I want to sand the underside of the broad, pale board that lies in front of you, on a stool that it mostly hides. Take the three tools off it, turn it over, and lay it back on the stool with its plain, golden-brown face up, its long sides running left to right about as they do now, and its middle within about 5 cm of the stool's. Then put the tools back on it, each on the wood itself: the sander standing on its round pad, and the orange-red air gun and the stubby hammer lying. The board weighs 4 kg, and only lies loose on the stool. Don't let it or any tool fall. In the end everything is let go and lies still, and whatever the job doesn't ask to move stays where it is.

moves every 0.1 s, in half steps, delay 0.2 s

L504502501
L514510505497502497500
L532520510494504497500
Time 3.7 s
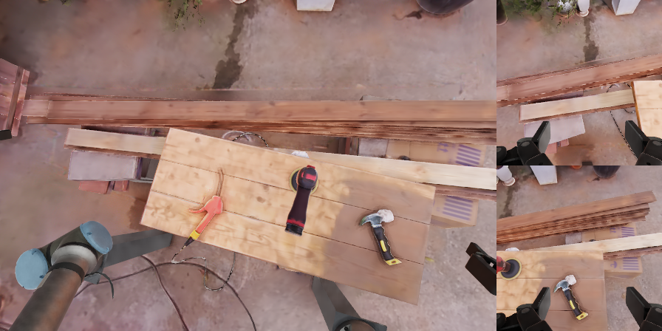C578 R597633234510588546597501476087 L330636300514588545596499474088

L550532516491508495500
L572542519488510495500
L589554519484510494500
L608566515480512495500
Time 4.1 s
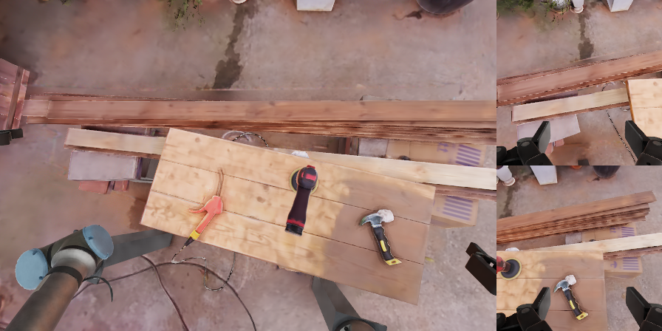C578 R597633234510588546597501476087 L338641303518590540595495470088

L626576507479514497500
L644584496479516500500
L658592481479516502500
L667600463478516504500
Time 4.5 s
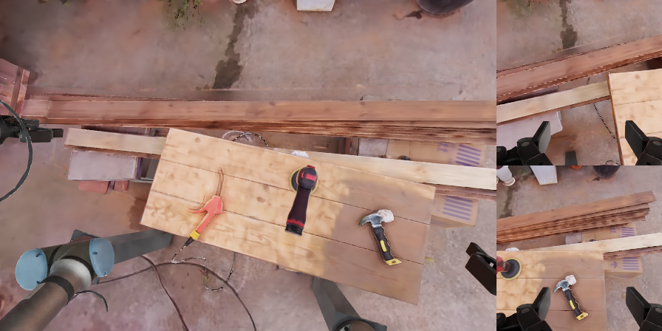C578 R597633234510588546597501476087 L360654304523594526592488463088

L673606444478516507500
L673610423481516509500
L670612403484516512500
L660614384487516515500
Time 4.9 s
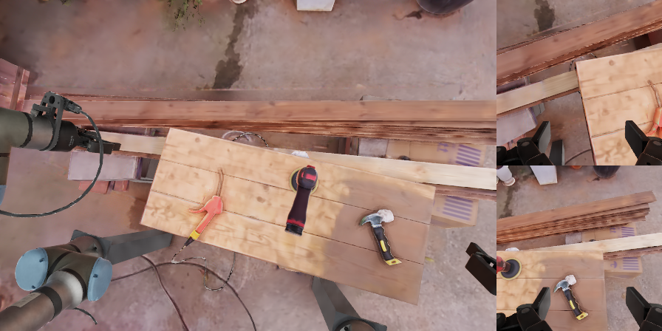C578 R597633234510588546597501476087 L391673295521597511589486456088

L645612370488516516500
L629608358491516516500
L609602356494514516500
L591594358496512516500
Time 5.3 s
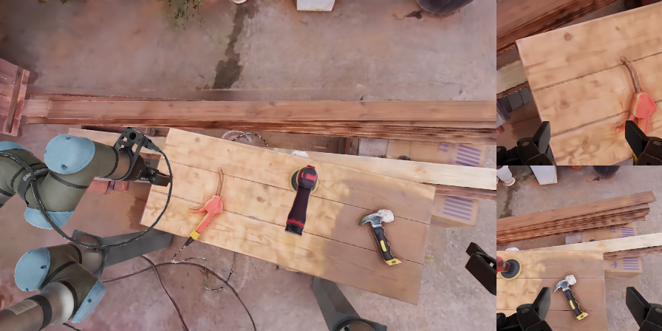C578 R597633234510588546597501476087 L418693273512599502585490448088

L570586366498512514500
L554574379499510513500
L538560399502510510500
L526544424502506507500
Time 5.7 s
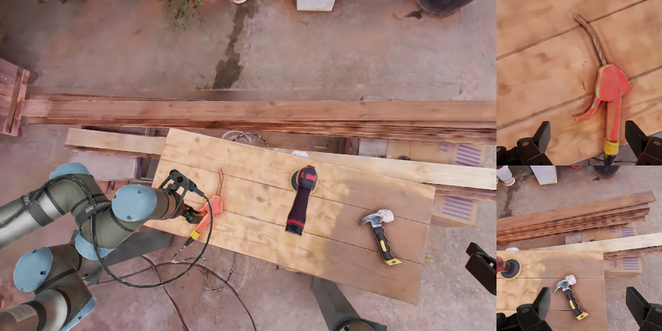C578 R597633234510588546597501476087 L432709248503600499581497442088

L514526455
L506512481
L501504496
hold
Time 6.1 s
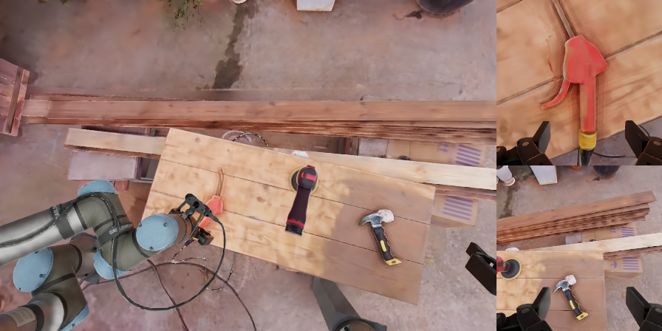C578 R597633234510588546597501476087 L435714238500600500580500440088

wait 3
R487508515497500503500
R448528548490498508500
R390560594478498515500
R329592625468498520500
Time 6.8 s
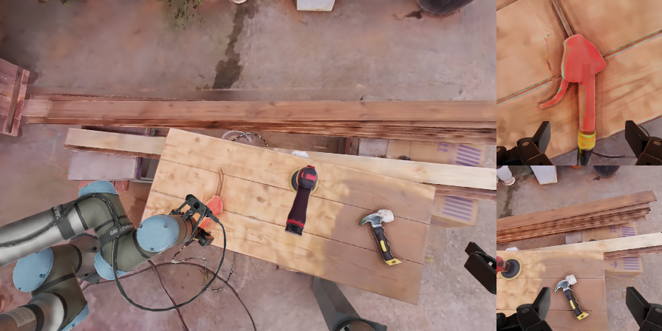C578 R595634235510589545597502476087 L435714238500600500580500440088

R281622631460502517500
R250644611455502513500
R334596563471502506500
R336600540472502504500
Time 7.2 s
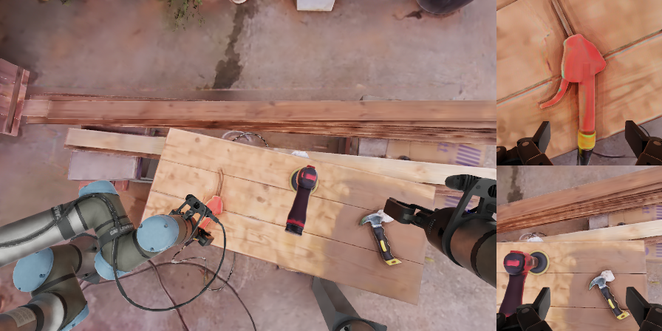C578 R564652256500597526597507475087 L435714238500600500580500440088

R334604522473504500500
R298628516467504497500
R370584500480502495500
R442538498491502498500
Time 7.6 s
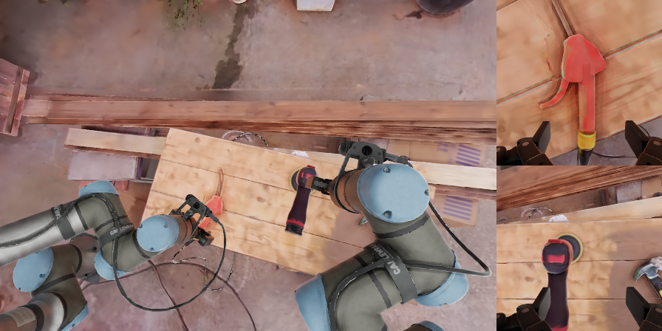C578 R532672264498600506596503472087 L435714238500600500580500440088

R484510499
hold
hold
hold
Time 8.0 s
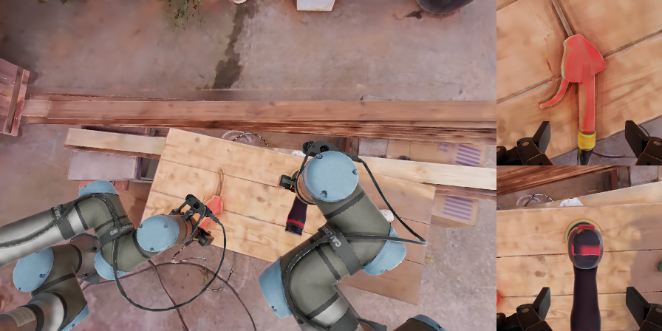C578 R520680263500600500596500471087 L435714238500600500580500440088

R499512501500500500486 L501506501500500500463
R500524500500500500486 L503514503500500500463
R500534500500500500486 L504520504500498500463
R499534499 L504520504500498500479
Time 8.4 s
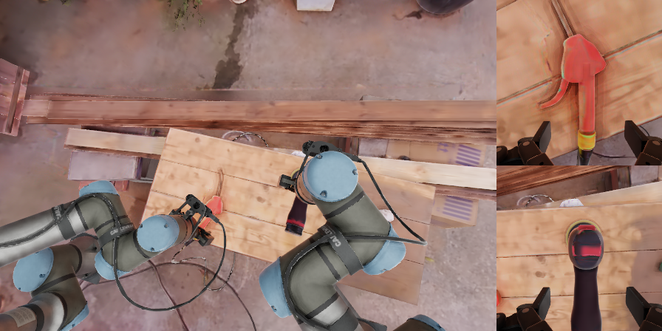C578 R520681264500600500596500471074 L436715238500600500580500440071

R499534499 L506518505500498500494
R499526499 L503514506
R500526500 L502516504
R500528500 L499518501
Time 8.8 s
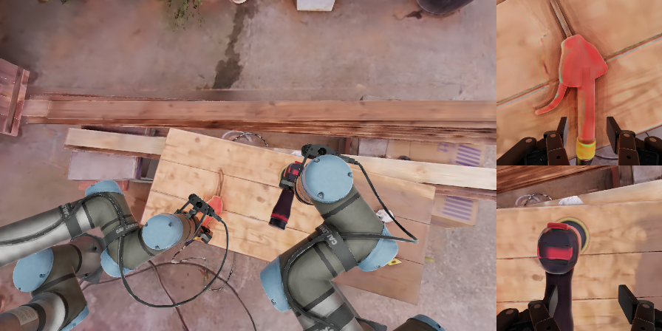C578 R520687263500600500596500471073 L436719239500600500580500440050

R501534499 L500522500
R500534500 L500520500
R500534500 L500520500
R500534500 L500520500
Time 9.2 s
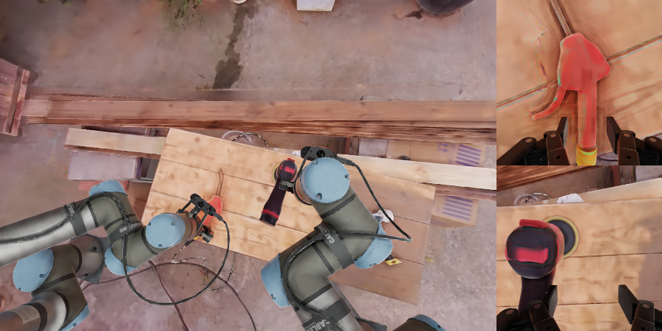C578 R520692263500600500596500471073 L436722239500600500580500441050

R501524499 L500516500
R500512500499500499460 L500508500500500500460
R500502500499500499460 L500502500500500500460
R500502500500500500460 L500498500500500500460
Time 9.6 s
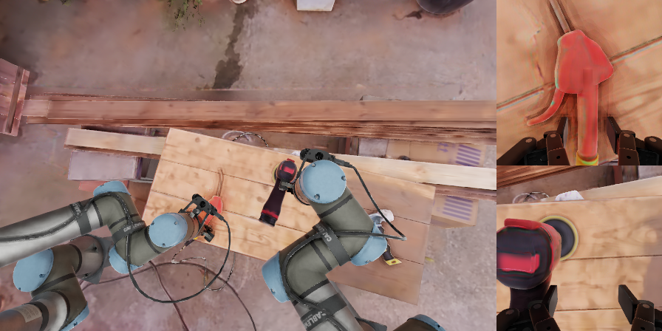C578 R520697263500600500596500471073 L436725239500600500580500441049

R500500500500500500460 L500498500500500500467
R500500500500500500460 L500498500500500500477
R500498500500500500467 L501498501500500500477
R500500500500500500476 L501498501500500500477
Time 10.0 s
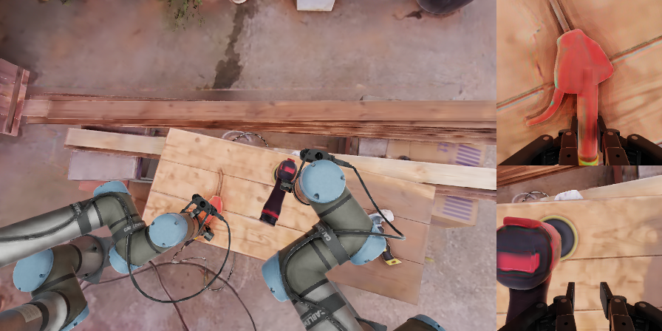C578 R520697263500600500596500471024 L436725239500600500580500441024

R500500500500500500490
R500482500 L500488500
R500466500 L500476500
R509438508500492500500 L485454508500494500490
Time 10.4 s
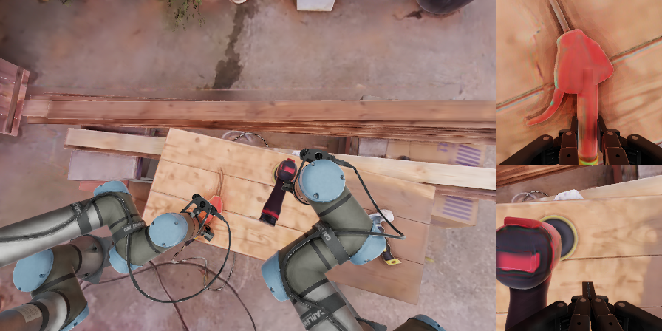C578 R520697263500600500596500471000 L436725239500600500580500441024

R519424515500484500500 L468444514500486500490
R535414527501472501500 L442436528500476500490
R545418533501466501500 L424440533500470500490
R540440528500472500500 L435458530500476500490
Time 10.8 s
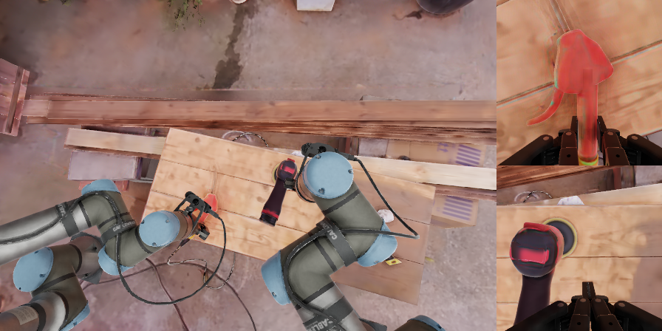C578 R523684265500600499598500479000 L432715241500600500584500446024

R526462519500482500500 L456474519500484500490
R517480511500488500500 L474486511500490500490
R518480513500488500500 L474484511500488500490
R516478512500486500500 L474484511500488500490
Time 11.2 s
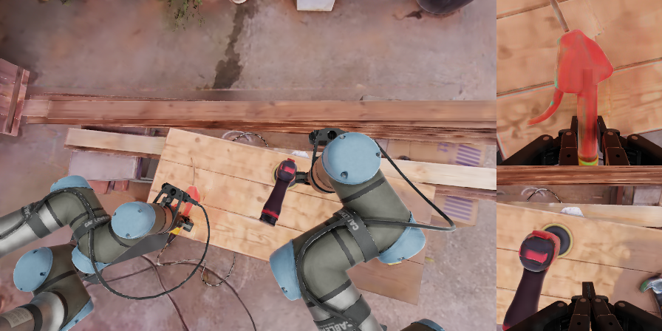C578 R528676269500600500600500493000 L422709245500600500590500457024

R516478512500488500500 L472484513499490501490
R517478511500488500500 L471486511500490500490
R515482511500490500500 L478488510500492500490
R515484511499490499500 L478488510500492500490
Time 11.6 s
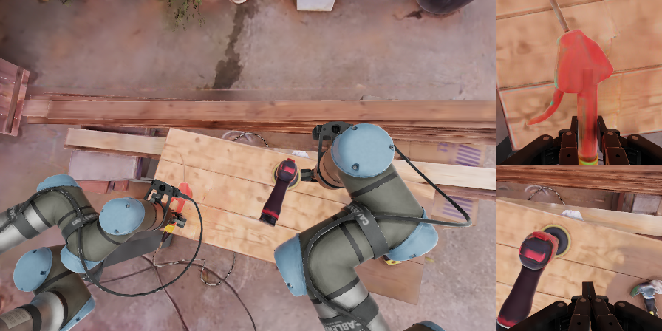C578 R531671271500600500600500501000 L417706248500600500593500463024

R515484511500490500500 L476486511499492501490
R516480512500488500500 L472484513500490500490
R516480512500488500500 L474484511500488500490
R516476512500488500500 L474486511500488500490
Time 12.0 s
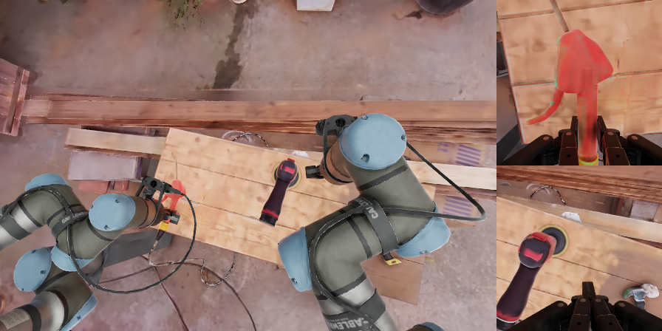C578 R534669273500600500600500508000 L413704249500600500595500468024

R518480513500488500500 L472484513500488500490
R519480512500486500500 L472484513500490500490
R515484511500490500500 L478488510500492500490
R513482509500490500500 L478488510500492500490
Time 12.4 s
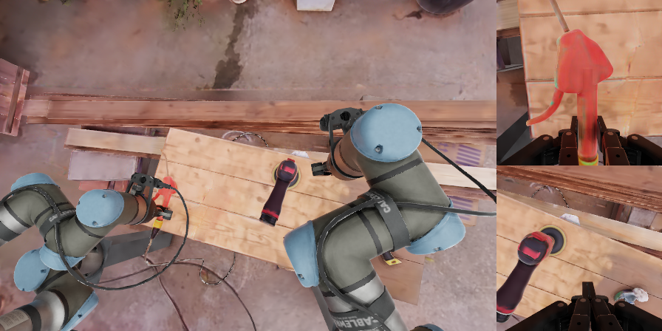C578 R536665275500600500599500515000 L409701251500600500597500474024

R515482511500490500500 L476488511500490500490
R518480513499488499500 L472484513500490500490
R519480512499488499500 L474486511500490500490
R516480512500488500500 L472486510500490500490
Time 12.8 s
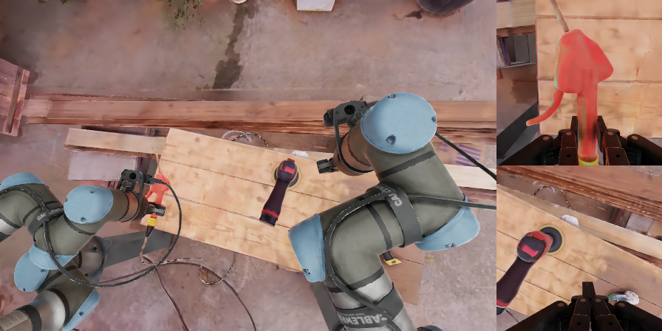C578 R539661277500600500598500522000 L404698253500600500598500481024

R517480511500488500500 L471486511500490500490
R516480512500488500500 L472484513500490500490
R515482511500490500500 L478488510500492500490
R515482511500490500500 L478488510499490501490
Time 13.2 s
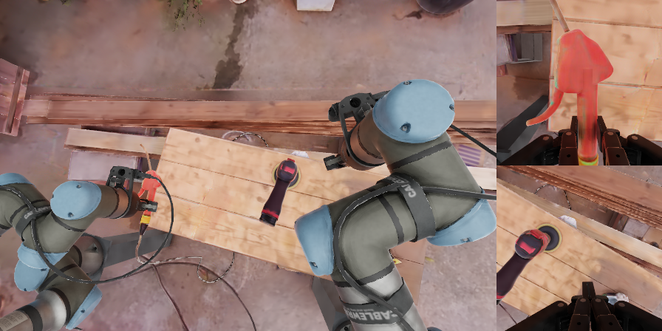C578 R542657279500600500596500529000 L399695256500600500599500487024

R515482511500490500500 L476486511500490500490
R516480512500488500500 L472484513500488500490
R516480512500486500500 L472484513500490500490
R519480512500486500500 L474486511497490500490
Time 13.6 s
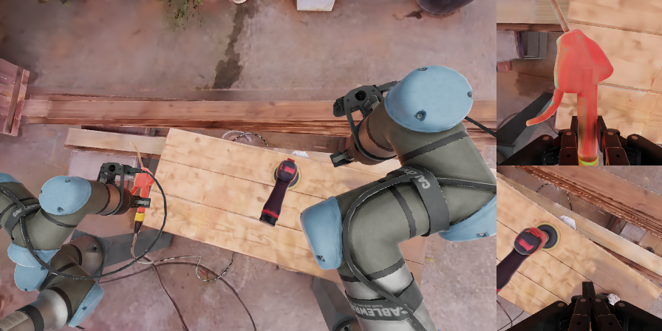C578 R544654281500600500594500535000 L396693257500600500600500492024

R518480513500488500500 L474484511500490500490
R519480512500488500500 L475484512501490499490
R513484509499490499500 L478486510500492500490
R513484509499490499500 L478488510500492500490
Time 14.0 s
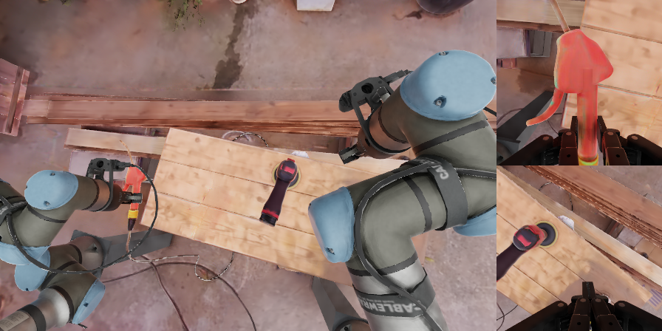C578 R547650283499600500591501542000 L391690259500600500600500498024

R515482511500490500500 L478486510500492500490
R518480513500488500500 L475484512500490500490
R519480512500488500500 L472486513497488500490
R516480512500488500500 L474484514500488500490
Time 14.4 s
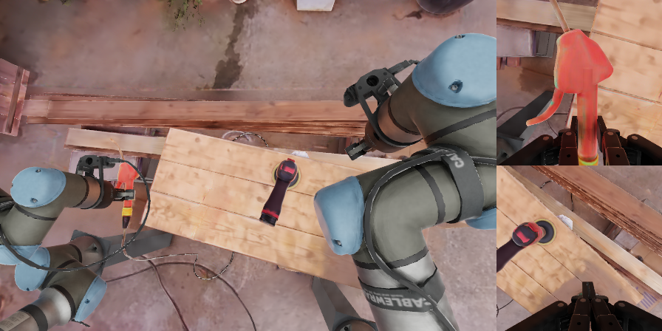C578 R549647285500600500588500548000 L387688261500600500600500503024

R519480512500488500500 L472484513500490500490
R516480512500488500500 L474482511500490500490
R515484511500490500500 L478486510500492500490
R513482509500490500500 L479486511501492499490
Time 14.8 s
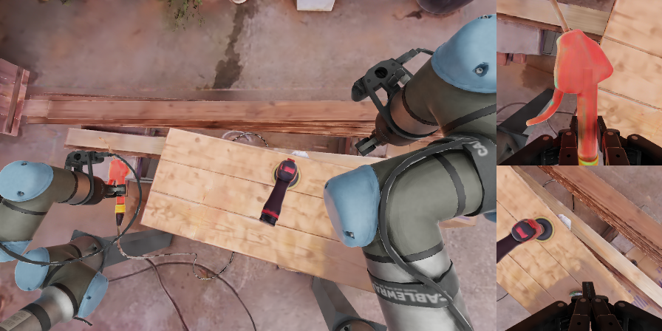C578 R552643287500600500584500555000 L382685263500600500599500510024

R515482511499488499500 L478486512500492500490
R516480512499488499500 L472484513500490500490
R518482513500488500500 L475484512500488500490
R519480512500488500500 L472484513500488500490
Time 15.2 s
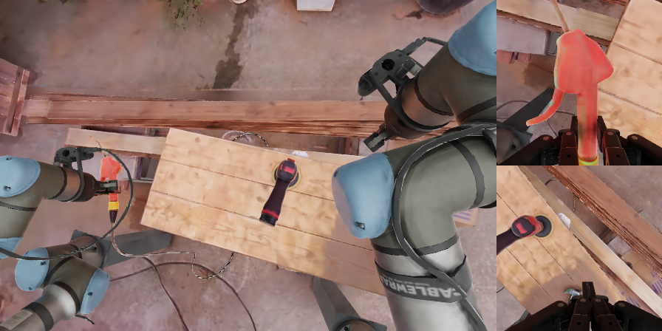C578 R555639289500600499579500561000 L377682265500600500599500516024

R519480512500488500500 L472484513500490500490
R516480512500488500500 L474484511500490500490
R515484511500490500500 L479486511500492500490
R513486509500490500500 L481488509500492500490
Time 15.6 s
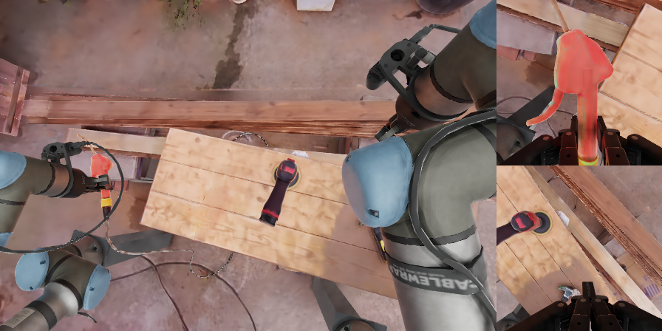C578 R558635291500600500574500567000 L372680267500600500597500523024

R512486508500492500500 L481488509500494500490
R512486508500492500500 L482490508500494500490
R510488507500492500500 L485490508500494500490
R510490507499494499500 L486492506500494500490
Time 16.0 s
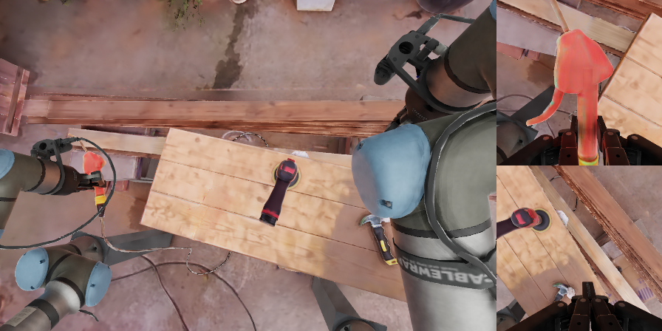C578 R560632292500600500570500571000 L369677269500600500596500527024

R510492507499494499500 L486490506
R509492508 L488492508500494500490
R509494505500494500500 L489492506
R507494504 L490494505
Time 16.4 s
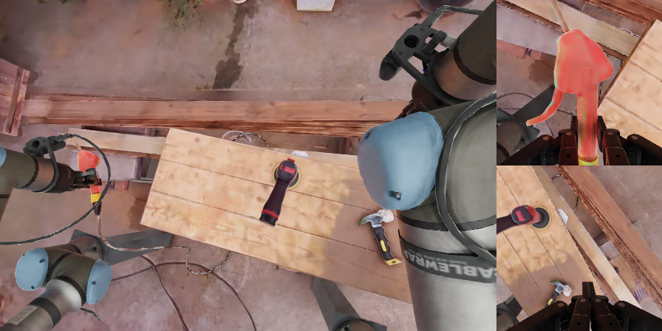C578 R561631293500600500568500573000 L367676270500600500595500530024

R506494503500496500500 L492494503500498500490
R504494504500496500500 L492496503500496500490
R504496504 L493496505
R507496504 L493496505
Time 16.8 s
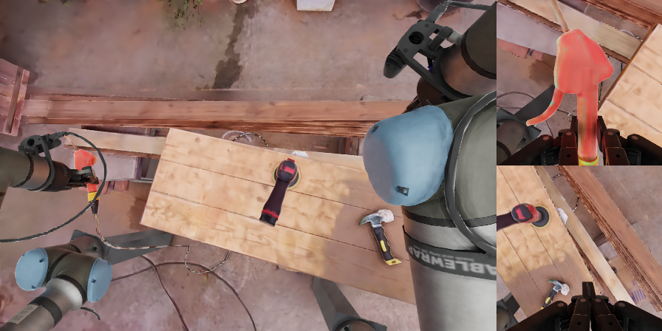C578 R562629294500600500566500575000 L365675270500600500595500532024

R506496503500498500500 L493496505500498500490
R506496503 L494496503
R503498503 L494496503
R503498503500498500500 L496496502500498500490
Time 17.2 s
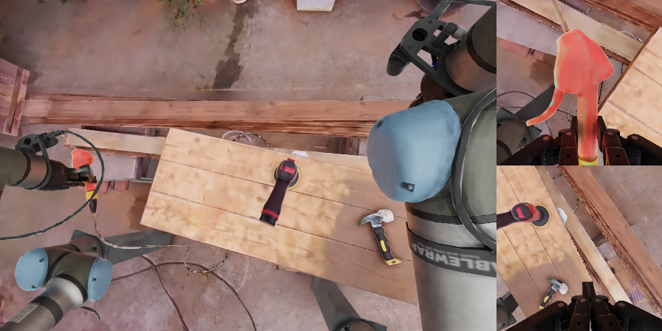C578 R563628295500600500564500577000 L364675271500600500594500534024

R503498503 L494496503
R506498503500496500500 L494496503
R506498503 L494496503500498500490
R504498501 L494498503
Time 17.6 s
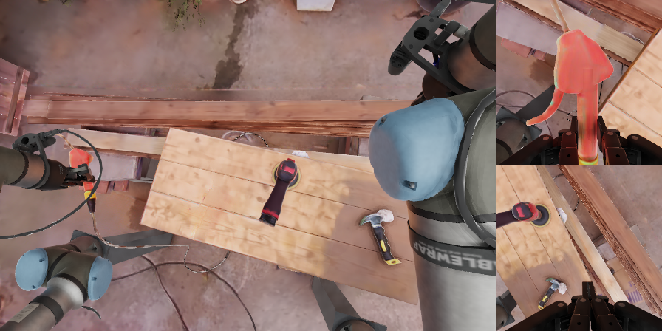C578 R563628295500600500563500577000 L363674272500600500594500535024

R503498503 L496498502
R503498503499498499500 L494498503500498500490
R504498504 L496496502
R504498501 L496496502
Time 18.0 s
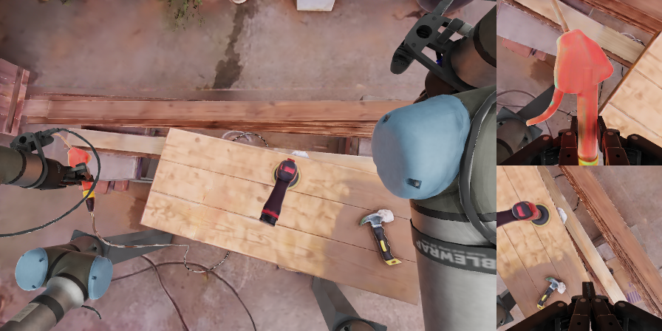C578 R564627295500600500563500578000 L363674272500600500594500535024

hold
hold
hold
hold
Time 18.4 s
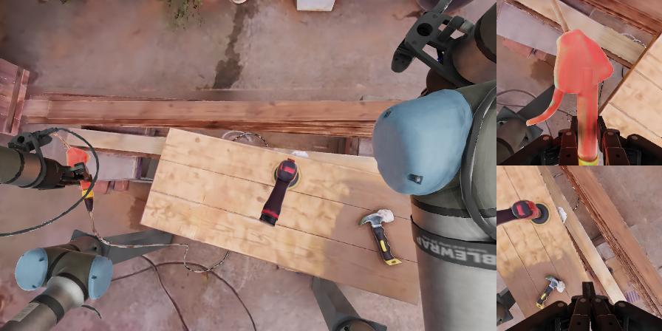C578 R564627296500600500562500578000 L362673272500600500593500536024

R501500501500498500540
R500500500500498500540
R500500500500500500540
R500500500500500500540
R500500500500500500540
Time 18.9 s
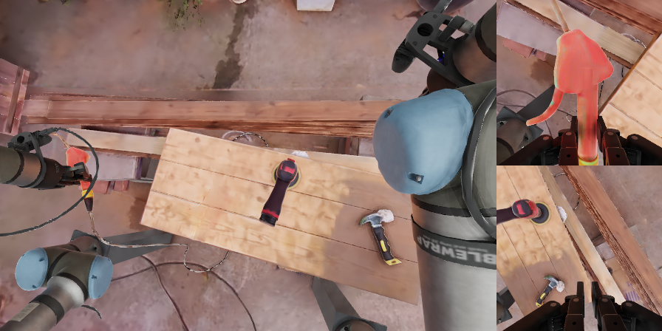C578 R565627296500600500562500579018 L362673272500600500593500536024

R500500500500500500540
R500500500500500500539
R500500500500500500527
R500500500500500500515
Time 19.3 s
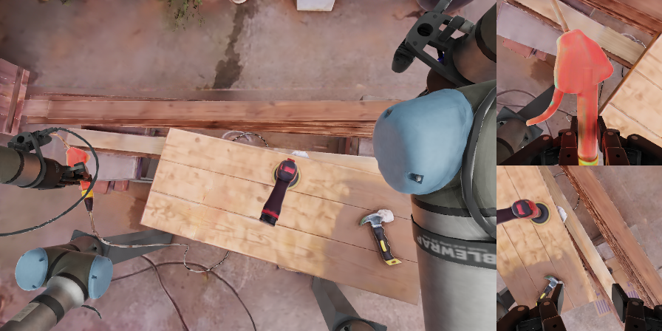C578 R565627296500600500562500579072 L362673272500600500593500536024

hold
hold
hold
R497502500
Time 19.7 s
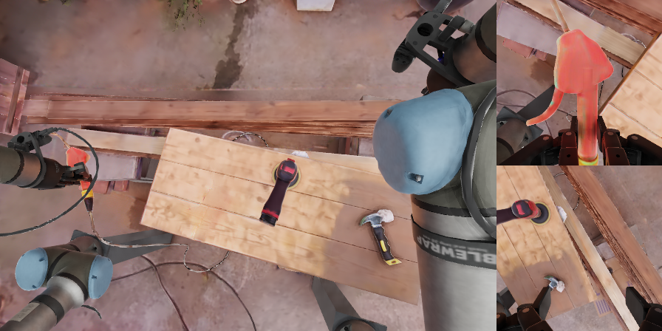C578 R565627296500600500562500579087 L362673272500600500593500536024

R490506502500504500500
R480514501500510500500
R468520503501516501500
R459526500501520501500
R449530500503524500500
R440536497501528499500
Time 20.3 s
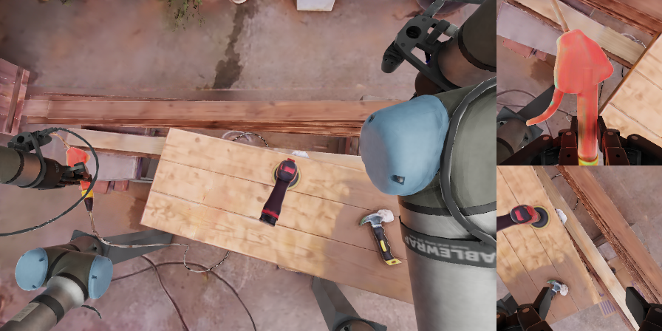C578 R560631296500600500568500573087 L362673272500600500593500536024

R433542496501532499500
R429548492501536501500
R424552488501538501500
R421556482501540501500
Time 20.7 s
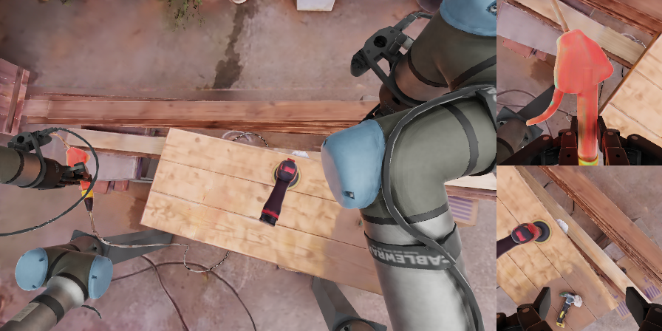C578 R549638296501600500581499559087 L362673272500600500593500536024

R418558480500542500500
R420562475501544501500
R419562470501544501500
R422562464501544501500
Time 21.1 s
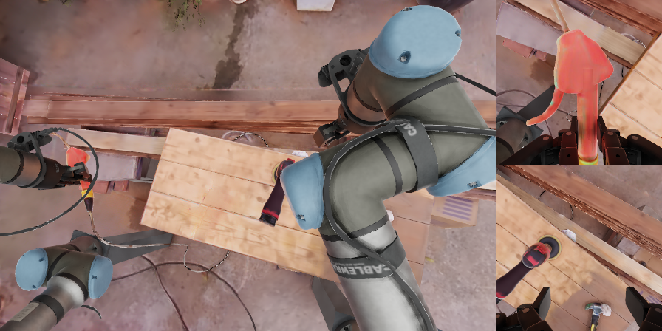C578 R535649292501600500594499535087 L362673272500600500593500536024

R425562461500544500500
R429562459500542500500
R433560458500542500500
R438558455501540501500
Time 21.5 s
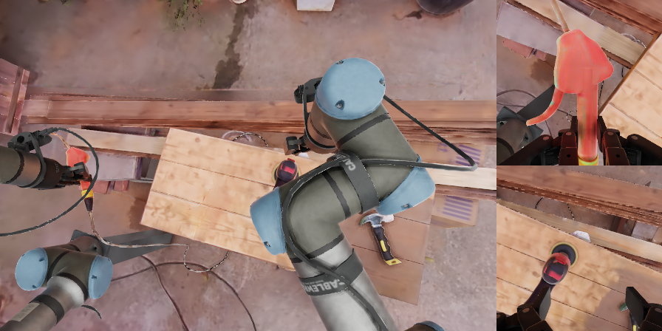C578 R521661286501600500600499509087 L362673272500600500593500536024

R444554454500538503500
R450550454500534503500
R454546458499532501500
R461540462500528500500
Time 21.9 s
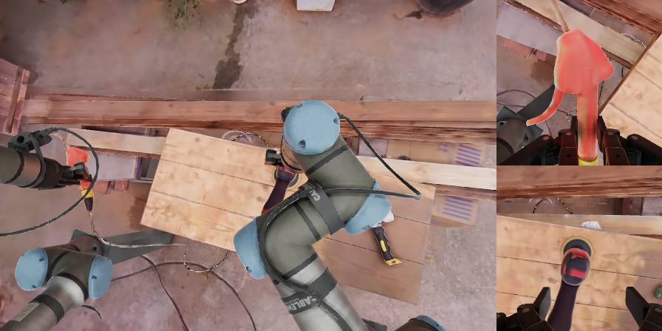C578 R511672278500600500599500484087 L362673272500600500593500536024

R469534466500524500500
R475526471500518500500
R482520478500514500500
R490512488500508500500
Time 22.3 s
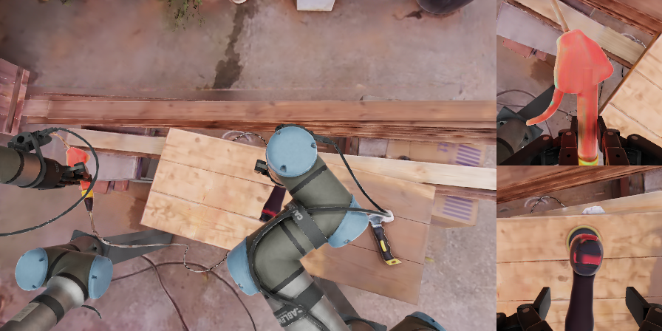C578 R505678272500600500595500470087 L362673272500600500593500536024

R495504493
hold
hold
hold
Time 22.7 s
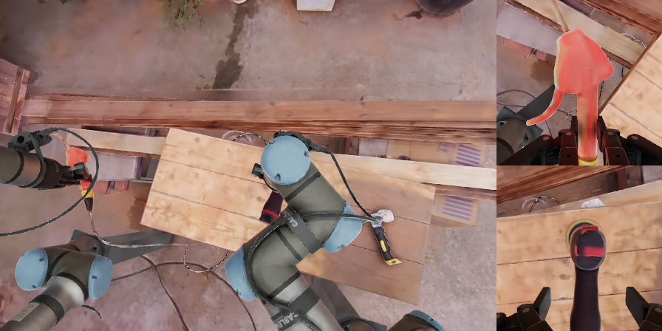C578 R504680270501600499594499466087 L362673272500600500593500536024

hold
R500510500501502501487
R501522499501504501487
R501532499500504500487
R504532498500504500500
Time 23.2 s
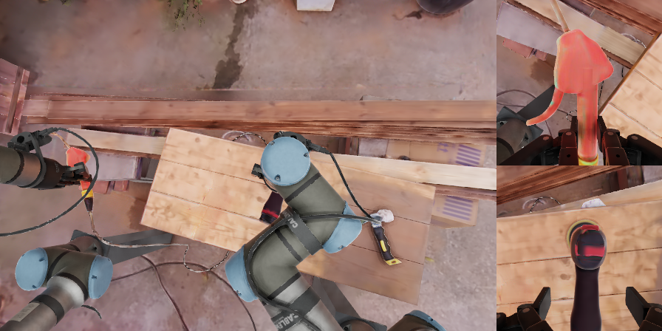C578 R504682269500600500594500465075 L362673272500600500593500536024

R503534500500504500500
R503526500
R500526500
R500530500
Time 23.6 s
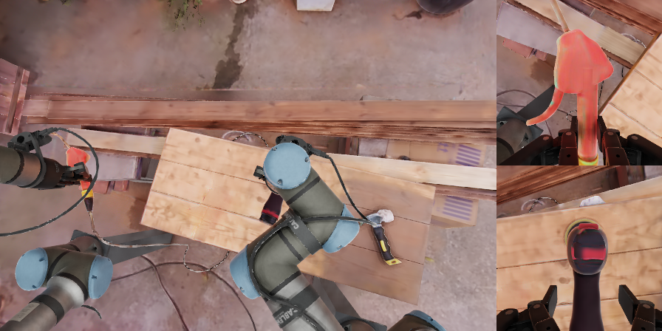C578 R504687269500600500593500463074 L362673272500600500593500536024

R501536499
R501536501
R501536501
R500536500
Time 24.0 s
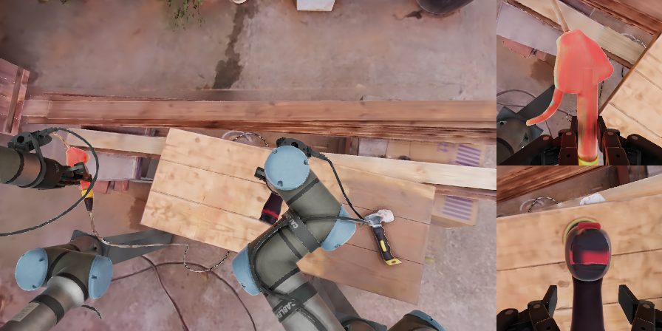C578 R504692269500600500593500462074 L362673272500600500593500536024

R500526500
R500514500499500499460
R500504500499500499460
R500502500500500500460
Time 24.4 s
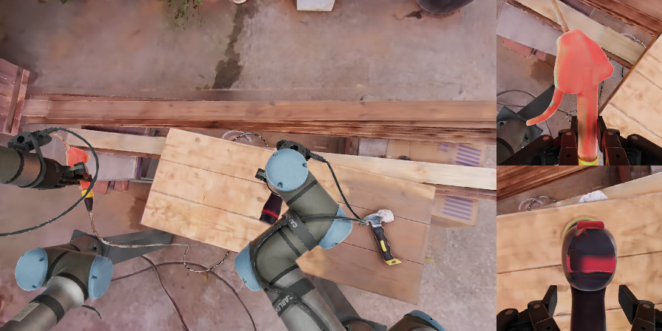C578 R504697269500600500593500462073 L362673272500600500593500536024

R500500500500500500460
R499500501500500500460
R500500500500500500460
R499500501500500500460
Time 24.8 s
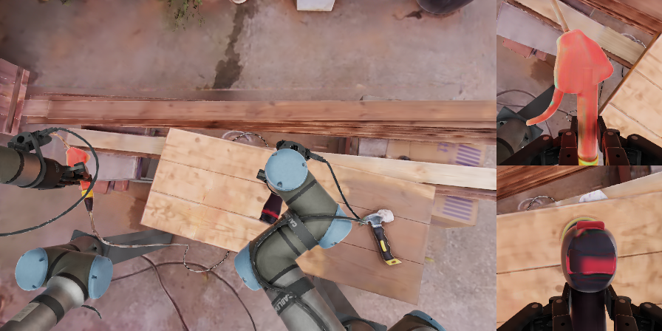C578 R504697269500600500593500462041 L362673272500600500593500536024

R500500500500500500460
R499482501
R500466500
R515438511500494500490
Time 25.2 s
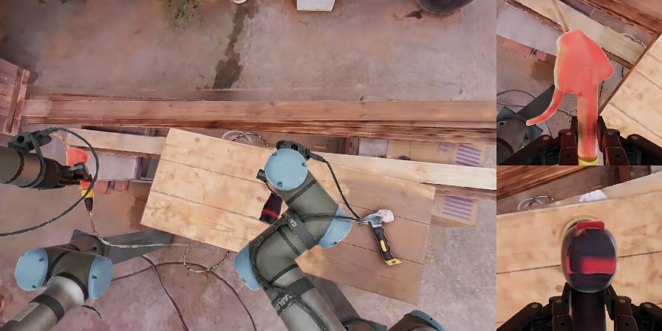C578 R504697269500600500593500462041 L362673272500600500593500536024

R529422518501486501490
R554412533501472501490
R567414539500466500490
R583416549500458500490
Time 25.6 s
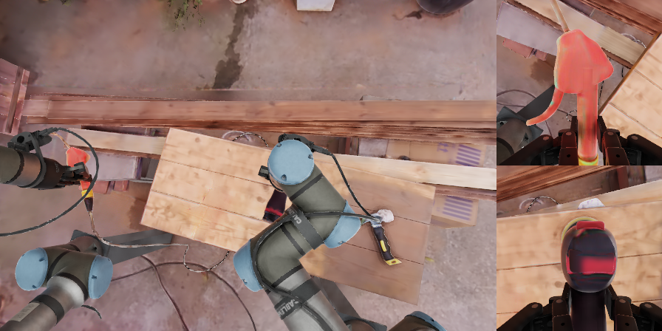C578 R507687271501600500595499468041 L362673272500600500593500536024

R587416553500456500490
R595418554500454500490
R592418554500454500490
R593420552500454500490
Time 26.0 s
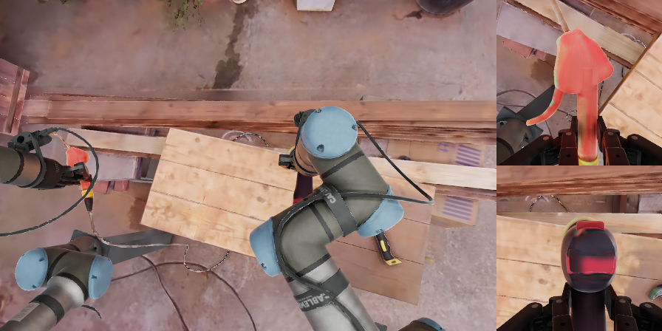C578 R522672279500600500600500493041 L362673272500600500593500536024

R592420554500454500490
R592418554500456500490
R592418554500456500490
R593420552500454500490
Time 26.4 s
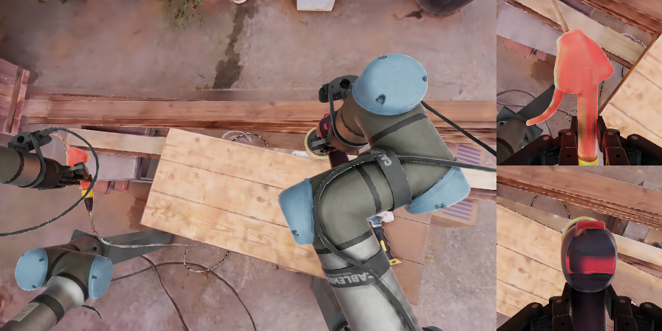C578 R540655290500600500597500525041 L362673272500600500593500536024

R593420552500454500490
R593420552500454500490
R592420554500454500490
R560450535500470500490
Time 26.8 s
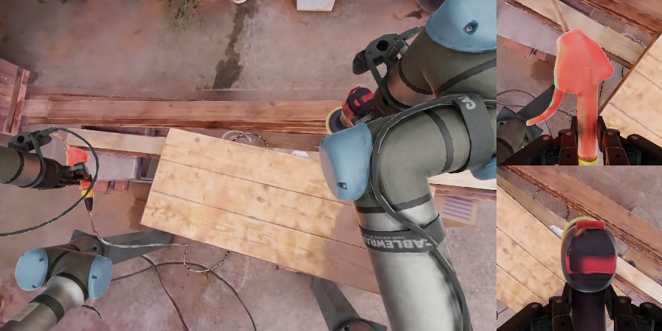C578 R554643299500600500587500548041 L362673272500600500593500536024

R526478516500488500490
hold
hold
hold
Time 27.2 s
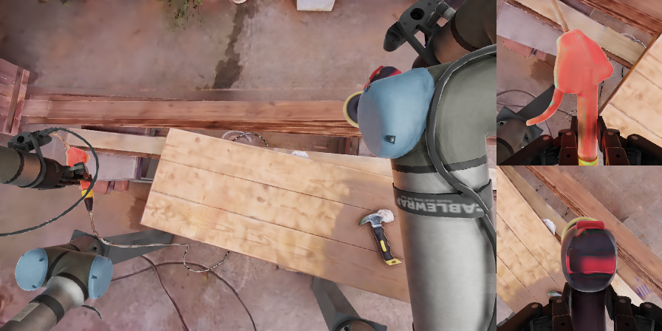C578 R564635304500600500578500562041 L362673272500600500593500536024

L499504507500498500490
L497516521500494500490
L491534543501488499490
L483554563500482497490
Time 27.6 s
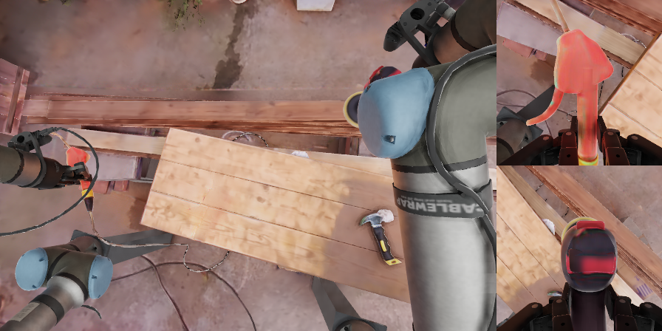C578 R564635304500600500579500562041 L362673273500600500593500537024

L474572582500476497490
L463590594499470499490
L452608600500466500490
L442622599501464499490
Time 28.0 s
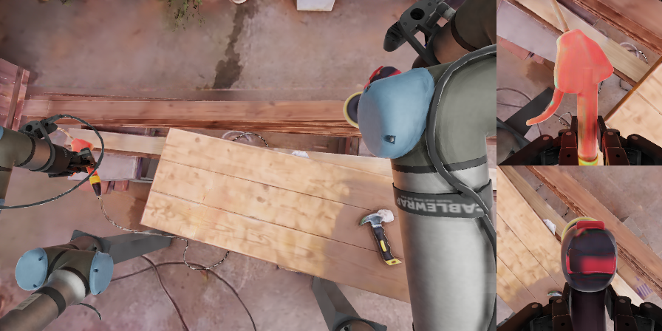C578 R564635304500600500579500562041 L358683285501600500588499547024

L431634594501462499490
L420644584500458497490
L411652571500456497490
L408656554501454496490
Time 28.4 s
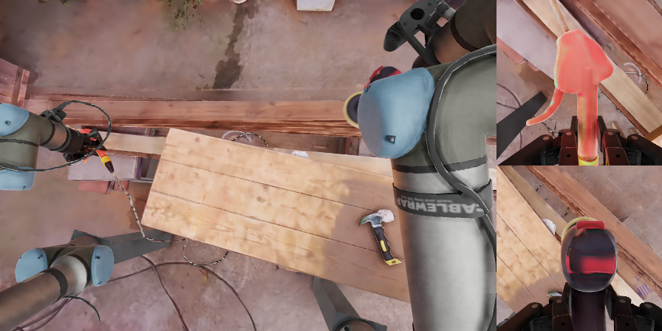C578 R564635304500600500579500562041 L348705303502600501575498566024

L405656536503454497490
L407650518501454499490
L412644501500456497490
L419634485500456497490
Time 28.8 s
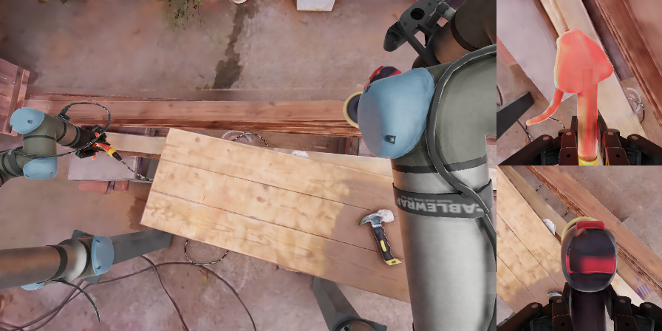C578 R564635304500600500579500562041 L329737313503600503550496587024

L427624474501458496490
L436608466501460499490
L446594461501464499490
L457578461501468499490
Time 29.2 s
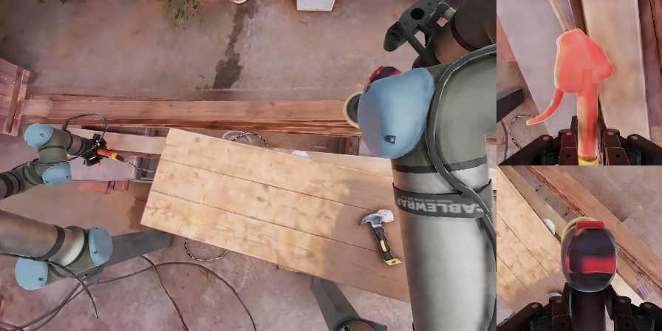C578 R564635304500600500579500562041 L315759309504600505525494597024

L466564463500472497490
L474550469500478497490
L483536474499484499490
L491522483500490500490
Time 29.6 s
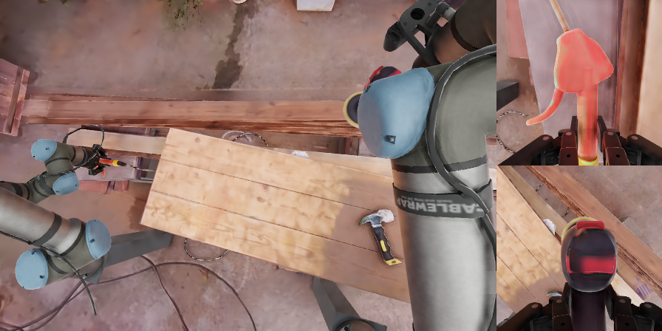C578 R564635304500600500579500562041 L308772303504600506507494600024

L498508493
hold
hold
hold
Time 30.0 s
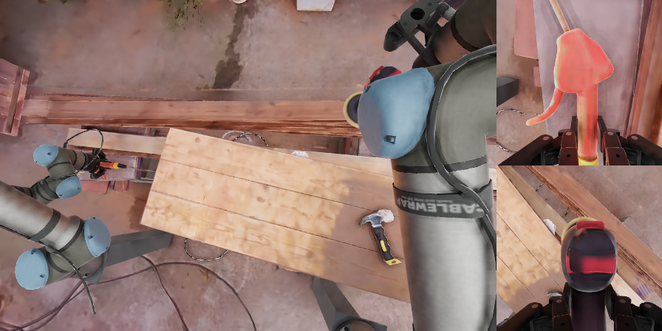C578 R564635304500600500579500562041 L307774301503600506503494600024

hold
R503504503500498500490
R512516516500492500490
R527534533500486500490
R544556553500478500490
R557574565500472500490
R571590576500466500490
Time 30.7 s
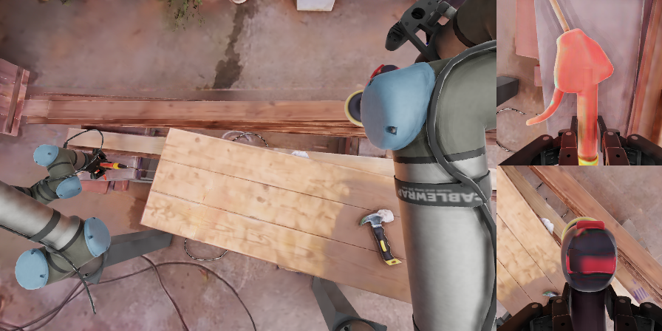C578 R567638307500600500575500566041 L307775301503600506503494600024

R586606581500462500490
R597614580500458500490
R608624577500456500490
R614630571500456500490
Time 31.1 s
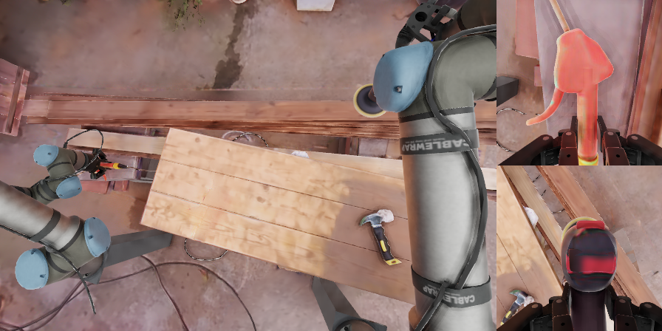C578 R582656322500600500556500583041 L307774301503600506503494600024

R619634562500456500490
R617632553499458499490
R615630543499458499490
R608622533499462499490
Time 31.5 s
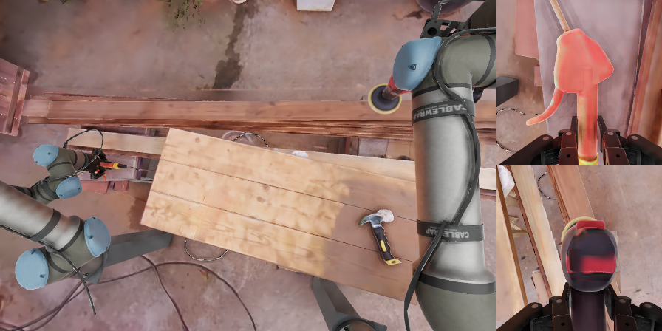C578 R600676333499600500535500594041 L307774301503600506503494600024

R597608524500466500490
R580590516500474500490
R561570510500480500490
R538546505499488499490
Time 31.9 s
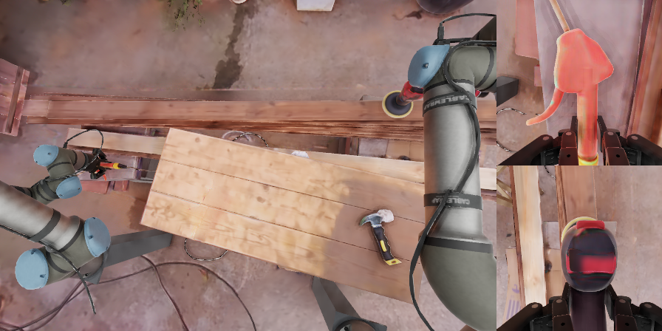C578 R621698339500600500510500599041 L307774301503600506503494600024

R519524503499494499490
R506510503
R500508500
R501508499
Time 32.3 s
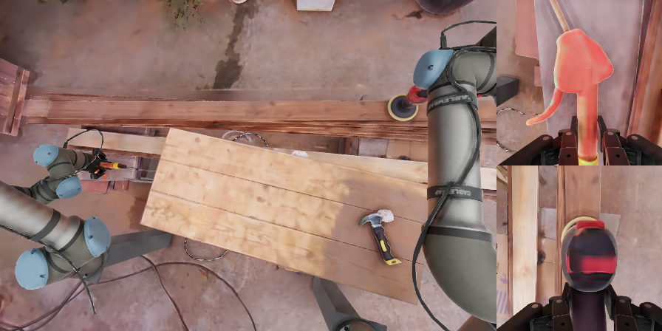C578 R625703340500600500505500600041 L307774301503600506503494600024

R501508499
R500506500
hold
hold
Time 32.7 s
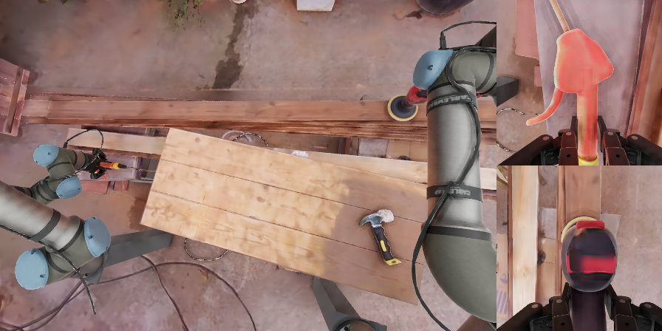C578 R625703340500600500505500600041 L307774301503600506503494600024

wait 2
R500512500 L500512500
R500524500 L500524500
R500526500 L500528500
R500514500 L500516500
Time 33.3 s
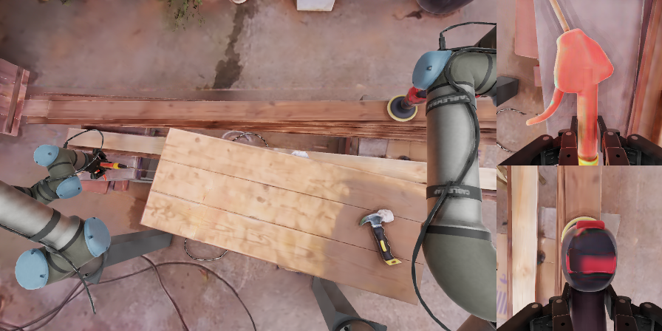C578 R625705340500600500505500600041 L307776301503600506503494600024

L500506500
R500500500500500500533 L500502500500500500526
R500500500500500500533 L500502500500500500526
R500500500500500500533 L500500500500500500526
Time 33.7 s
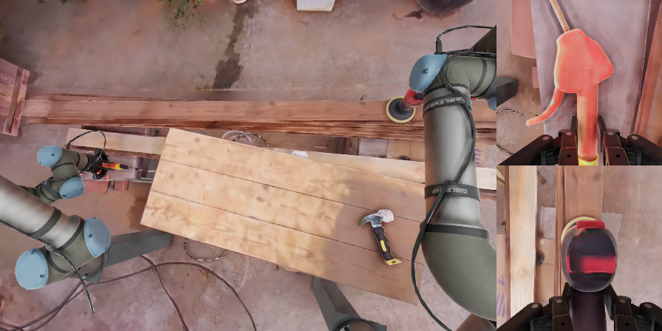C578 R625707340500600500505500600041 L307778301503600506503494600024

R500500500500500500527 L500500500500500500518
R500500500500500500515 L500500500500500500506
hold
R500482500 L500474500
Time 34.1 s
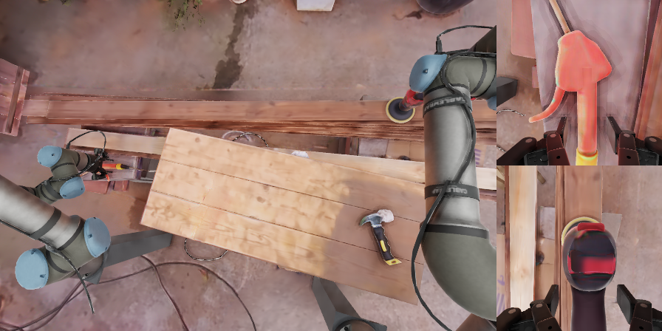C578 R625707340500600500505500600073 L307778301503600506503494600050

R500466500 L500448500
R500438500 L500406500
R500422500 L500384500
R492412476500490500492 L511368499494496495538
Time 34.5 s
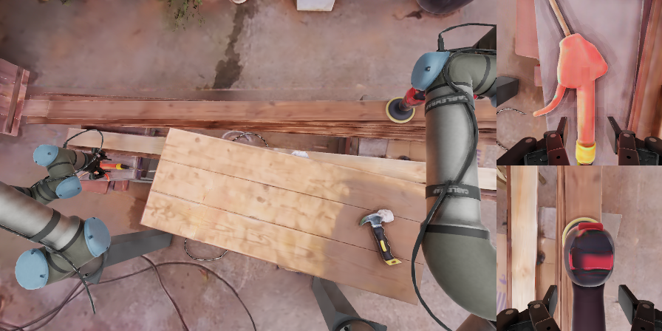C578 R625703340500600499505501600073 L307770301503600506503494600050

R481414453500478500492 L524372497485490489538
R468414422500464500492 L541374500476482481537
R461414413501458501500 L550374499471478479525
R473446438501470501500 L534418501481486485513
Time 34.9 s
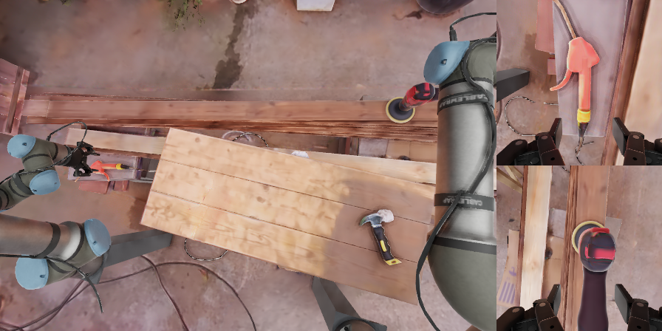C578 R623688333500600499494501600065 L310747300509600498497502600075

R488474475501488501500 L514464502493494493500
hold
hold
hold
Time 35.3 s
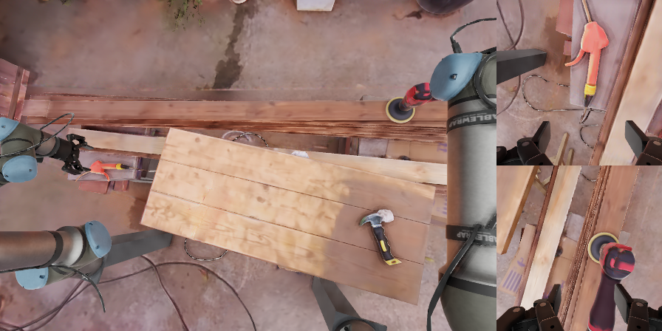C578 R620681325500600500481500598065 L315737300516598491492511599088

hold
R496502496499496499500
R487500488500490500500
R475500474500480500500
R461494462501472501500
R451496447500462500500
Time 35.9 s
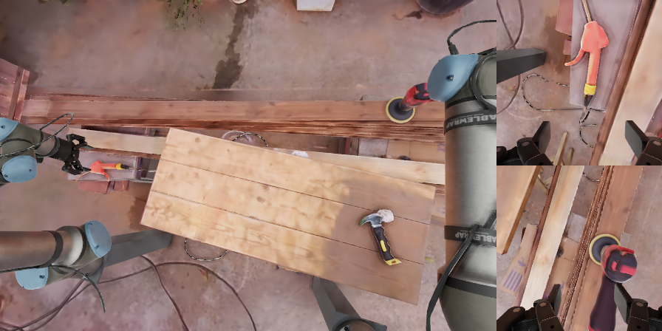C578 R618681324500600499478501598065 L315737300516598491491511599088

R440498432500454500500
R435502417500446500500
R432508403501440501500
R430516390501434501500
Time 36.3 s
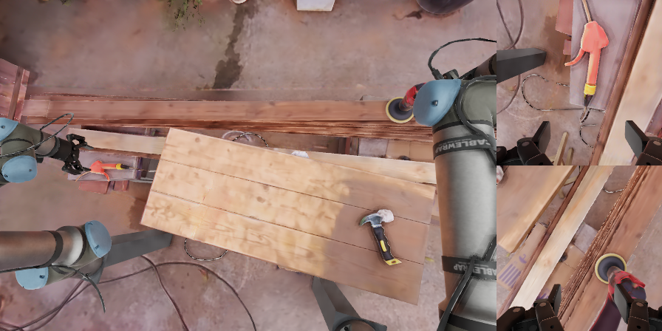C578 R609682314499600499455501589065 L315737300516598491491511599088

R429524376501432501500
R431532364501430499500
R438540357503430500500
R445548352503428500500
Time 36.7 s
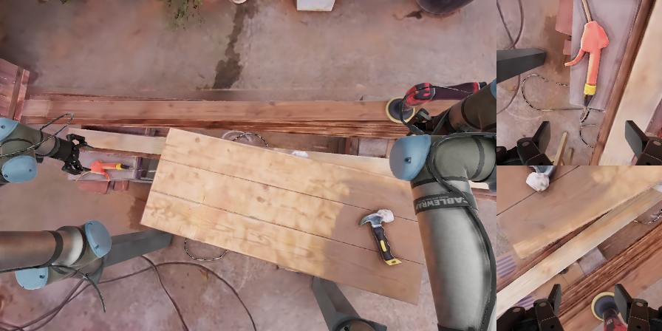C578 R595686290499600499420500560065 L315737300516598491491511599088

R452554351501430501500
R458560350500432500500
R465562357500438500500
R473562367501442499500
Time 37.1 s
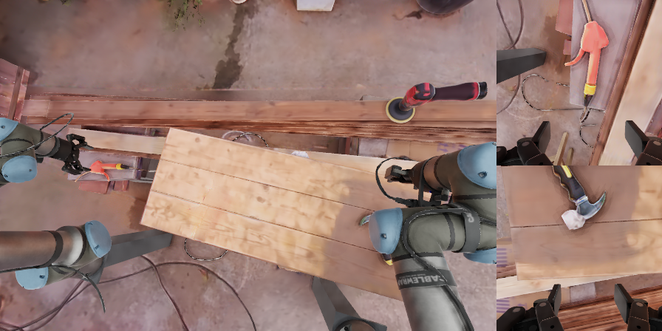C578 R586696263499600499402500520065 L315737300516598491491511599088

R480560379503448500500
R487554396503454500500
R492546414500462500500
R494536438500472500500
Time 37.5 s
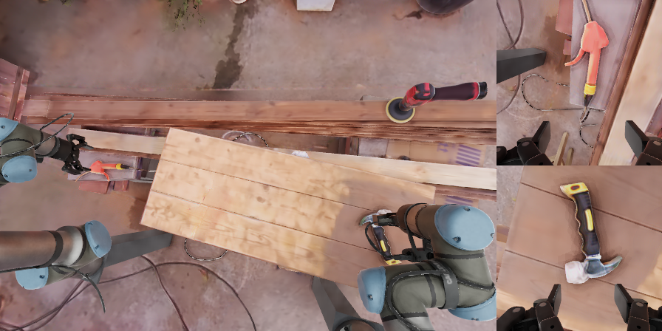C578 R582706243500600500401500489065 L315737300516598491491511599088

R497522462500482500500
R498510485503492500500
R498500496
hold
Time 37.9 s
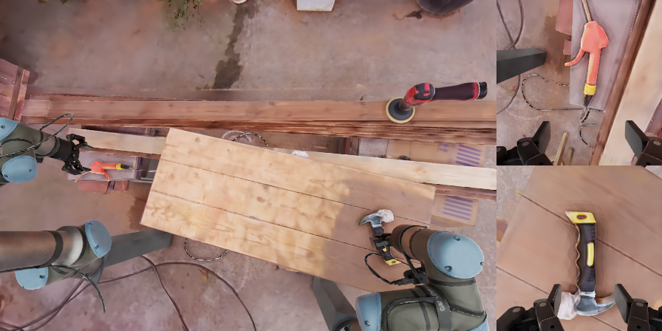C578 R581712232500600500404500473065 L315737300516598491491511599088

hold
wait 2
R500512500
R501524499
R501534499
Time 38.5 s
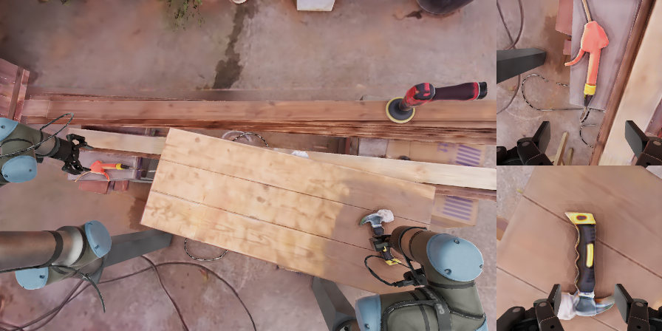C578 R581713232500600500404500473065 L315737300516598491491511599088

R501534499
R503534500
R501534501
R501534501
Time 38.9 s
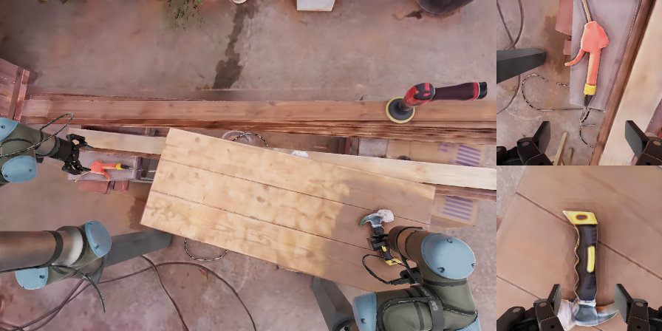C578 R581719232500600500404500473065 L315737300516598491491511599088

R500534500
R501528499
R501516499500500500460
R500504500500500500460
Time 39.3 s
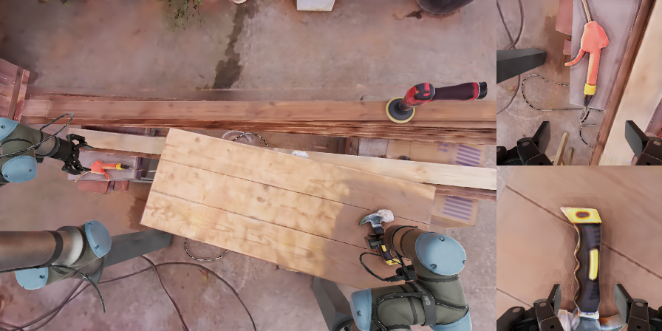C578 R581724232500600500404500473065 L315737300516598491491511599088

R500500500500500500460
R500500500500500500460
R500500500500500500464
R500498500500500500467
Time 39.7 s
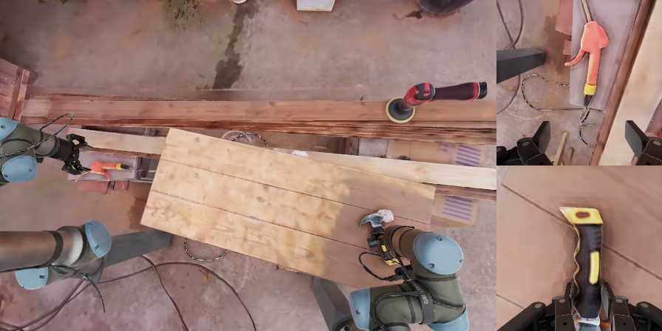C578 R582725232500600500404500473033 L315737300516598491491511599088

R500498500500500500467
R500498500500500500467
R500482503
R500466503
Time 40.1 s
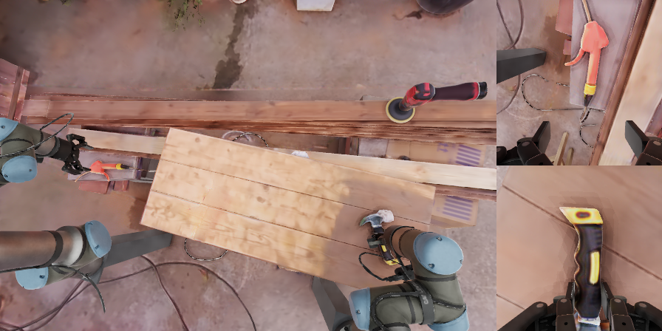C578 R582725231500600500404500473033 L315737300516598491491511599088

R494438519500508500490
R489426533500516500490
R490446529500514500490
R498478511
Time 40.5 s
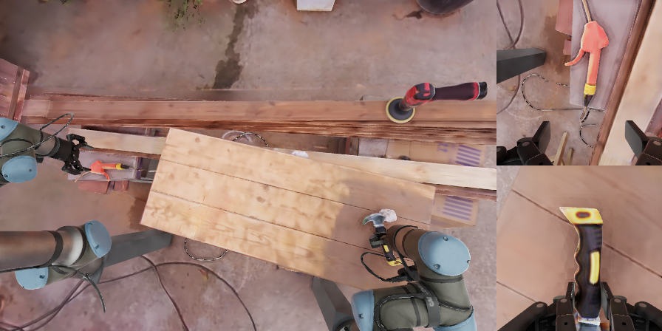C578 R581718233500600500403500475033 L315737300516598491491511599088

R501500499
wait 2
R500498503
R496496513500504500490
R494492527500512500490
R489488544499520501490
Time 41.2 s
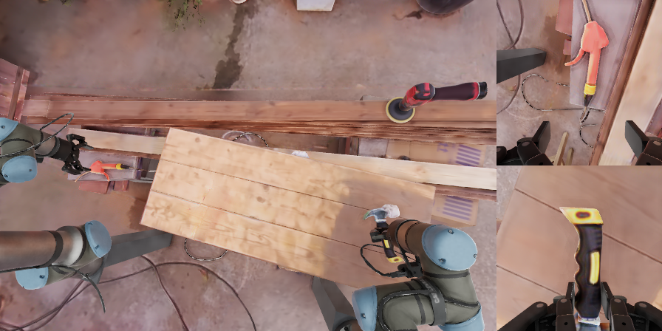C578 R580713236500600500402500480033 L315737300516598491491511599088

R486484557499524501490
R481482572499530501490
R480482582500534500490
R475482593500540500490
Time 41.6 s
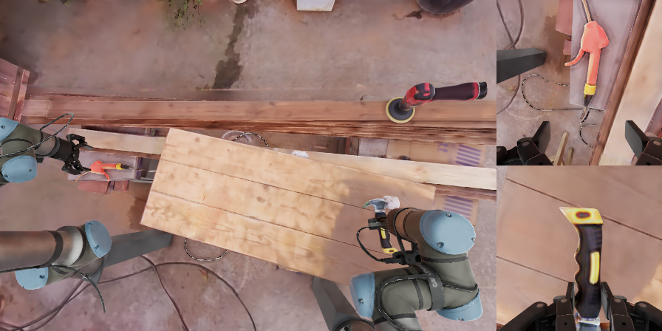C578 R578710246499600500400499494033 L315737300516598491491511599088

R471484603500542500490
R468486612499548501490
R467492619497550500490
R463496623497554500490
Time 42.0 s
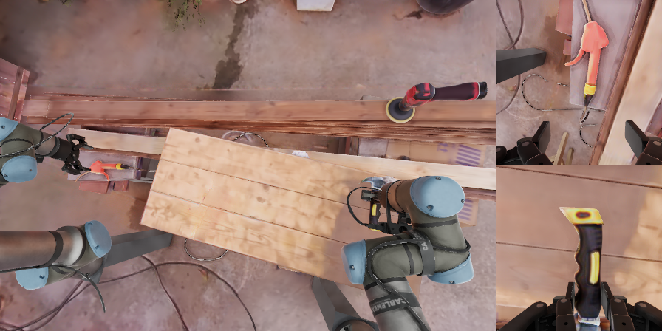C578 R573707264499600500402499520033 L315737300516598491491511599088

R461504626499554499490
R459508628500556500490
R459516628500556500490
R458522627500558500490
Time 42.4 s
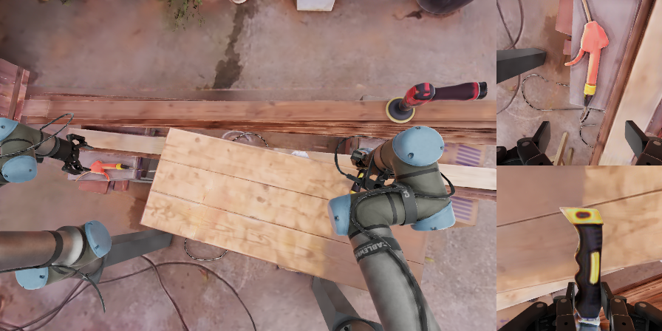C578 R567706284499600499412500548033 L315737300516598491491511599088

R455530624500558500490
R456534620500558500490
R457542612497556500490
R460546607497554500490
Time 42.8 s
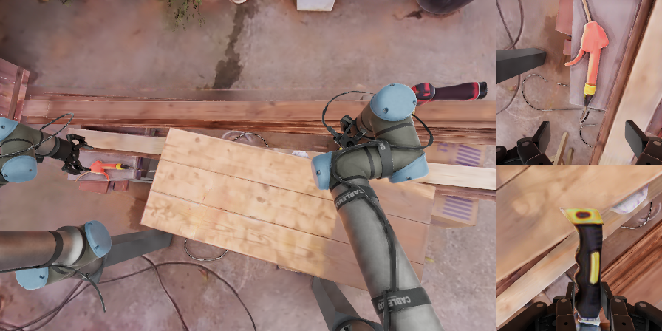C578 R560710307499600500435499576033 L315737300516598491491511599088

R459548598499552499490
R460550591500548500490
R464552581500546500490
R468550574500542500490
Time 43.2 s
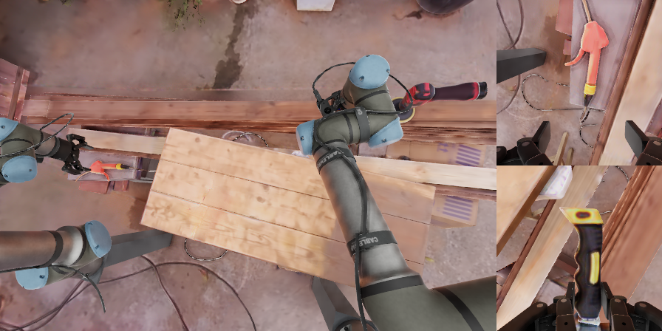C578 R551719328499600500468500595033 L315737300516598491491511599088

R470548562499540499490
R473544554499534499490
R478540542499528499490
R483534533500522500490
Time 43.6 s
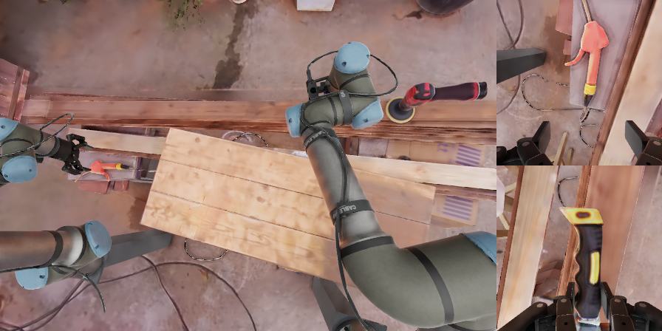C578 R547726340499600500490500600033 L315737300516598491491511599088

R487526523500518500490
R492516515500512500490
R495508506
R497504500
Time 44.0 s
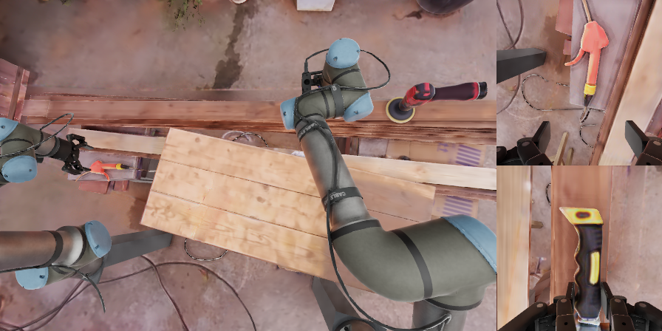C578 R544732346500600500505500600033 L315737300516598491491511599088

R499504499
R499504499
R499504499
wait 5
R500512500
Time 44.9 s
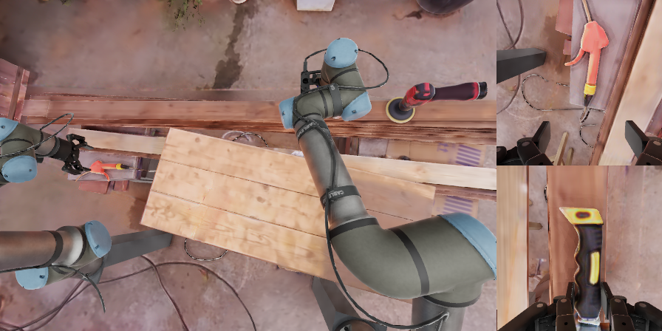C578 R543732346500600500505500600033 L315737300516598491491511599088

R500524500
R500528500
R500514500
R500504500
R500498500500500500532
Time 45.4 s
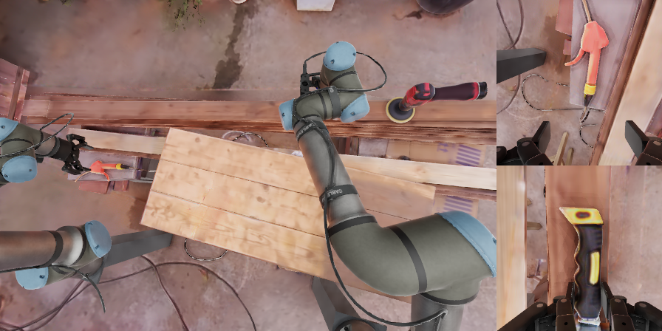C578 R543736346500600500505500600033 L315737300516598491491511599088

R501498501500500500532
R501498501500500500532
R500498500500500500526
R500500500500500500514
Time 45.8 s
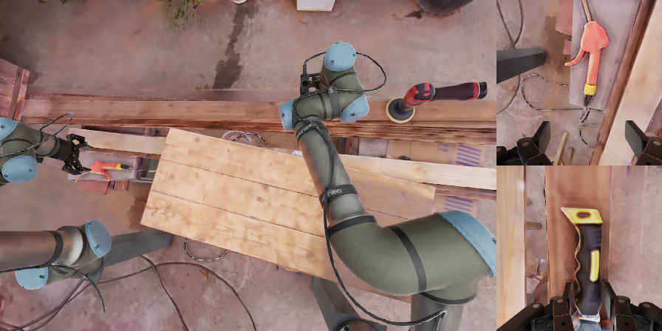C578 R543736346500600500505500600045 L315737300516598491491511599088

hold
R500478500
R500456500
R500420500
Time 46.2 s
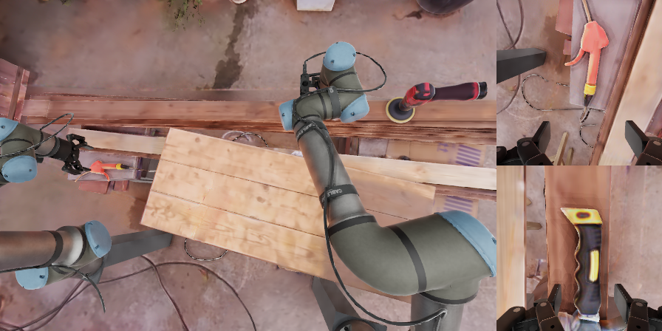C578 R543736346500600500505500600065 L315737300516598491491511599088

R500398503
R509388484496506507522
R521390465491512513522
R533392440484522523522
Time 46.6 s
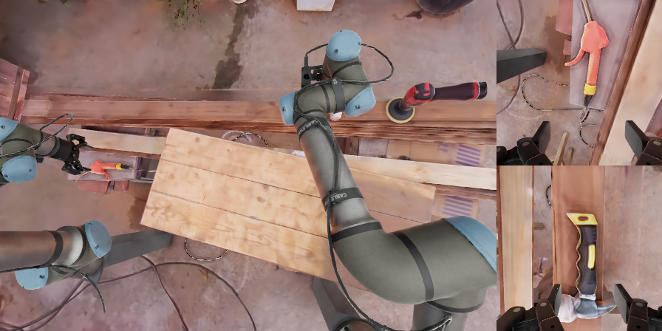C578 R544723345500600499506501600065 L315737300516598491491511599088

R538390432483526528510
R542390424482530529500
R542392422482528529500
R543392423482530529500
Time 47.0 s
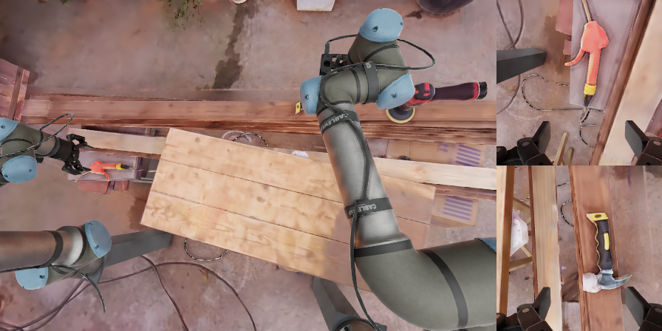C578 R550702333483598490520514597087 L315737300516598491491511599088

R540394423480528531500
R526432451488518519500
R512468478495508509500
R500496500
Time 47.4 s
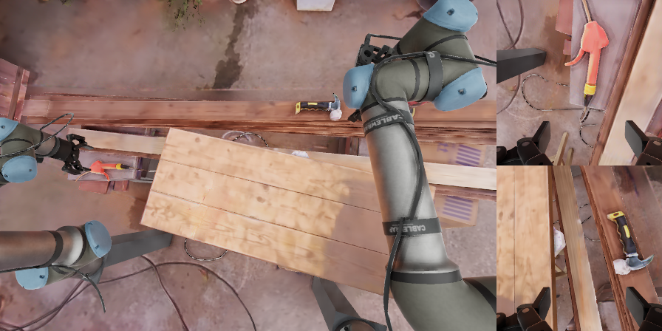C578 R557686322466592483531528591087 L315737300516598491491511599088

R500496500
hold
hold
L510502498497500497500
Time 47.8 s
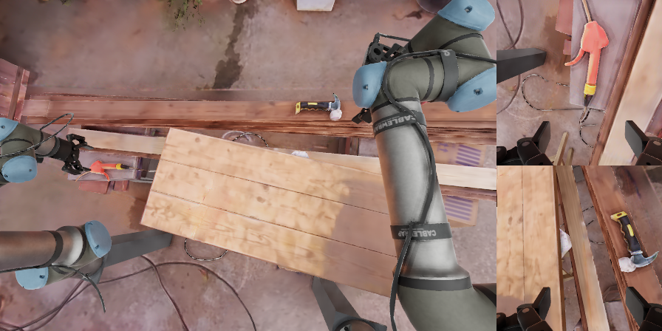C578 R557684320464592483532529590087 L315737300516598491491511599088

L535510491491496486500
L574520484480492471500
L613526473470486456500
L641520467459480447500
L661506460449472440500
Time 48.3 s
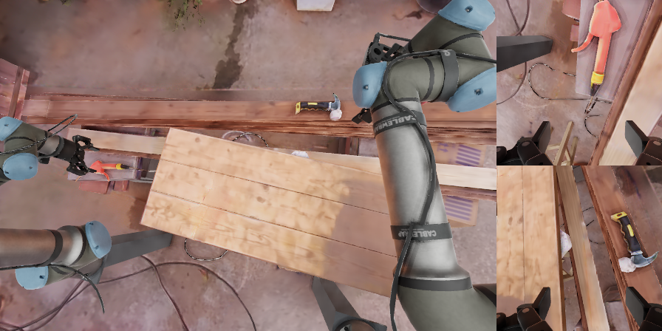C578 R557683320464592483532529590087 L326740297531593481490523597088

L670488462438466438500
L668472470429462438500
L658460484422458443500
L640454501418456450500
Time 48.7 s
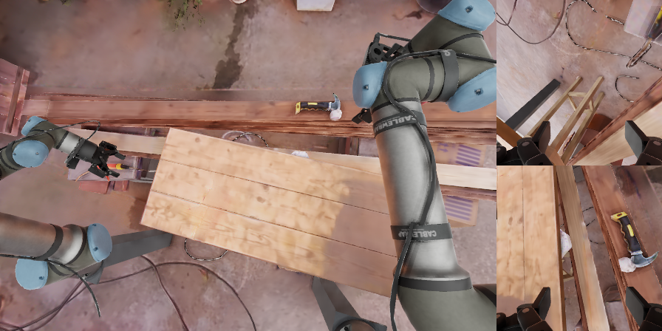C578 R557683320464592483532529590087 L352740291564568464487555583088

L623454517416456459500
L600462529419460467500
L582474537425464475500
L561486540435470482500
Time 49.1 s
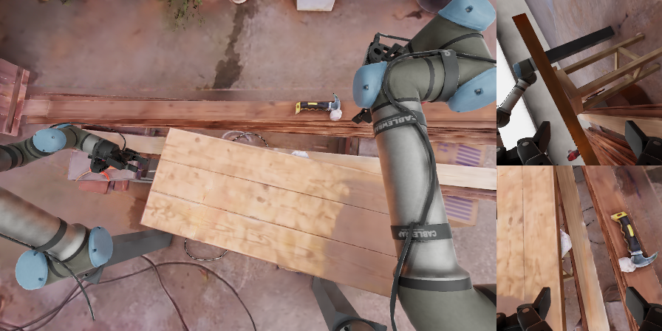C578 R557683320464592483532529590087 L379731292591520463494593535088

L545494533450478490500
L525500523469486493500
L510500509486494498500
L503502503
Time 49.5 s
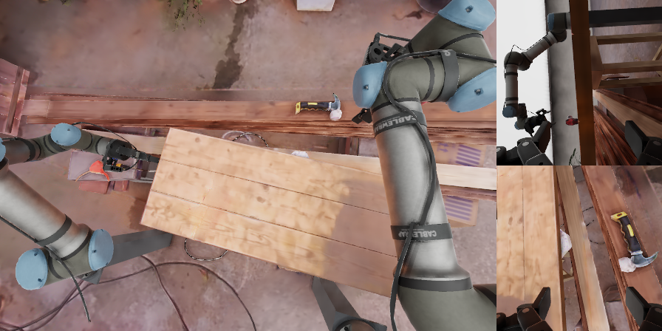C578 R557683320464592483532529590087 L388729299597501475500600501088

hold
hold
hold
R515508492496502502500
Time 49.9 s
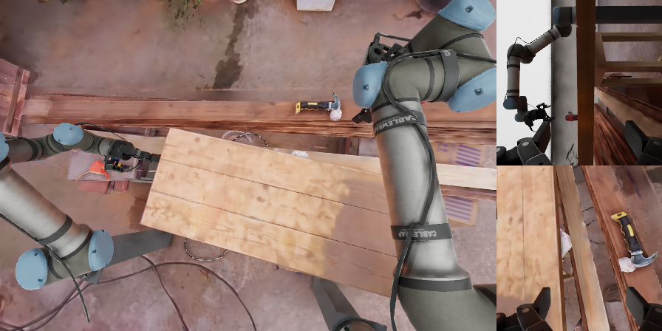C578 R557683320464592483532529590087 L388729299597500475500600499088

R555528466487508505500
R613556427474516511500
R663582378461526519500
R691590335452536529500
R697594293447546538500
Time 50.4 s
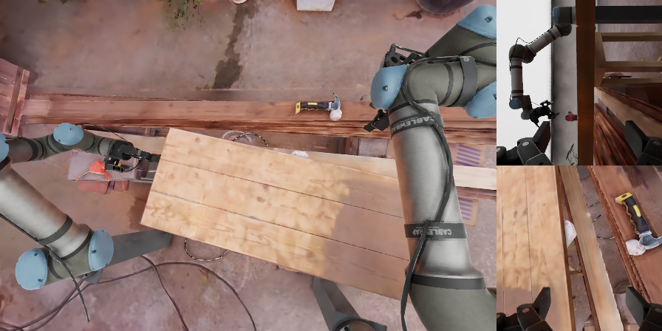C578 R574691309456586475538543582087 L388729299597500475500600499088

R686580263446554548500
R614550339468538533500
R596536333469544537500
R582530312467552545500
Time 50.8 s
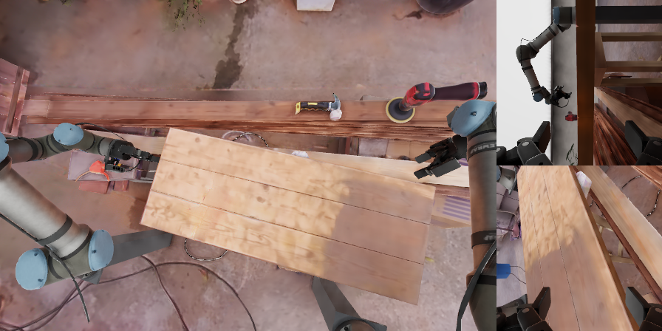C578 R607705271428562468542575551087 L388729299597500475500600499088

R597526248458574564500
R564512272466576561500
R540500301473574556500
R522492333478568551500
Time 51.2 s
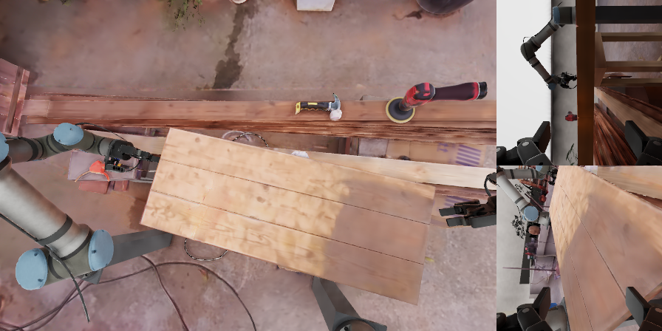C578 R619709240407535486531592523087 L388729299597500475500600499088

R512488371485558543500
R506490408489546533500
R503494446495528520500
R500500476498512509500
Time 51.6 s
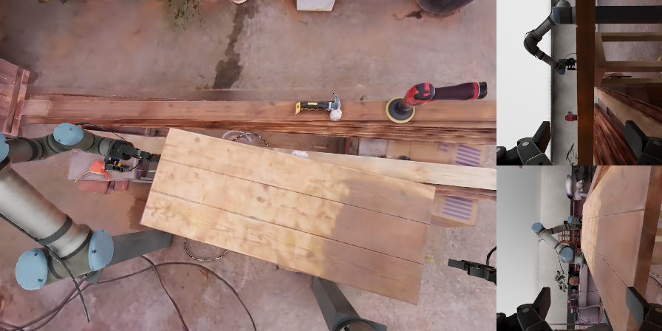C578 R623707210403505523506600502087 L388729299597500475500600499088

R500502494
hold
hold
hold
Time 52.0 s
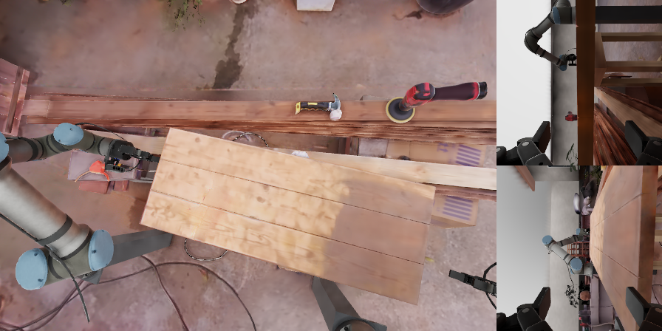C578 R623706206405500532500600500087 L388729299597500475500600499088

R493532505
R475594512
R455648516
R452638514
R473574505
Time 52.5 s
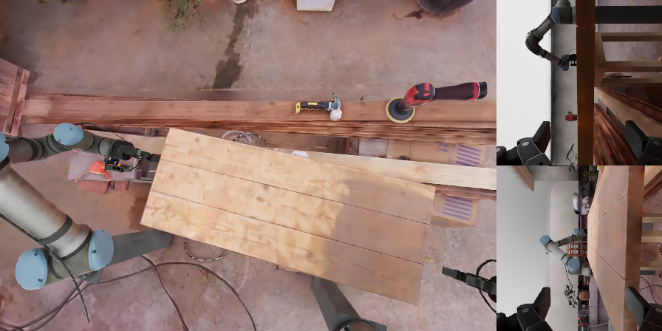C578 R620720207405500531500600500087 L388729299597500475500600499088

R490520502
hold
hold
hold
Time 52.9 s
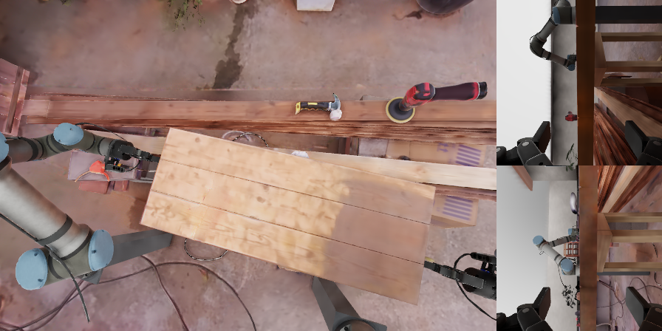C578 R616729208405500531500600500087 L388729299597500475500600499088

hold
R489500503500500500480 L511498497500500500480
R478500507500502500480 L522498493500500500480
R469500510500502500480 L532496491500500500481
R475500510500500500494 L527498495
R475500510500500500479 L527496495501500499479
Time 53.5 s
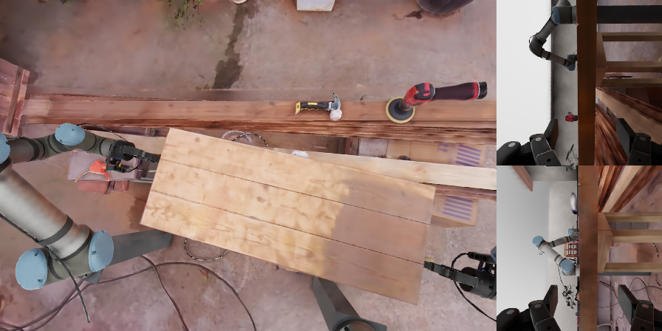C578 R613729209405500532500600500067 L391729298597500475500600499068

R473498508500500500479 L528498493500500500479
R478498507500500500480 L524498492500502500480
R489498503500500500460 L511500497500500500460
R499500501500500500460 L503498500500500500460
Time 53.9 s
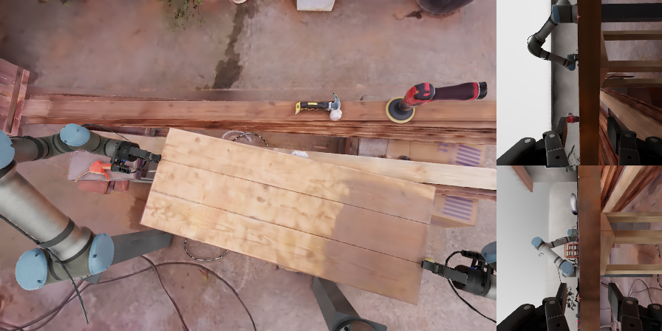C578 R608729210405500532500600500046 L396728297597500475500600499047

R500500500500500500460 L500500500500500500460
R500500500501500499464 L500500500500500500470
R500498500500500500475 L499498499500500500475
R500498500500500500475 L500498500500500500475
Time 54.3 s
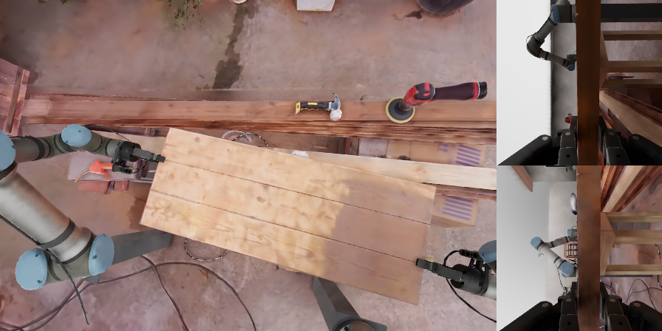C578 R608729211405500532500600500025 L396728297597500475500600500025

R500498500500500500475 L500498500500500500475
hold
R500494500 L500494500
R500490500 L500490500
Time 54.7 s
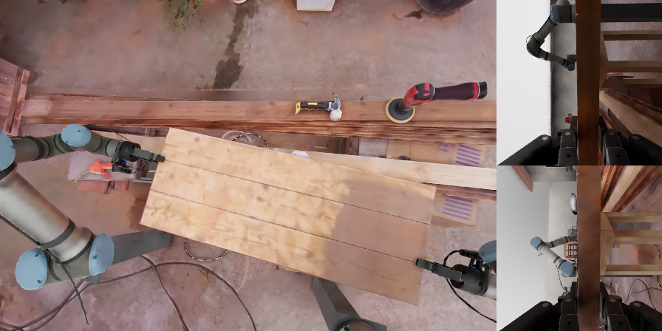C578 R608729211405500532500600500025 L396728297597500475500600500025

R500484500 L500484500
R500482500 L500482500
R500476500496500502490 L500482500496500502490
R500474500492500503490 L500482500490500502490
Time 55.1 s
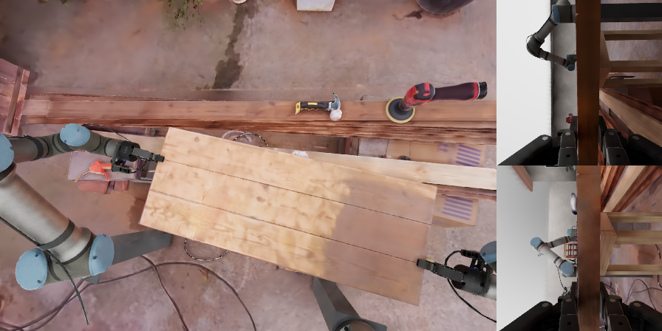C578 R608727211405500532500600500025 L396726297597500475500600500025

R500462500486500503490 L499476499486500503490
R500452500482500505490 L499470499482500505490
R501432501476500505490 L499460499476500505490
R501424501472500507490 L499454499472500507490
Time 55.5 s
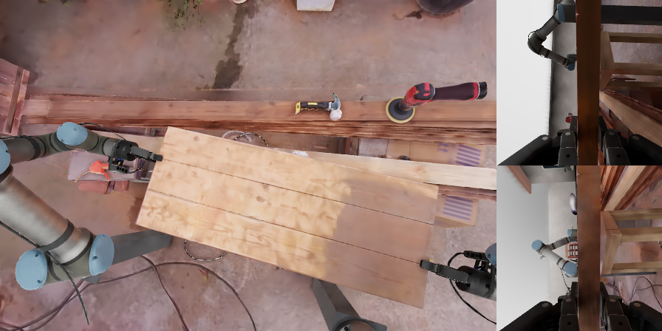C578 R608722211405500532498600494025 L396723297597500475499600494025

R502406504465500509490 L497444497465500509490
R503398506461500510490 L498438496462500512490
R503392508458500510490 L497436494458500510490
R503396508459500509490 L497436494459500512490
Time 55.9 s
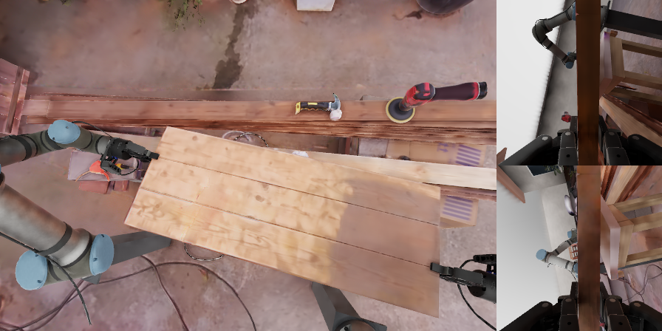C578 R608705211405502532492596472025 L396713296597500475493596472025

R502406510461500510490 L495444493458500510490
R503412511461500510490 L495450490459500512490
R505418513459500512490 L494456489459500509490
R506418514458500510490 L495456487459500512490
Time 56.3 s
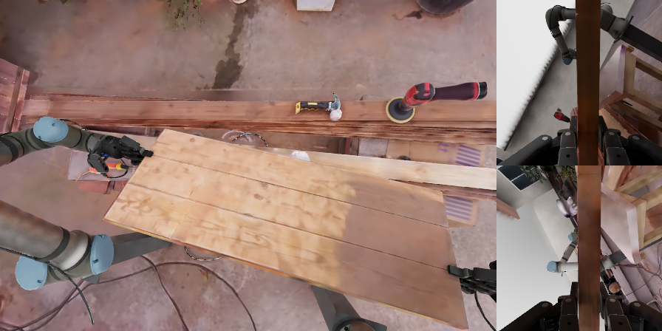C578 R608689212405503531487587452025 L396703295597500475487587452025

R505422515458500510490 L495456487459500512490
R505426515459500509490 L495458487459498512490
R505432518459500509490 L494460486459498509490
R506434517459500509490 L494462486459498509490
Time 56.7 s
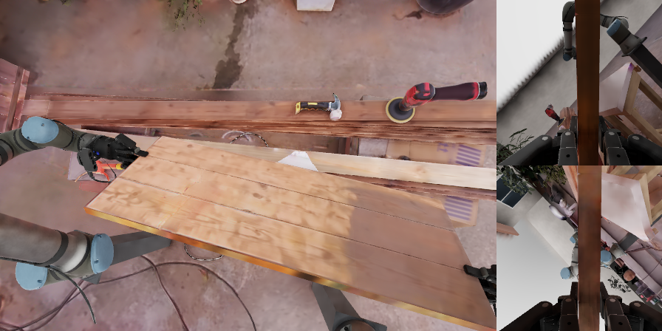C578 R609675215405505530482570431025 L395696292597500474482570431025

R507440520461500510490 L492464485459500512490
R505442518461500510490 L494466483459500512490
R503464514475500507490 L494478489473500508490
R503482506487500502490 L496490496489500503490
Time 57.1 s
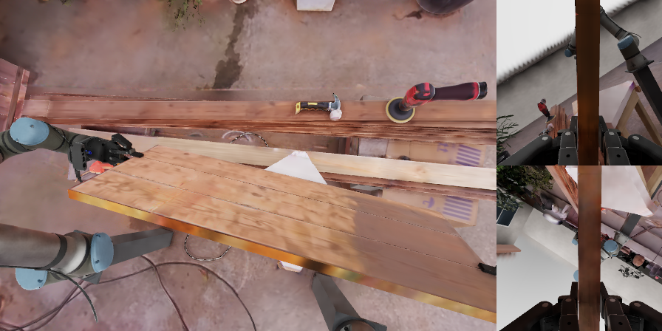C578 R610664218404506528478549416025 L395689289597500475478549416025

hold
hold
hold
hold
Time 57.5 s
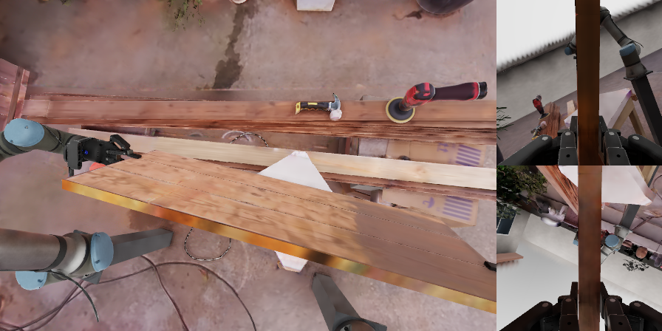C578 R610660219404506528477541412025 L394687288597500475477541412025

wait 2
R503500503497500500490 L499502501497500500490
R502498504494500500490 L499502499493500502490
R503496508486500503490 L498504496486500503490
R503496511482500505490 L498504493482498505490
R506496514475500507490 L497504489475498507490
R508496515472502507490 L497504486472500507490
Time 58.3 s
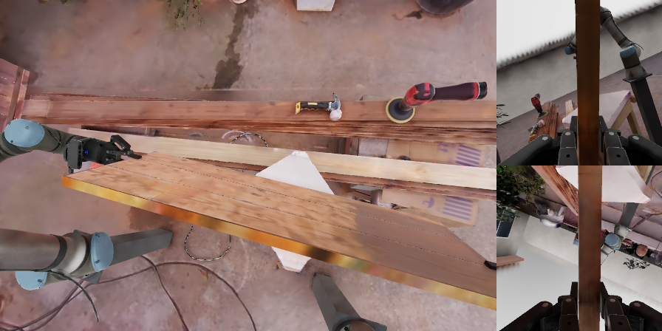C578 R610660220404506527477534409025 L394687287597500475476534409025

R509496519465502509490 L498504482465500509490
R512496522461500510490 L499504480461500510490
R514500523457500512490 L500502479457500512490
R515500522457500512490 L502500477458500510490
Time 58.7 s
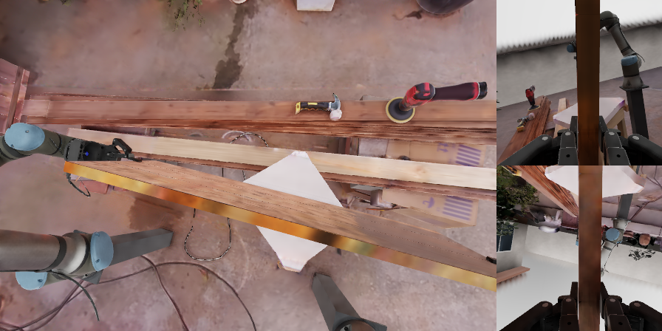C578 R611659222404507526475517405025 L394688284597500475475517405025

R515506519458500510490 L502502477458500510490
R515508522458500510490 L503506476459500512490
R517516520458500510490 L503510479459500512490
R517520520461500510490 L505510477459500512490
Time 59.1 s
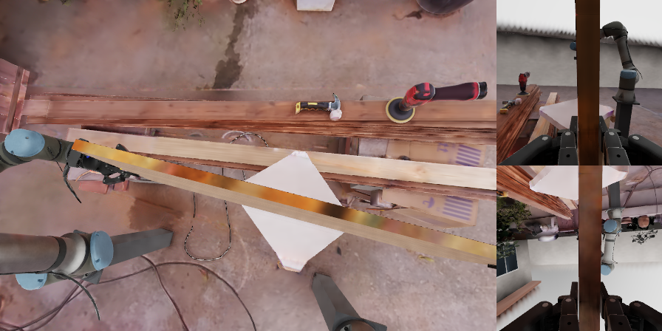C578 R614659226403507524475486404025 L394689280597500475475486404025

R512518514472500507490 L502508486472500507490
R510520512476500505490 L502508489475500507490
R510522512475500507490 L504510487476500505490
R513526515473500508490 L505512486472500507490
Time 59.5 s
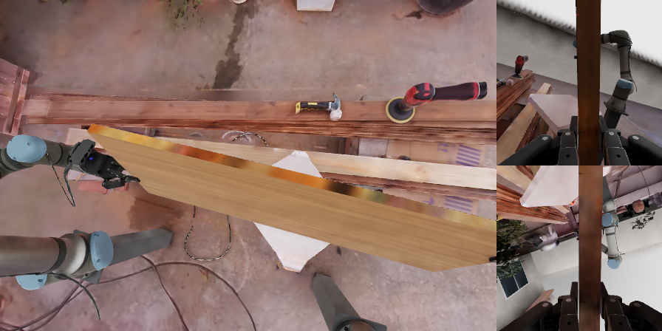C578 R616662229403507523476466409025 L395690277597500475476466409025

R513526512475500507490 L505514486475500507490
R512528511476500505490 L504516487475500507490
R512532511473500505490 L505518486475500507490
R509524508482500505490 L502512491482500505490
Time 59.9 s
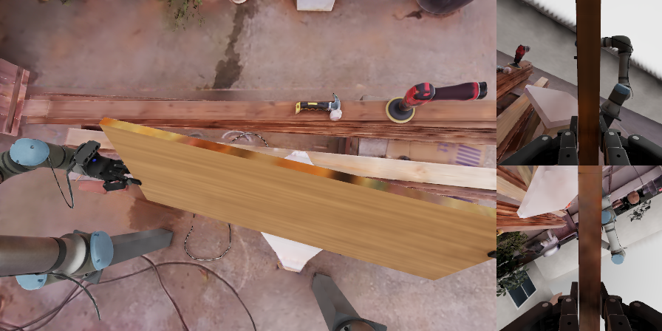C578 R618666231403506522478452415025 L396692274597500475478452415025

R509524508482500505490 L502512491482500505490
R509524508482500505490 L502512491482500505490
R510532509476500505490 L504516490476500505490
R510530509479500505490 L504516493479500505490
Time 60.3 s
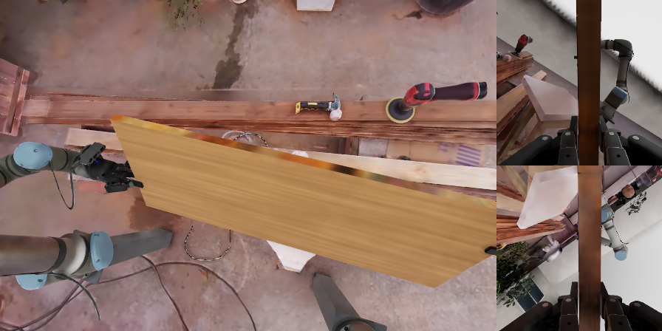C578 R620671232402505521480441422025 L396694272597500475480441422025

R509532508482500505490 L504516493479500505490
R509532508482500505490 L504516493482500505490
R509534508482500505490 L504518493480500504490
R509532508479500505490 L504518493479500505490
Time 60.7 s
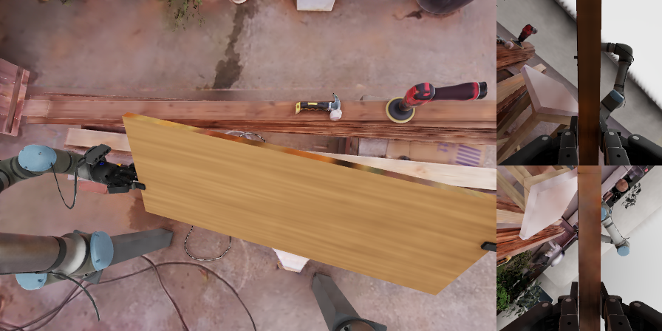C578 R621676234402505521482431430025 L397697271597500475482431430025

R506524505486500503490 L503514494485500505490
R507526504486500503490 L503512494485500505490
R506528505486500503490 L503514494486500503490
R509536505482500505490 L504518493482500505490
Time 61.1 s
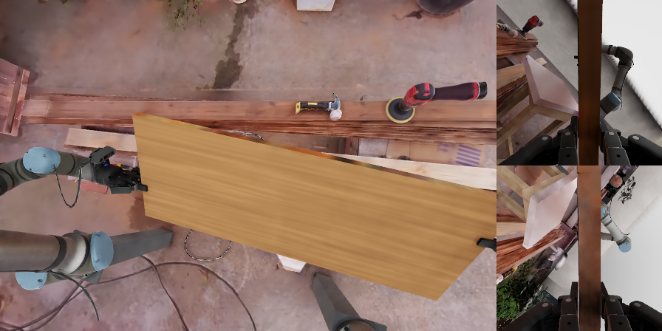C578 R622681234402504520484423438025 L397700270597500474484423439025

R506534505482500505490 L503518494482500505490
R506532505483500504490 L503516494483500504490
R506530505483500504490 L503516494483498504490
R507532504483500504490 L503518494486500503490
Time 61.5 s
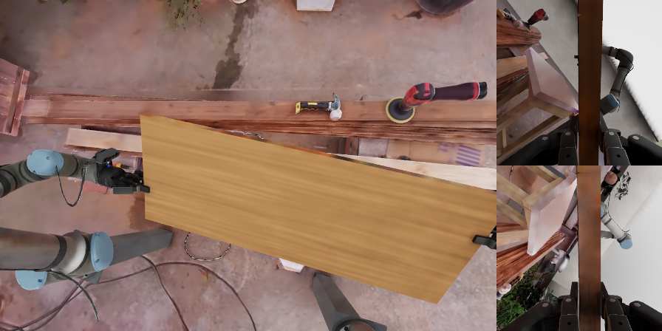C578 R623687235402503520486416448025 L398703268597500474486416448025

R506536503485500505490 L503518497483500504490
R506536503485500505490 L503518497483500504490
R506534503485500505490 L501518496483500504490
R506526503487500502490 L501514496489500503490
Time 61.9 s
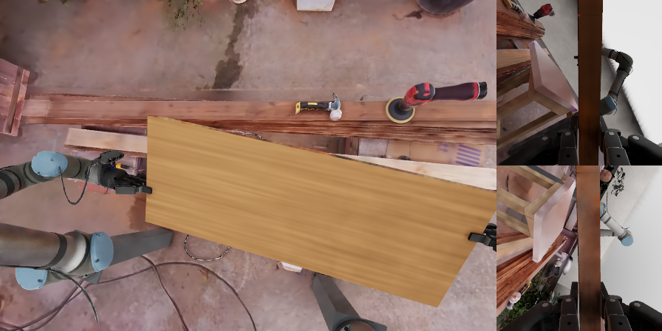C578 R624693236402503519489411456025 L398706267597500474488411457025

R503526503489500503490 L501516499489500503490
R503528503490500502490 L501516499489500503490
R503534503489500503490 L501522499489500503490
R503534503487500502490 L503522497489500503490
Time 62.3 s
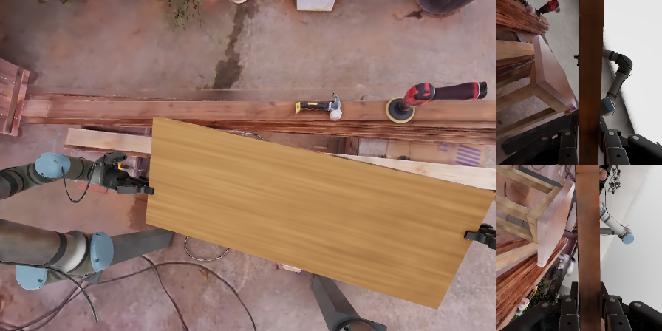C578 R625697236402503519490408463025 L399708267597500474490408462025

R503536503489500503490 L503522497489500503490
R504536501487500505490 L501522499486500503490
R504536501489500503490 L501522499487498502490
R503526503490500502490 L501516499490498502490
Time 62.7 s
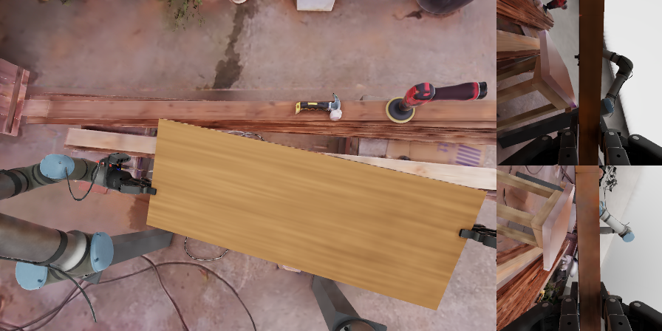C578 R625703237402502519492405469025 L399712266597500474492405469025

R503524503492500500490 L501514499493500502490
R501528501490500502490 L500516500490500502490
R501536501489500503490 L501522499489500503490
R503536500489500503490 L500522497487500502490
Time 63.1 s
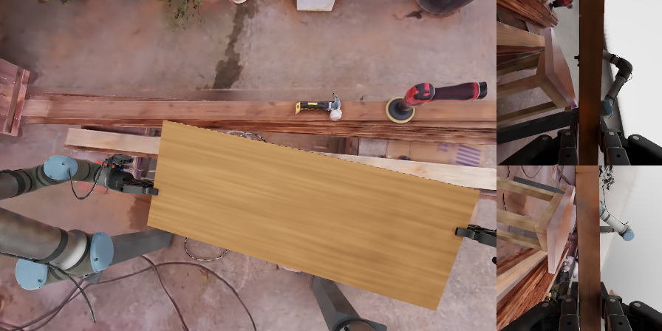C578 R626708237402502519493403476025 L399715266597500475494403475025

R503536500489500503490 L501522499489500503490
R503534500489500503490 L501522499487500502490
R501536501489500503490 L501522499487500505490
R501528501490500502490 L501516499490500502490
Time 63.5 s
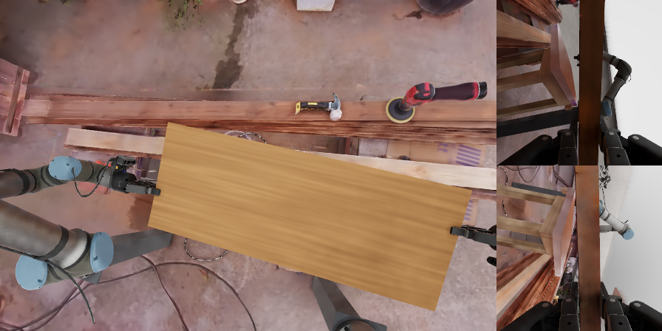C578 R626714237402501519495402482025 L399719266597500475495402482025

R501528501490500502490 L501516499490500502490
R501530501490500502490 L501518499490500502490
R501536501489500503490 L500522500489500503490
R501536501489500503490 L500522500489500503490
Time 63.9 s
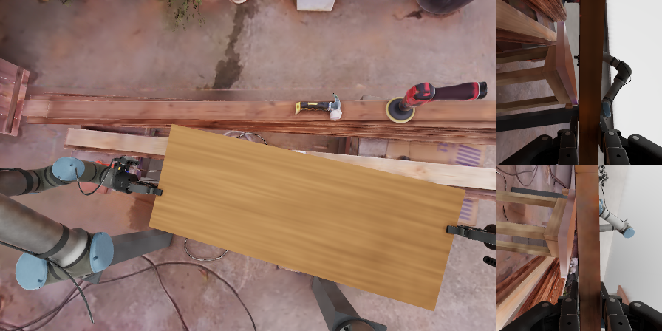C578 R626719237402501519497401488025 L400722266597500475497401488025

R501534501489500503490 L501522499489500503490
R500534500489500503490 L500522500489500503490
R500534500489500503490 L500522500489500503490
R500530500489500503490 L500518500490500502490
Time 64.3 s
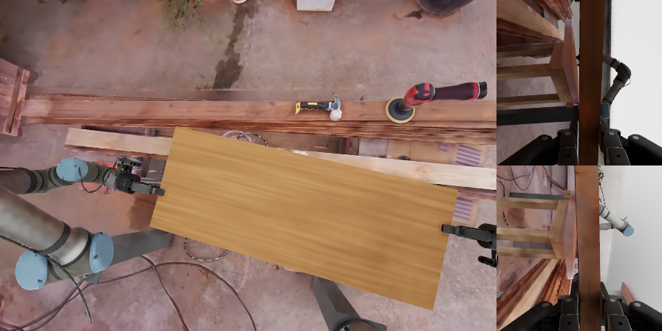C578 R626725237402500519499400496025 L400726266597500475499400495025

R500518500493500502490 L501510499493500502490
R500508500
R500502500500500500540 L500500497500500500540
R500502500500500500540 L499500499500500500540
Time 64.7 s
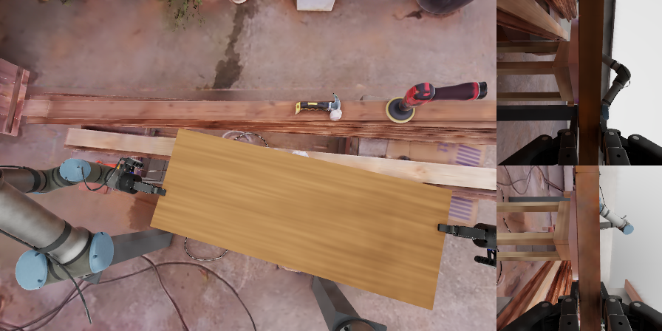C578 R626729237402500519500400500025 L400728266597500475500400500025

R500502500500500500540 L500500500500500500540
R500500500500500500540 L500500500500500500540
R500500500500500500540 L500500500500500500540
R500500500500500500531 L500500500500500500529
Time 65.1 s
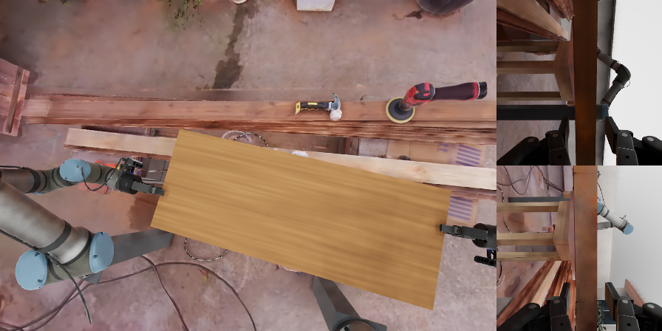C578 R626729237402500519500400501050 L400728265597500474500400500053

R500502500500500500519 L500500500500500500517
R500502500500500500507 L500500500500500500505
hold
hold
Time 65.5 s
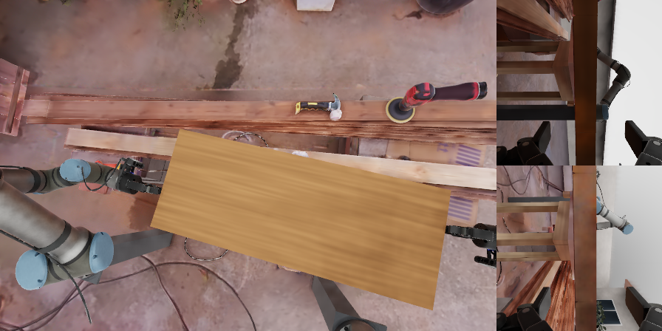C578 R626729237402500519501400501087 L400728265597500474500400500088

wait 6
R500500500
R517484496 L483484504
R532468494 L468468509
R548444489 L452446514
R549432491 L451436512
R543414491 L457418512
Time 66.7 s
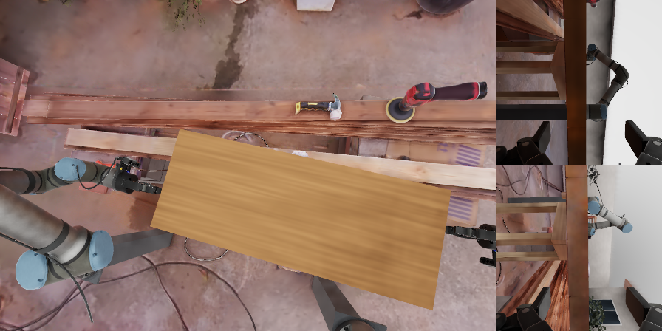C578 R630726237402499519501400501087 L396724266597500475500400500088

R535404494 L466408510
R521406495 L480410507
R513414498 L489420503
R504448498 L496452502
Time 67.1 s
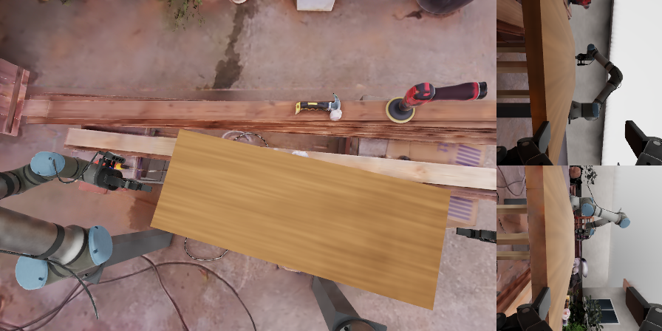C578 R637711235402499519501400501087 L389710268597500475500400500088

R503474500 L499480501
hold
hold
hold
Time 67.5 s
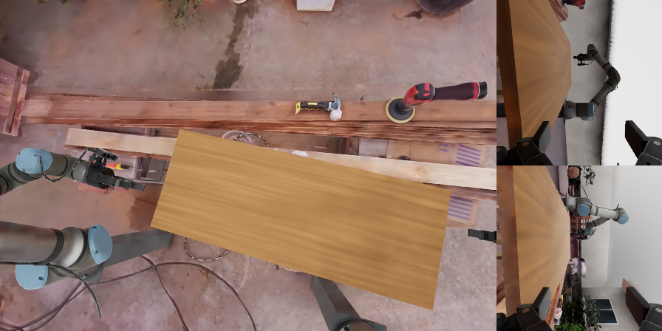C578 R638702235402500519501400501087 L388702268597500475500400500088

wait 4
L499502499
L496510499506502503500
L493520496511504502500
L487532496520508505500
L483544492524510506500
L476554494530512509500
L473564494534512510500
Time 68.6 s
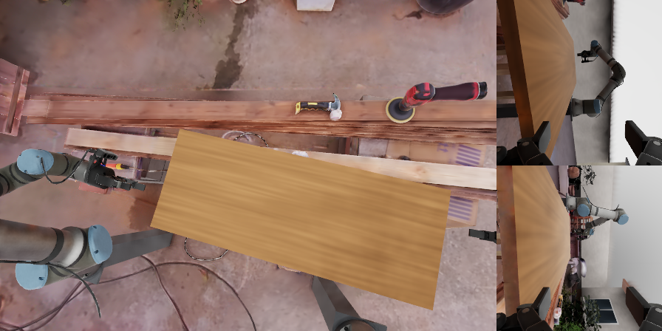C578 R638702235402500519501400501087 L386707268595506471502401489088

L466574499540516512500
L460584499543518515500
L453590504545520516500
L448594507546520521500
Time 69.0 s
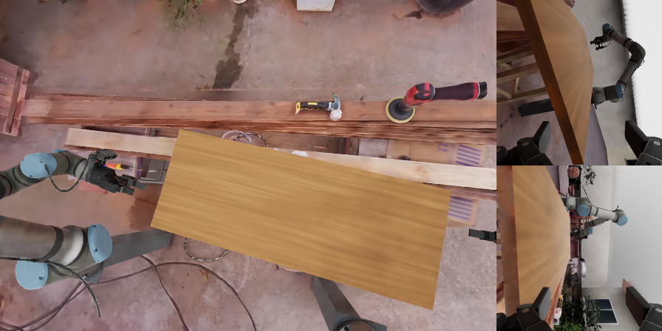C578 R638702235402500519501400501087 L380720267591520465508406465088

L441598514548522522500
L433600520549524523500
L425600526549526526500
L419596532549524529500
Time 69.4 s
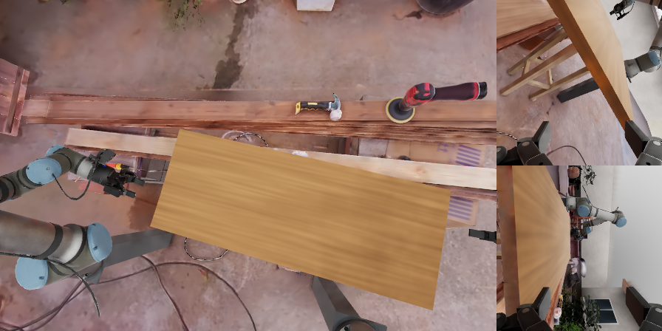C578 R638702235402500519501400501087 L372735269584540462512420441088

L413592539548524530500
L409586544547524532500
L405578548544524535500
L402568551543524536500
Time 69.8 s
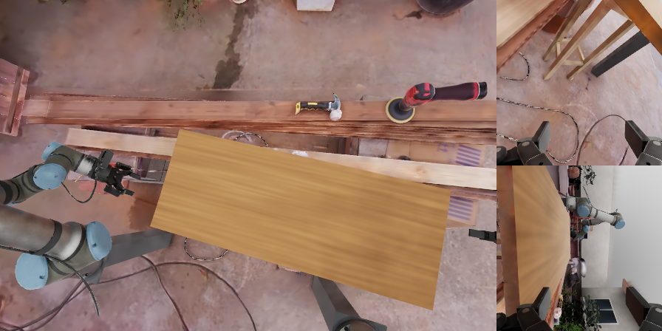C578 R638702235402500519501400501087 L355755276566568468513448416088

L399558554540522536500
L399546554537520537500
L402536551534518537500
L403524550530516535500
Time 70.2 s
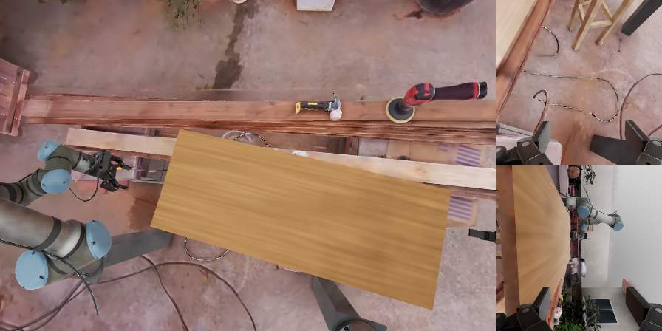C578 R638702235402500519501400501087 L339765285547586479509471405088

L410516545527514536500
L416508542524512533500
L425502537521512530500
L432498533517510526500
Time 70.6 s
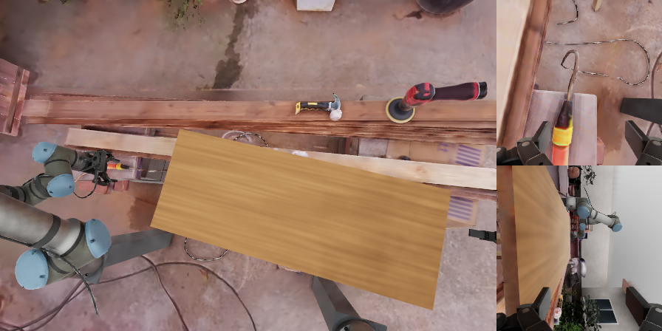C578 R638702235402500519501400501087 L320769295522597495503494400088

L443494527515506522500
L454494521512504519500
L467494513509504514500
L479498508505502510500
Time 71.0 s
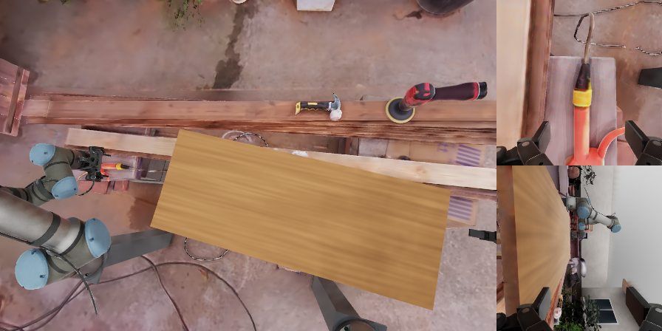C578 R638702235402500519501400501087 L309769300507600504498504400088

L492498503
hold
hold
hold
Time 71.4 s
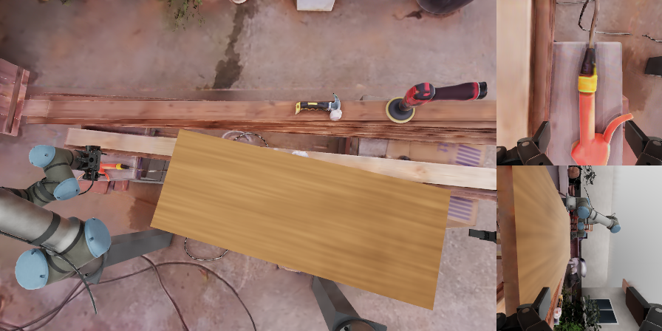C578 R638702235402500519501400501087 L306768301503600506497506400088

hold
R497500506504494496500
R490502520516476482500
R482506546535452462500
R479510576551428444500
R488510611563412428500
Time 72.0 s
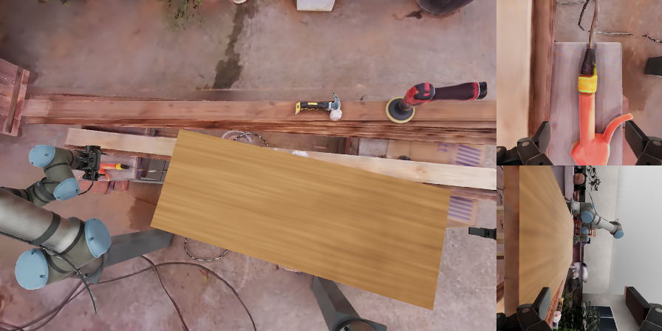C578 R636703238401508506491401491087 L306768301503600506497506400088

R500502654573400417500
R508482705578396409500
R506450749581400408500
R490408775581410411500
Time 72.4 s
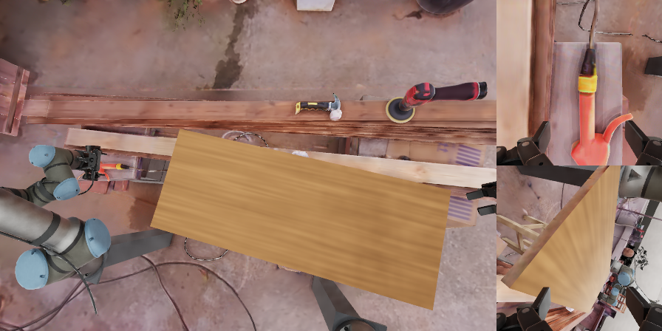C578 R636703264427560467468428438087 L306768301503600506497506400088

R469372775578424420500
R452354746569440430500
R447364692556458448500
R460404621535476467500
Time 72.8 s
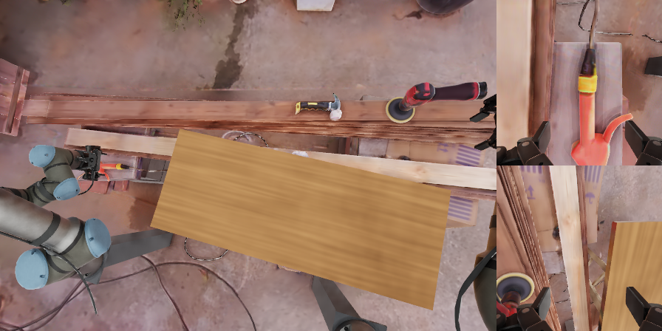C578 R633687306479596480482477404087 L306768301503600506497506400088

R480456552518490486500
R494490513506498497500
hold
hold
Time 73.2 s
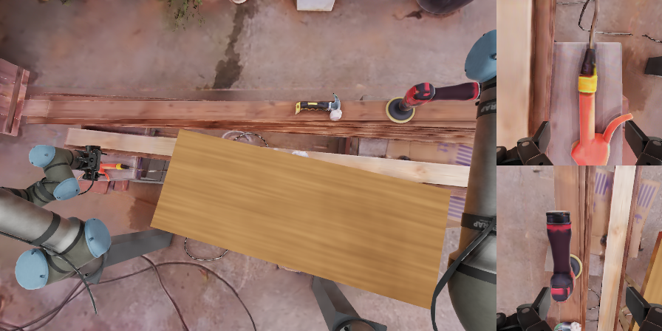C578 R627671327500600500495500400087 L306768301503600506497506400088

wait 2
R496540529
R489618577
R486654596
R489610563
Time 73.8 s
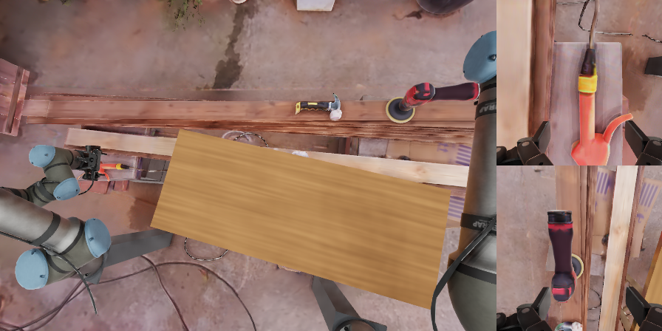C578 R627675330500600500495500400087 L306768301503600506497506400088

R495536520
R499504501
R497504500
R497506500
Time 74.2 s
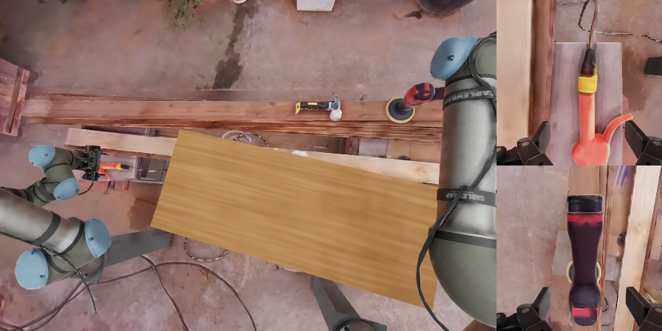C578 R626691340500600501495501400087 L306768301503600506497506400088

R497504500
R500504500
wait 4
R500512500500500500486 L500508500500500500463
R499524501500500500486 L499516499500500500463
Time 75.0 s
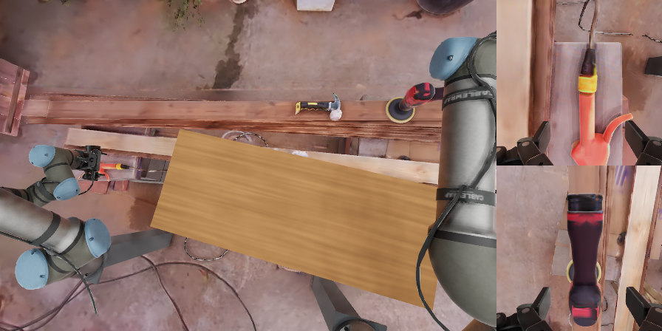C578 R625691340500600500495500400087 L306768301503600506497506400088

R499534501500500500487 L499524499500500500464
R499534501 L499524499499500499479
R499534501 L499524501499498499494
R499522501 L499516501
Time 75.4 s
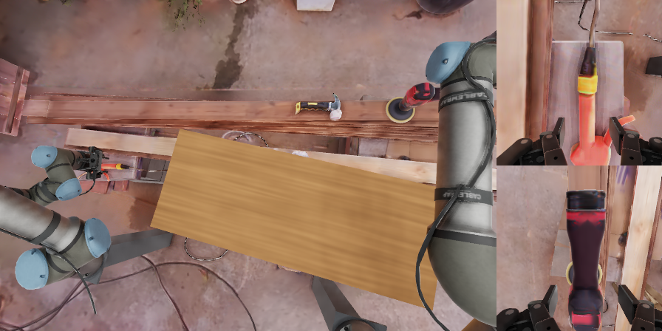C578 R625696340500600500495500400073 L306771301503600506497506400053

R499522501 L500516500
R500524500 L501516499
R500534500 L501522499
R500534500 L500522500
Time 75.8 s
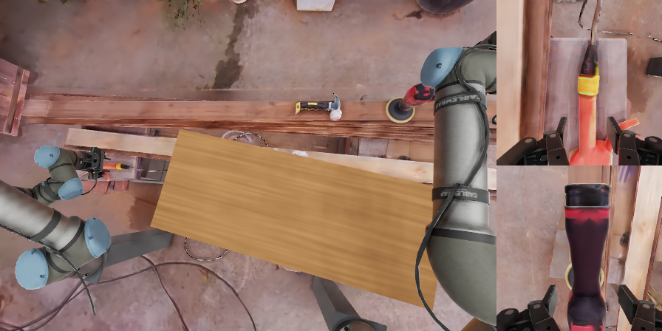C578 R625700340500600500495500400074 L306774301503600506498506400050

R500534500 L500522500
R500532500 L500522500
R500524500 L501518499
R500512500500498500460 L501510499500500500460
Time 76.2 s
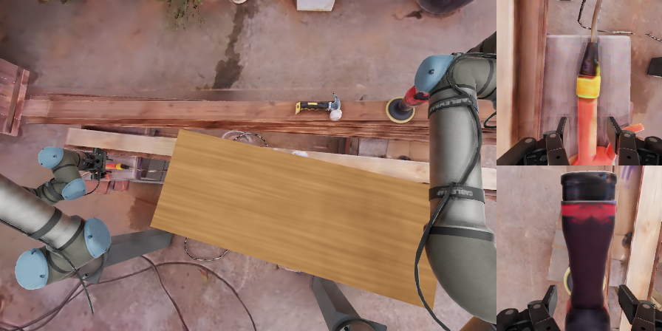C578 R625707340500600500495500400074 L306778301503600506498506400050

R500502500500498500460 L500502500500500500460
R500500500500500500460 L500500500500500500460
R500500500500500500460 L500500500500500500467
R500500500500500500460 L500500500500500500477
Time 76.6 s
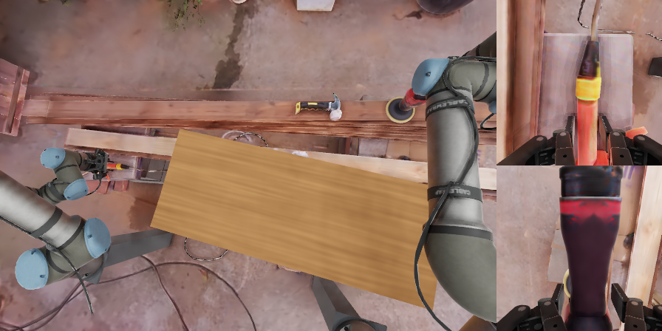C578 R625708340500600500496500400044 L306779301503600506498506400023

R500498500500500500460 L500500500500500500477
R500498500500500500460 L501500499500500500477
R500498500500500500460
R500482500 L500478500
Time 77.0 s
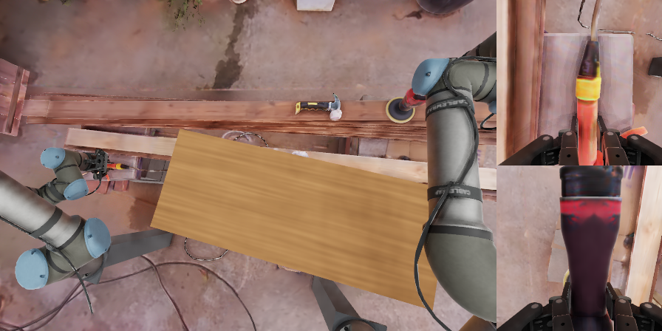C578 R625708340500600500495500400041 L306779301503600506498506400023

R500466500 L500458500
R492438488 L500424500
R485418472500502500490 L500408500
R472404445501504499490 L516394506500512500490
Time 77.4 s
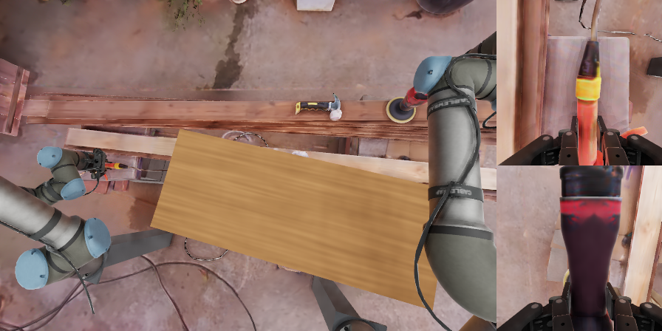C578 R625706339500600499495499400041 L306774301503600506498506400023

R466406431501506499490 L534396510500522500490
R459408414 L559398516500536503490
R456408414503506500490 L568398521500540503490
R453410406501506501490 L573400523500544503490
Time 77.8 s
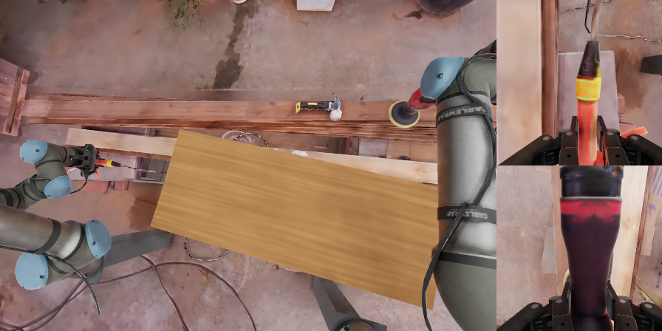C578 R620692329500600499493499400041 L310757302504600505490505401023

R453410406503508500490 L573398523499544501490
R453410406 L575400522500546503490
R455410407501506499490 L575398522500546503490
R455410407 L573400521500546503490
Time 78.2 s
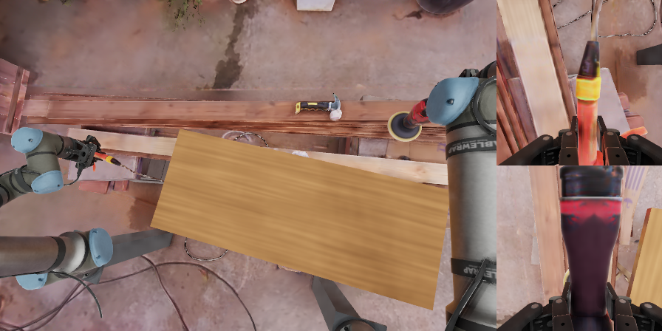C578 R612677313500600499489499401041 L323738306503600503463504407024

R456412406500506500490 L573398521499544501490
R455414404503506500490 L573398521499544504490
R455412404503508500490 L575398522500544503490
R453414406503506500490 L575398522500544503490
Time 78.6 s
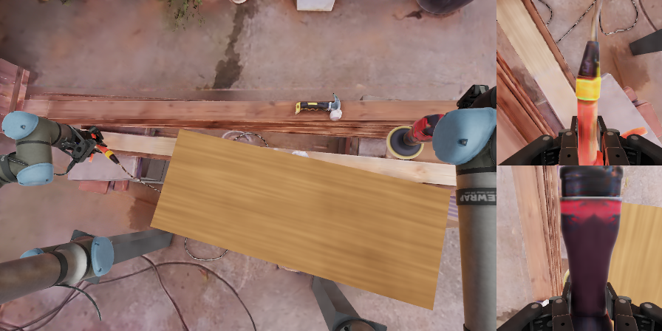C578 R604662296500600499486499401041 L337720309503600502439503421024

R453412406501506501490 L575398522499546501490
R470444441 L547434513499530501490
R487472472 L520472505499514501490
hold
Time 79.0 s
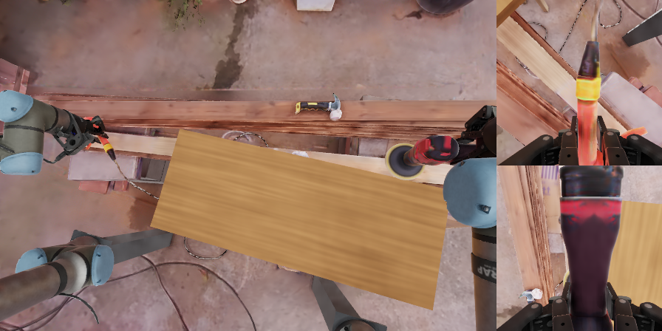C578 R596648279500600499482499402041 L350703313502600501420502441024

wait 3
L504500501500502500490
L515504498500510500490
L534508493500524500490
L550514486500540500490
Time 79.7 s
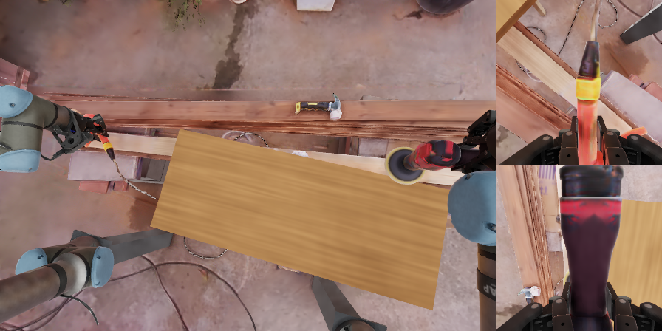C578 R595646278499600500482500402041 L352701313501600500417501444024

L566518479500552500490
L579522472500562500490
L592526465500572500490
L599528457500580500490
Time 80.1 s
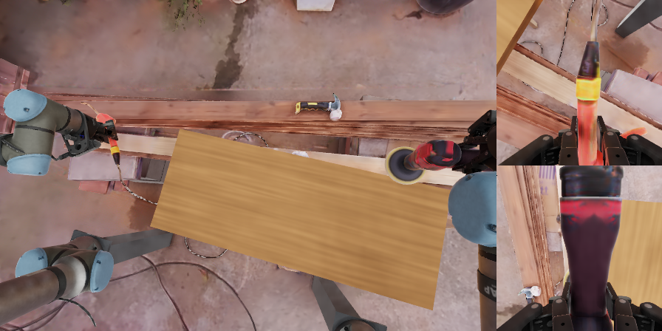C578 R595646277499600500482500402041 L363704310501600500404501471024

L604530448500584500490
L605532441501588501490
L606534434500590503490
L601532427499592501490
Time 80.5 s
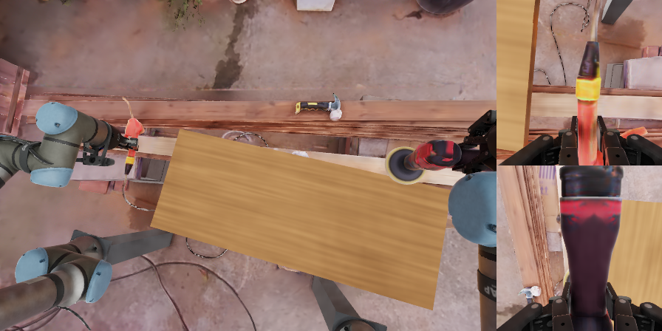C578 R595646277499600500482500402041 L378708303501600500401501515024

L597530423499590501490
L591530421500588500490
L584530420500584500490
L573528423500578500490
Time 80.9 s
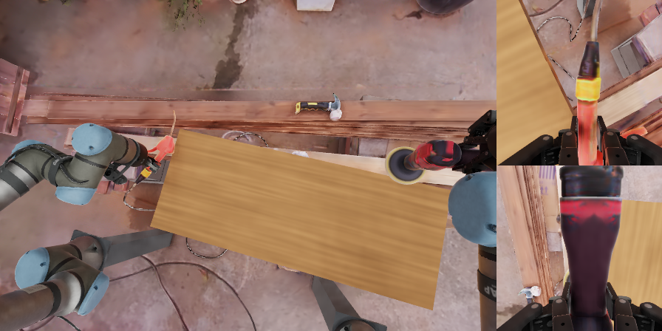C578 R595646277499600500482500402041 L399714288500600500430500571024

L563524428500570500490
L555522434500560500490
L543518444499550499490
L531514458499536499490
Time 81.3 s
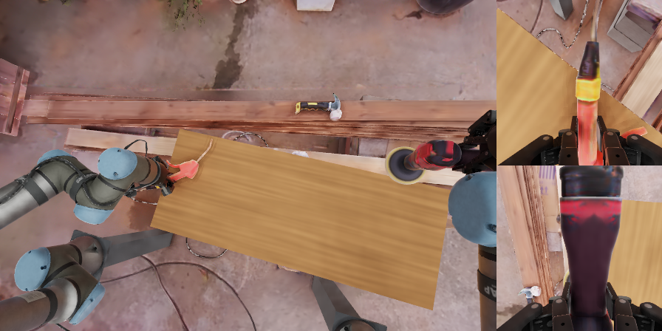C578 R595646277499600500482500402041 L411719275500600500469500595024

L517510472500522500490
L508504488500510500490
hold
hold
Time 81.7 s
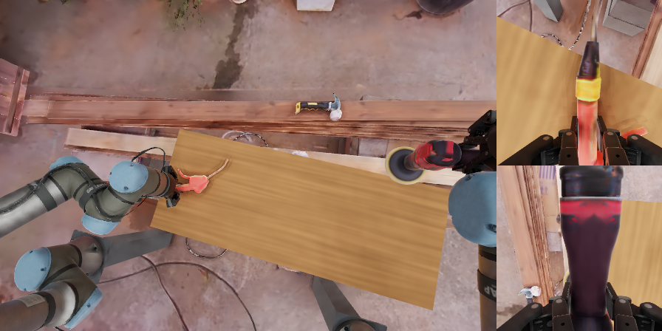C578 R595646277499600500482500402041 L415720269500600500485500599024

hold
hold
R497508497
R487526488
R475552474
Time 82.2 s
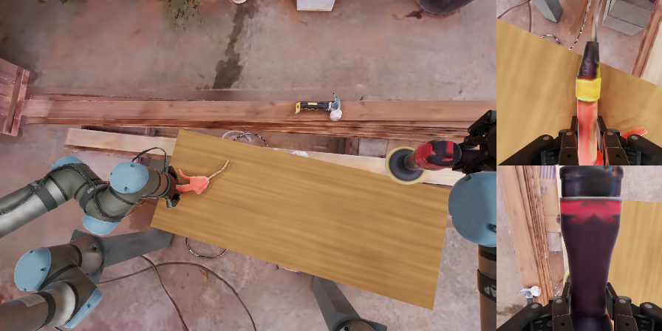C578 R595646277499600500482500402041 L415720269500600500486500599024

R461578456
R456600441
R454616426500502500490
R455624416
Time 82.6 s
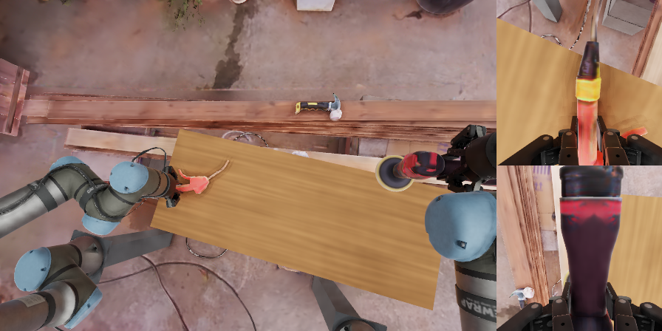C578 R590658271499600500482500402041 L415720269500600500486500599024

R459624408
R465618408500502500490
R473606416
R480584433
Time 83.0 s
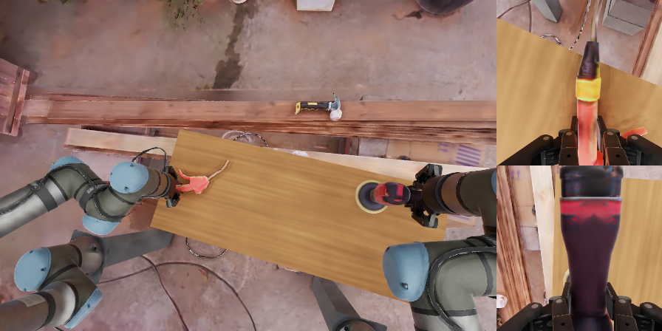C578 R582681254499600500481500402041 L415720269500600500486500599024

R488552457
R493522480
R498506496
hold
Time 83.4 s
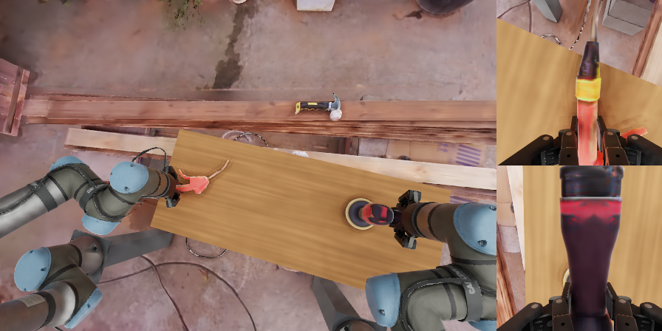C578 R580692245499600500480500402041 L415720269500600500486500599024

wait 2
R500512500 L500512500
R500524500 L500524500
R500528500 L500528500
R500516500 L499516499
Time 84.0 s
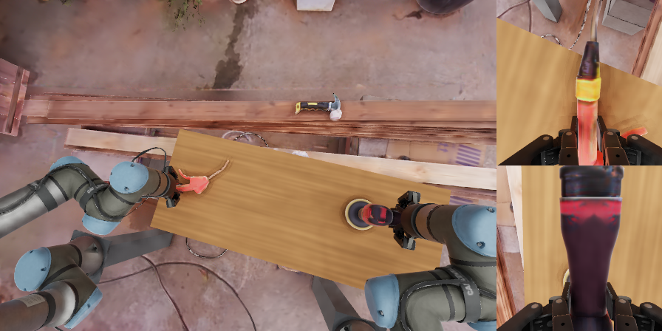C578 R580693245499600500480500402041 L415721269500600500486500599024

R500506500 L499506499
R500500500499500499533 L499502499500500500527
R500500500499500499533 L500502500500500500527
R497500500500500500533 L500500500500500500527
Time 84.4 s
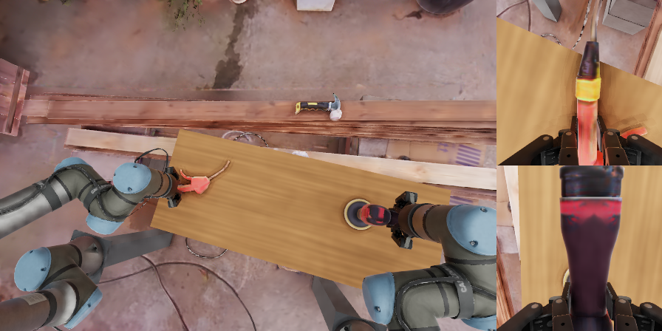C578 R580696245500600500480500402041 L415724269500600500486500599024

R499500499500500500527 L500500500500500500518
R499500499500500500515 L500500500500500500506
hold
R500482500 L500480500
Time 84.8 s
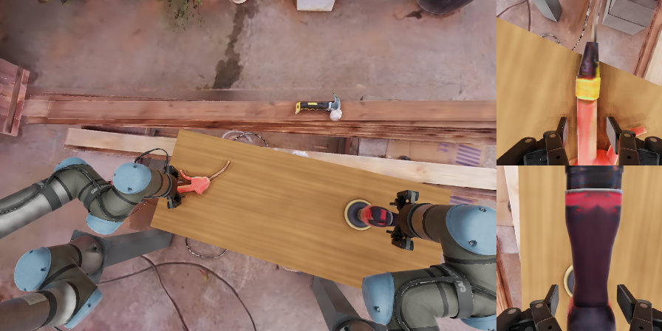C578 R580696245500600500480500402072 L415724269500600500486500599050

R500466500 L500460500
R500440500 L500428500
R500426500 L500412500
R491416524500494500491 L494402495500500500538
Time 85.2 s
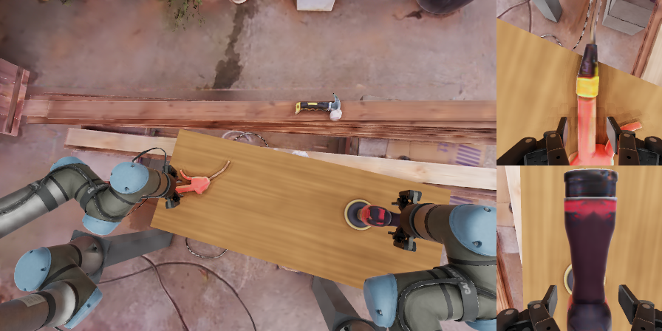C578 R580692245500600500480500402074 L415720269500600500486500599050

R484418547500490500491 L485404489500500500538
R472422578500482500492 L474406484500500500537
R469422588500478500500 L468404482501500499524
R476450562500482500500 L478438485500500500512
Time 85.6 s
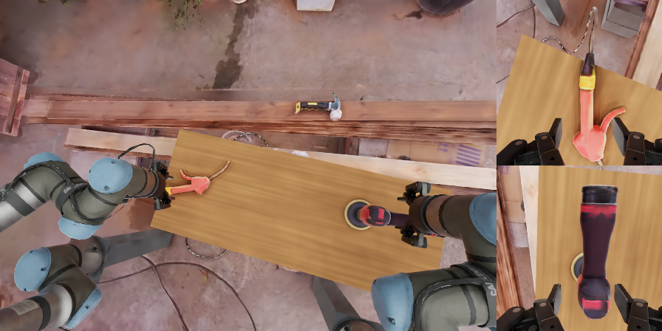C578 R577675252500600500485500401065 L413701267500600499486501599076

R490480526500492500500 L490472493
hold
hold
hold
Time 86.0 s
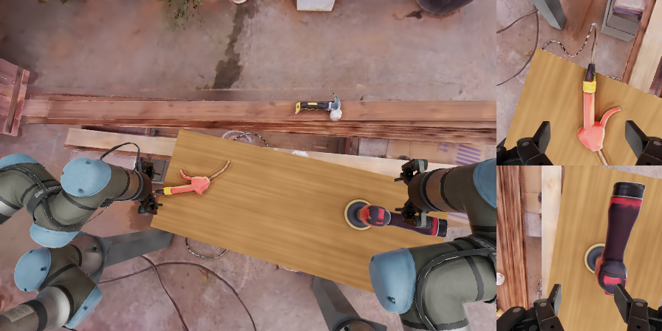C578 R574669260500600500493500400065 L410693266500600499486501599088

hold
R496500510
R489504539
R477510582
R465522625
R454538658
R445558682
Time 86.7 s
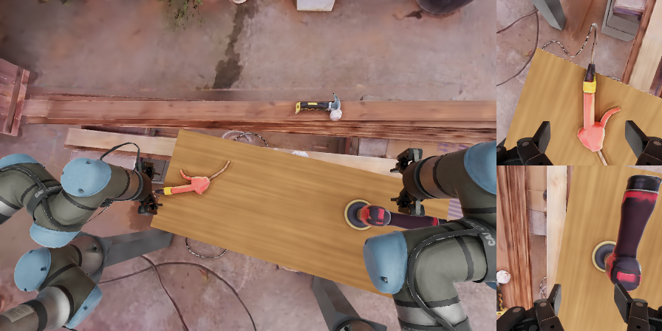C578 R571671272500600500493500400065 L410693266500600499486501599088

R438582695500498500500
R433606701
R430628693
R430644680499498499500
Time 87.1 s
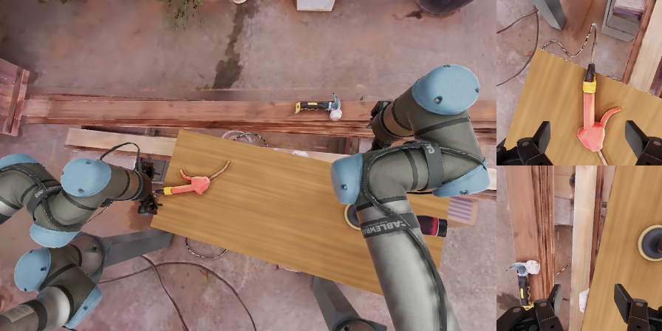C578 R562681301500600500493500400065 L410693266500600499486501599088

R435650657
R441650633
R451636604
R463608577
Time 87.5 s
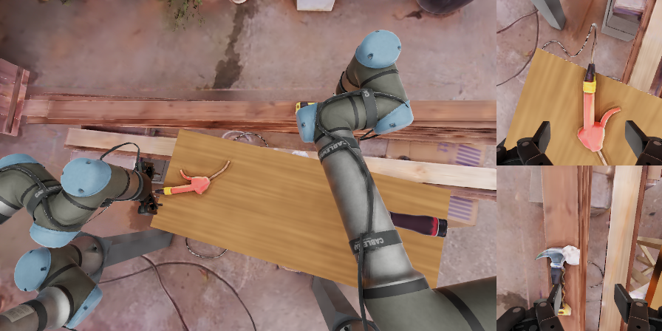C578 R549710336500600500494500400065 L410693266500600499486501599088

R478572545
R488534519
R496510504
hold
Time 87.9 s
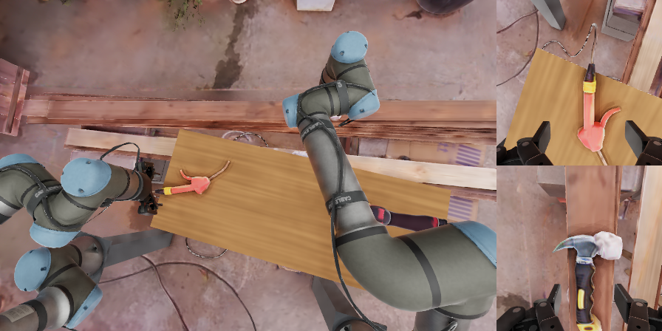C578 R544724346500600500494500400065 L410693266500600499486501599088

hold
hold
hold
hold
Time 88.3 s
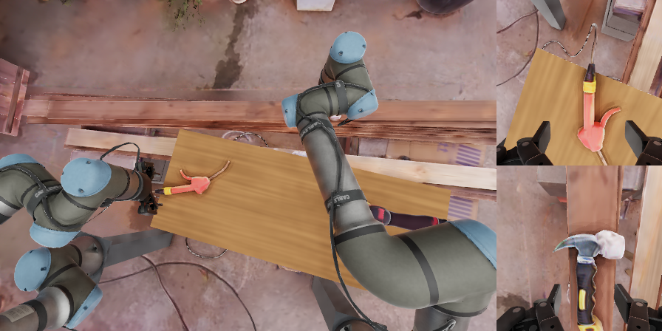C578 R543725346500600500494500400065 L410693266500600499486501599088

R500512500
R500524500
R501534499
R501532499
R501532499
R501534499
R500536497
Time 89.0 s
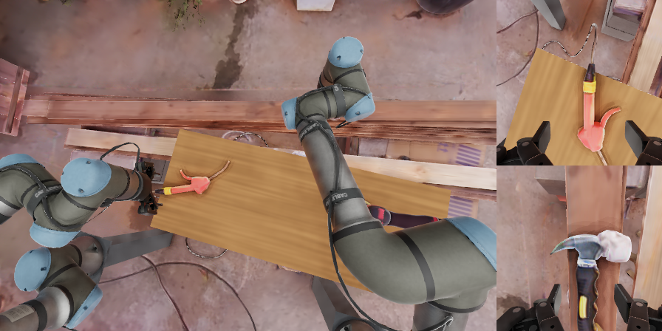C578 R543730346500600500494500400065 L410693266500600499486501599088

R500536497
R501528499
R501516499499500501460
R501506499500500500460
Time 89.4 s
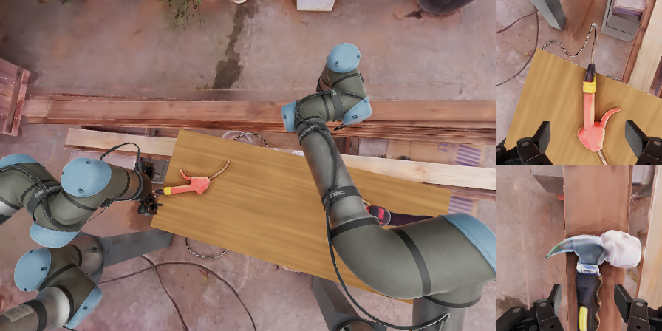C578 R543736346500600500494500400065 L410693266500600499486501599088

R501502499500500500460
R501500499500500500460
R500498500500500500464
R500496500500500500467
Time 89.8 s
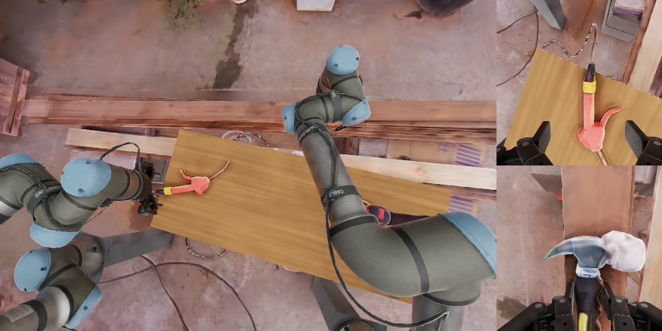C578 R544737346500600500494500400034 L410693266500600499486501599088

R501498501500500500467
R500498500500500500467
R500480500
R501466499
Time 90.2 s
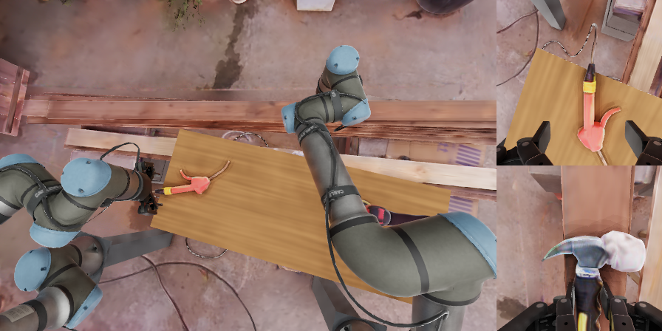C578 R543737346500600500494500400033 L410693266500600499486501599088

R494438483500508500490
R486420471501516501490
R487442472500514500490
R494472489
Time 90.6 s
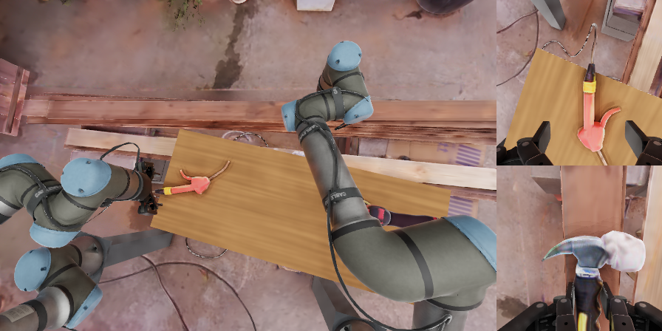C578 R543730344500600499492500400033 L410693266500600499486501599088

hold
hold
hold
hold
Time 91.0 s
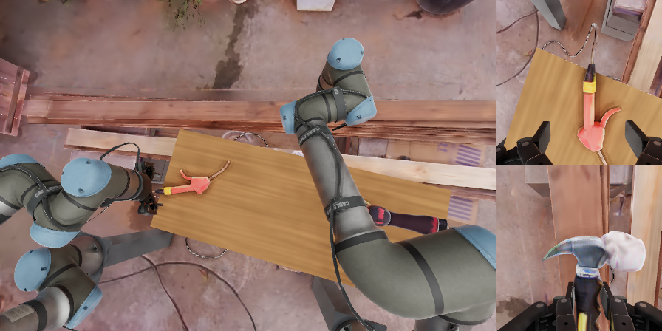C578 R542725342500600499487500401033 L410693266500600499486501599088

R493500493
R475496477
R448488450
R424476423
R409472395501502501490
R405474370
R407476350501504501490
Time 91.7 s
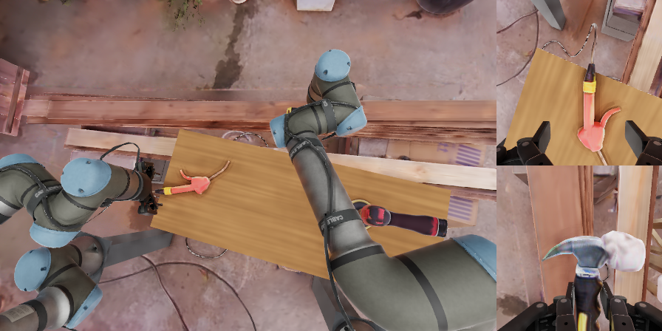C578 R530723330500600499487499401033 L410693266500600499486501599088

R413480337
R427486328500506500490
R442492329
R458496335
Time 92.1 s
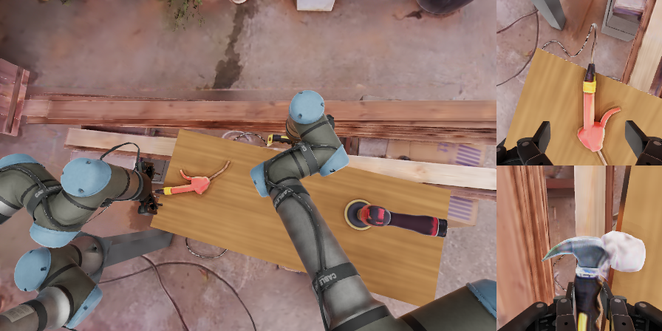C578 R514720301500600499485499401033 L410693266500600499486501599088

R473502351501502501490
R486504373
R494506403
R497502441
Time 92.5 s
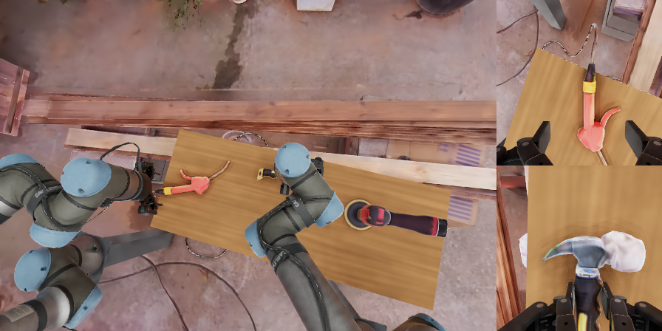C578 R509720276500600499484499401033 L410693266500600499486501599088

R499500475
R500498494
hold
hold
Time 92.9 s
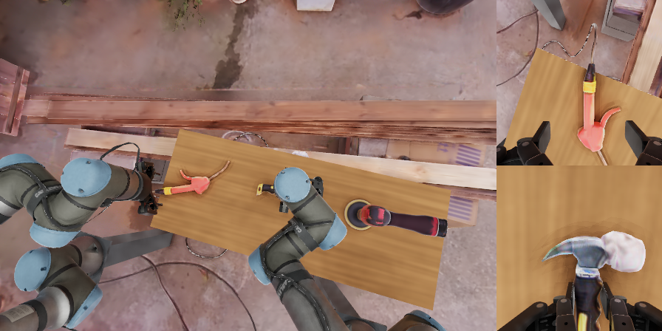C578 R508721266500600499483499401033 L410693266500600499486501599088

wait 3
R500512500
R500524500
R500528500
R500518500
R500506500
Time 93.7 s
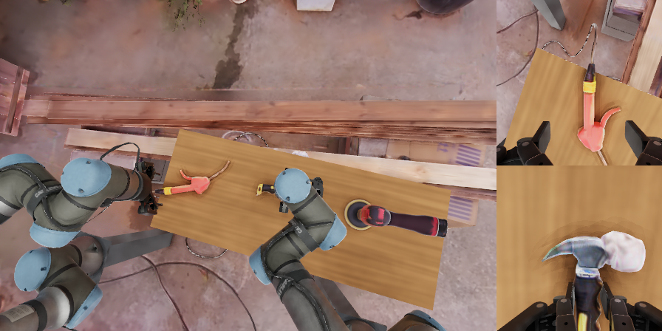C578 R508724266500600500483500401033 L410693266500600499486501599088

R500502500500502500532
R500502500500502500532
R500502500500500500532
R501502499499500499526
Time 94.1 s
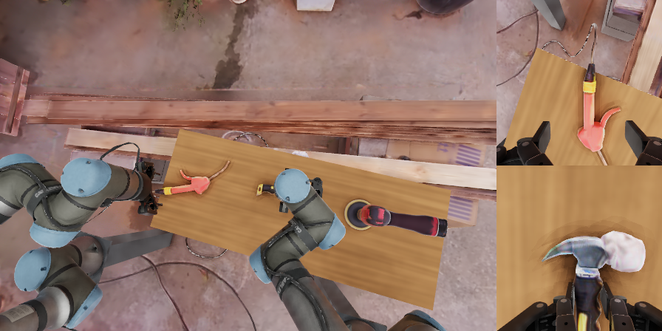C578 R508724266499600500482500402039 L410693266500600499486501599088

R501502499499500499514
hold
R500480500
R500460500
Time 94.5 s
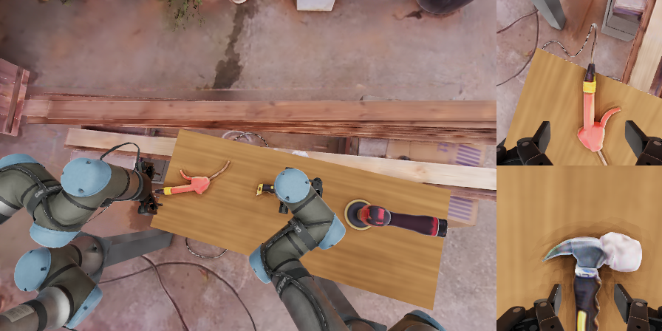C578 R508724266500600499482499402065 L410693266500600499486501599088

R500428500
R499412501
R508400483501500501522
R517400461501500501522
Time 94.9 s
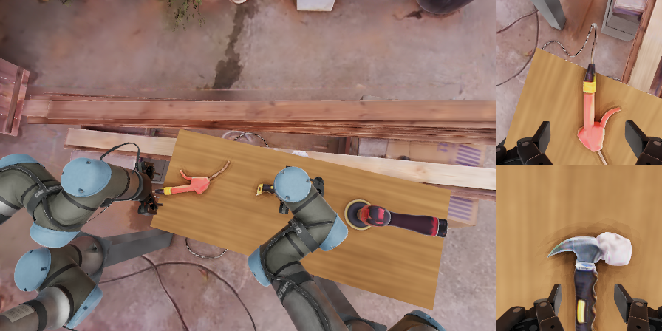C578 R508717265500600499482499402065 L410693266500600499486501599088

R528402434500500500522
R533406422500500500510
R537406415
R539406416
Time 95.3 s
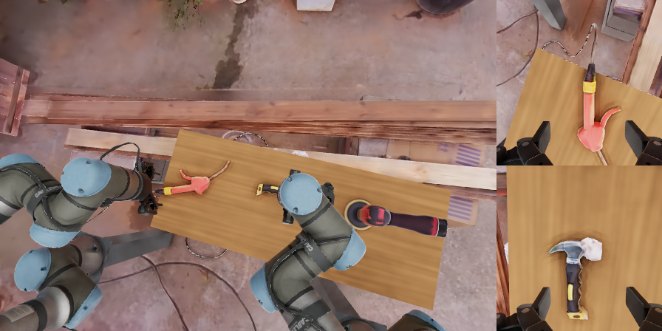C578 R512697256500600499483499402087 L410693266500600499486501599088

R524438446
R510474477
hold
hold
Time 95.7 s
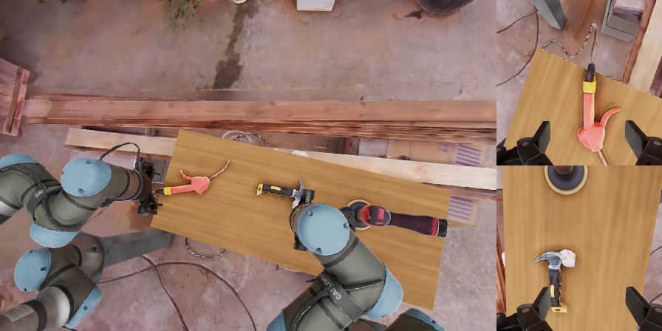C578 R517685246499600500483500402087 L410693266500600499486501599088

hold
hold
hold
hold
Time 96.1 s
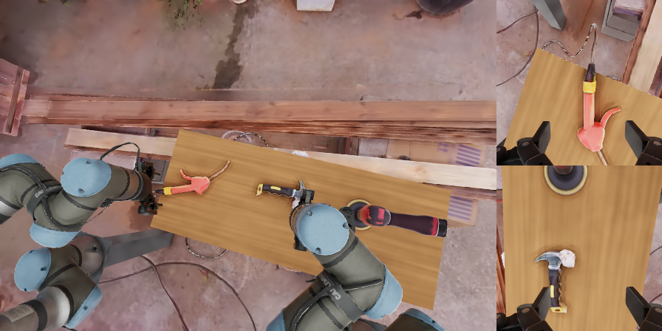C578 R517685246500600500483500402087 L410693266500600499486501599088

hold
hold
hold
hold
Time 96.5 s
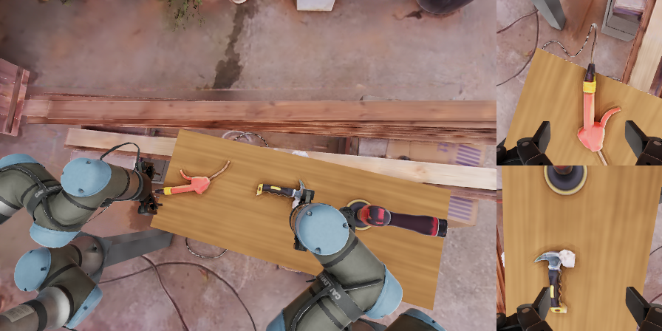C578 R517685246500600500483500402087 L410693266500600499486501599088

hold
hold
hold
hold
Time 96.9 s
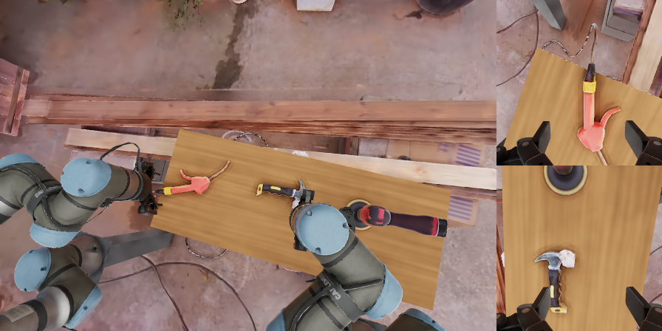C578 R517685246500600500483500402087 L410693266500600499486501599088

done
